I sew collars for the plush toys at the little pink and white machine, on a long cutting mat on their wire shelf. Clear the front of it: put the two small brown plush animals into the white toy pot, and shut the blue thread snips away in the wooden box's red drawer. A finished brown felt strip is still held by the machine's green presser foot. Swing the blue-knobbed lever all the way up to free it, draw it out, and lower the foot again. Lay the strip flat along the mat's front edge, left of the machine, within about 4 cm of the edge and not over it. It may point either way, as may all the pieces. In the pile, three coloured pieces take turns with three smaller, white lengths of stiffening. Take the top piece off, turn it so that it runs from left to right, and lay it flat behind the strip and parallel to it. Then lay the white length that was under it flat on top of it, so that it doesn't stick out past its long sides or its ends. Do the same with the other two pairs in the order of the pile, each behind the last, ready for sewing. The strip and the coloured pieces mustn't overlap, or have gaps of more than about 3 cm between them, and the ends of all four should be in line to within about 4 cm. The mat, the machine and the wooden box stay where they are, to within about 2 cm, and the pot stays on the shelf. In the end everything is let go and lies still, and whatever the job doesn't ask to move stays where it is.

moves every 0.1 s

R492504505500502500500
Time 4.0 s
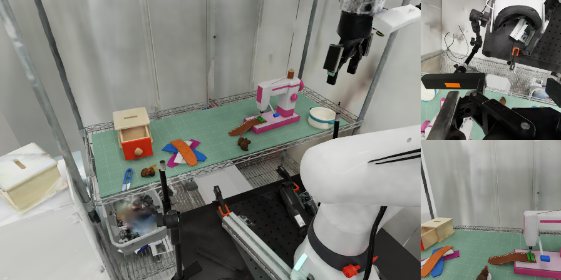C536 R589574411507600505420508441084e588507288

R484509509499504501500
R464519521499509502500
R448527531499512503500
R437535539498515503500
R432540543497516503500
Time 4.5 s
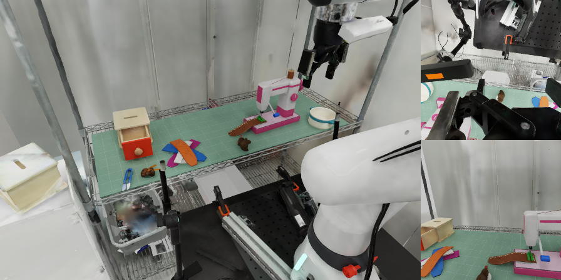C536 R574581419503600504414505450084e586502297

R436546546496516503500
R441550549496514503500
R452556554497510502500
R461561557497507501500
R471566558498503500500
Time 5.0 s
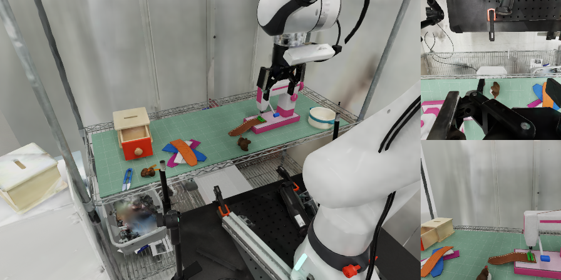C536 R554601435500600501408501460084e578495323

R477570559498501500500
R480572559498499500500
R481573560499497500500
R482574560499496500500
R482574561499495500500
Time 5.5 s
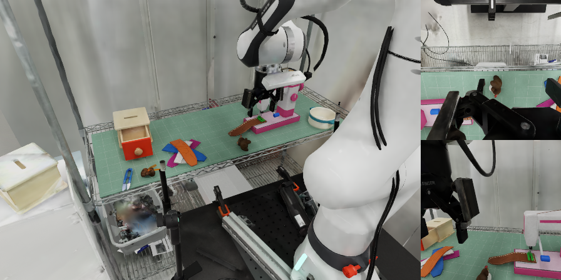C536 R547627453500600501409501460084e567498354

R482575561499495500500
R481575562499494500500
R481571559500495500500
R482567556500495501500
R486553546500496501500
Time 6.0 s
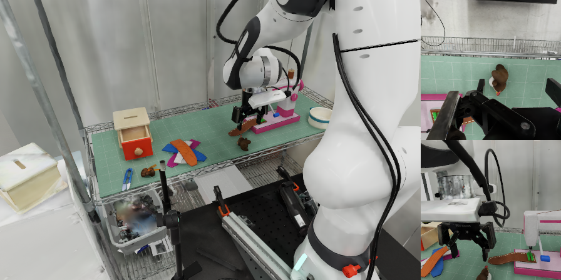C536 R541653470502600500411501455084e556511379

R490541538500497501500
R494523526
R496510518
R497502511
R497498507
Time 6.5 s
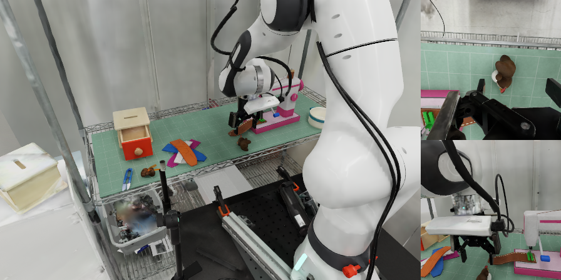C536 R540661477503600500411502454084e553520388

R498498505
R498499503
R499500502
hold
hold
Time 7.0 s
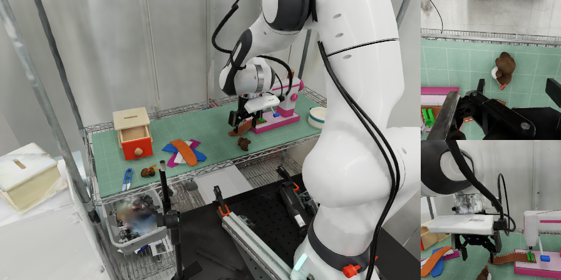C536 R539660478501600500412501453084e554520388

hold
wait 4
R502511503
R503522507
R503538508
R503551509
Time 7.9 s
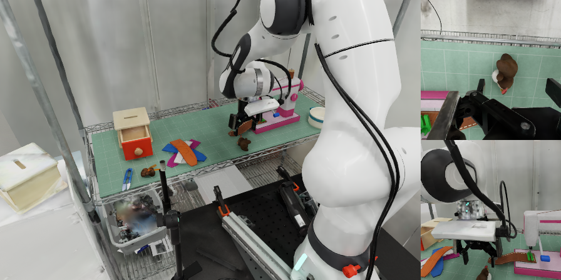C536 R539664478501600499412500453084e554522390

R501551508
R500547507
R499530507
R499514507
R499503507
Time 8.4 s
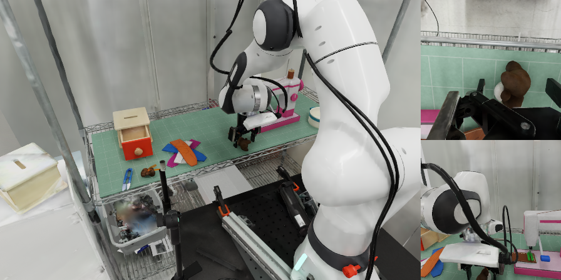C536 R540680479501600498412500453084e552533398

R499497506
R499497505
R500498503
hold
hold
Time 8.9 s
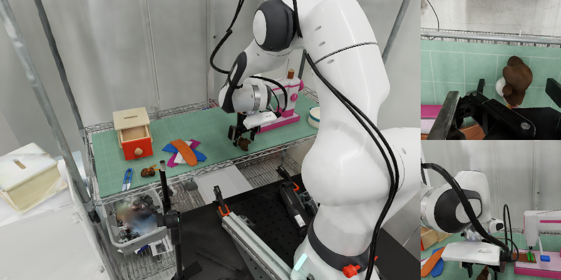C536 R540680481501600500412500453084e552533398

hold
hold
R500500498
R500500497
R500500497
R500500498
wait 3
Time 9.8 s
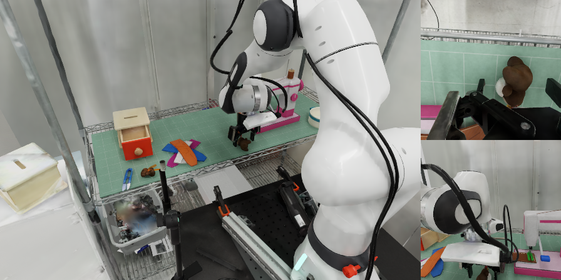C536 R540680481501600500412500453084e552533398

R500499499500500500460
R500499499500500500460
R500499499500500500460
R500499499500500500460
R500498500500500500460
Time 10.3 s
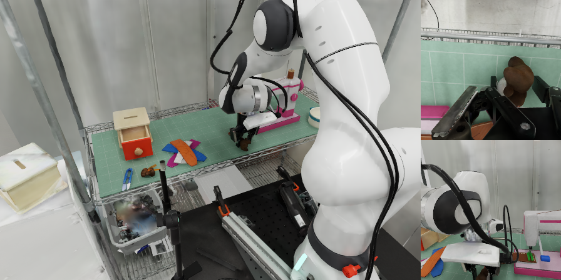C536 R540680480501600500412500453049e552533398

R500498500500500500460
R500499500500500500460
R500499499500500500462
R504491500500500500462
R509482501500500500462
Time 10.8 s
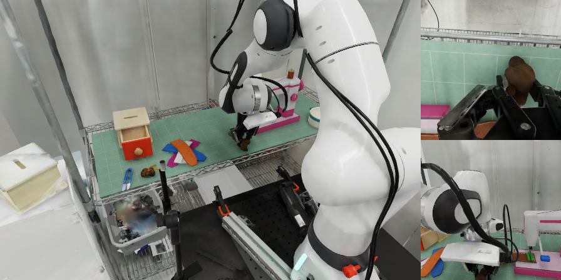C536 R540679481500600500412501453037e553532397

R520462505
R530444506
R547436508499507499490
R559434508500512499490
R571447509502521498490
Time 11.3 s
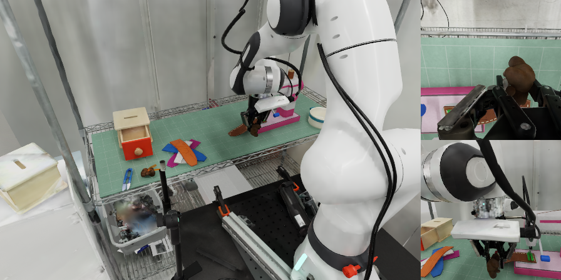C536 R553660487500600504409502459037e558523392

R577463509503529498490
R580480511504536498490
R580492514504540498490
R579499522506540498490
R578501530507539498490
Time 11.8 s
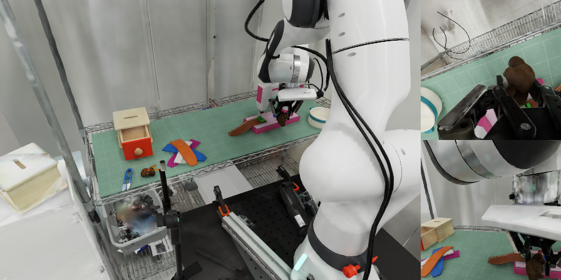C536 R584651490505599510400505502037e565519390

R577505540508536497490
R577508548508533497490
R575511556508530497490
R574514562508527497490
R573516566508525497490
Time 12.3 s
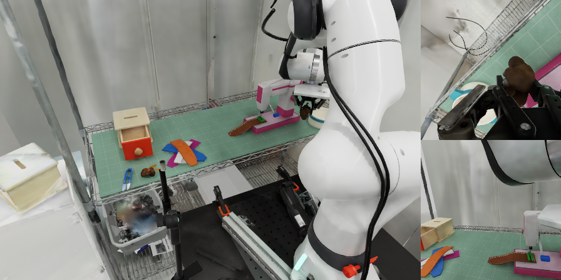C536 R613651503511598517408503540037e572527397

R571518567507523497490
R565518564506521498490
R559518560505519499490
R545516550503514499490
R533514541502511499490
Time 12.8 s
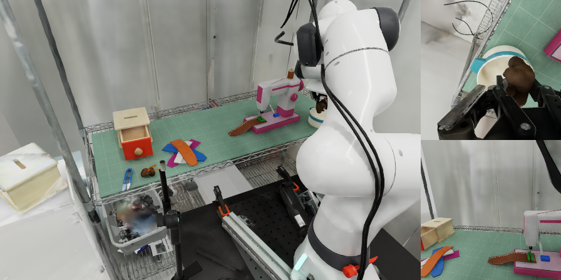C536 R636653521517596523420500560037e580544406

R517512530500507499490
R505510521499504499490
R498509514
R496508510
R497507507
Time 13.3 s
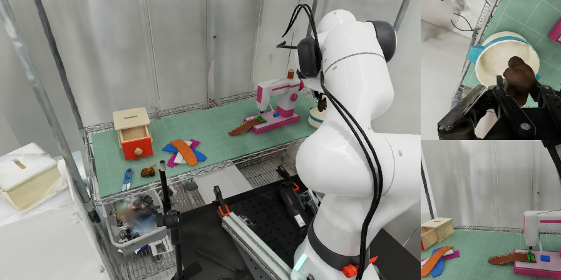C536 R639655526518595524423499563037e583552408

R498507505
R499505506
R499501507
R499498506
R499496504
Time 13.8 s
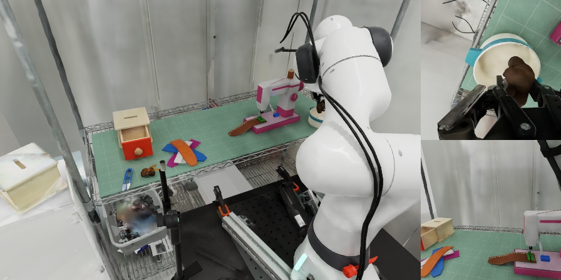C536 R639657527519596522423500564037e583555409

R500496501
R500497499
R501499498
R500500497
R500500497
R500500497
R500500497
R500500497
R500500498
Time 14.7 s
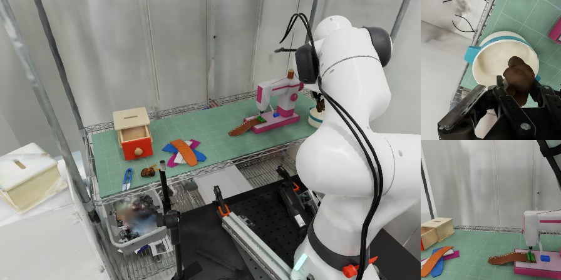C536 R639656527519596522423501564037e583556409

R500499498
R499499499
R499498499
R499498499
R501508505
R503518511
R503531512
R503543513
R503547512
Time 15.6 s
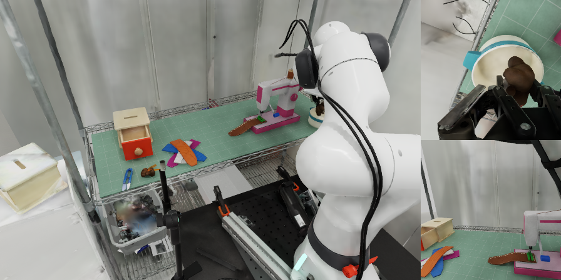C536 R639663527519596520423502564036e584560410

R503545512
R503531513
R503518514503500500490
R502508514504500500490
R502503513504500500490
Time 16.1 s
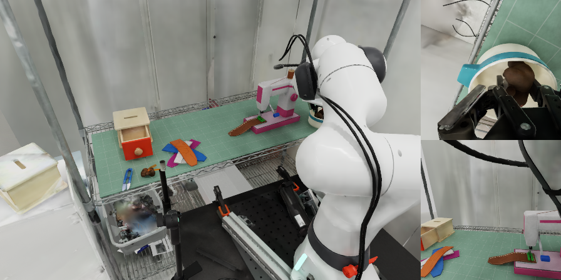C536 R640672527519596519423502564036e585568411

R501503512503499500490
R501504511503499500490
R501504509
R501503508
R500501506
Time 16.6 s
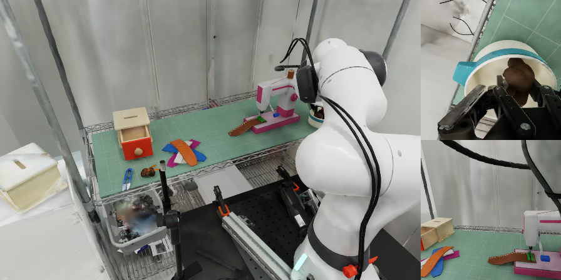C536 R640673529519596521423501564036e587570411

R500499504
R499499502
hold
hold
hold
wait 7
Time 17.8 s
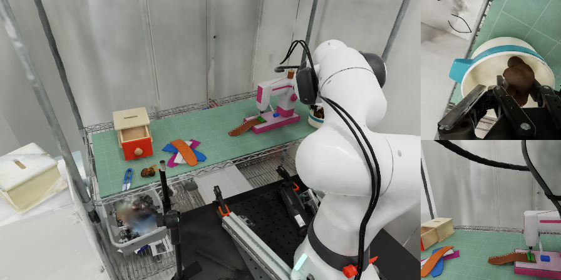C536 R640673530519596522423500564036e587572411

R500499498500501500515
R500499499500501500515
R500499499500500500515
R499498499499500500509
R499487497
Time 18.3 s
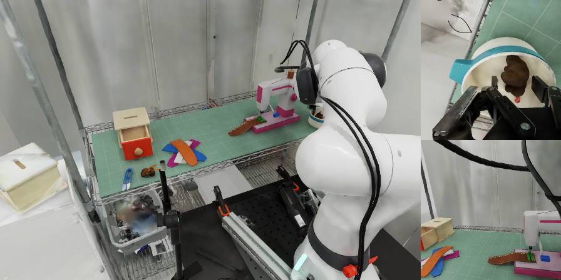C536 R640673530519596522423500564051e587572411

R498476496
R493454489
R488435482499499501500
R467439464497496501500
R448450448494494502500
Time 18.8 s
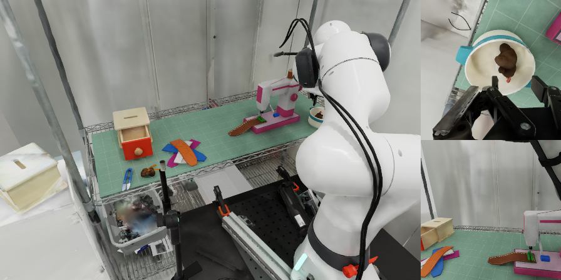C536 R636657529519595524423500564050e582556409

R430470432492491503500
R421484423492490503500
R418490420492489503500
R419491420493489503500
R420489425495489502500
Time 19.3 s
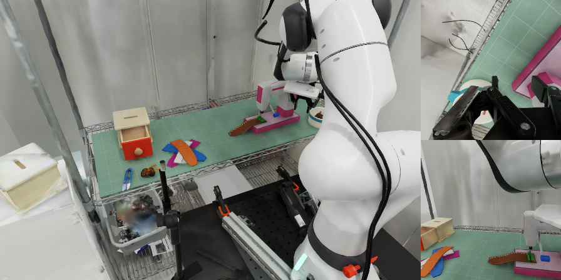C536 R605653508513598517416502554050e567531399

R421488431496490501500
R420488438498491501500
R420488445499492500500
R419489452501492500500
R420490457502493499500
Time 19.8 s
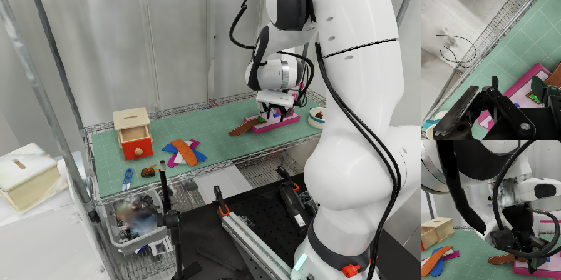C536 R573652489510598515409503542050e556518387

R420491461502493499500
R421492464502493499500
R421492467502493499500
R422492469503494499500
R422491471503494499500
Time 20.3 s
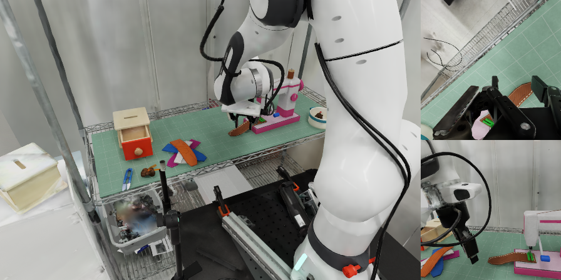C536 R534652472509598518405504530050e544512375

R421492472503494499500
R421492474503494499500
R421492476503494499500
R420492477503494498500
R420493479503494498500
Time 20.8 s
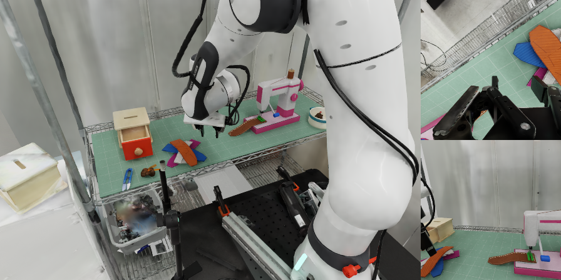C536 R499651457507597521402503518050e534512365

R418494481502494497500
R417496483502494497500
R415499485502494496500
R413501485502494496500
R413507484504495496500
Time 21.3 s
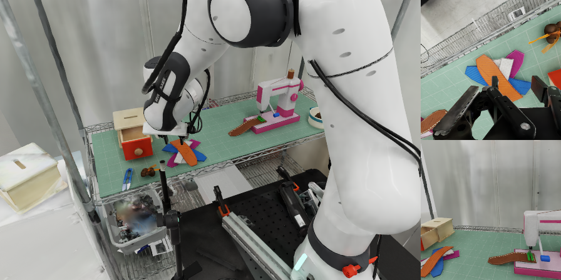C536 R469650444504597524400503508050e525514358

R413512484506495496500
R416523482510496496495
R419531481514496497495
R427538483517497497500
R433540487520497498500
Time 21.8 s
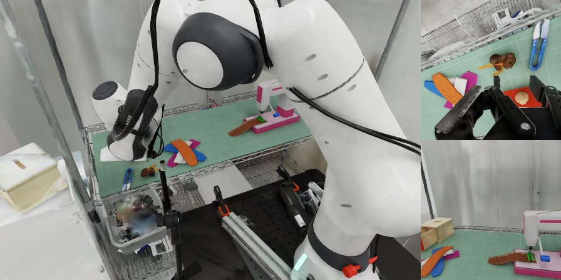C536 R437658428504593536400504499045e509526349

R446534496518498499500
R456526504516498500500
R471514514511499500500
R481503520508500501500
R488497522505501501500
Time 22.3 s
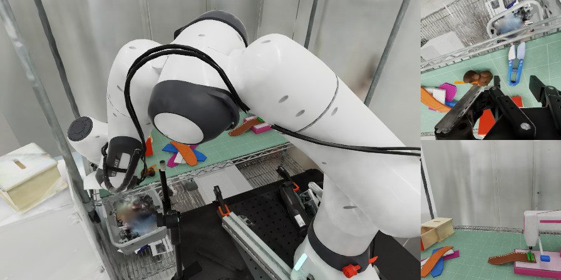C536 R426668422504588547400506497045e499539340

R491494521504501501500
R492494517503501501500
R492496515
R494498512
R496501508
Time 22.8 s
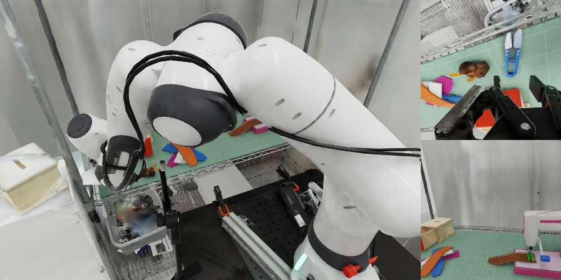C536 R424666426503587550400504498045e499540340

R498502504
R500502501
hold
R502499499
R502498499
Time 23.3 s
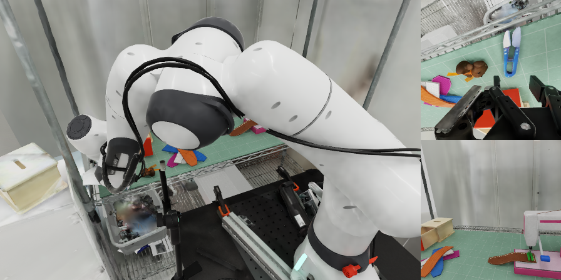C536 R423667427503586550400504498045e498541340

R502498499
R502498499
R502498498
R502498498
R501498498
R501498498
R500505499
R499512499500499500500
R499526500
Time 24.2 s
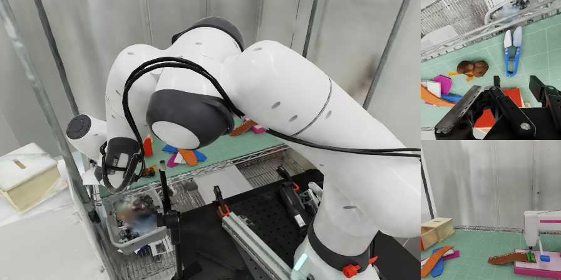C536 R424667427504586550400505498045e498542340

R498538500
R496541501
R493539502
R491530503500498503500
R490522503500498503500
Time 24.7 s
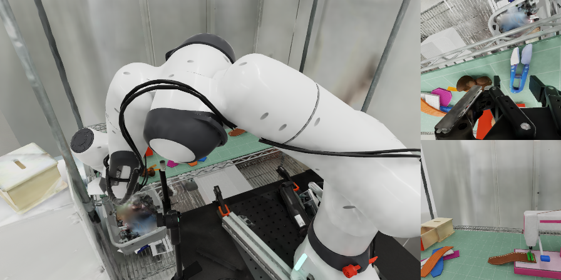C536 R426677427506586551400508499045e495548341

R490515502499498503500
R490512501499498504500
R491510500499499504500
R492509500499499503500
R492509500499499503500
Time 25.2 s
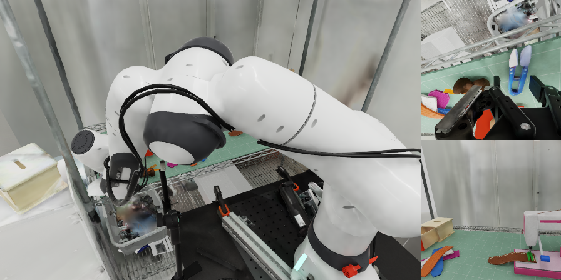C536 R425678428506586551400508498045e495549342

R493509500499499503500
R494510500499499503500
R494509500499498503500
R496507500
R497503501
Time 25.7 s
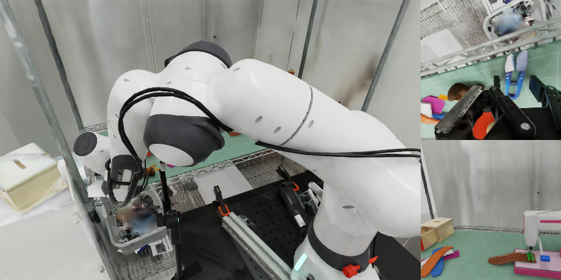C536 R424681428503587550400505497045e495551342

R499500500
R499498500
R500498499
R501498499
R501498499
R501499499
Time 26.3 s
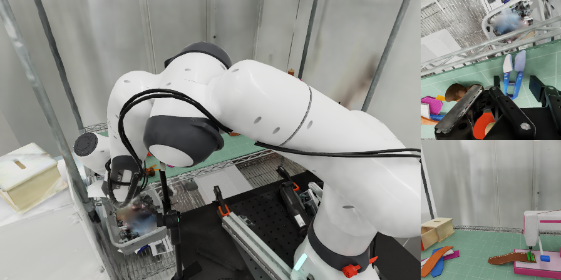C536 R423681428502587550400504497045e494552343

R501499499
R501499499
R501499499
R501499499
R501499499500501499460
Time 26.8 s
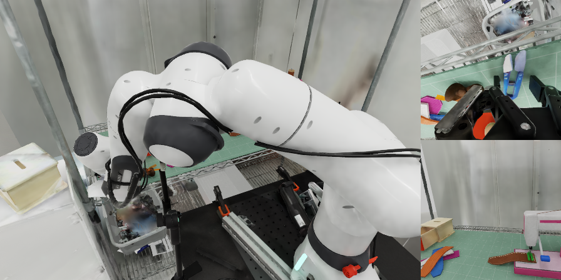C536 R423681428502587550400504496044e494552343

R501499499500501500460
R501499499500501499460
R501499499500500499467
R502499499500500499476
R502499499500501499478
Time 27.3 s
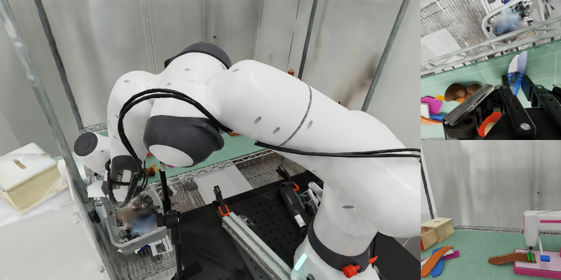C536 R423681428502587550400504497022e495551343

R502487499500501499478
R502476500500501499478
R502450500
R503427500
R506410501
R509401501499501499490
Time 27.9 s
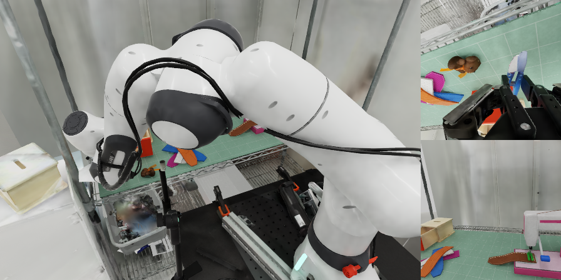C536 R420662429502587550400503497022e499541343

R512415520493507503490
R514432539487512507490
R515462564480518512490
R511484583476522516490
R506498590476523517490
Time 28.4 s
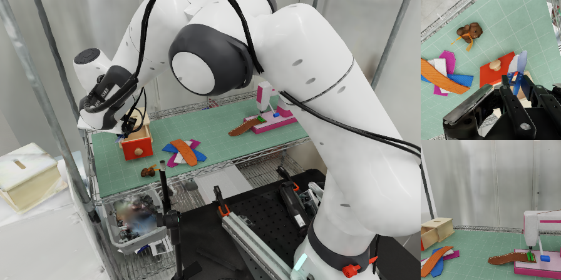C536 R424639446498595531402492517022e509530355

R500506589477522516490
R493511570482518512490
R487515552487514509490
R484517529493508505490
R483516513497504502490
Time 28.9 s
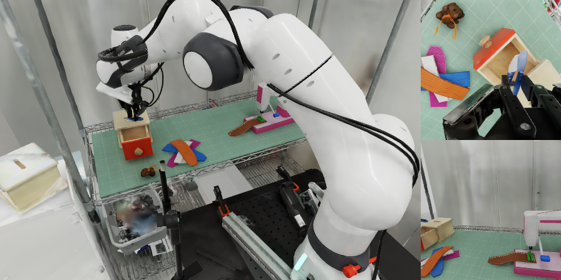C536 R426638468488598512409484538022e513540375

R486514505
R491511503
R496509504
R499509505
R500509505
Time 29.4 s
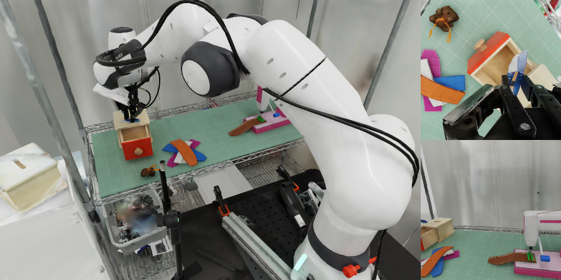C536 R423640468487599511409484537022e512544377

R501507505
R501504504
R501501502
R501498501
R501497499
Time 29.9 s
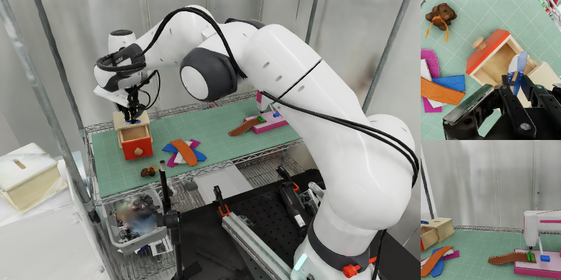C536 R423642469488599512409484539022e511546377

R501498499
R501499498
R501499498
R501499498
R501499498
R501499498
R501499498
R502499498
R502499499
R502499499
R502500499
R502500499
R502500498
R501499499
hold
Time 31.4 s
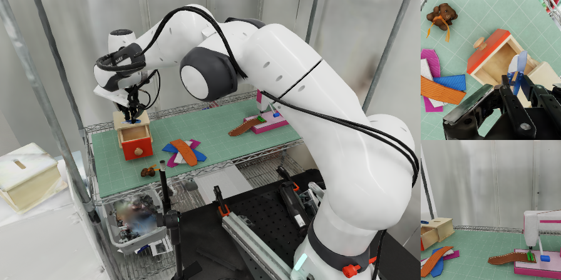C536 R424641469488599512409484539022e511546377

hold
hold
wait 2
R499510501500501501490
R499519503499503501490
R498532506499505501490
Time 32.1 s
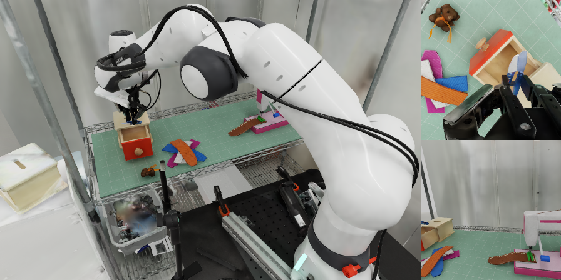C536 R425643468489599511410486540022e511546377

R494543509500506502490
R491550515501504502490
R488553521502503503490
R485551523502502504490
R484548523502501504490
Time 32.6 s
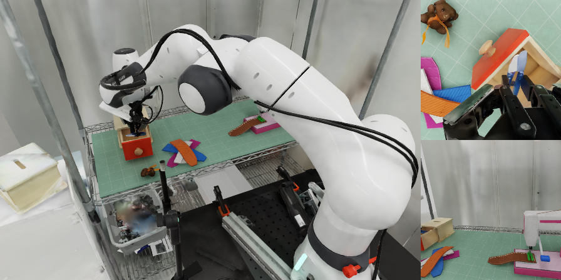C536 R426657469492599510411488544022e510554379

R484541520502501505490
R484535516502501505490
R485523513502500505490
R486515511502500505490
R487508510501500505490
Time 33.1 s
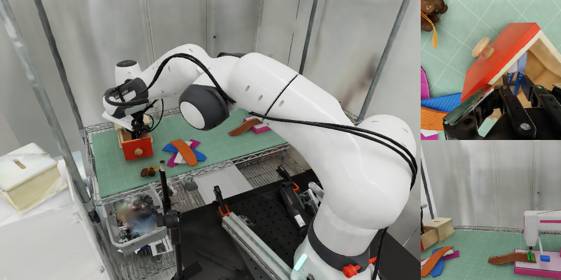C536 R425668472492599511411488544022e509565382

R488505509501501505490
R489504509501501504490
R490505508501501504490
R491505507501500503490
R493503506
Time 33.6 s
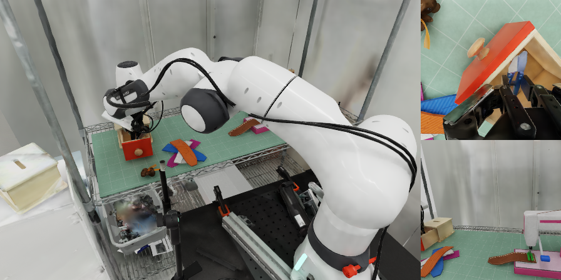C536 R424669473490599511412486545022e509568383

R494501504
R496500501
R497501500
R499502499
R500502498
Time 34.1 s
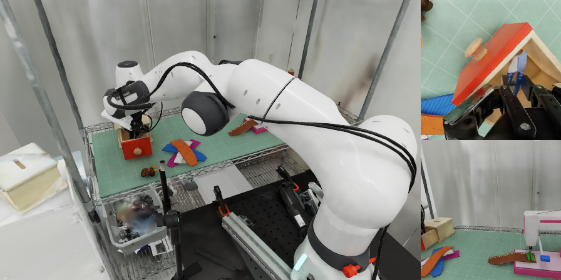C536 R422668474488599512412484544022e510570384

R501502498
R501502499
R501502499
R501502499
R501502499
R501502499
R501501499
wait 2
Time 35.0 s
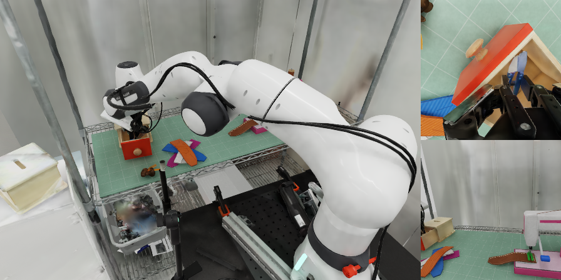C536 R422669474488599512412484544022e510571384

hold
R501500500500500500514
R501500500500500500512
R501500500500500500512
R502500500500500500506
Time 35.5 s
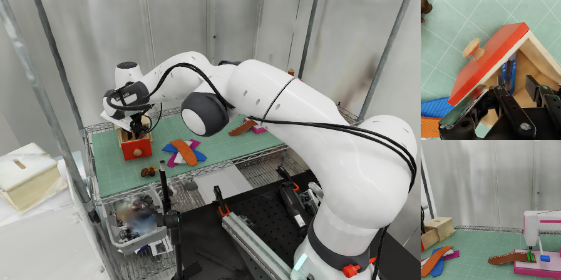C536 R421669474487599512412483544034e510570383

R503488501
R503477501
R504459499500499499500
R505441497501498499500
R512445482507485495500
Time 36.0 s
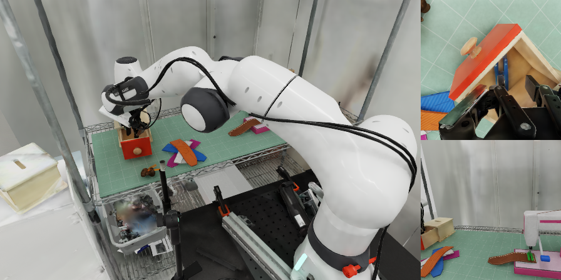C536 R420662475486598514412481543034e509566382

R519455467513472491500
R528470447520458486506
R529482449516465487506
R544494435517459482505
R552506439516460482500
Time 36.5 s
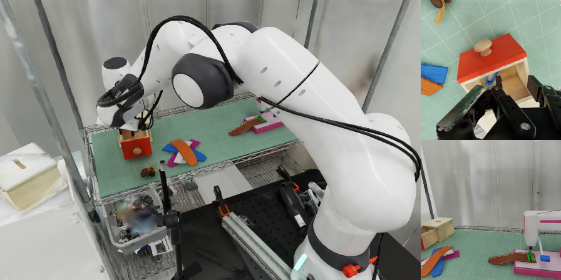C536 R420655463486594532401486497040e507545371

R547504446518459484500
R536513460512471489500
R526523475506482493500
R513517501502491496500
R502508524502495497500
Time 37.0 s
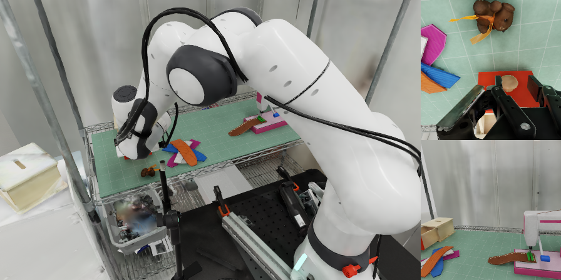C536 R430666451486591539405499469040e506540364

R492498540502496498500
R484493549502497499500
R480492551500497499500
R479494551499498498500
R478494550
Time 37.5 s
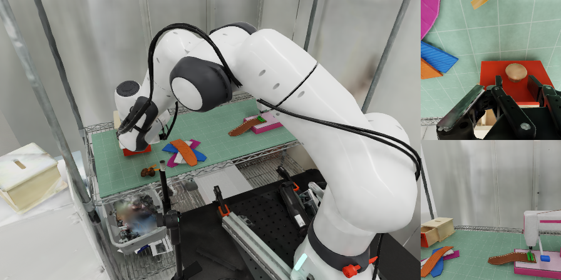C536 R427666466485590540405499467040e507548371

R478494549
R479494544
R480495540
R482495533
R484494528
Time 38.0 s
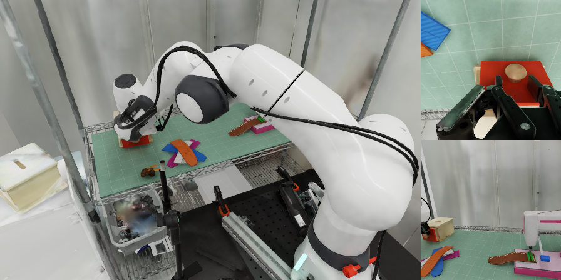C536 R422667479486590540405500468040e508559379

R488494520
R491493513
R494492508
R495491505
R497490504
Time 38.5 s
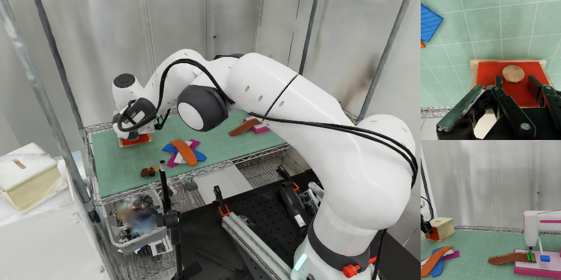C536 R420667482485590541405499467040e508565381

R498490504
R499491503
R500494502
R500498501
hold
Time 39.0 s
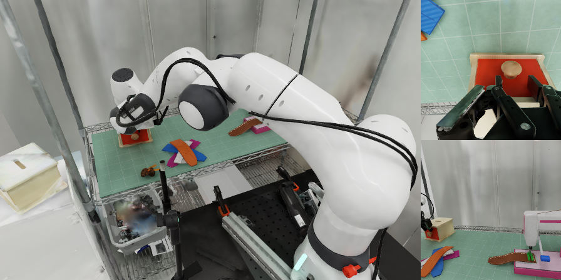C536 R419664484486591539406500466040e508565381

R501502499
R501502499
R501502499
hold
hold
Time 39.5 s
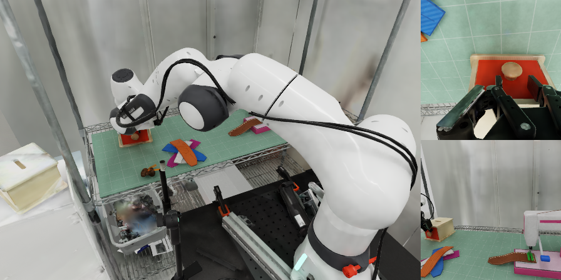C536 R419665483486591539406500466040e508566381

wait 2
R503494490
R506488481
R515478459499505501500
R525468439497510501500
R536472426490531502500
R546479418482549504500
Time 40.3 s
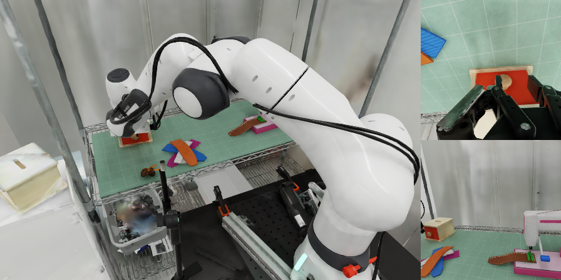C536 R421661470489593536402496480040e507552374

R552489417477563505540
R555496420475569505540
R553499429476568505540
R549499435477566504533
R542497449482553503524
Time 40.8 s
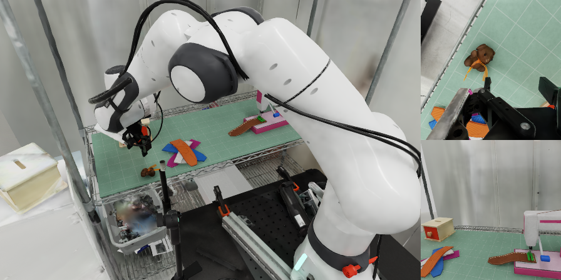C536 R433662445499599512414493551069e507539365

R534495460486542502515
R525493474492527500507
R519492483495516499500
R514492489498509499500
R511492492499506499500
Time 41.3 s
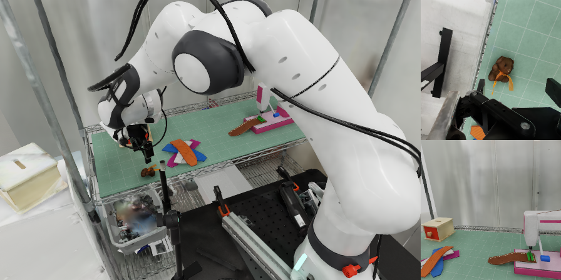C536 R439663437499600500435499576084e509534363

R510492494499505499500
R509492495499505499500
R508492496500504499500
R507494497
R504496498
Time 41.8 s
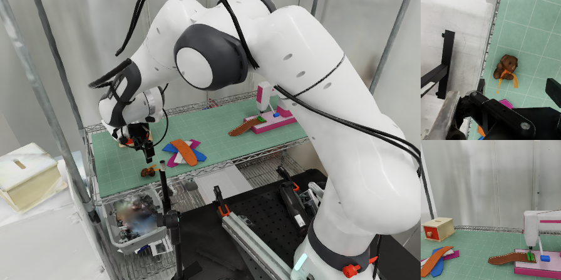C536 R441661435500600500438500579084e510532362

R502499499
hold
R500502502
R500502503
R499502503
R499502503
R499502502
R499502502
R499502502
R499502502
R499513502
R499525502
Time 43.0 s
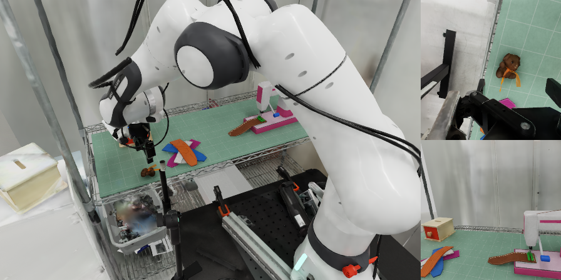C536 R442661434501600500439501579084e510532362

R498541502
R495552503
R492552504
R490547505500500503500
R489530506500500504500
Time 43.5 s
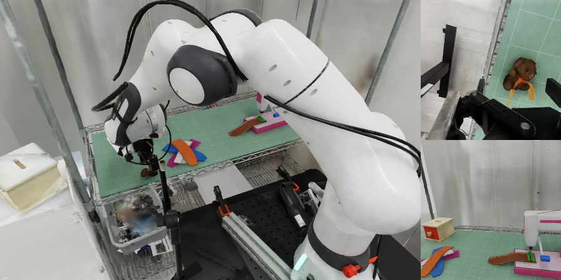C536 R444677433504600500438503578084e506540364

R488516507500501505500
R488505506500501505500
R488500504499500505500
R489500503499500505500
R491501502499500504500
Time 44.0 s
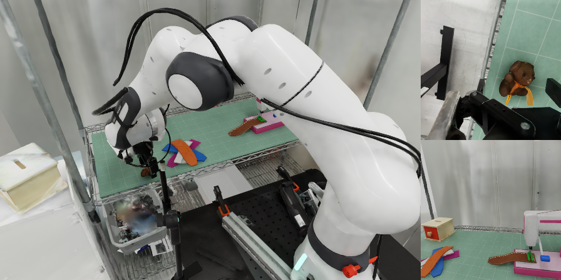C536 R443679435503600500438502579084e505543365

R493502502499500503500
R496502502
R498502501
R499502500
hold
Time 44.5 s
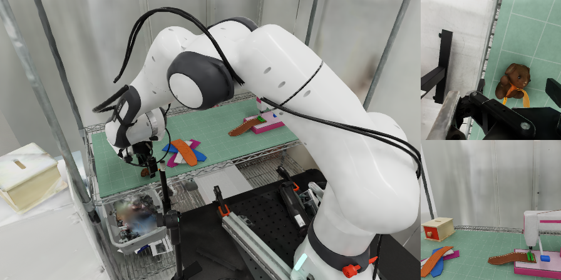C536 R441680435500600499438501579084e506543367

hold
hold
hold
hold
R501499500501500500460
R501500500501500500460
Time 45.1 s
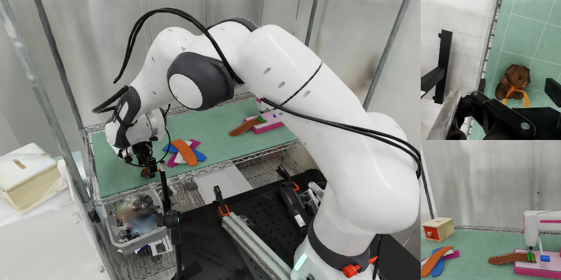C536 R441680435500600499438501579077e506543367

R501500500500500500460
R501500499500500500460
R501500499500500500460
R501500499500500500460
R502500499500500500460
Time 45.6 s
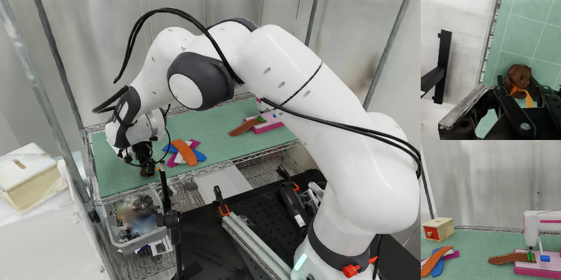C536 R441680435500600500438500579035e506543367

R502500499500500500465
R506491500500500500465
R510481502500500500465
R521459506
R531437510
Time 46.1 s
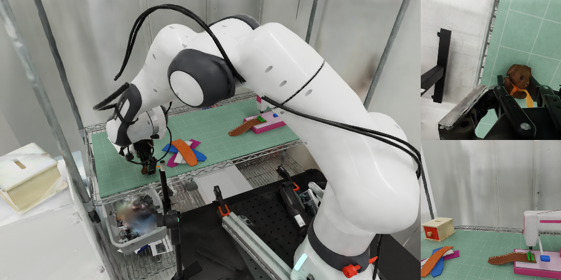C536 R443677437500600501438499579035e507540366

R550426514500499499490
R566423515
R584440515498498497490
R594457516498497496490
R600475517499497496490
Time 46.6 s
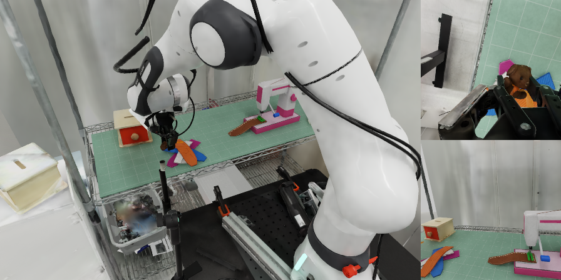C536 R465656449500600503437498578035e519524366

R600486519499496496490
R597491522501496496490
R594492524502496497490
R591491525502496497490
R590490526502495498490
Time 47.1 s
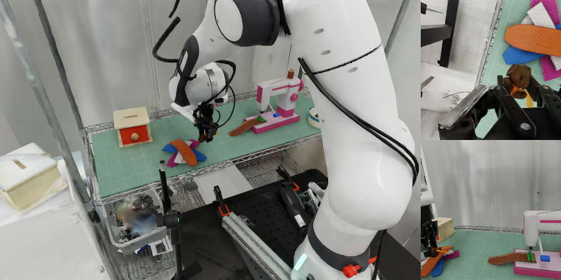C536 R501656460504600504435500576035e530517371

R589489527502495498490
R589488528502495498490
R588488528502496498490
R588489529502496498490
R587490529502495498490
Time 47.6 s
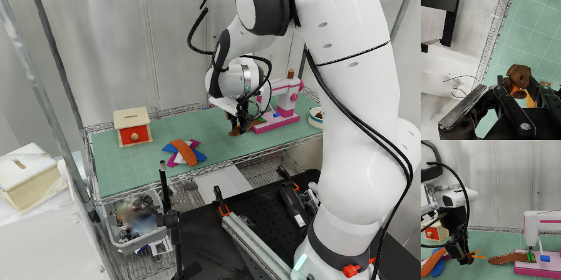C536 R535654472506600507432499573035e541516377

R587490530502495498490
R587491531503495498490
R586491534503495497490
R585493537503496497490
R585495539502496497490
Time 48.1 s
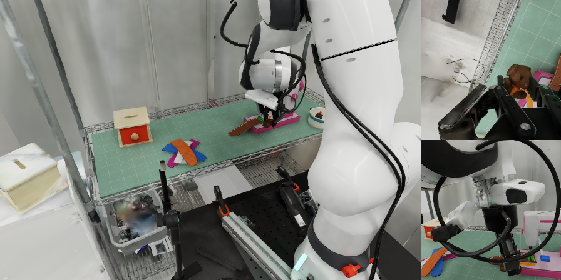C536 R569652483508599510428499570034e552516384

R584498543502496497490
R584501545502496497490
R582504548502496497490
R580506550502497497490
R578508553502497497490
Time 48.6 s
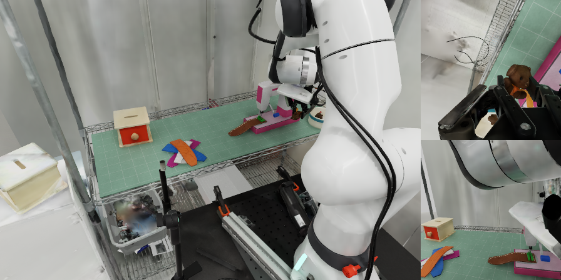C536 R603651497513598515426499567034e564524393

R577510555502497497490
R576511557502497497490
R576512559502497497490
R570511556502498497490
R565511554502498497490
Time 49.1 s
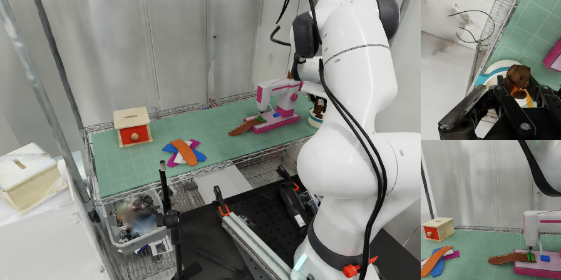C536 R633653514518596521424500565034e576539403

R548510544502498498490
R535508536
R518506525
R506503518
R500500512
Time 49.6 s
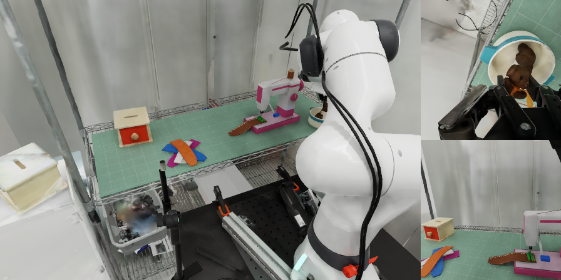C536 R644656522520595523424501565034e584551408

R497499508
R498499505
R499499503
hold
hold
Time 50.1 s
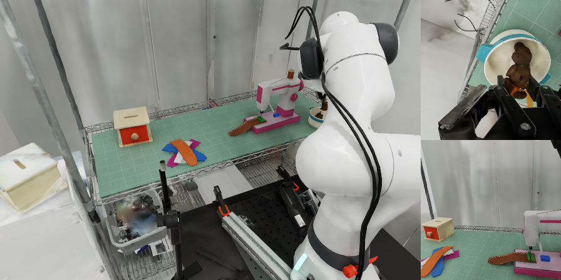C536 R644655524519596523423500564034e585552408

hold
hold
hold
hold
hold
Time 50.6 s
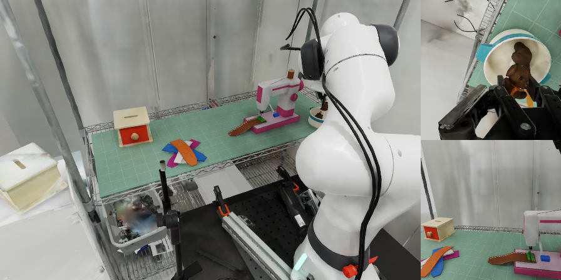C536 R644656525519596522423500564034e585554408

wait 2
R503509501499500498490
R506519503499500496490
R506531503499500496490
R507540503499501496490
R507539504500501496490
R508535505501502497490
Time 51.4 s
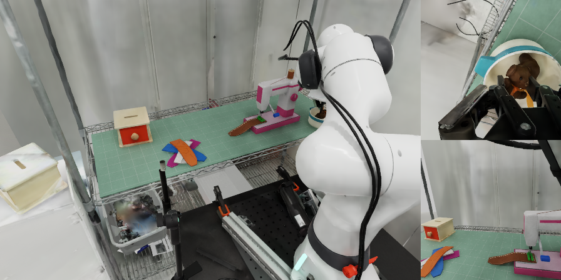C536 R644667523519596519422503563034e586560410

R508522507502502497490
R507511508503502497490
R505511504502502498490
R504511502502502498490
R504511501501502498490
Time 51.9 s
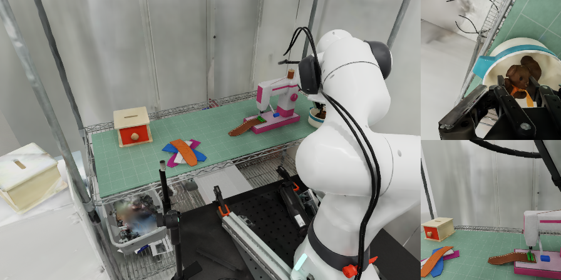C536 R644668525520596520422503563034e587564410

R504511501501502498490
R504510501501502498490
R503510500501502498490
R503510500501502498490
R503510500
R503510500
R503510500
R503510500
R503505499
R503499499
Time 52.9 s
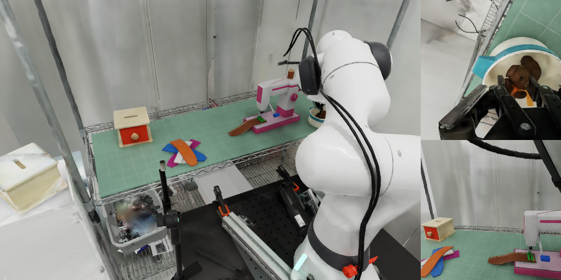C536 R645668525520596520423503563034e587564410

R503499499501502498516
R503499499501502498516
R503499499501502498516
R503499499501502498510
R503497500
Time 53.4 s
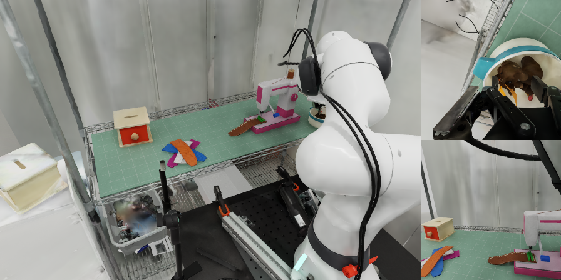C536 R645669525521596520423503564050e587564410

R502497500
R501486498
R500476495
R491457487499498498500
R483440479497496497500
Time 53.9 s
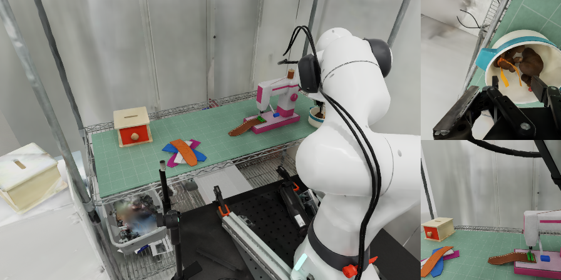C536 R646664526524594522423505564049e584560410

R460444465494487491500
R439455452491480486500
R421473441488473481512
R412487433486470479512
R410494433485468477510
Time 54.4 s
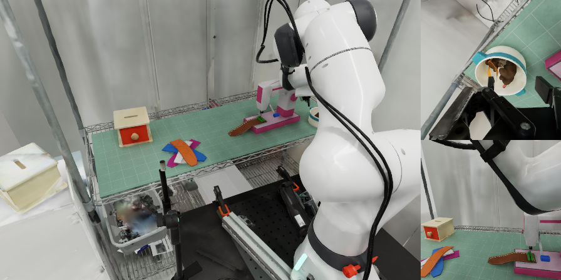C536 R628651518538590522414526544060e566541405

R414496435485468476500
R415498446486467475500
R416500457486467474500
R423505476487469476500
R431508493489471477500
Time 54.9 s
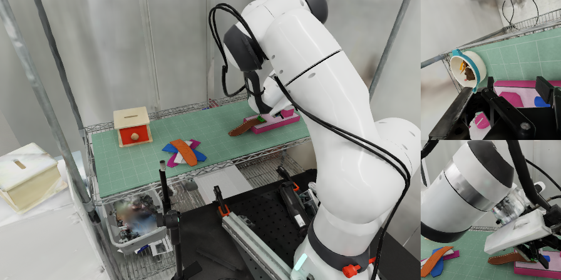C536 R589652501557577528421561493061e534535391

R454509508492479483500
R474509516495486487500
R494504516497493491500
R504498515498497494500
R507495511499499496500
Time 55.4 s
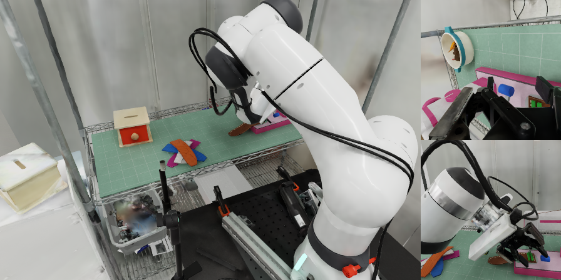C536 R578657503561571534431569479061e524542388

R506494508
R504494506
R503495505
R503496504
R502497502
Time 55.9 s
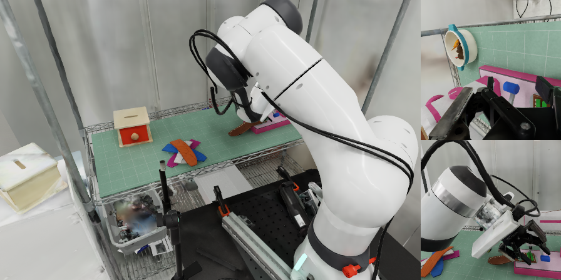C536 R579655505563570534433571479061e525542389

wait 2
R499502499
R499502499
R499502499
R499502499
R498501499
hold
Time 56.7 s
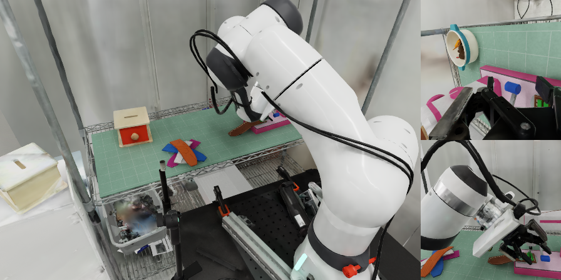C536 R580655505563570534433571478061e525543389

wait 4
R504504506501499498500
R507508513503498496500
R513515523506497492500
R517520532508495489500
R517520534509495488500
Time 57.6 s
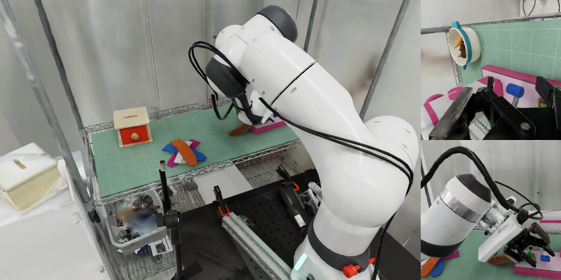C536 R583658508566566535437575478061e524549391

R515519534510494489500
R509512527508495492500
R504504521507496495500
R503490515504495497500
R504479510502494497500
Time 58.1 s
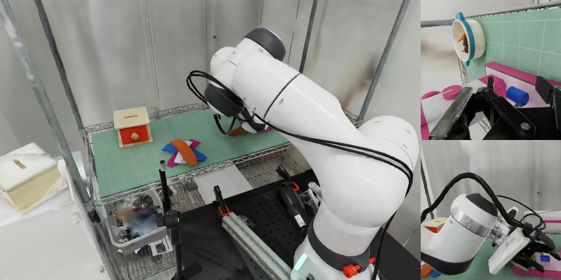C536 R586663514571558540445581480061e522560394

R505469506499492497500
R504464501496491496500
R500461496493490496500
R499456496492489496500
R497451499491489495500
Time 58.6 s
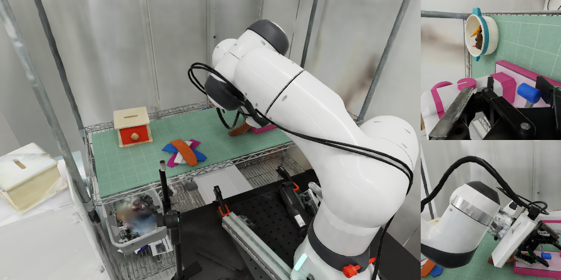C536 R589655514571557541453582468061e522555392

R495449503491489496500
R492448508492489495500
R490447512492490495500
R490451514493491495500
R490456516494492496500
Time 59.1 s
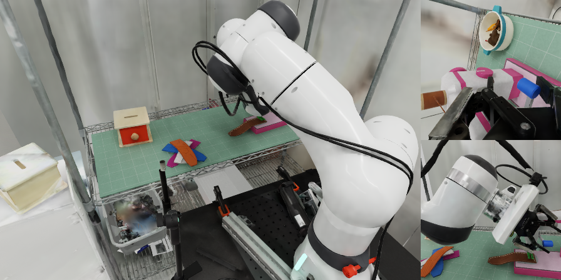C536 R587644514571557541461580455062e524546390

R491465516495493497500
R492472515496493497500
R494482510497495498500
R497489507498497499500
R498494504
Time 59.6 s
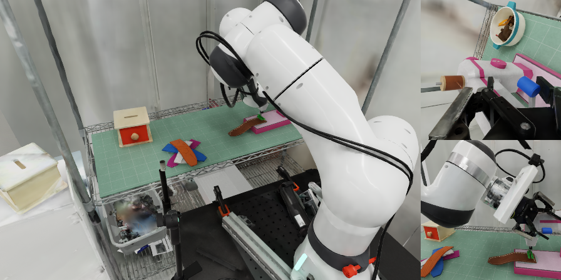C536 R585635518570557543467579448061e526541390

R499496502
R499496501
R499496501
R499496500
R499497500
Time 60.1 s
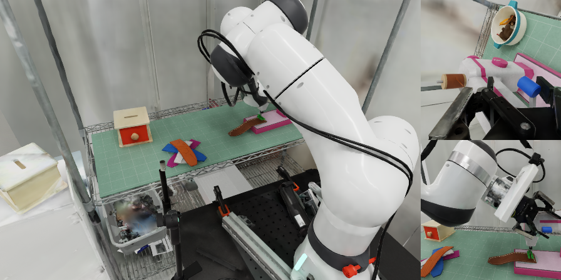C536 R585635519570557543468579448061e527541390

R499497500
R499498499
R499498499
R499498499
R499498499
R499498499
R499498499
R499498499
R499498499
R499498499
R491498494
R483498489
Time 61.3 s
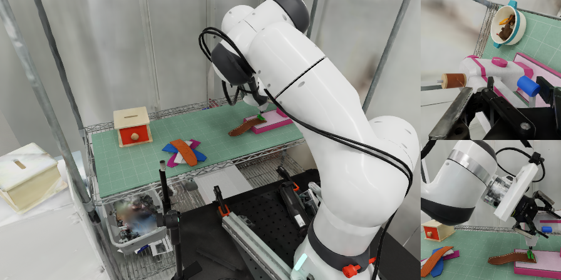C536 R584634519570557543468579447061e527540389

R468499479501501501500
R458503469501503502500
R458513461505514511500
R463521457508524520500
R468529456512535530500
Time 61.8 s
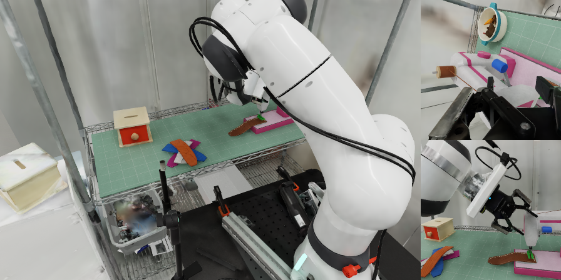C536 R568634509568563538454577455061e524534383

R471533457514542536500
R471536461516548539500
R469538464517551541500
R468541480520555538514
R467543493522558534514
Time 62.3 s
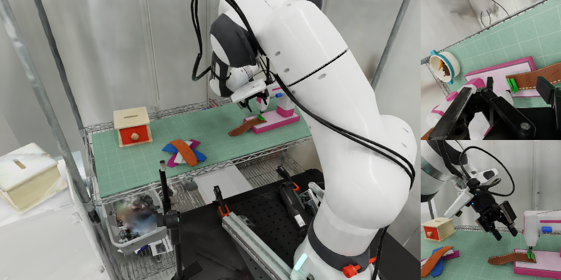C536 R556642498550584520414551502063e528529381

R468546511523561528513
R467549526523563523500
R471550535522560518500
R475553539520556514500
R483550534516545510500
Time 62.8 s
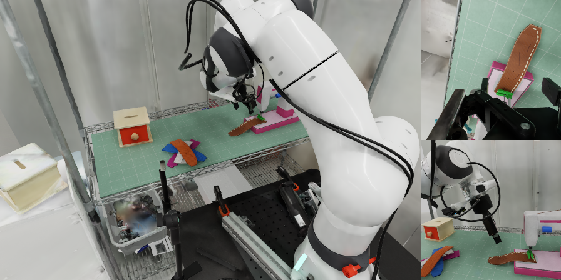C536 R542651503531594515430512570076e527536387

R489546528512535507500
R497538519507523504500
R502530513504515502500
R506525508502510500500
R507523505501507500500
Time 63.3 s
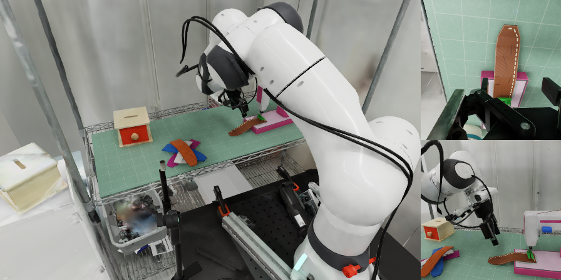C536 R537656509530594516450501587076e526544391

R507523504501506500500
R507524503501506500500
R507523502500504499500
R506519501
R504512501
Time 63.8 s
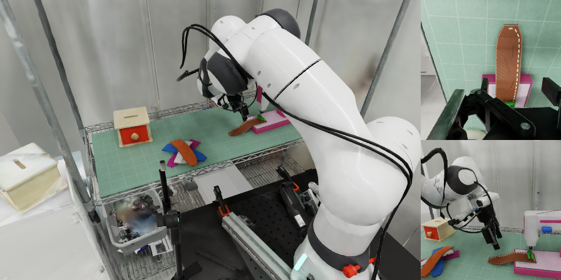C536 R539661509530594515454500589076e526548392

R501505501
hold
R500495501
R501495500
R502496498
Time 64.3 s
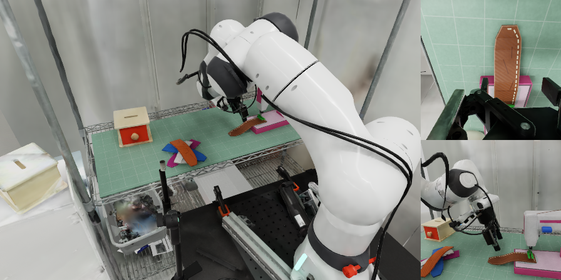C536 R538663510531594515454500589076e525550393

R502497497
R501498497
R500498496
R500498496
R500498496
R500499496
R500499496
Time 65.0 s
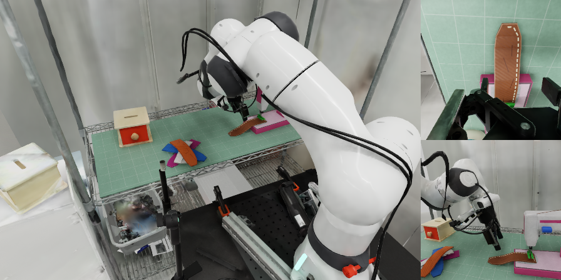C536 R539662510531594515455500589076e525549393

R499500497
R499500498
R499501499
hold
hold
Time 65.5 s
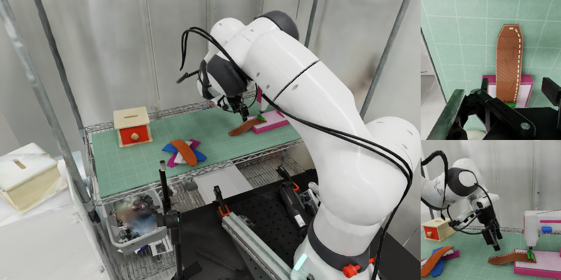C536 R539662509531594515454501589076e525549393

hold
hold
R505507504
R511513508500501501500
R520527515
R527540521500502502500
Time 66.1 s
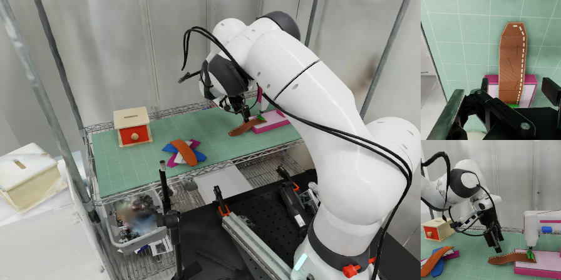C536 R542665509530594513455502589076e527550394

R524543523
R517542523
R508533521503499500500
R500524518503499500500
R496516516503499501500
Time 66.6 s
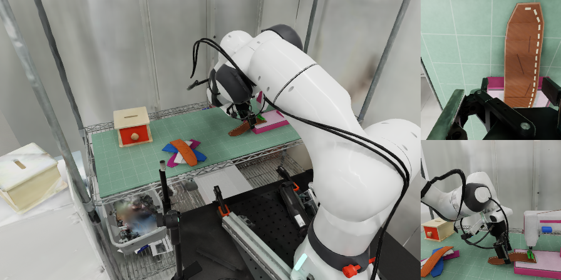C536 R549675512530595511456503590076e531557399

R495512515503499501500
R497509514503499501500
R499509513503499501500
R500509512503500501500
R500509511
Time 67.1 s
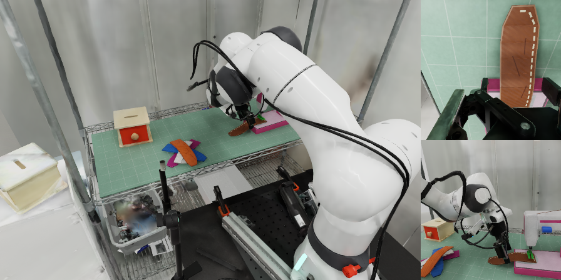C536 R548675513530595512456502590076e531559399

R500509510
R500507507
R499504504
R499501502
R498498500
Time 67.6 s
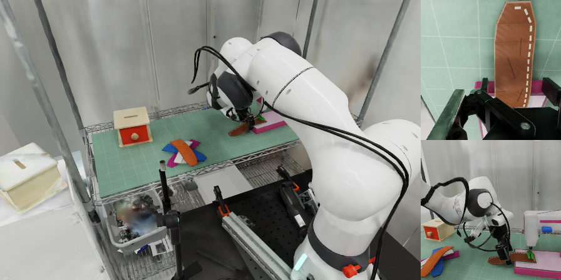C536 R548678515529595514455500590076e531562400

R499497500
R500498499
R501498498
R501499497
R501499497
R501499497
R501499497
R501499497
R501499497500500500460
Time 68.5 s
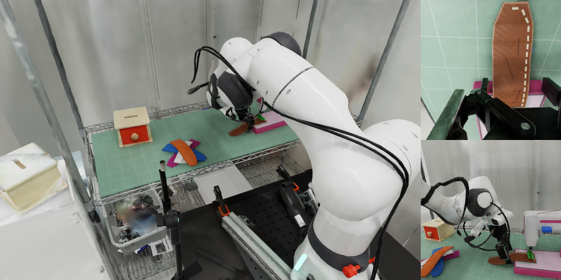C536 R548678516529595515455500589075e532562400

R501499498500500500460
R501499498500500500460
R500498499500500500467
R499498499500500500477
R499498499500500500479
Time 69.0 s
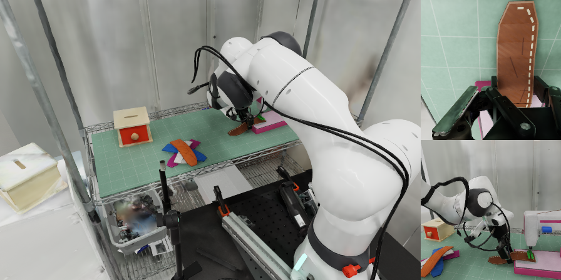C536 R548678516529595514456500590052e532561400

R492497496498500503479
R485496492497500505479
R476494487495500509490
R470492483493500511490
R465481480491500514490
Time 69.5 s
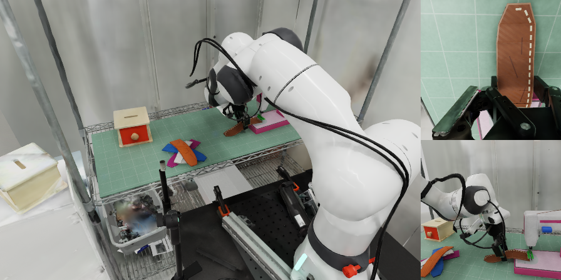C536 R542677514524596513457499590052e531559400

R463471477490500517490
R465460471489501518490
R468452465489502518490
R485460447491501514490
R500472431493500510490
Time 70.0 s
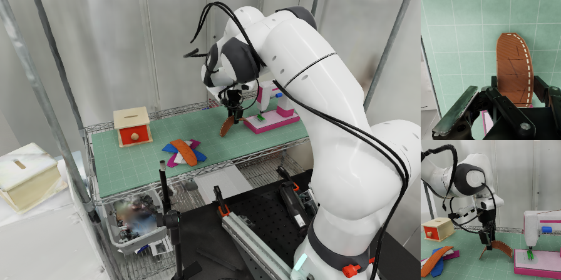C536 R530664506506600505460498592052e534545397

R515487416494499506490
R522496409497499504490
R521513422
R518526436
R512540461
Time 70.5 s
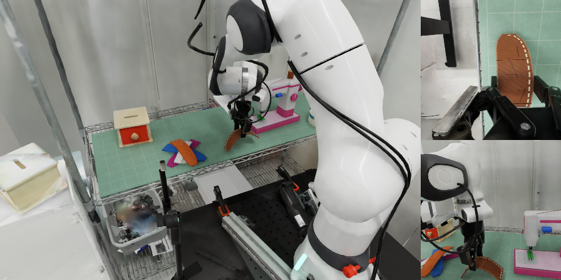C536 R535666477500600499460501592052e536527386

R509550482
R507546497
R507542507
R508531512
R506522515
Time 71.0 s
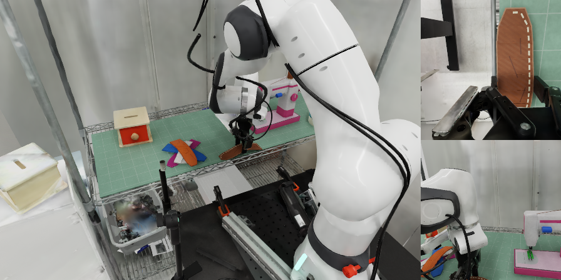C536 R536679470500600498460501592052e535531389

R504515516
R503512516
R503510515
R504511515
R505511515
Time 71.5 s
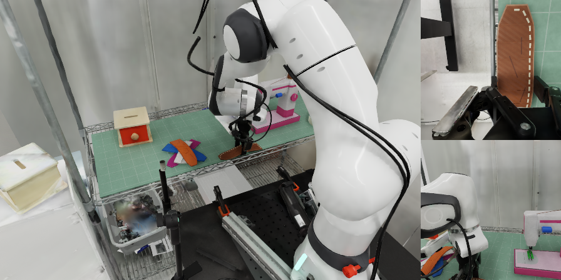C536 R536681471500600499460501592052e535532390

R505511515
R505510514
R505509514
R504508514
R504508514
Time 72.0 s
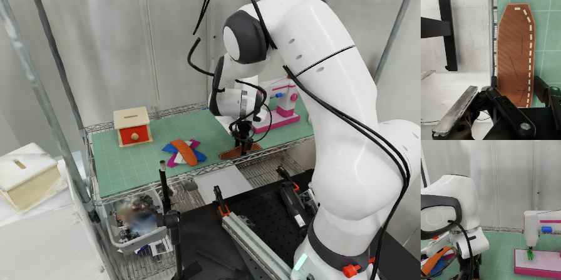C536 R536682471500600499460501592052e535533390

R504507512
R503506509
R501504505
R500502502
R500502499
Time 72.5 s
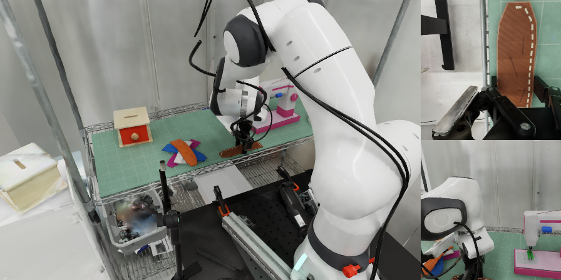C536 R537683475500600500460500591052e536535392

R500502498
R500502498
R500502498
R500502498
R500502498
R500502498
R500502498
R500502498
R500502498499500499514
R500502498499500499512
R500502498499500499513
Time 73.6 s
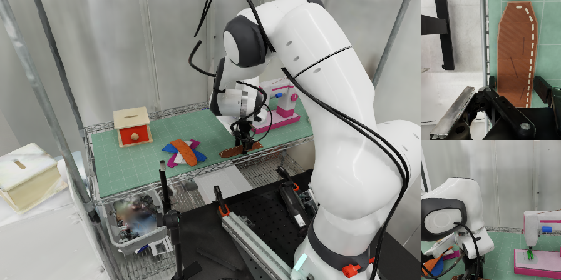C536 R537684475500600500459500591061e535536392

R500500499500500499507
R501487498
R501476498
R507451503501491499500
R513427508502482499500
R526412516503463499500
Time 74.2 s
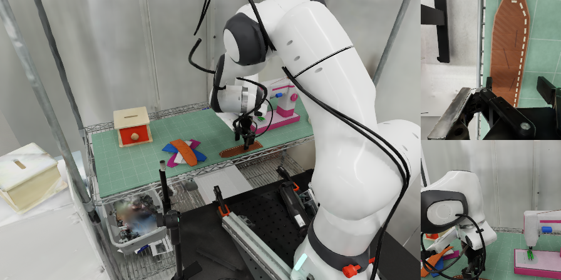C536 R538676480502600504449498586064e537533391

R537406518503448498500
R546409519503438498460
R551414520503433498460
R550419520504430498460
R546423520504430497460
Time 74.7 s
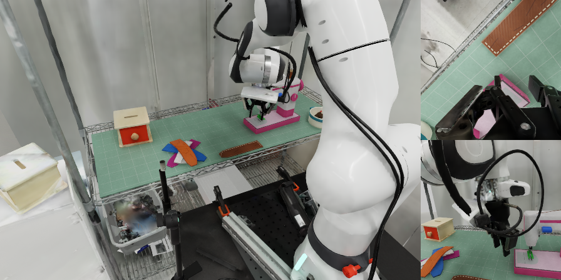C536 R555649493499599513403496524038e552520387

R530441511503449498460
R532444517503452498466
R536446524503449497476
R544458535502459497485
R553469544501472498495
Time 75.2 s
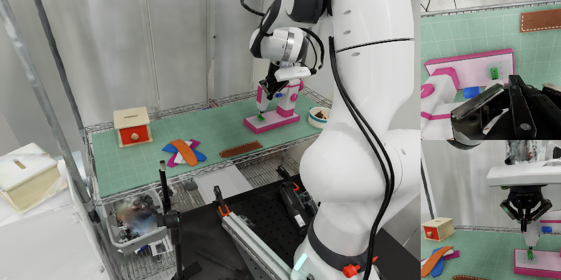C536 R569632504492598517407499464000e564516387

R546483539499485498500
R534495534498492498500
R517500522498495498500
R505499512498497499500
R499494505
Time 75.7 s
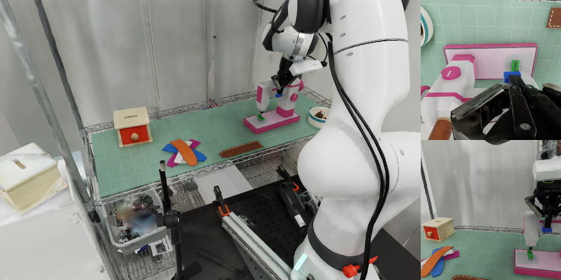C536 R580633514492598517410501455000e570523393

R499490500
R502496496
R504504492
R507515489
R508524486
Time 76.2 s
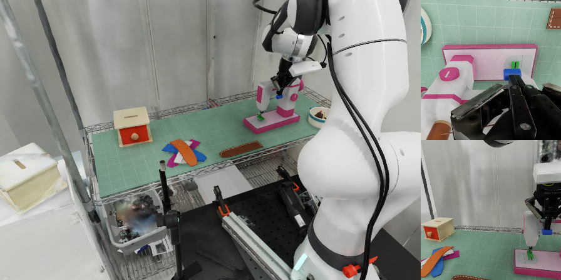C536 R580635514492598515411500455000e570524395

R507532486
R506535488
R503536493
R501535497
R499531502
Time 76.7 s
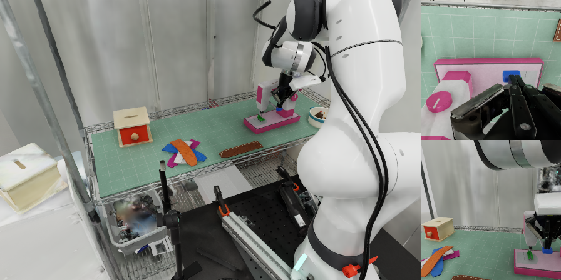C536 R581649510492599513411499454000e570529398

R498527505
R498521508
R498516511
R500507511
R501500509
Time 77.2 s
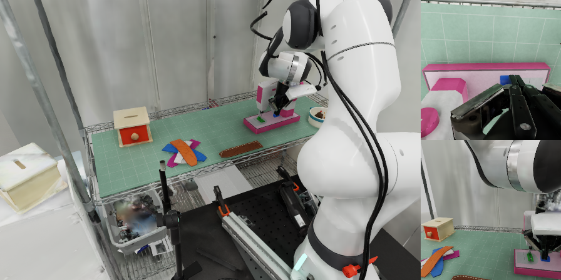C536 R580658511492599513411499454000e570534401

R502497507
R502497505
R502497504
R502497504
R501497504
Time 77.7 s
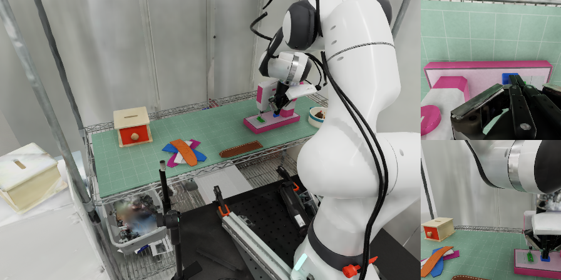C536 R580658512492599514411499454000e570534401

R501497502
R500498501
hold
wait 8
R501489495
R502480491
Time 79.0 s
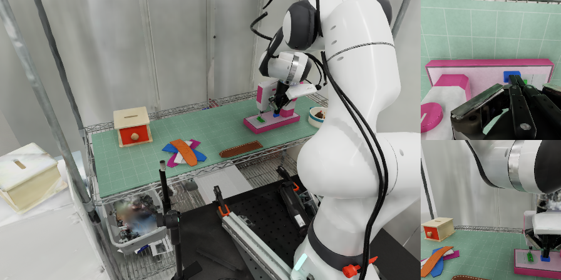C536 R580657513492598515411500455000e570534401

R488479481497500499500
R474481469494500497500
R451489453490500495500
R434496441487501493500
R424501438487501492500
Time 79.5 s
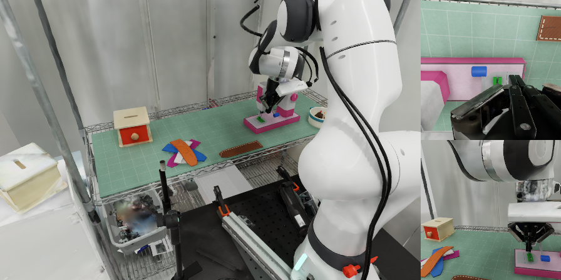C536 R568653507493599512412499453000e565528397

R422504438488501492500
R425506444490502493540
R428508450492502494540
R430509456494502495540
R429510460496502495540
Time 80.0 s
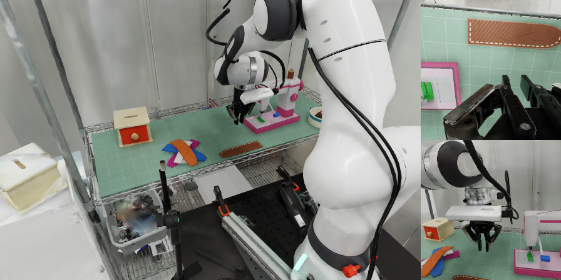C536 R531658489497600502413498451024e550525391

R426511464497502496540
R424513467498501496540
R423516470499501496538
R423519473500501496529
R422521477501501496520
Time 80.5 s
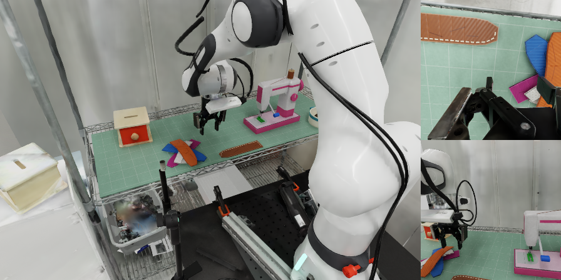C536 R502661477497600499414497450064e539526387

R421522481501501496511
R431529486502501496500
R442535490501502496500
R466539498501502496500
R485540505501502496500
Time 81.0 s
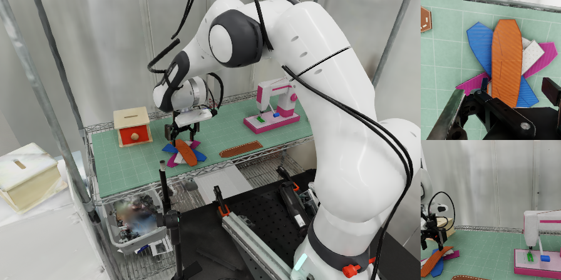C536 R473671467497600498414497448076e527535386

R499532509502502496500
R503522510502503497500
R504513509502503497500
R503507508502502497500
R503503506502502497500
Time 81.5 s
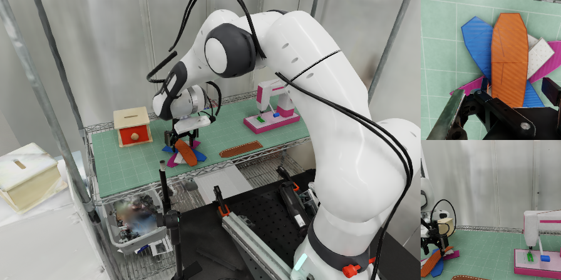C536 R473677468498600499414498449076e525541388

R503503505501502497500
R503503505501502497500
R504504504501502497500
R504504503501502497500
R503503502
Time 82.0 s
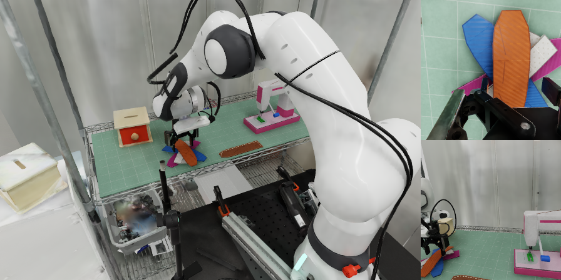C536 R473678469500600500413500450076e525542388

R502502501
hold
hold
hold
R500498498
R500499498
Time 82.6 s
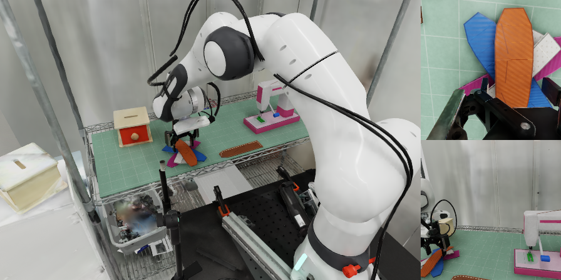C536 R474678470500600501413501451076e524542389

R500499498
R501499498
hold
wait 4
R500499500
R501499501
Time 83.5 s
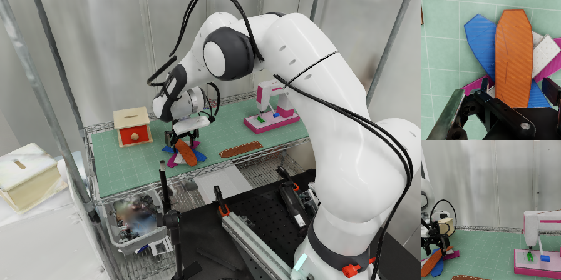C536 R474678469501600500413501451076e524542388

R501499501500500501460
R501499501500500501460
R501499500500499501460
R500499500500499501467
R500499500500499501476
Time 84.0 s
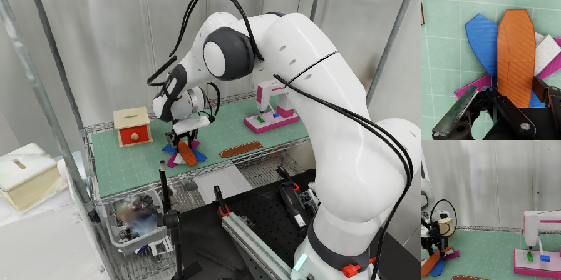C536 R474678470501600500413501451052e524542388

R500499500500499501479
R500489500500499501479
R500479500500499501479
R500455499
R502435497
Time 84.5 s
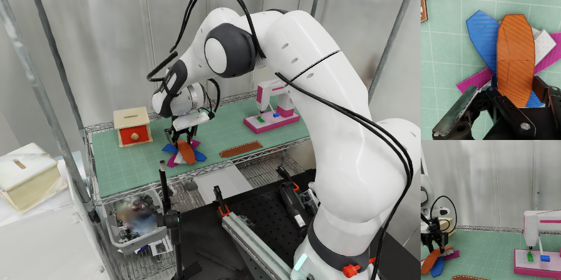C536 R473674471500600501413501451052e525541388

R512427497499491500490
R522427498499483499490
R542451503499466499490
R557475508499452499490
R568496512498441499490
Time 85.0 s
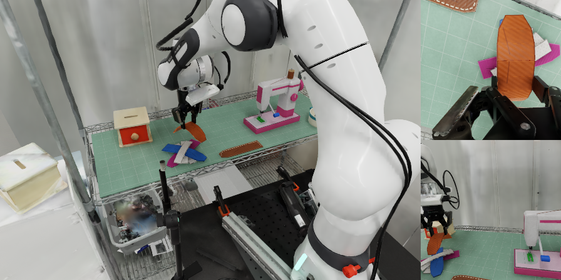C536 R483651476500600501434501424052e535527385

R571507515498436499490
R569509517499433500490
R564508518500432501490
R563506520501435502490
R563505522501439502490
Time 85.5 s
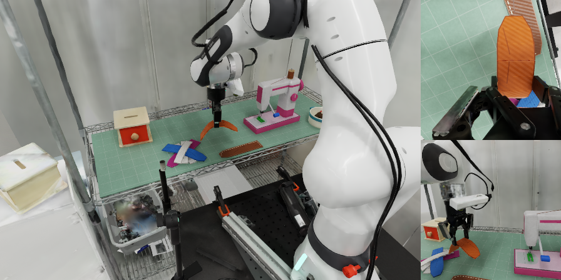C536 R509654483502600498503498400052e548525391

R562508522502457502490
R560512523502473502490
R541530516502486502490
R522547510502492502490
R504562504503495502490
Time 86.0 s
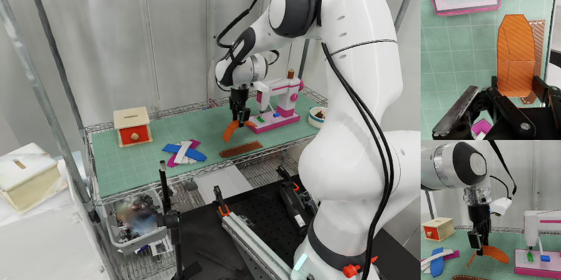C536 R533658490502600498537497407052e559527396

R494570501503496502490
R491561501503497502490
R492549503503497502490
R493531507503498501490
R493518510503498501490
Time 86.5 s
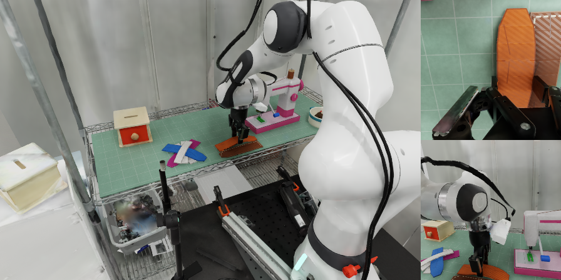C536 R533679487501600497539497408052e559537402

R493510511503498501490
R494507511503498501490
R494506509503498501490
R494507508503498501490
R494507507503498501490
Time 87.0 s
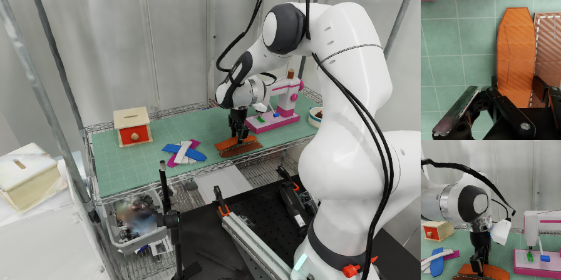C536 R533679488501600498539498408052e559538402

R494507507503499501490
R495507506
R496505504
R498502503
R499500502
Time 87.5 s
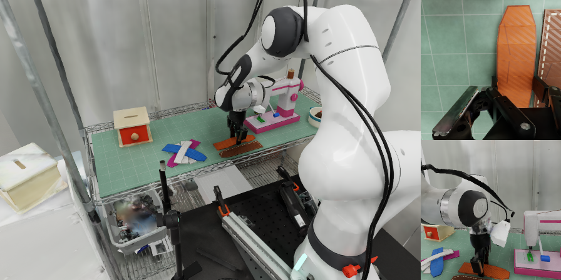C536 R532681489500600500540500408052e558540403

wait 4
R501499498
R501499498
hold
R501499498
hold
R501499498499500500516
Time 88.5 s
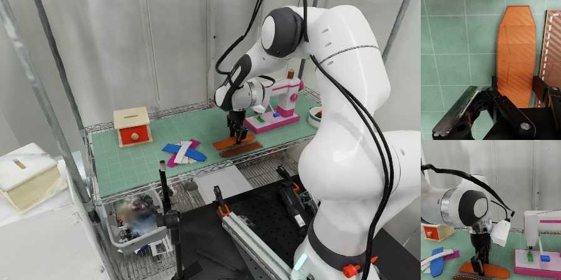C536 R531681490500600501540501408052e558540403

R501499498499500500516
R501499498499500500516
R501499498499500500509
R500488498
R500476498
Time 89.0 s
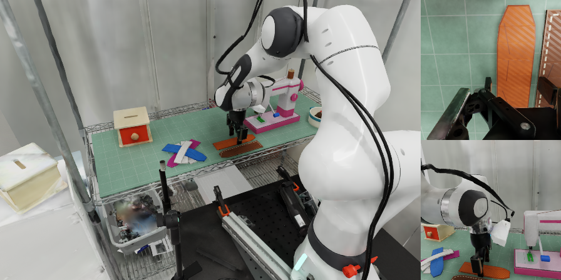C536 R531681490500600501540501408068e558540403

R489465494499513500500
R479456488499525500500
R461464480498544500500
R448476473498557500500
R441488470498566499500
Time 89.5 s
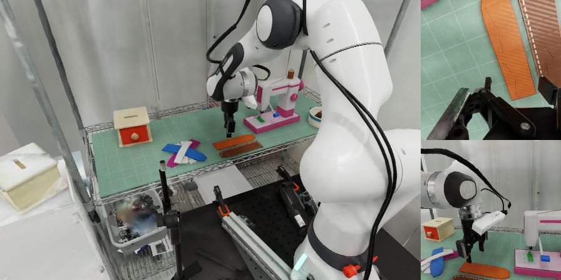C536 R520670488499600501499501400068e552534398

R440495469498570499500
R441498471498572499500
R444497474499574499500
R445496477499574499500
R445496478499574499500
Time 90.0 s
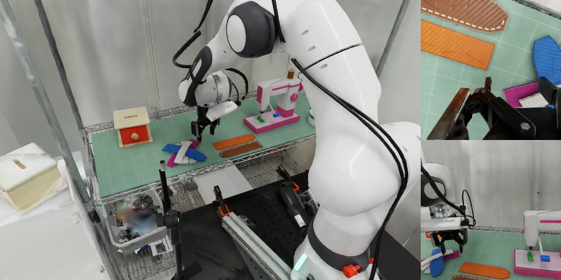C536 R496669477499600501421499438068e535533390

R444497480499573499500
R443498482499572499500
R450509487499562499500
R458519492499552499500
R475529498499535498500
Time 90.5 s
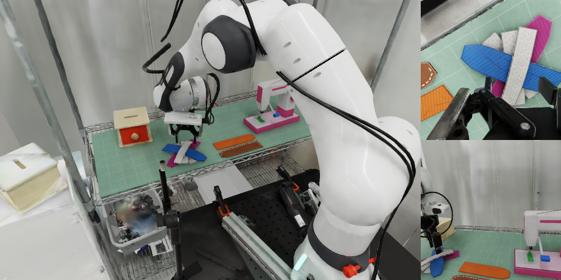C536 R477669469499600500400499507068e523535383

R488534504499521498500
R496528507499511499500
R498520509500507499500
R497511509500504500500
R495505508501503500500
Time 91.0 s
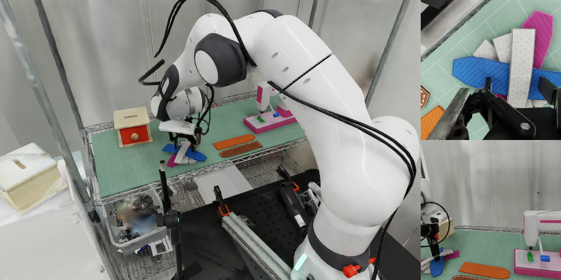C536 R476678468501600499403501523068e519542384

R495503507501503501500
R495502506500503501500
R496502506500503501500
R496503505
R496503505
R497503504
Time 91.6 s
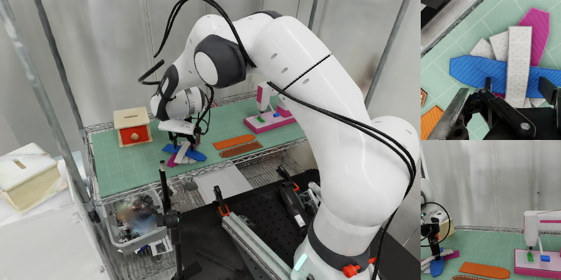C536 R475678469500600500403500524068e519543384

R498502503
R499501501
hold
hold
R500499498
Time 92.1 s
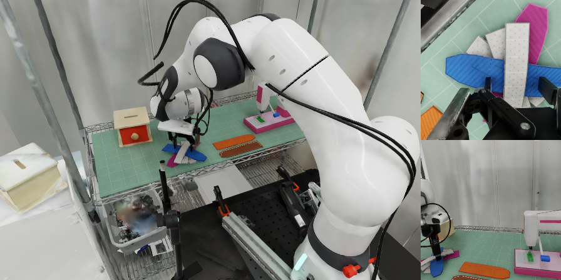C536 R474679470500600500403500526068e519544384

R500499498
hold
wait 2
R500499500
R499499500
R499500500500500500460
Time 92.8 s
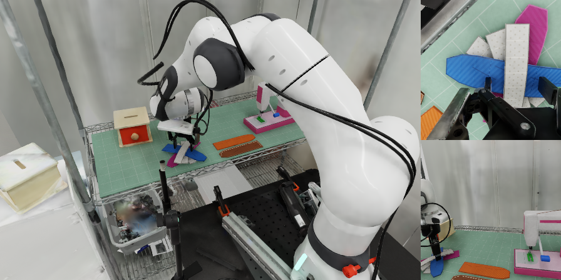C536 R474679470500600499403500525066e519544384

R499500500500500500460
R500500500500500500460
R500500500500500500460
R500500501500500500465
R500500500500500500474
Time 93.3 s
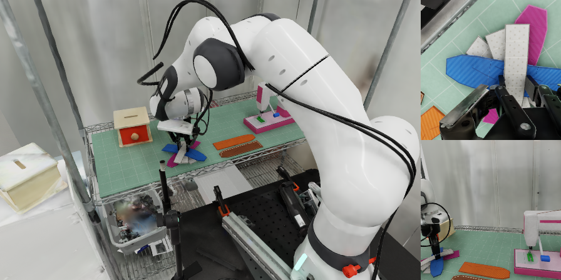C536 R474679470500600499403500525031e519544384

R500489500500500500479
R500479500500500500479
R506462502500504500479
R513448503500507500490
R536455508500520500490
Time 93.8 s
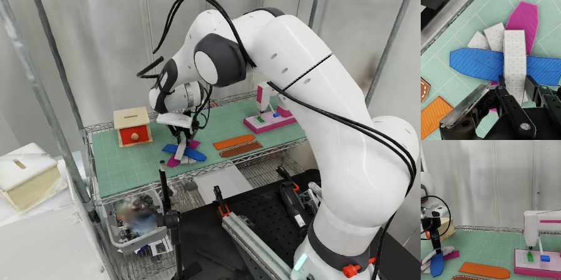C536 R475670473500600500405500531031e520541383

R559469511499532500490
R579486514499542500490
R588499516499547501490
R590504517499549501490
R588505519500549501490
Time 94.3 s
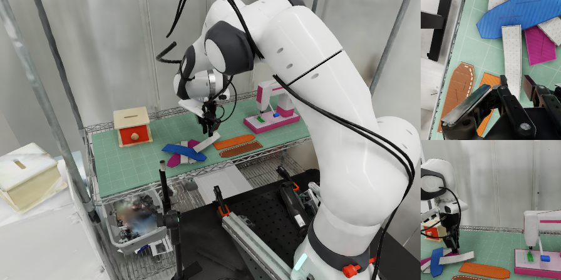C536 R504666482502600499434502575022e526535385

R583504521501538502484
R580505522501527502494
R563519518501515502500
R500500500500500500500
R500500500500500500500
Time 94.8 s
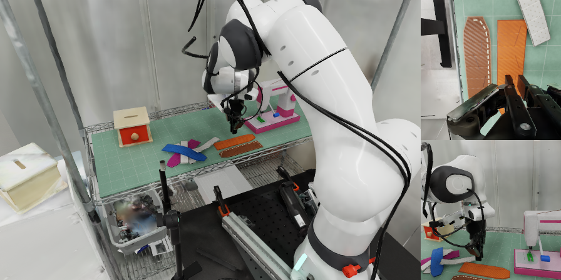C536 R528668488501600498458502591011e533536391

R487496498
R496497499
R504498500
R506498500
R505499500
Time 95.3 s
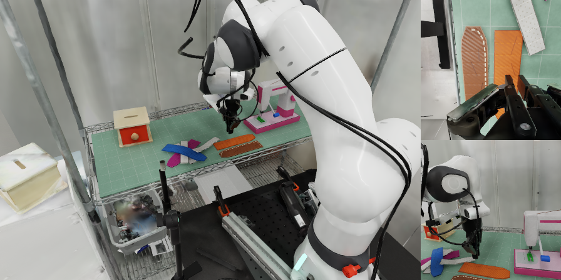C536 R525667488501600499457502590011e532536390

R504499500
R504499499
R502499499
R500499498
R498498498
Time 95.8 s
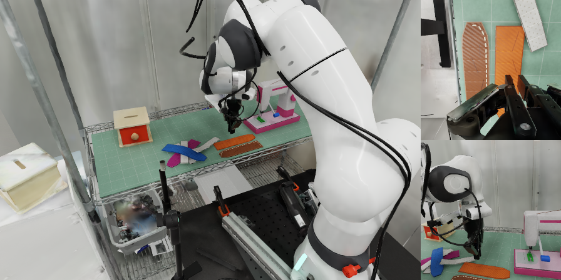C536 R526667488501600498457502590011e533536390

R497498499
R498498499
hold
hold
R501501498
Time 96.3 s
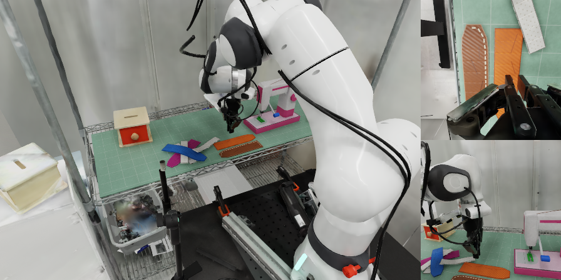C536 R525667488501600498457502590011e533535390

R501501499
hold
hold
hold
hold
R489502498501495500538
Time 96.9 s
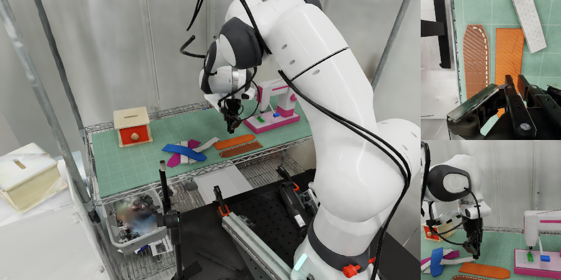C536 R525667487501600498457502590012e533535390

R478504495501490500538
R453509489501479500537
R434513485501469501527
R431522485502467500518
R435530489502469500509
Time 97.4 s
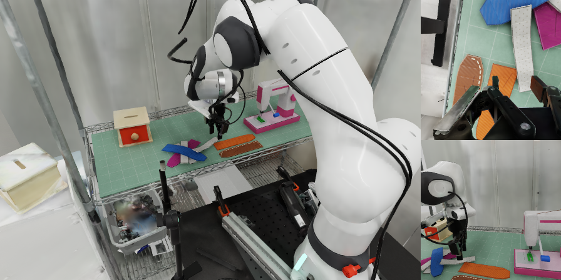C536 R509669482500600498438501578048e530535388

R460537497502478499500
R482542505502487499500
R498536511502493499500
R504529513501495499500
R502519513501496500500
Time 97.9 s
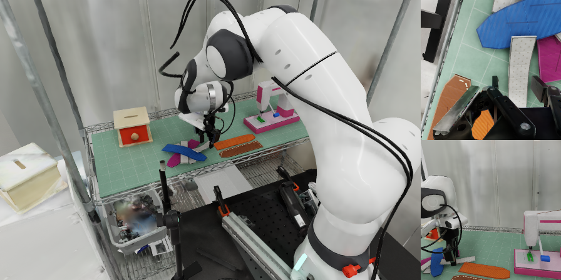C536 R499679478501600499426501567049e526541389

R500513512501497500500
R498510510501497501500
R498510509501497500500
R498510508501497500500
R499510508
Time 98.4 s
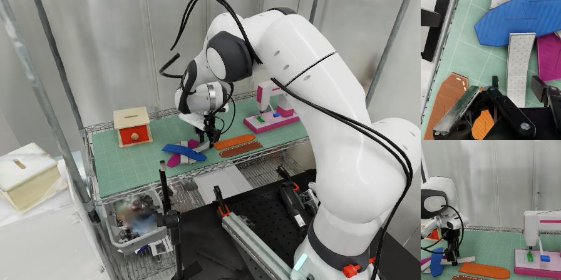C536 R499680480501600499425501566049e526543390

R499510507
R500508506
R500505504
R500501502
R500498501
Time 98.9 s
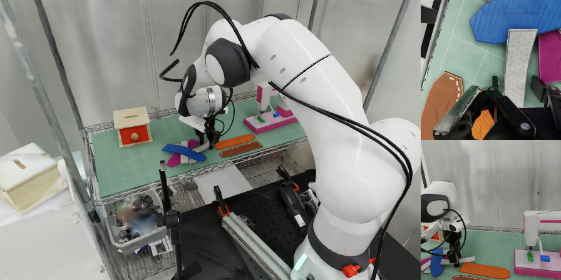C536 R499683481501600500424501565049e525546391

R500497500
R501497499
R501498498
R501498497
R500498497
R500498497
R500498497
R501499497
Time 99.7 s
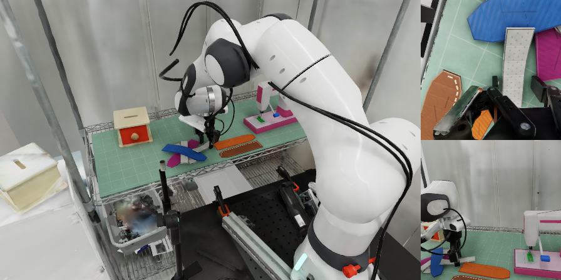C536 R499682482500600500424500565049e525546391

R501499497
R501499497
R501499497
R501499497
R501498498
R501498498499502500500
R501499497499504501500
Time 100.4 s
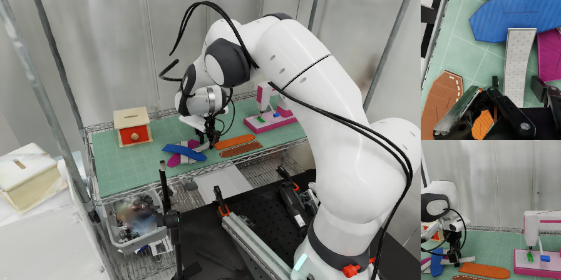C536 R499682481500600500424500565049e525546391

R501499497499504500461
R501500498499503500461
R500500499499503500464
R500500499499502500474
R500500499499502500479
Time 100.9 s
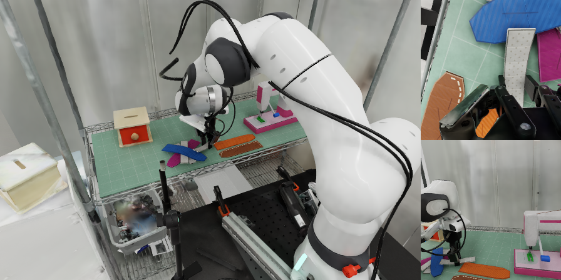C536 R499682481500600500425500566031e525545391

R500500499499502500479
R500489499499502500479
R500477499
R508461502500505500490
R516448503500508499490
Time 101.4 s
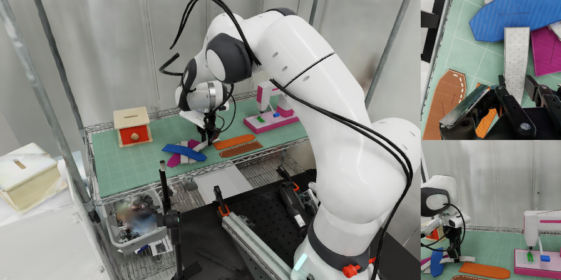C536 R500676482499600499428500569031e526542390

R542457507500519499490
R564471510499530499490
R577488512499531499490
R580499513499529500490
R561517510499519500490
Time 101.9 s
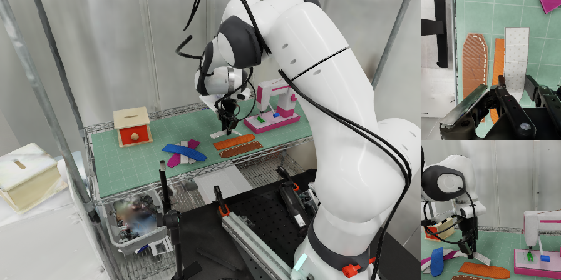C536 R521667486501600499452501588031e532534389

R541531508500510501490
R517537506501504500490
R502541506
R495535509503498500490
R494527511503498501490
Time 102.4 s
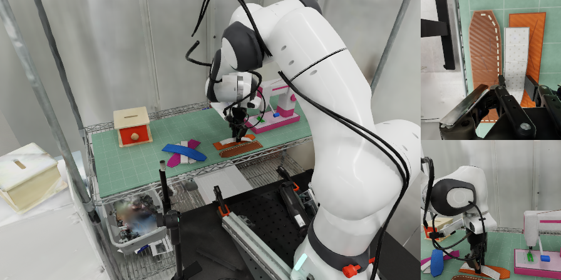C536 R532676484501600496461504592031e535538393

R495518515503498501490
R497512516504498501490
R497509517504498501490
R497508515504498501490
R497508515503498501490
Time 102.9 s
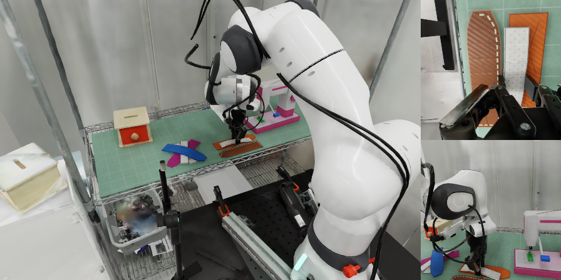C536 R532678485501600496461504592031e534540394

R497508514503498501490
R497509514503498501490
R498509512503499501490
R500507508
R500504505
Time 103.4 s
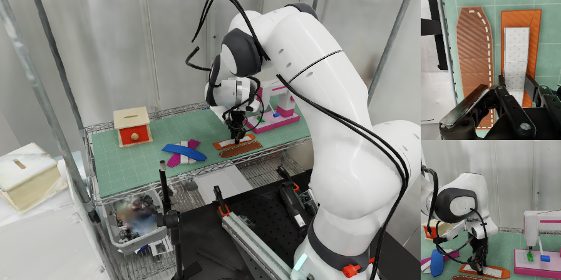C536 R531680488500600499460501592031e535542395

R500501502
R499498500
R499497499
R499498498
R500498498
R500498498
R500498498
R500498498
R500498498
R500498498
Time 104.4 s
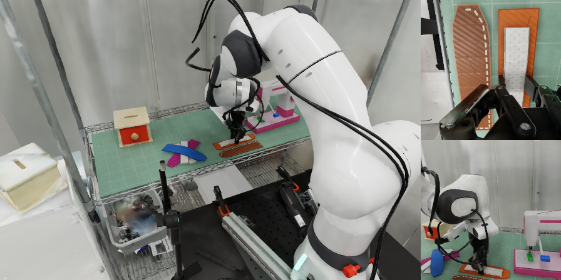C536 R531681489500600499460501592031e535543396

R500498498499500500514
R500498498499500500512
R500498498499500500512
R500498497499500500506
R500487497
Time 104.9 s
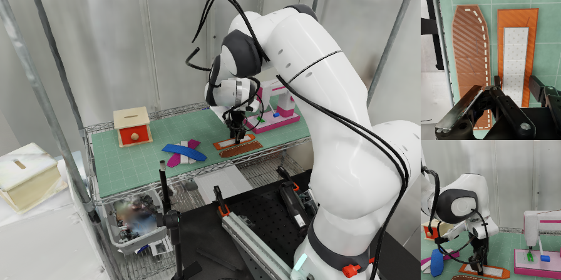C536 R531680489500600500460500592044e535542395

R499475497
R483466490499507500500
R469460483499514499500
R445470473498525498500
R428483465498532498500
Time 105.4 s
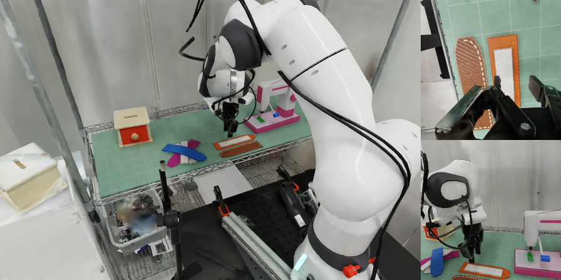C536 R519669486498600500473499596044e532536390

R418495461498537497532
R416503462499540497532
R419506465499541497530
R421507470499542497521
R434515478499537497512
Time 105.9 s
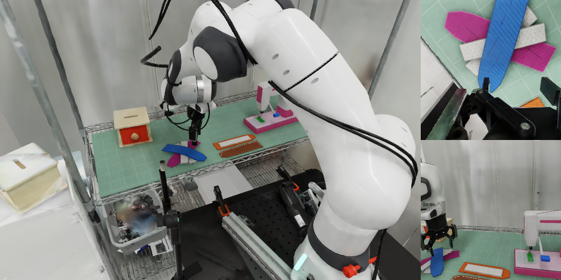C536 R485668470497600499520502598074e518536378

R444523486500532496500
R467532497500521496500
R485538505501513496500
R497533510501508497500
R501525512501505498500
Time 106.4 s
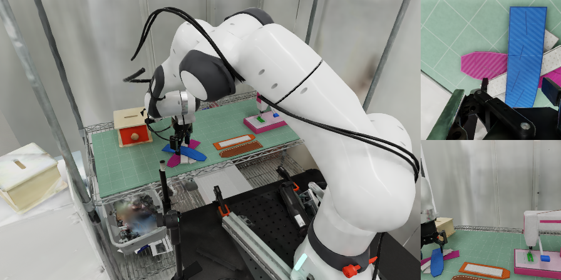C536 R474676465499600498539502592076e512543376

R500516513501504499500
R498509512502503499500
R497506511502503499500
R496506509502503499500
R497506509
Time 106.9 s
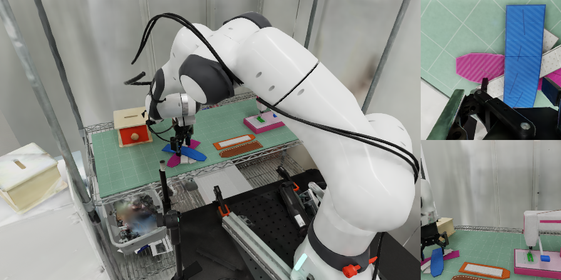C536 R474678466499600498541502591076e511545377

R498507508
R499506508
R500505506
R500503504
R500501502
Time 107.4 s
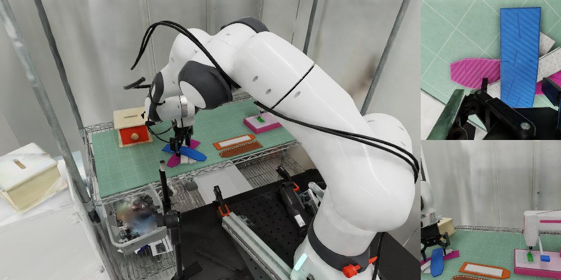C536 R474680468500600499543500590076e510548377

hold
R500498500
R500498499
R500498499
R500499498
R500499498
R500499498
R500499498
R500499498
R501499499499498500500
R502499501499497500500
R502499501499497500500
R502499501499497500500
R502499501499497500460
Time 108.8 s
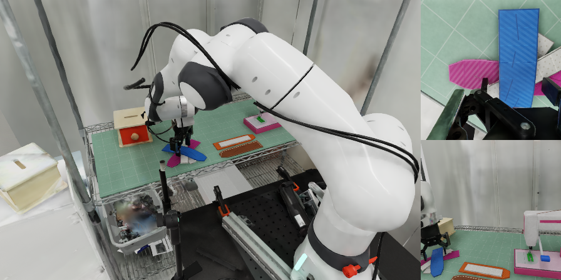C536 R474680468500600500543500590076e510548377

R502499501499497500460
R502499500499497500460
R501499500499498500467
R500499499499499500477
R499500499499500500479
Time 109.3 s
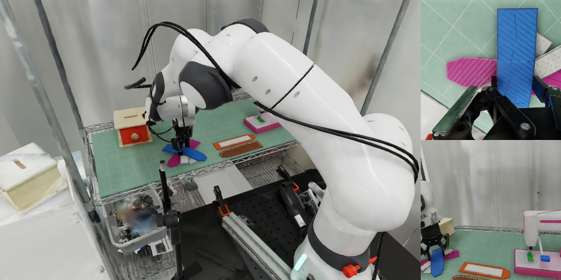C536 R474680469500600500540500592051e511548377

R499489498499500500479
R499479498499500500479
R499454498
R500432498
R512425504500495500490
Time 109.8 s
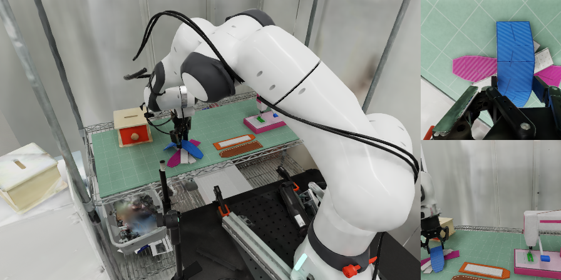C536 R473669471500600499537500593051e513543377

R523427507500490500490
R544453518499477500490
R561478528499467500490
R573498538499459500490
R577509543499456500490
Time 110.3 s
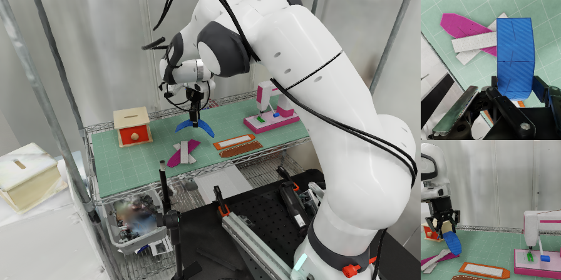C536 R492652482501600500503500600051e523533380

R573511545499456501490
R567509549500458501490
R559510549501470501490
R554515548501481500490
R536535534500490499490
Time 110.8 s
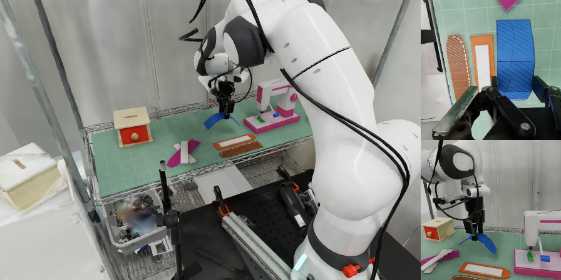C536 R520653500499600500463500593051e535536393

R520553522500494499490
R505567510499497499490
R496575505
R493566506
R492555507503500500490
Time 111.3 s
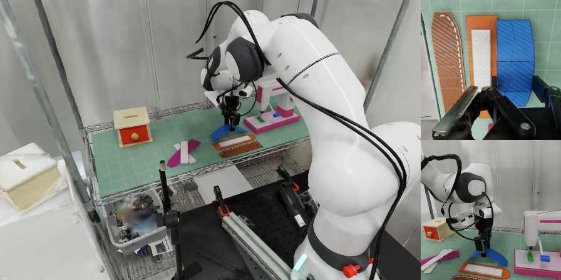C536 R525673501501600496459504591051e537548400

R493537508503500501490
R494524509503501501490
R494514509503501501490
R494510508503501501490
R494510507503501501490
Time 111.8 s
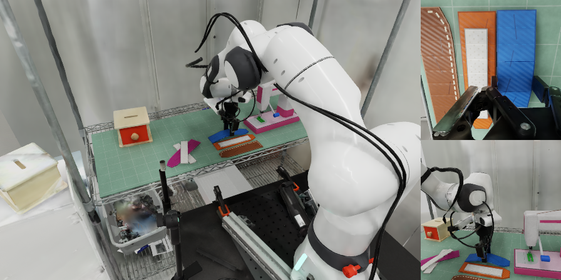C536 R525678501501600497458504591051e537553401

R495511505503501501490
R495511505503501501490
R496511504
R497508503
R498504502
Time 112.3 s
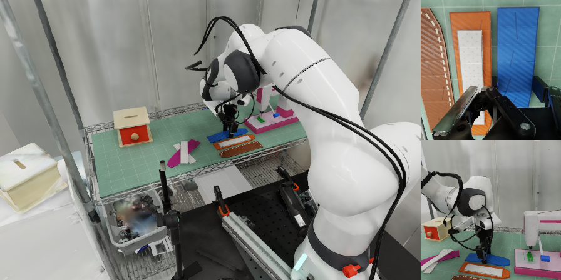C536 R524682503500600499459501591051e537555402

hold
R499497500
R500497499
R501497499
R502498498
R502498498
R502498498
R502498498
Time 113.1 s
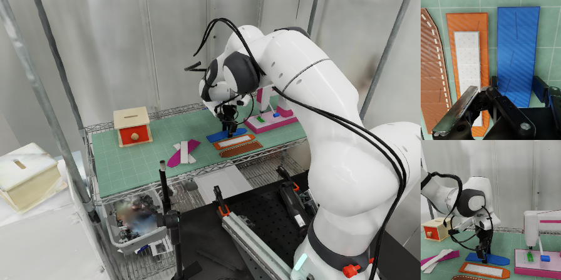C536 R523682503500600500459500591051e536555402

R502498498
R501499497
R501499497
R500499497
R500499497499500500516
R500498498499500500516
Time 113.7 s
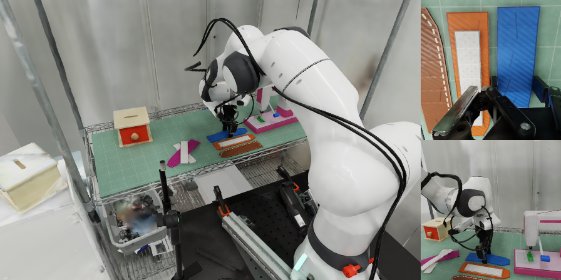C536 R523682503501600500459501591055e536555401

R500498498499500501516
R501498498499500501509
R500487498
R499476498
R485466489499489500500
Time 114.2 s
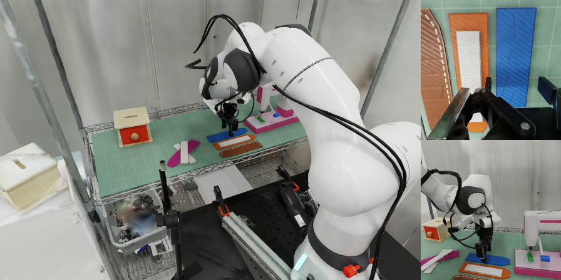C536 R523679503500600500459500591067e536554401

R472461478499479500500
R452471460499464499500
R437483447499453498500
R428494440499446499500
R426500440500442499500
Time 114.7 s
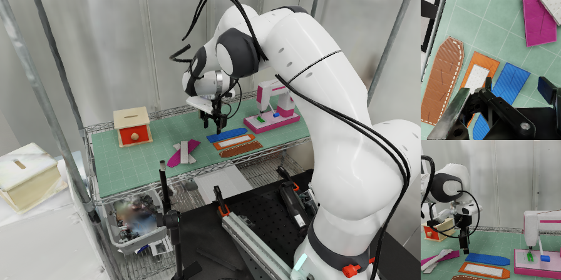C536 R502670489499600498420501560067e531542393

R428502444501441499500
R431502448502441500500
R442509458502449500500
R452516467503457501500
R472524483503472500500
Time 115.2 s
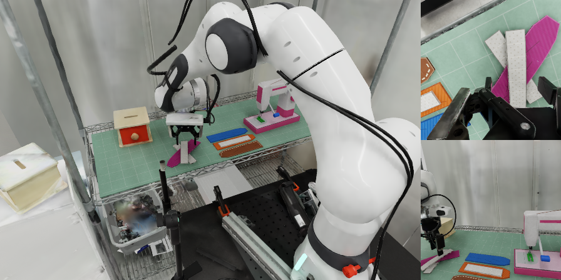C536 R478672469500600497400500501067e525538386

R488529496503484500500
R498526507503493500500
R501522512503497500500
R500516513
R498511513
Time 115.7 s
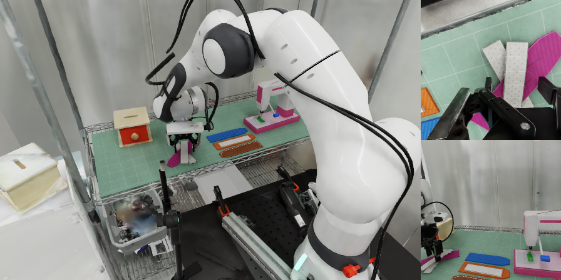C536 R476678465501600497401501488067e524540387

R496508513
R496507513
R496507513
R496507511
R497506508
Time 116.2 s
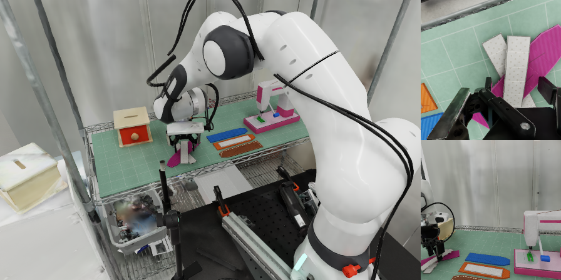C536 R475679467501600499401500487067e524541388

R497504505
R498502502
hold
R499498499
R500498499
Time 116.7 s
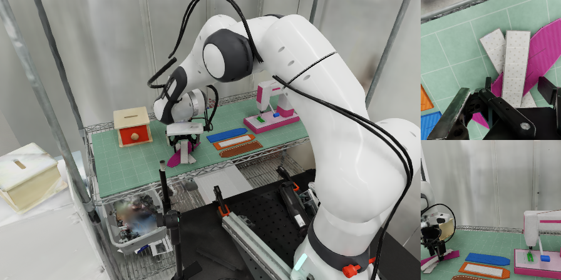C536 R474681469500600500401500487067e524543389

R501498498
R501499498
R501499498
R501499498
R501499498
R501499498
R501499498
R502499498499502500500
R502499498499504500500
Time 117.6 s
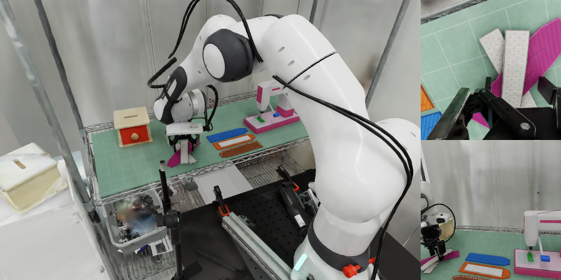C536 R474681469500600500401500488067e524543389

R502499498499504500460
R502499498499503500460
R502499498499501500460
R502499498499501500460
R502499498499501500466
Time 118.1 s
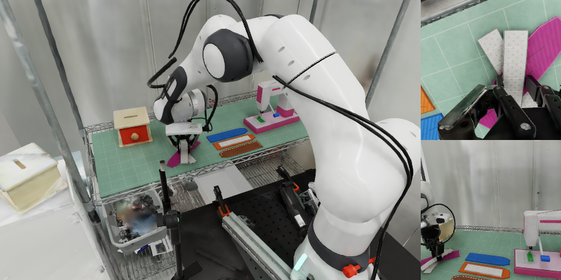C536 R474681469500600500400500491036e524543389

R502499498499501500475
R502489498499500500479
R502477498499500500479
R507460502499505500480
R513446505499511500490
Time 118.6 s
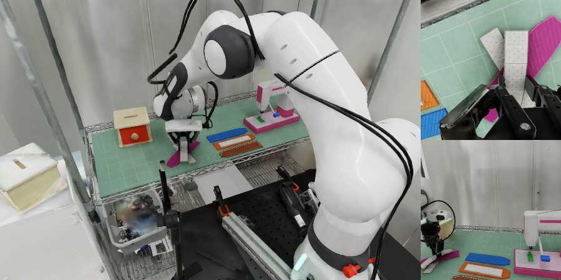C536 R475677470500600500400500492031e524542388

R532455517499529499490
R548469527499544499490
R562487536499557499490
R568499542499563500490
R570505545499566500490
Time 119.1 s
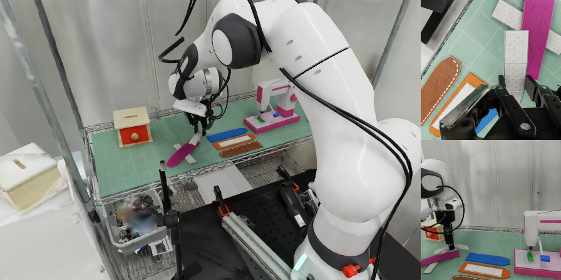C536 R495665482500600499415501553031e530536388

R568508549500567500490
R565509552500553500490
R561510555500538500490
R546524547500521500490
R533537539500510500490
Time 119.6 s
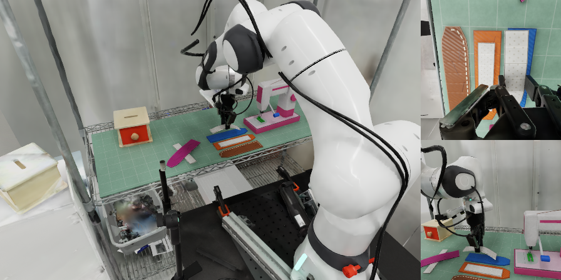C536 R522667498501600499457501590031e536541395

R514543526500504500490
R500544517
R491534512
R488523511
R489513512
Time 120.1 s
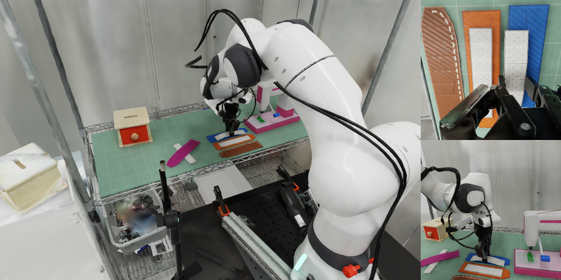C536 R526679500502600497459503591031e536551400

R492508512502500502490
R493505511502500503490
R494505510
R494505509
R494506509
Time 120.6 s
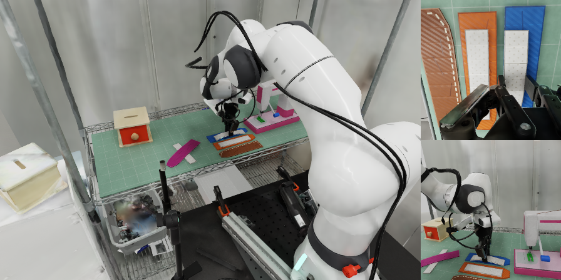C536 R525679501501600498460502592031e537552401

R495505508
R497505507
R498503505
R499502502
hold
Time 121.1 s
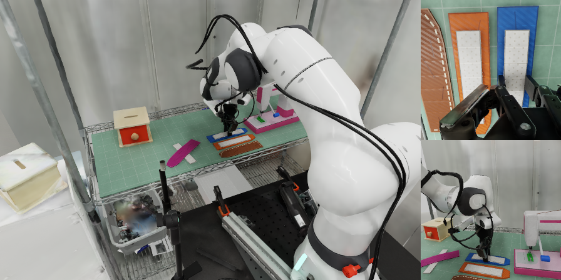C536 R524681503500600499460501592031e537554402

hold
hold
R501498499
R501498499
R501498499
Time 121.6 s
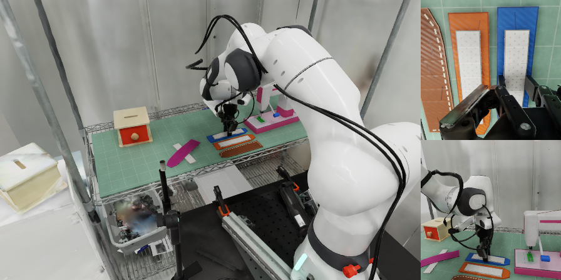C536 R524681503500600499459500591031e537554402

R501498499
R501498499
R501498499
R501498499
R501498499500500499514
R501498499500500499512
R501498499500500499512
R501498499500500499506
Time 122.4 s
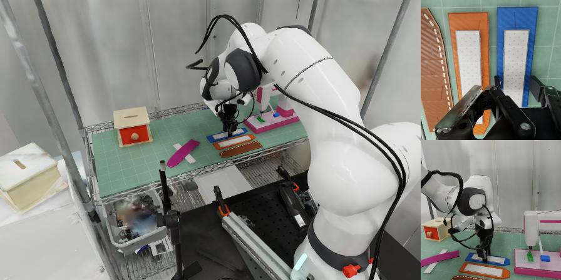C536 R524681503500600499459500591043e537554402

R500487498
R500476498
R486467487499494499500
R472462474498489499500
R452473456497481499500
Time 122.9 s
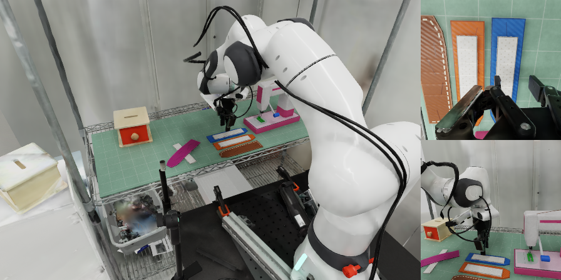C536 R518672503499600502454498589043e536549399

R437486442497476498500
R429498433497472498532
R427505433498470498532
R428507436500470498530
R431506440500470498521
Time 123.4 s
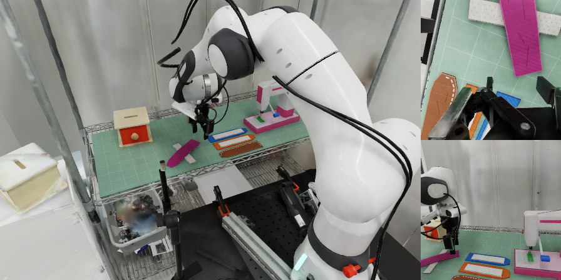C536 R489671481499600499426500567068e526541389

R442512450501474499512
R452518459501477499500
R474525475501485499500
R491530488501491499500
R502527499501496499500
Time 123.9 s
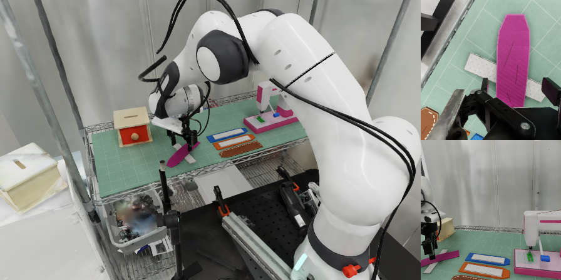C536 R473677467499600498413500549075e520542384

R505523504
R503516505
R501511505
R499508505
R498507504
R498507504
R498507504
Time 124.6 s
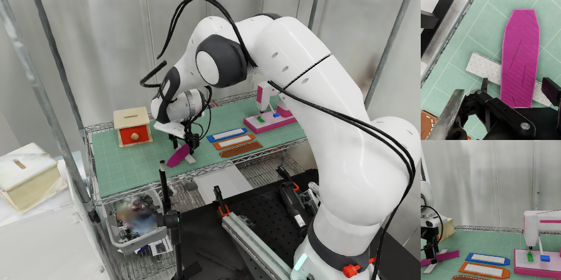C536 R474680468500600499413501549075e520544385

R498506504
R499505504
R499503503
R499501502
hold
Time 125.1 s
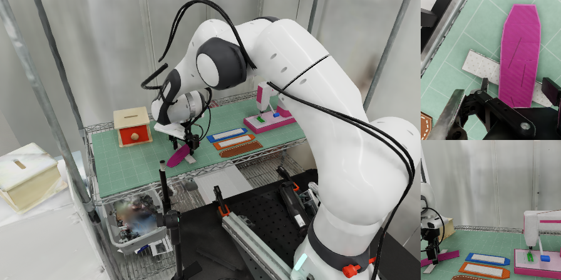C536 R474682469500600499412500548075e520545387

hold
hold
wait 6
R500500499500502500500
R499501499500503500500
R499501499500503500460
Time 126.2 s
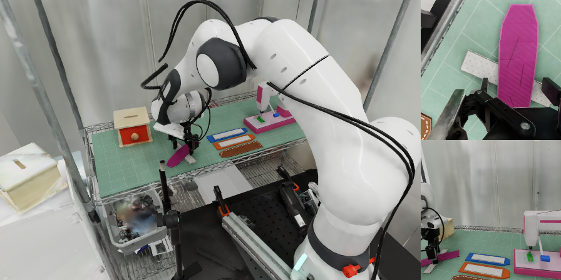C536 R474682469500600499413500549075e520546387

R499501499500502500460
R499501499500501500460
R499501499500500500467
R499501499500500500477
R500501499500500500479
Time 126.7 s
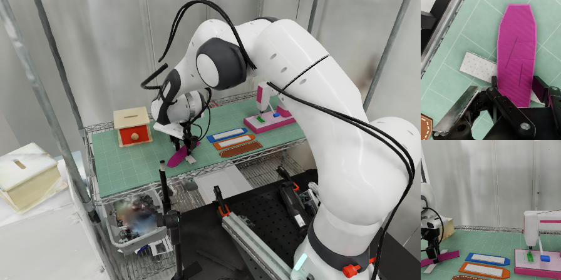C536 R474682469500600499414500550051e520546387

R500491499500500500479
R500481499500500500479
R500458499
R501435499
R510423503499503499490
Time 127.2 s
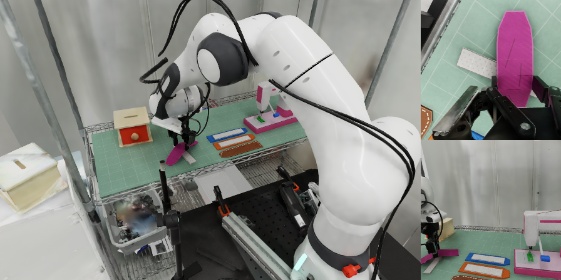C536 R472674471499600501414498550051e521542385

R519419506498506498490
R537439521497515498490
R551462535497522498490
R561484547497527499490
R562497556498529499490
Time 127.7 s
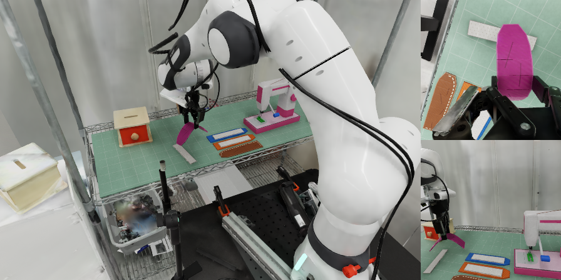C536 R486655483501600501427500568051e527534385

R559503562498531500490
R554505565498531501490
R550505567498527501490
R548505568499522501490
R543509563499514501490
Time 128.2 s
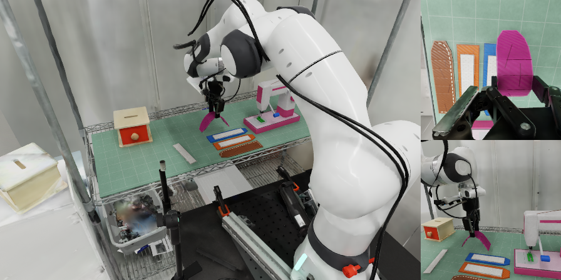C536 R509655506501600500455500589051e535545397

R538513559499508501490
R523530541499503501490
R510546527
R498558512
R492563504
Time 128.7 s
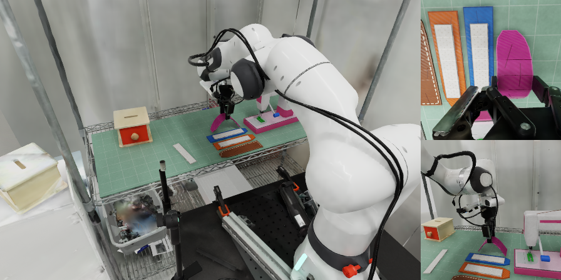C536 R520665517502600500460501592051e541561405

R491552503
R492539506502500503490
R494523509502500503490
R495511509502500504490
R495503509502500504490
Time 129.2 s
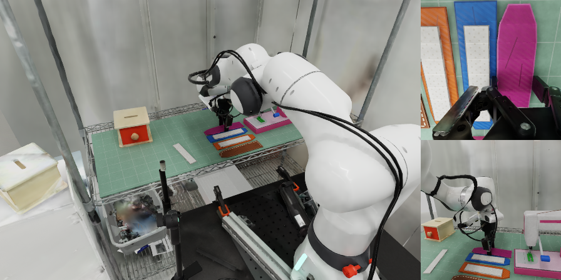C536 R520682516503600499459502591051e542573407

R495500508501500504490
R494499507501500503490
R494500505501500503490
R495501504500500503490
R495501503
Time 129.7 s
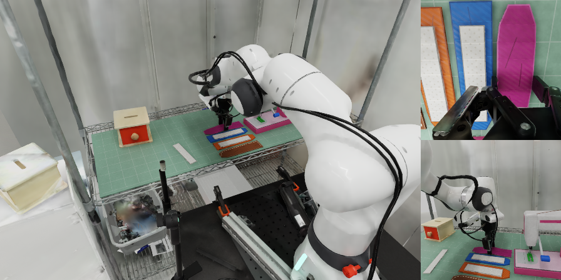C536 R519681517502600500460501592051e542574407

R497501503
R498501501
hold
hold
R500499498
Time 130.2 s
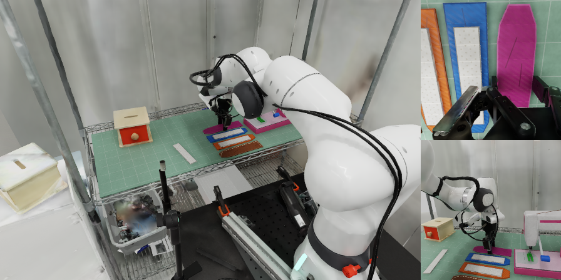C536 R518682518500600500460500592051e543576407

R500499498
R501499498
hold
hold
hold
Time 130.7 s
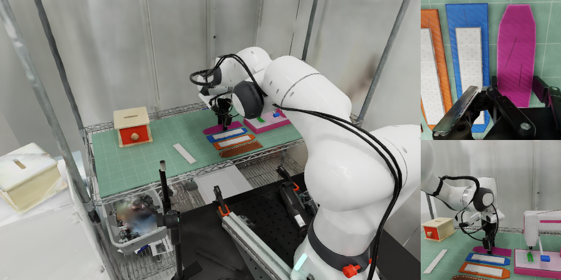C536 R518682518500600500460500591051e543576407

hold
R500499499500500500516
R500499499500500500516
R500499499500500500516
R500499499500500500509
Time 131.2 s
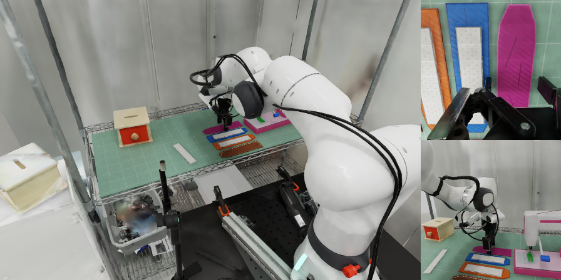C536 R518682518500600499459500591067e543576407

R500488499
R500478499
R491467488500489500500
R482458476500478500500
R465467456500461499500
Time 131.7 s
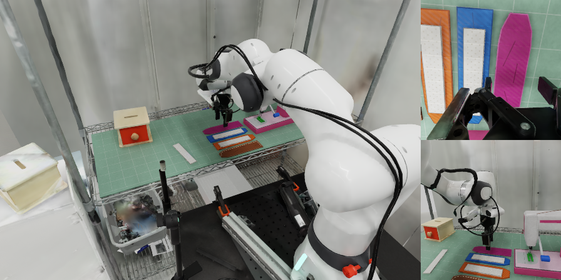C536 R515675517498600500447499585067e541569406

R453479440500448499500
R447492427501439498500
R447499421501434498500
R450501421501432498500
R453499423502431498500
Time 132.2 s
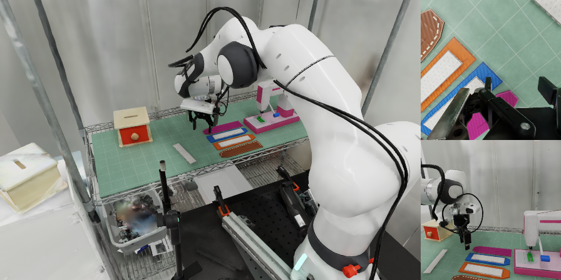C536 R494673496498600498405499532067e533552398

R456497427502432499500
R456496430503432499500
R465504442503442500500
R472513453503452500500
R487520472503469500500
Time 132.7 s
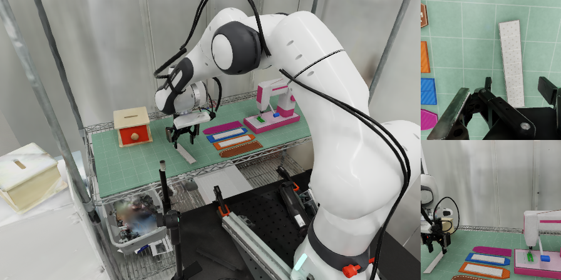C536 R474676470500600496413498451067e528542392

R498525488504483500500
R504520500504492500500
R505516506504496500500
R503510508504498500500
R502506508504498500500
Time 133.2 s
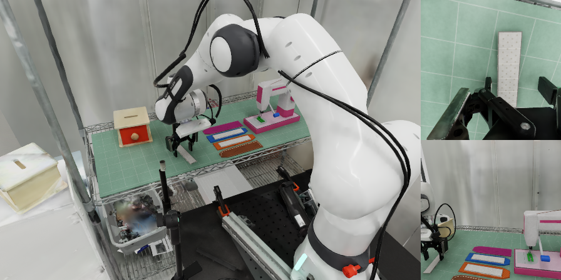C536 R474682466500600496418498442067e528544392

R501504509504499500500
R501503509504499500500
R501503509504499500500
R501503509504499500500
R501503507503499500500
R501503504
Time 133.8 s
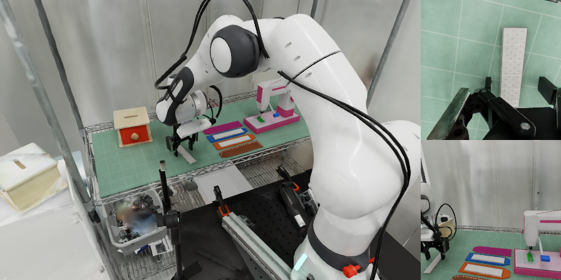C536 R474682468500600498419499441067e528544392

R500502502
hold
hold
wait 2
R500499501500502500500
R501499501500503500500
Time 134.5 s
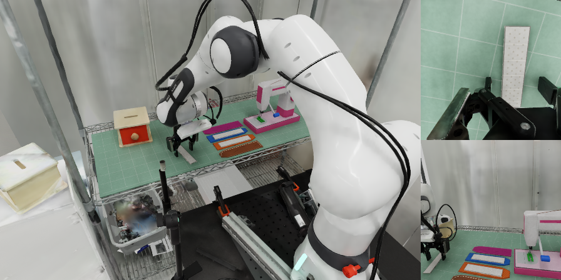C536 R474683468500600499419500441067e528545392

R501499501500503500460
R501500501500502500460
R501500501500501500460
R501500501500501500460
R501500501500501500465
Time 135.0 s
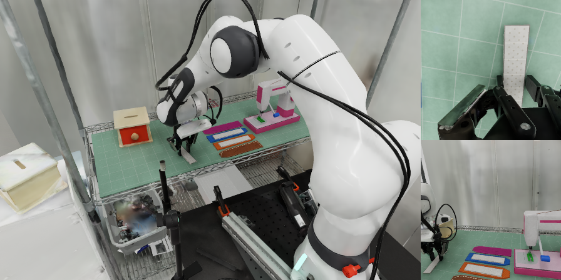C536 R474683469500600499418500443034e528545392

R501501499500500500474
R500491498500500500479
R500481498500500500479
R504464502500496500479
R507447505500492499490
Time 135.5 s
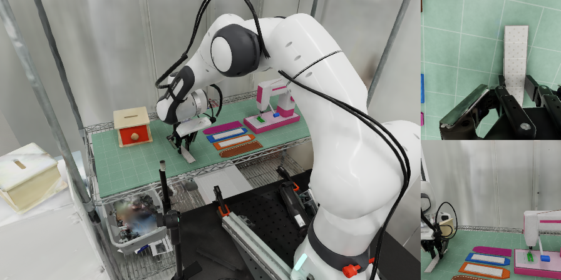C536 R473679471499600501418500442031e529543393

R523450518499475499490
R539460529498460498490
R553476541497446498490
R559489549497439499490
R558495554497435499490
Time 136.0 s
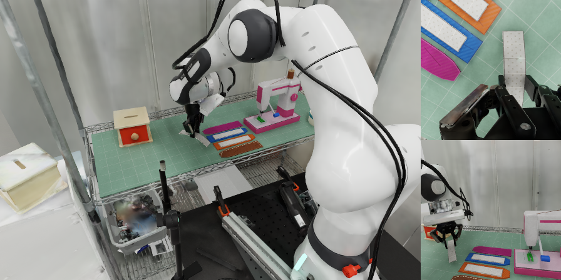C536 R488668485501600502459502409031e539540396

R553499557497433500490
R548501559497435500490
R546503562497437500490
R544504562498453500490
R543506563498469501490
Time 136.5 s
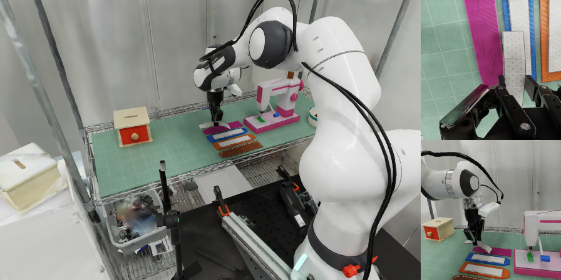C536 R510667507501600501530501404031e552550406

R532520550498483501490
R521533538498490501490
R507539522499494501490
R497538512499495501490
R494527506499496501490
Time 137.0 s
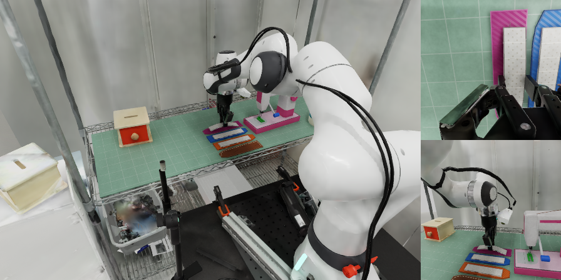C536 R519678517500600500537500407031e555569410

R493514504499496501490
R494504504499496500490
R495499502499496500490
R496497501499496500490
R496497499499497500490
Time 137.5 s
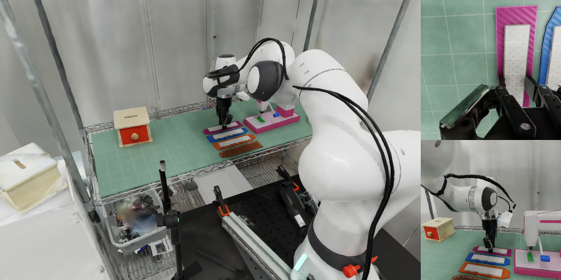C536 R518681519500600501538501407031e554574410

R497498498498497500490
R497498498498497500490
R497498498498497500490
R496499499499497500490
R497499499
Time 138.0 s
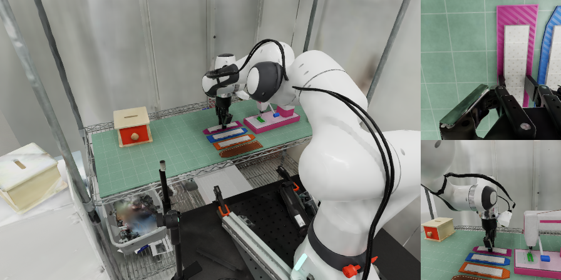C536 R518680518500600500540500408031e553575410

hold
hold
hold
hold
R501500500500500500514
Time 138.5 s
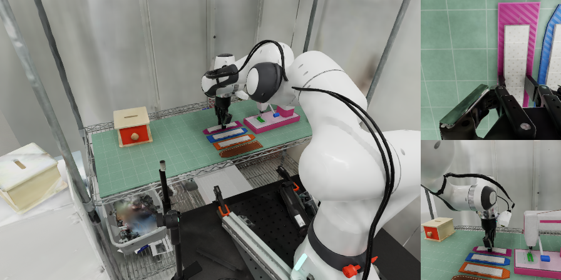C536 R517681518500600500541500409031e553575410

R501500500500500500512
R501500500500500500512
R501500500500500500512
R501488500
R501477499
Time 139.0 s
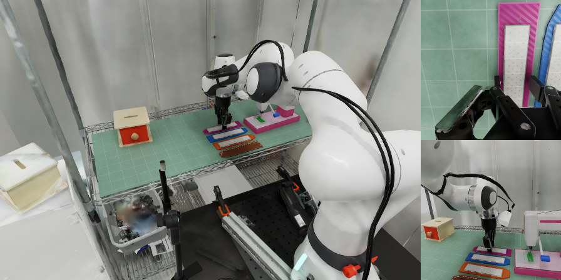C536 R517680519500600500541500409044e553573410

R501452490
R503430479
R505416460
R508410444
R511415434498502499540
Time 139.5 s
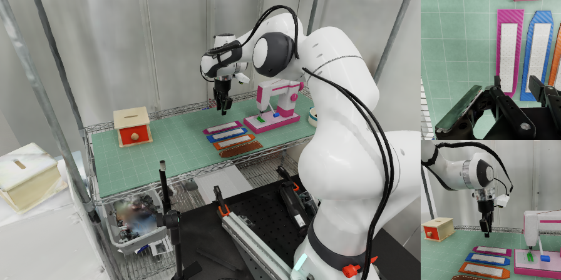C536 R516656516499600502543502410044e556554407

R513425426497502499540
R513448429497503499539
R512463441498504500529
R511480458499504500521
R508491472500504501512
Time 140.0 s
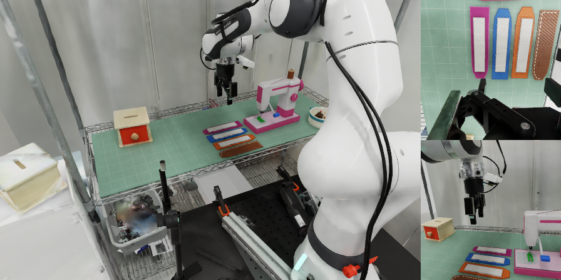C536 R518637500502600498544498410083e560529397

R506498482501504501500
R503501488502504502500
R502501492502504502500
R502499493502504502500
R502498492501504502500
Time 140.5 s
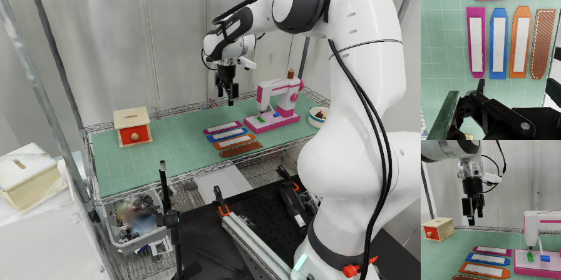C536 R519637498501600500542499409084e561526395

R502499492
R501501493
R500502496
R499503498
R499502501
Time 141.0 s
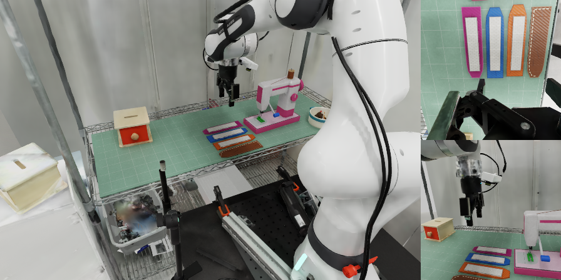C536 R520637496500600500540500408084e561524393

R499501502
R499501503
R499501503
R499501503
R499501503
R499501503
R499501503
R499501503
R499501503
R499501502
R499502501
hold
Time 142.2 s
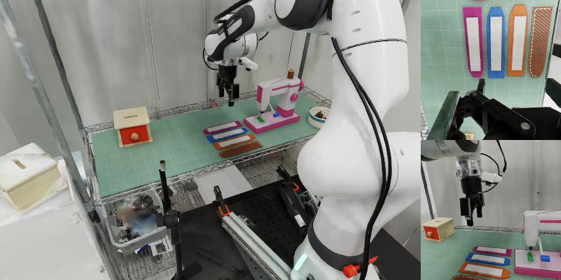C536 R519637496500600500540500408084e561524394

hold
hold
hold
hold
hold
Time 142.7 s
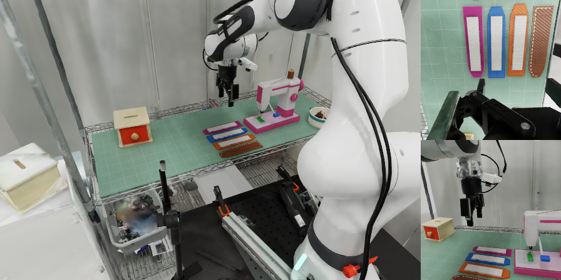C536 R519637496499600500540500408084e561525394

hold
hold
hold
hold
hold
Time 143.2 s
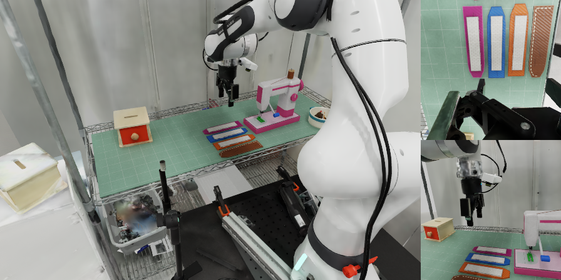C536 R519637496499600500540500408084e561525394

hold
hold
hold
hold
hold
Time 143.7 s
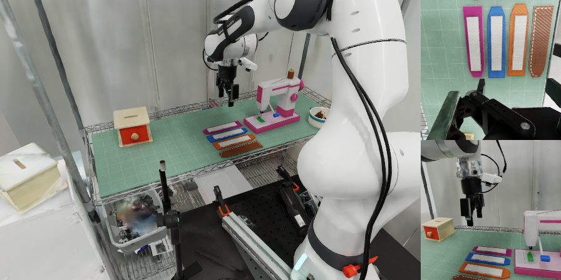C536 R519637496499600500540500408084e561525394

done
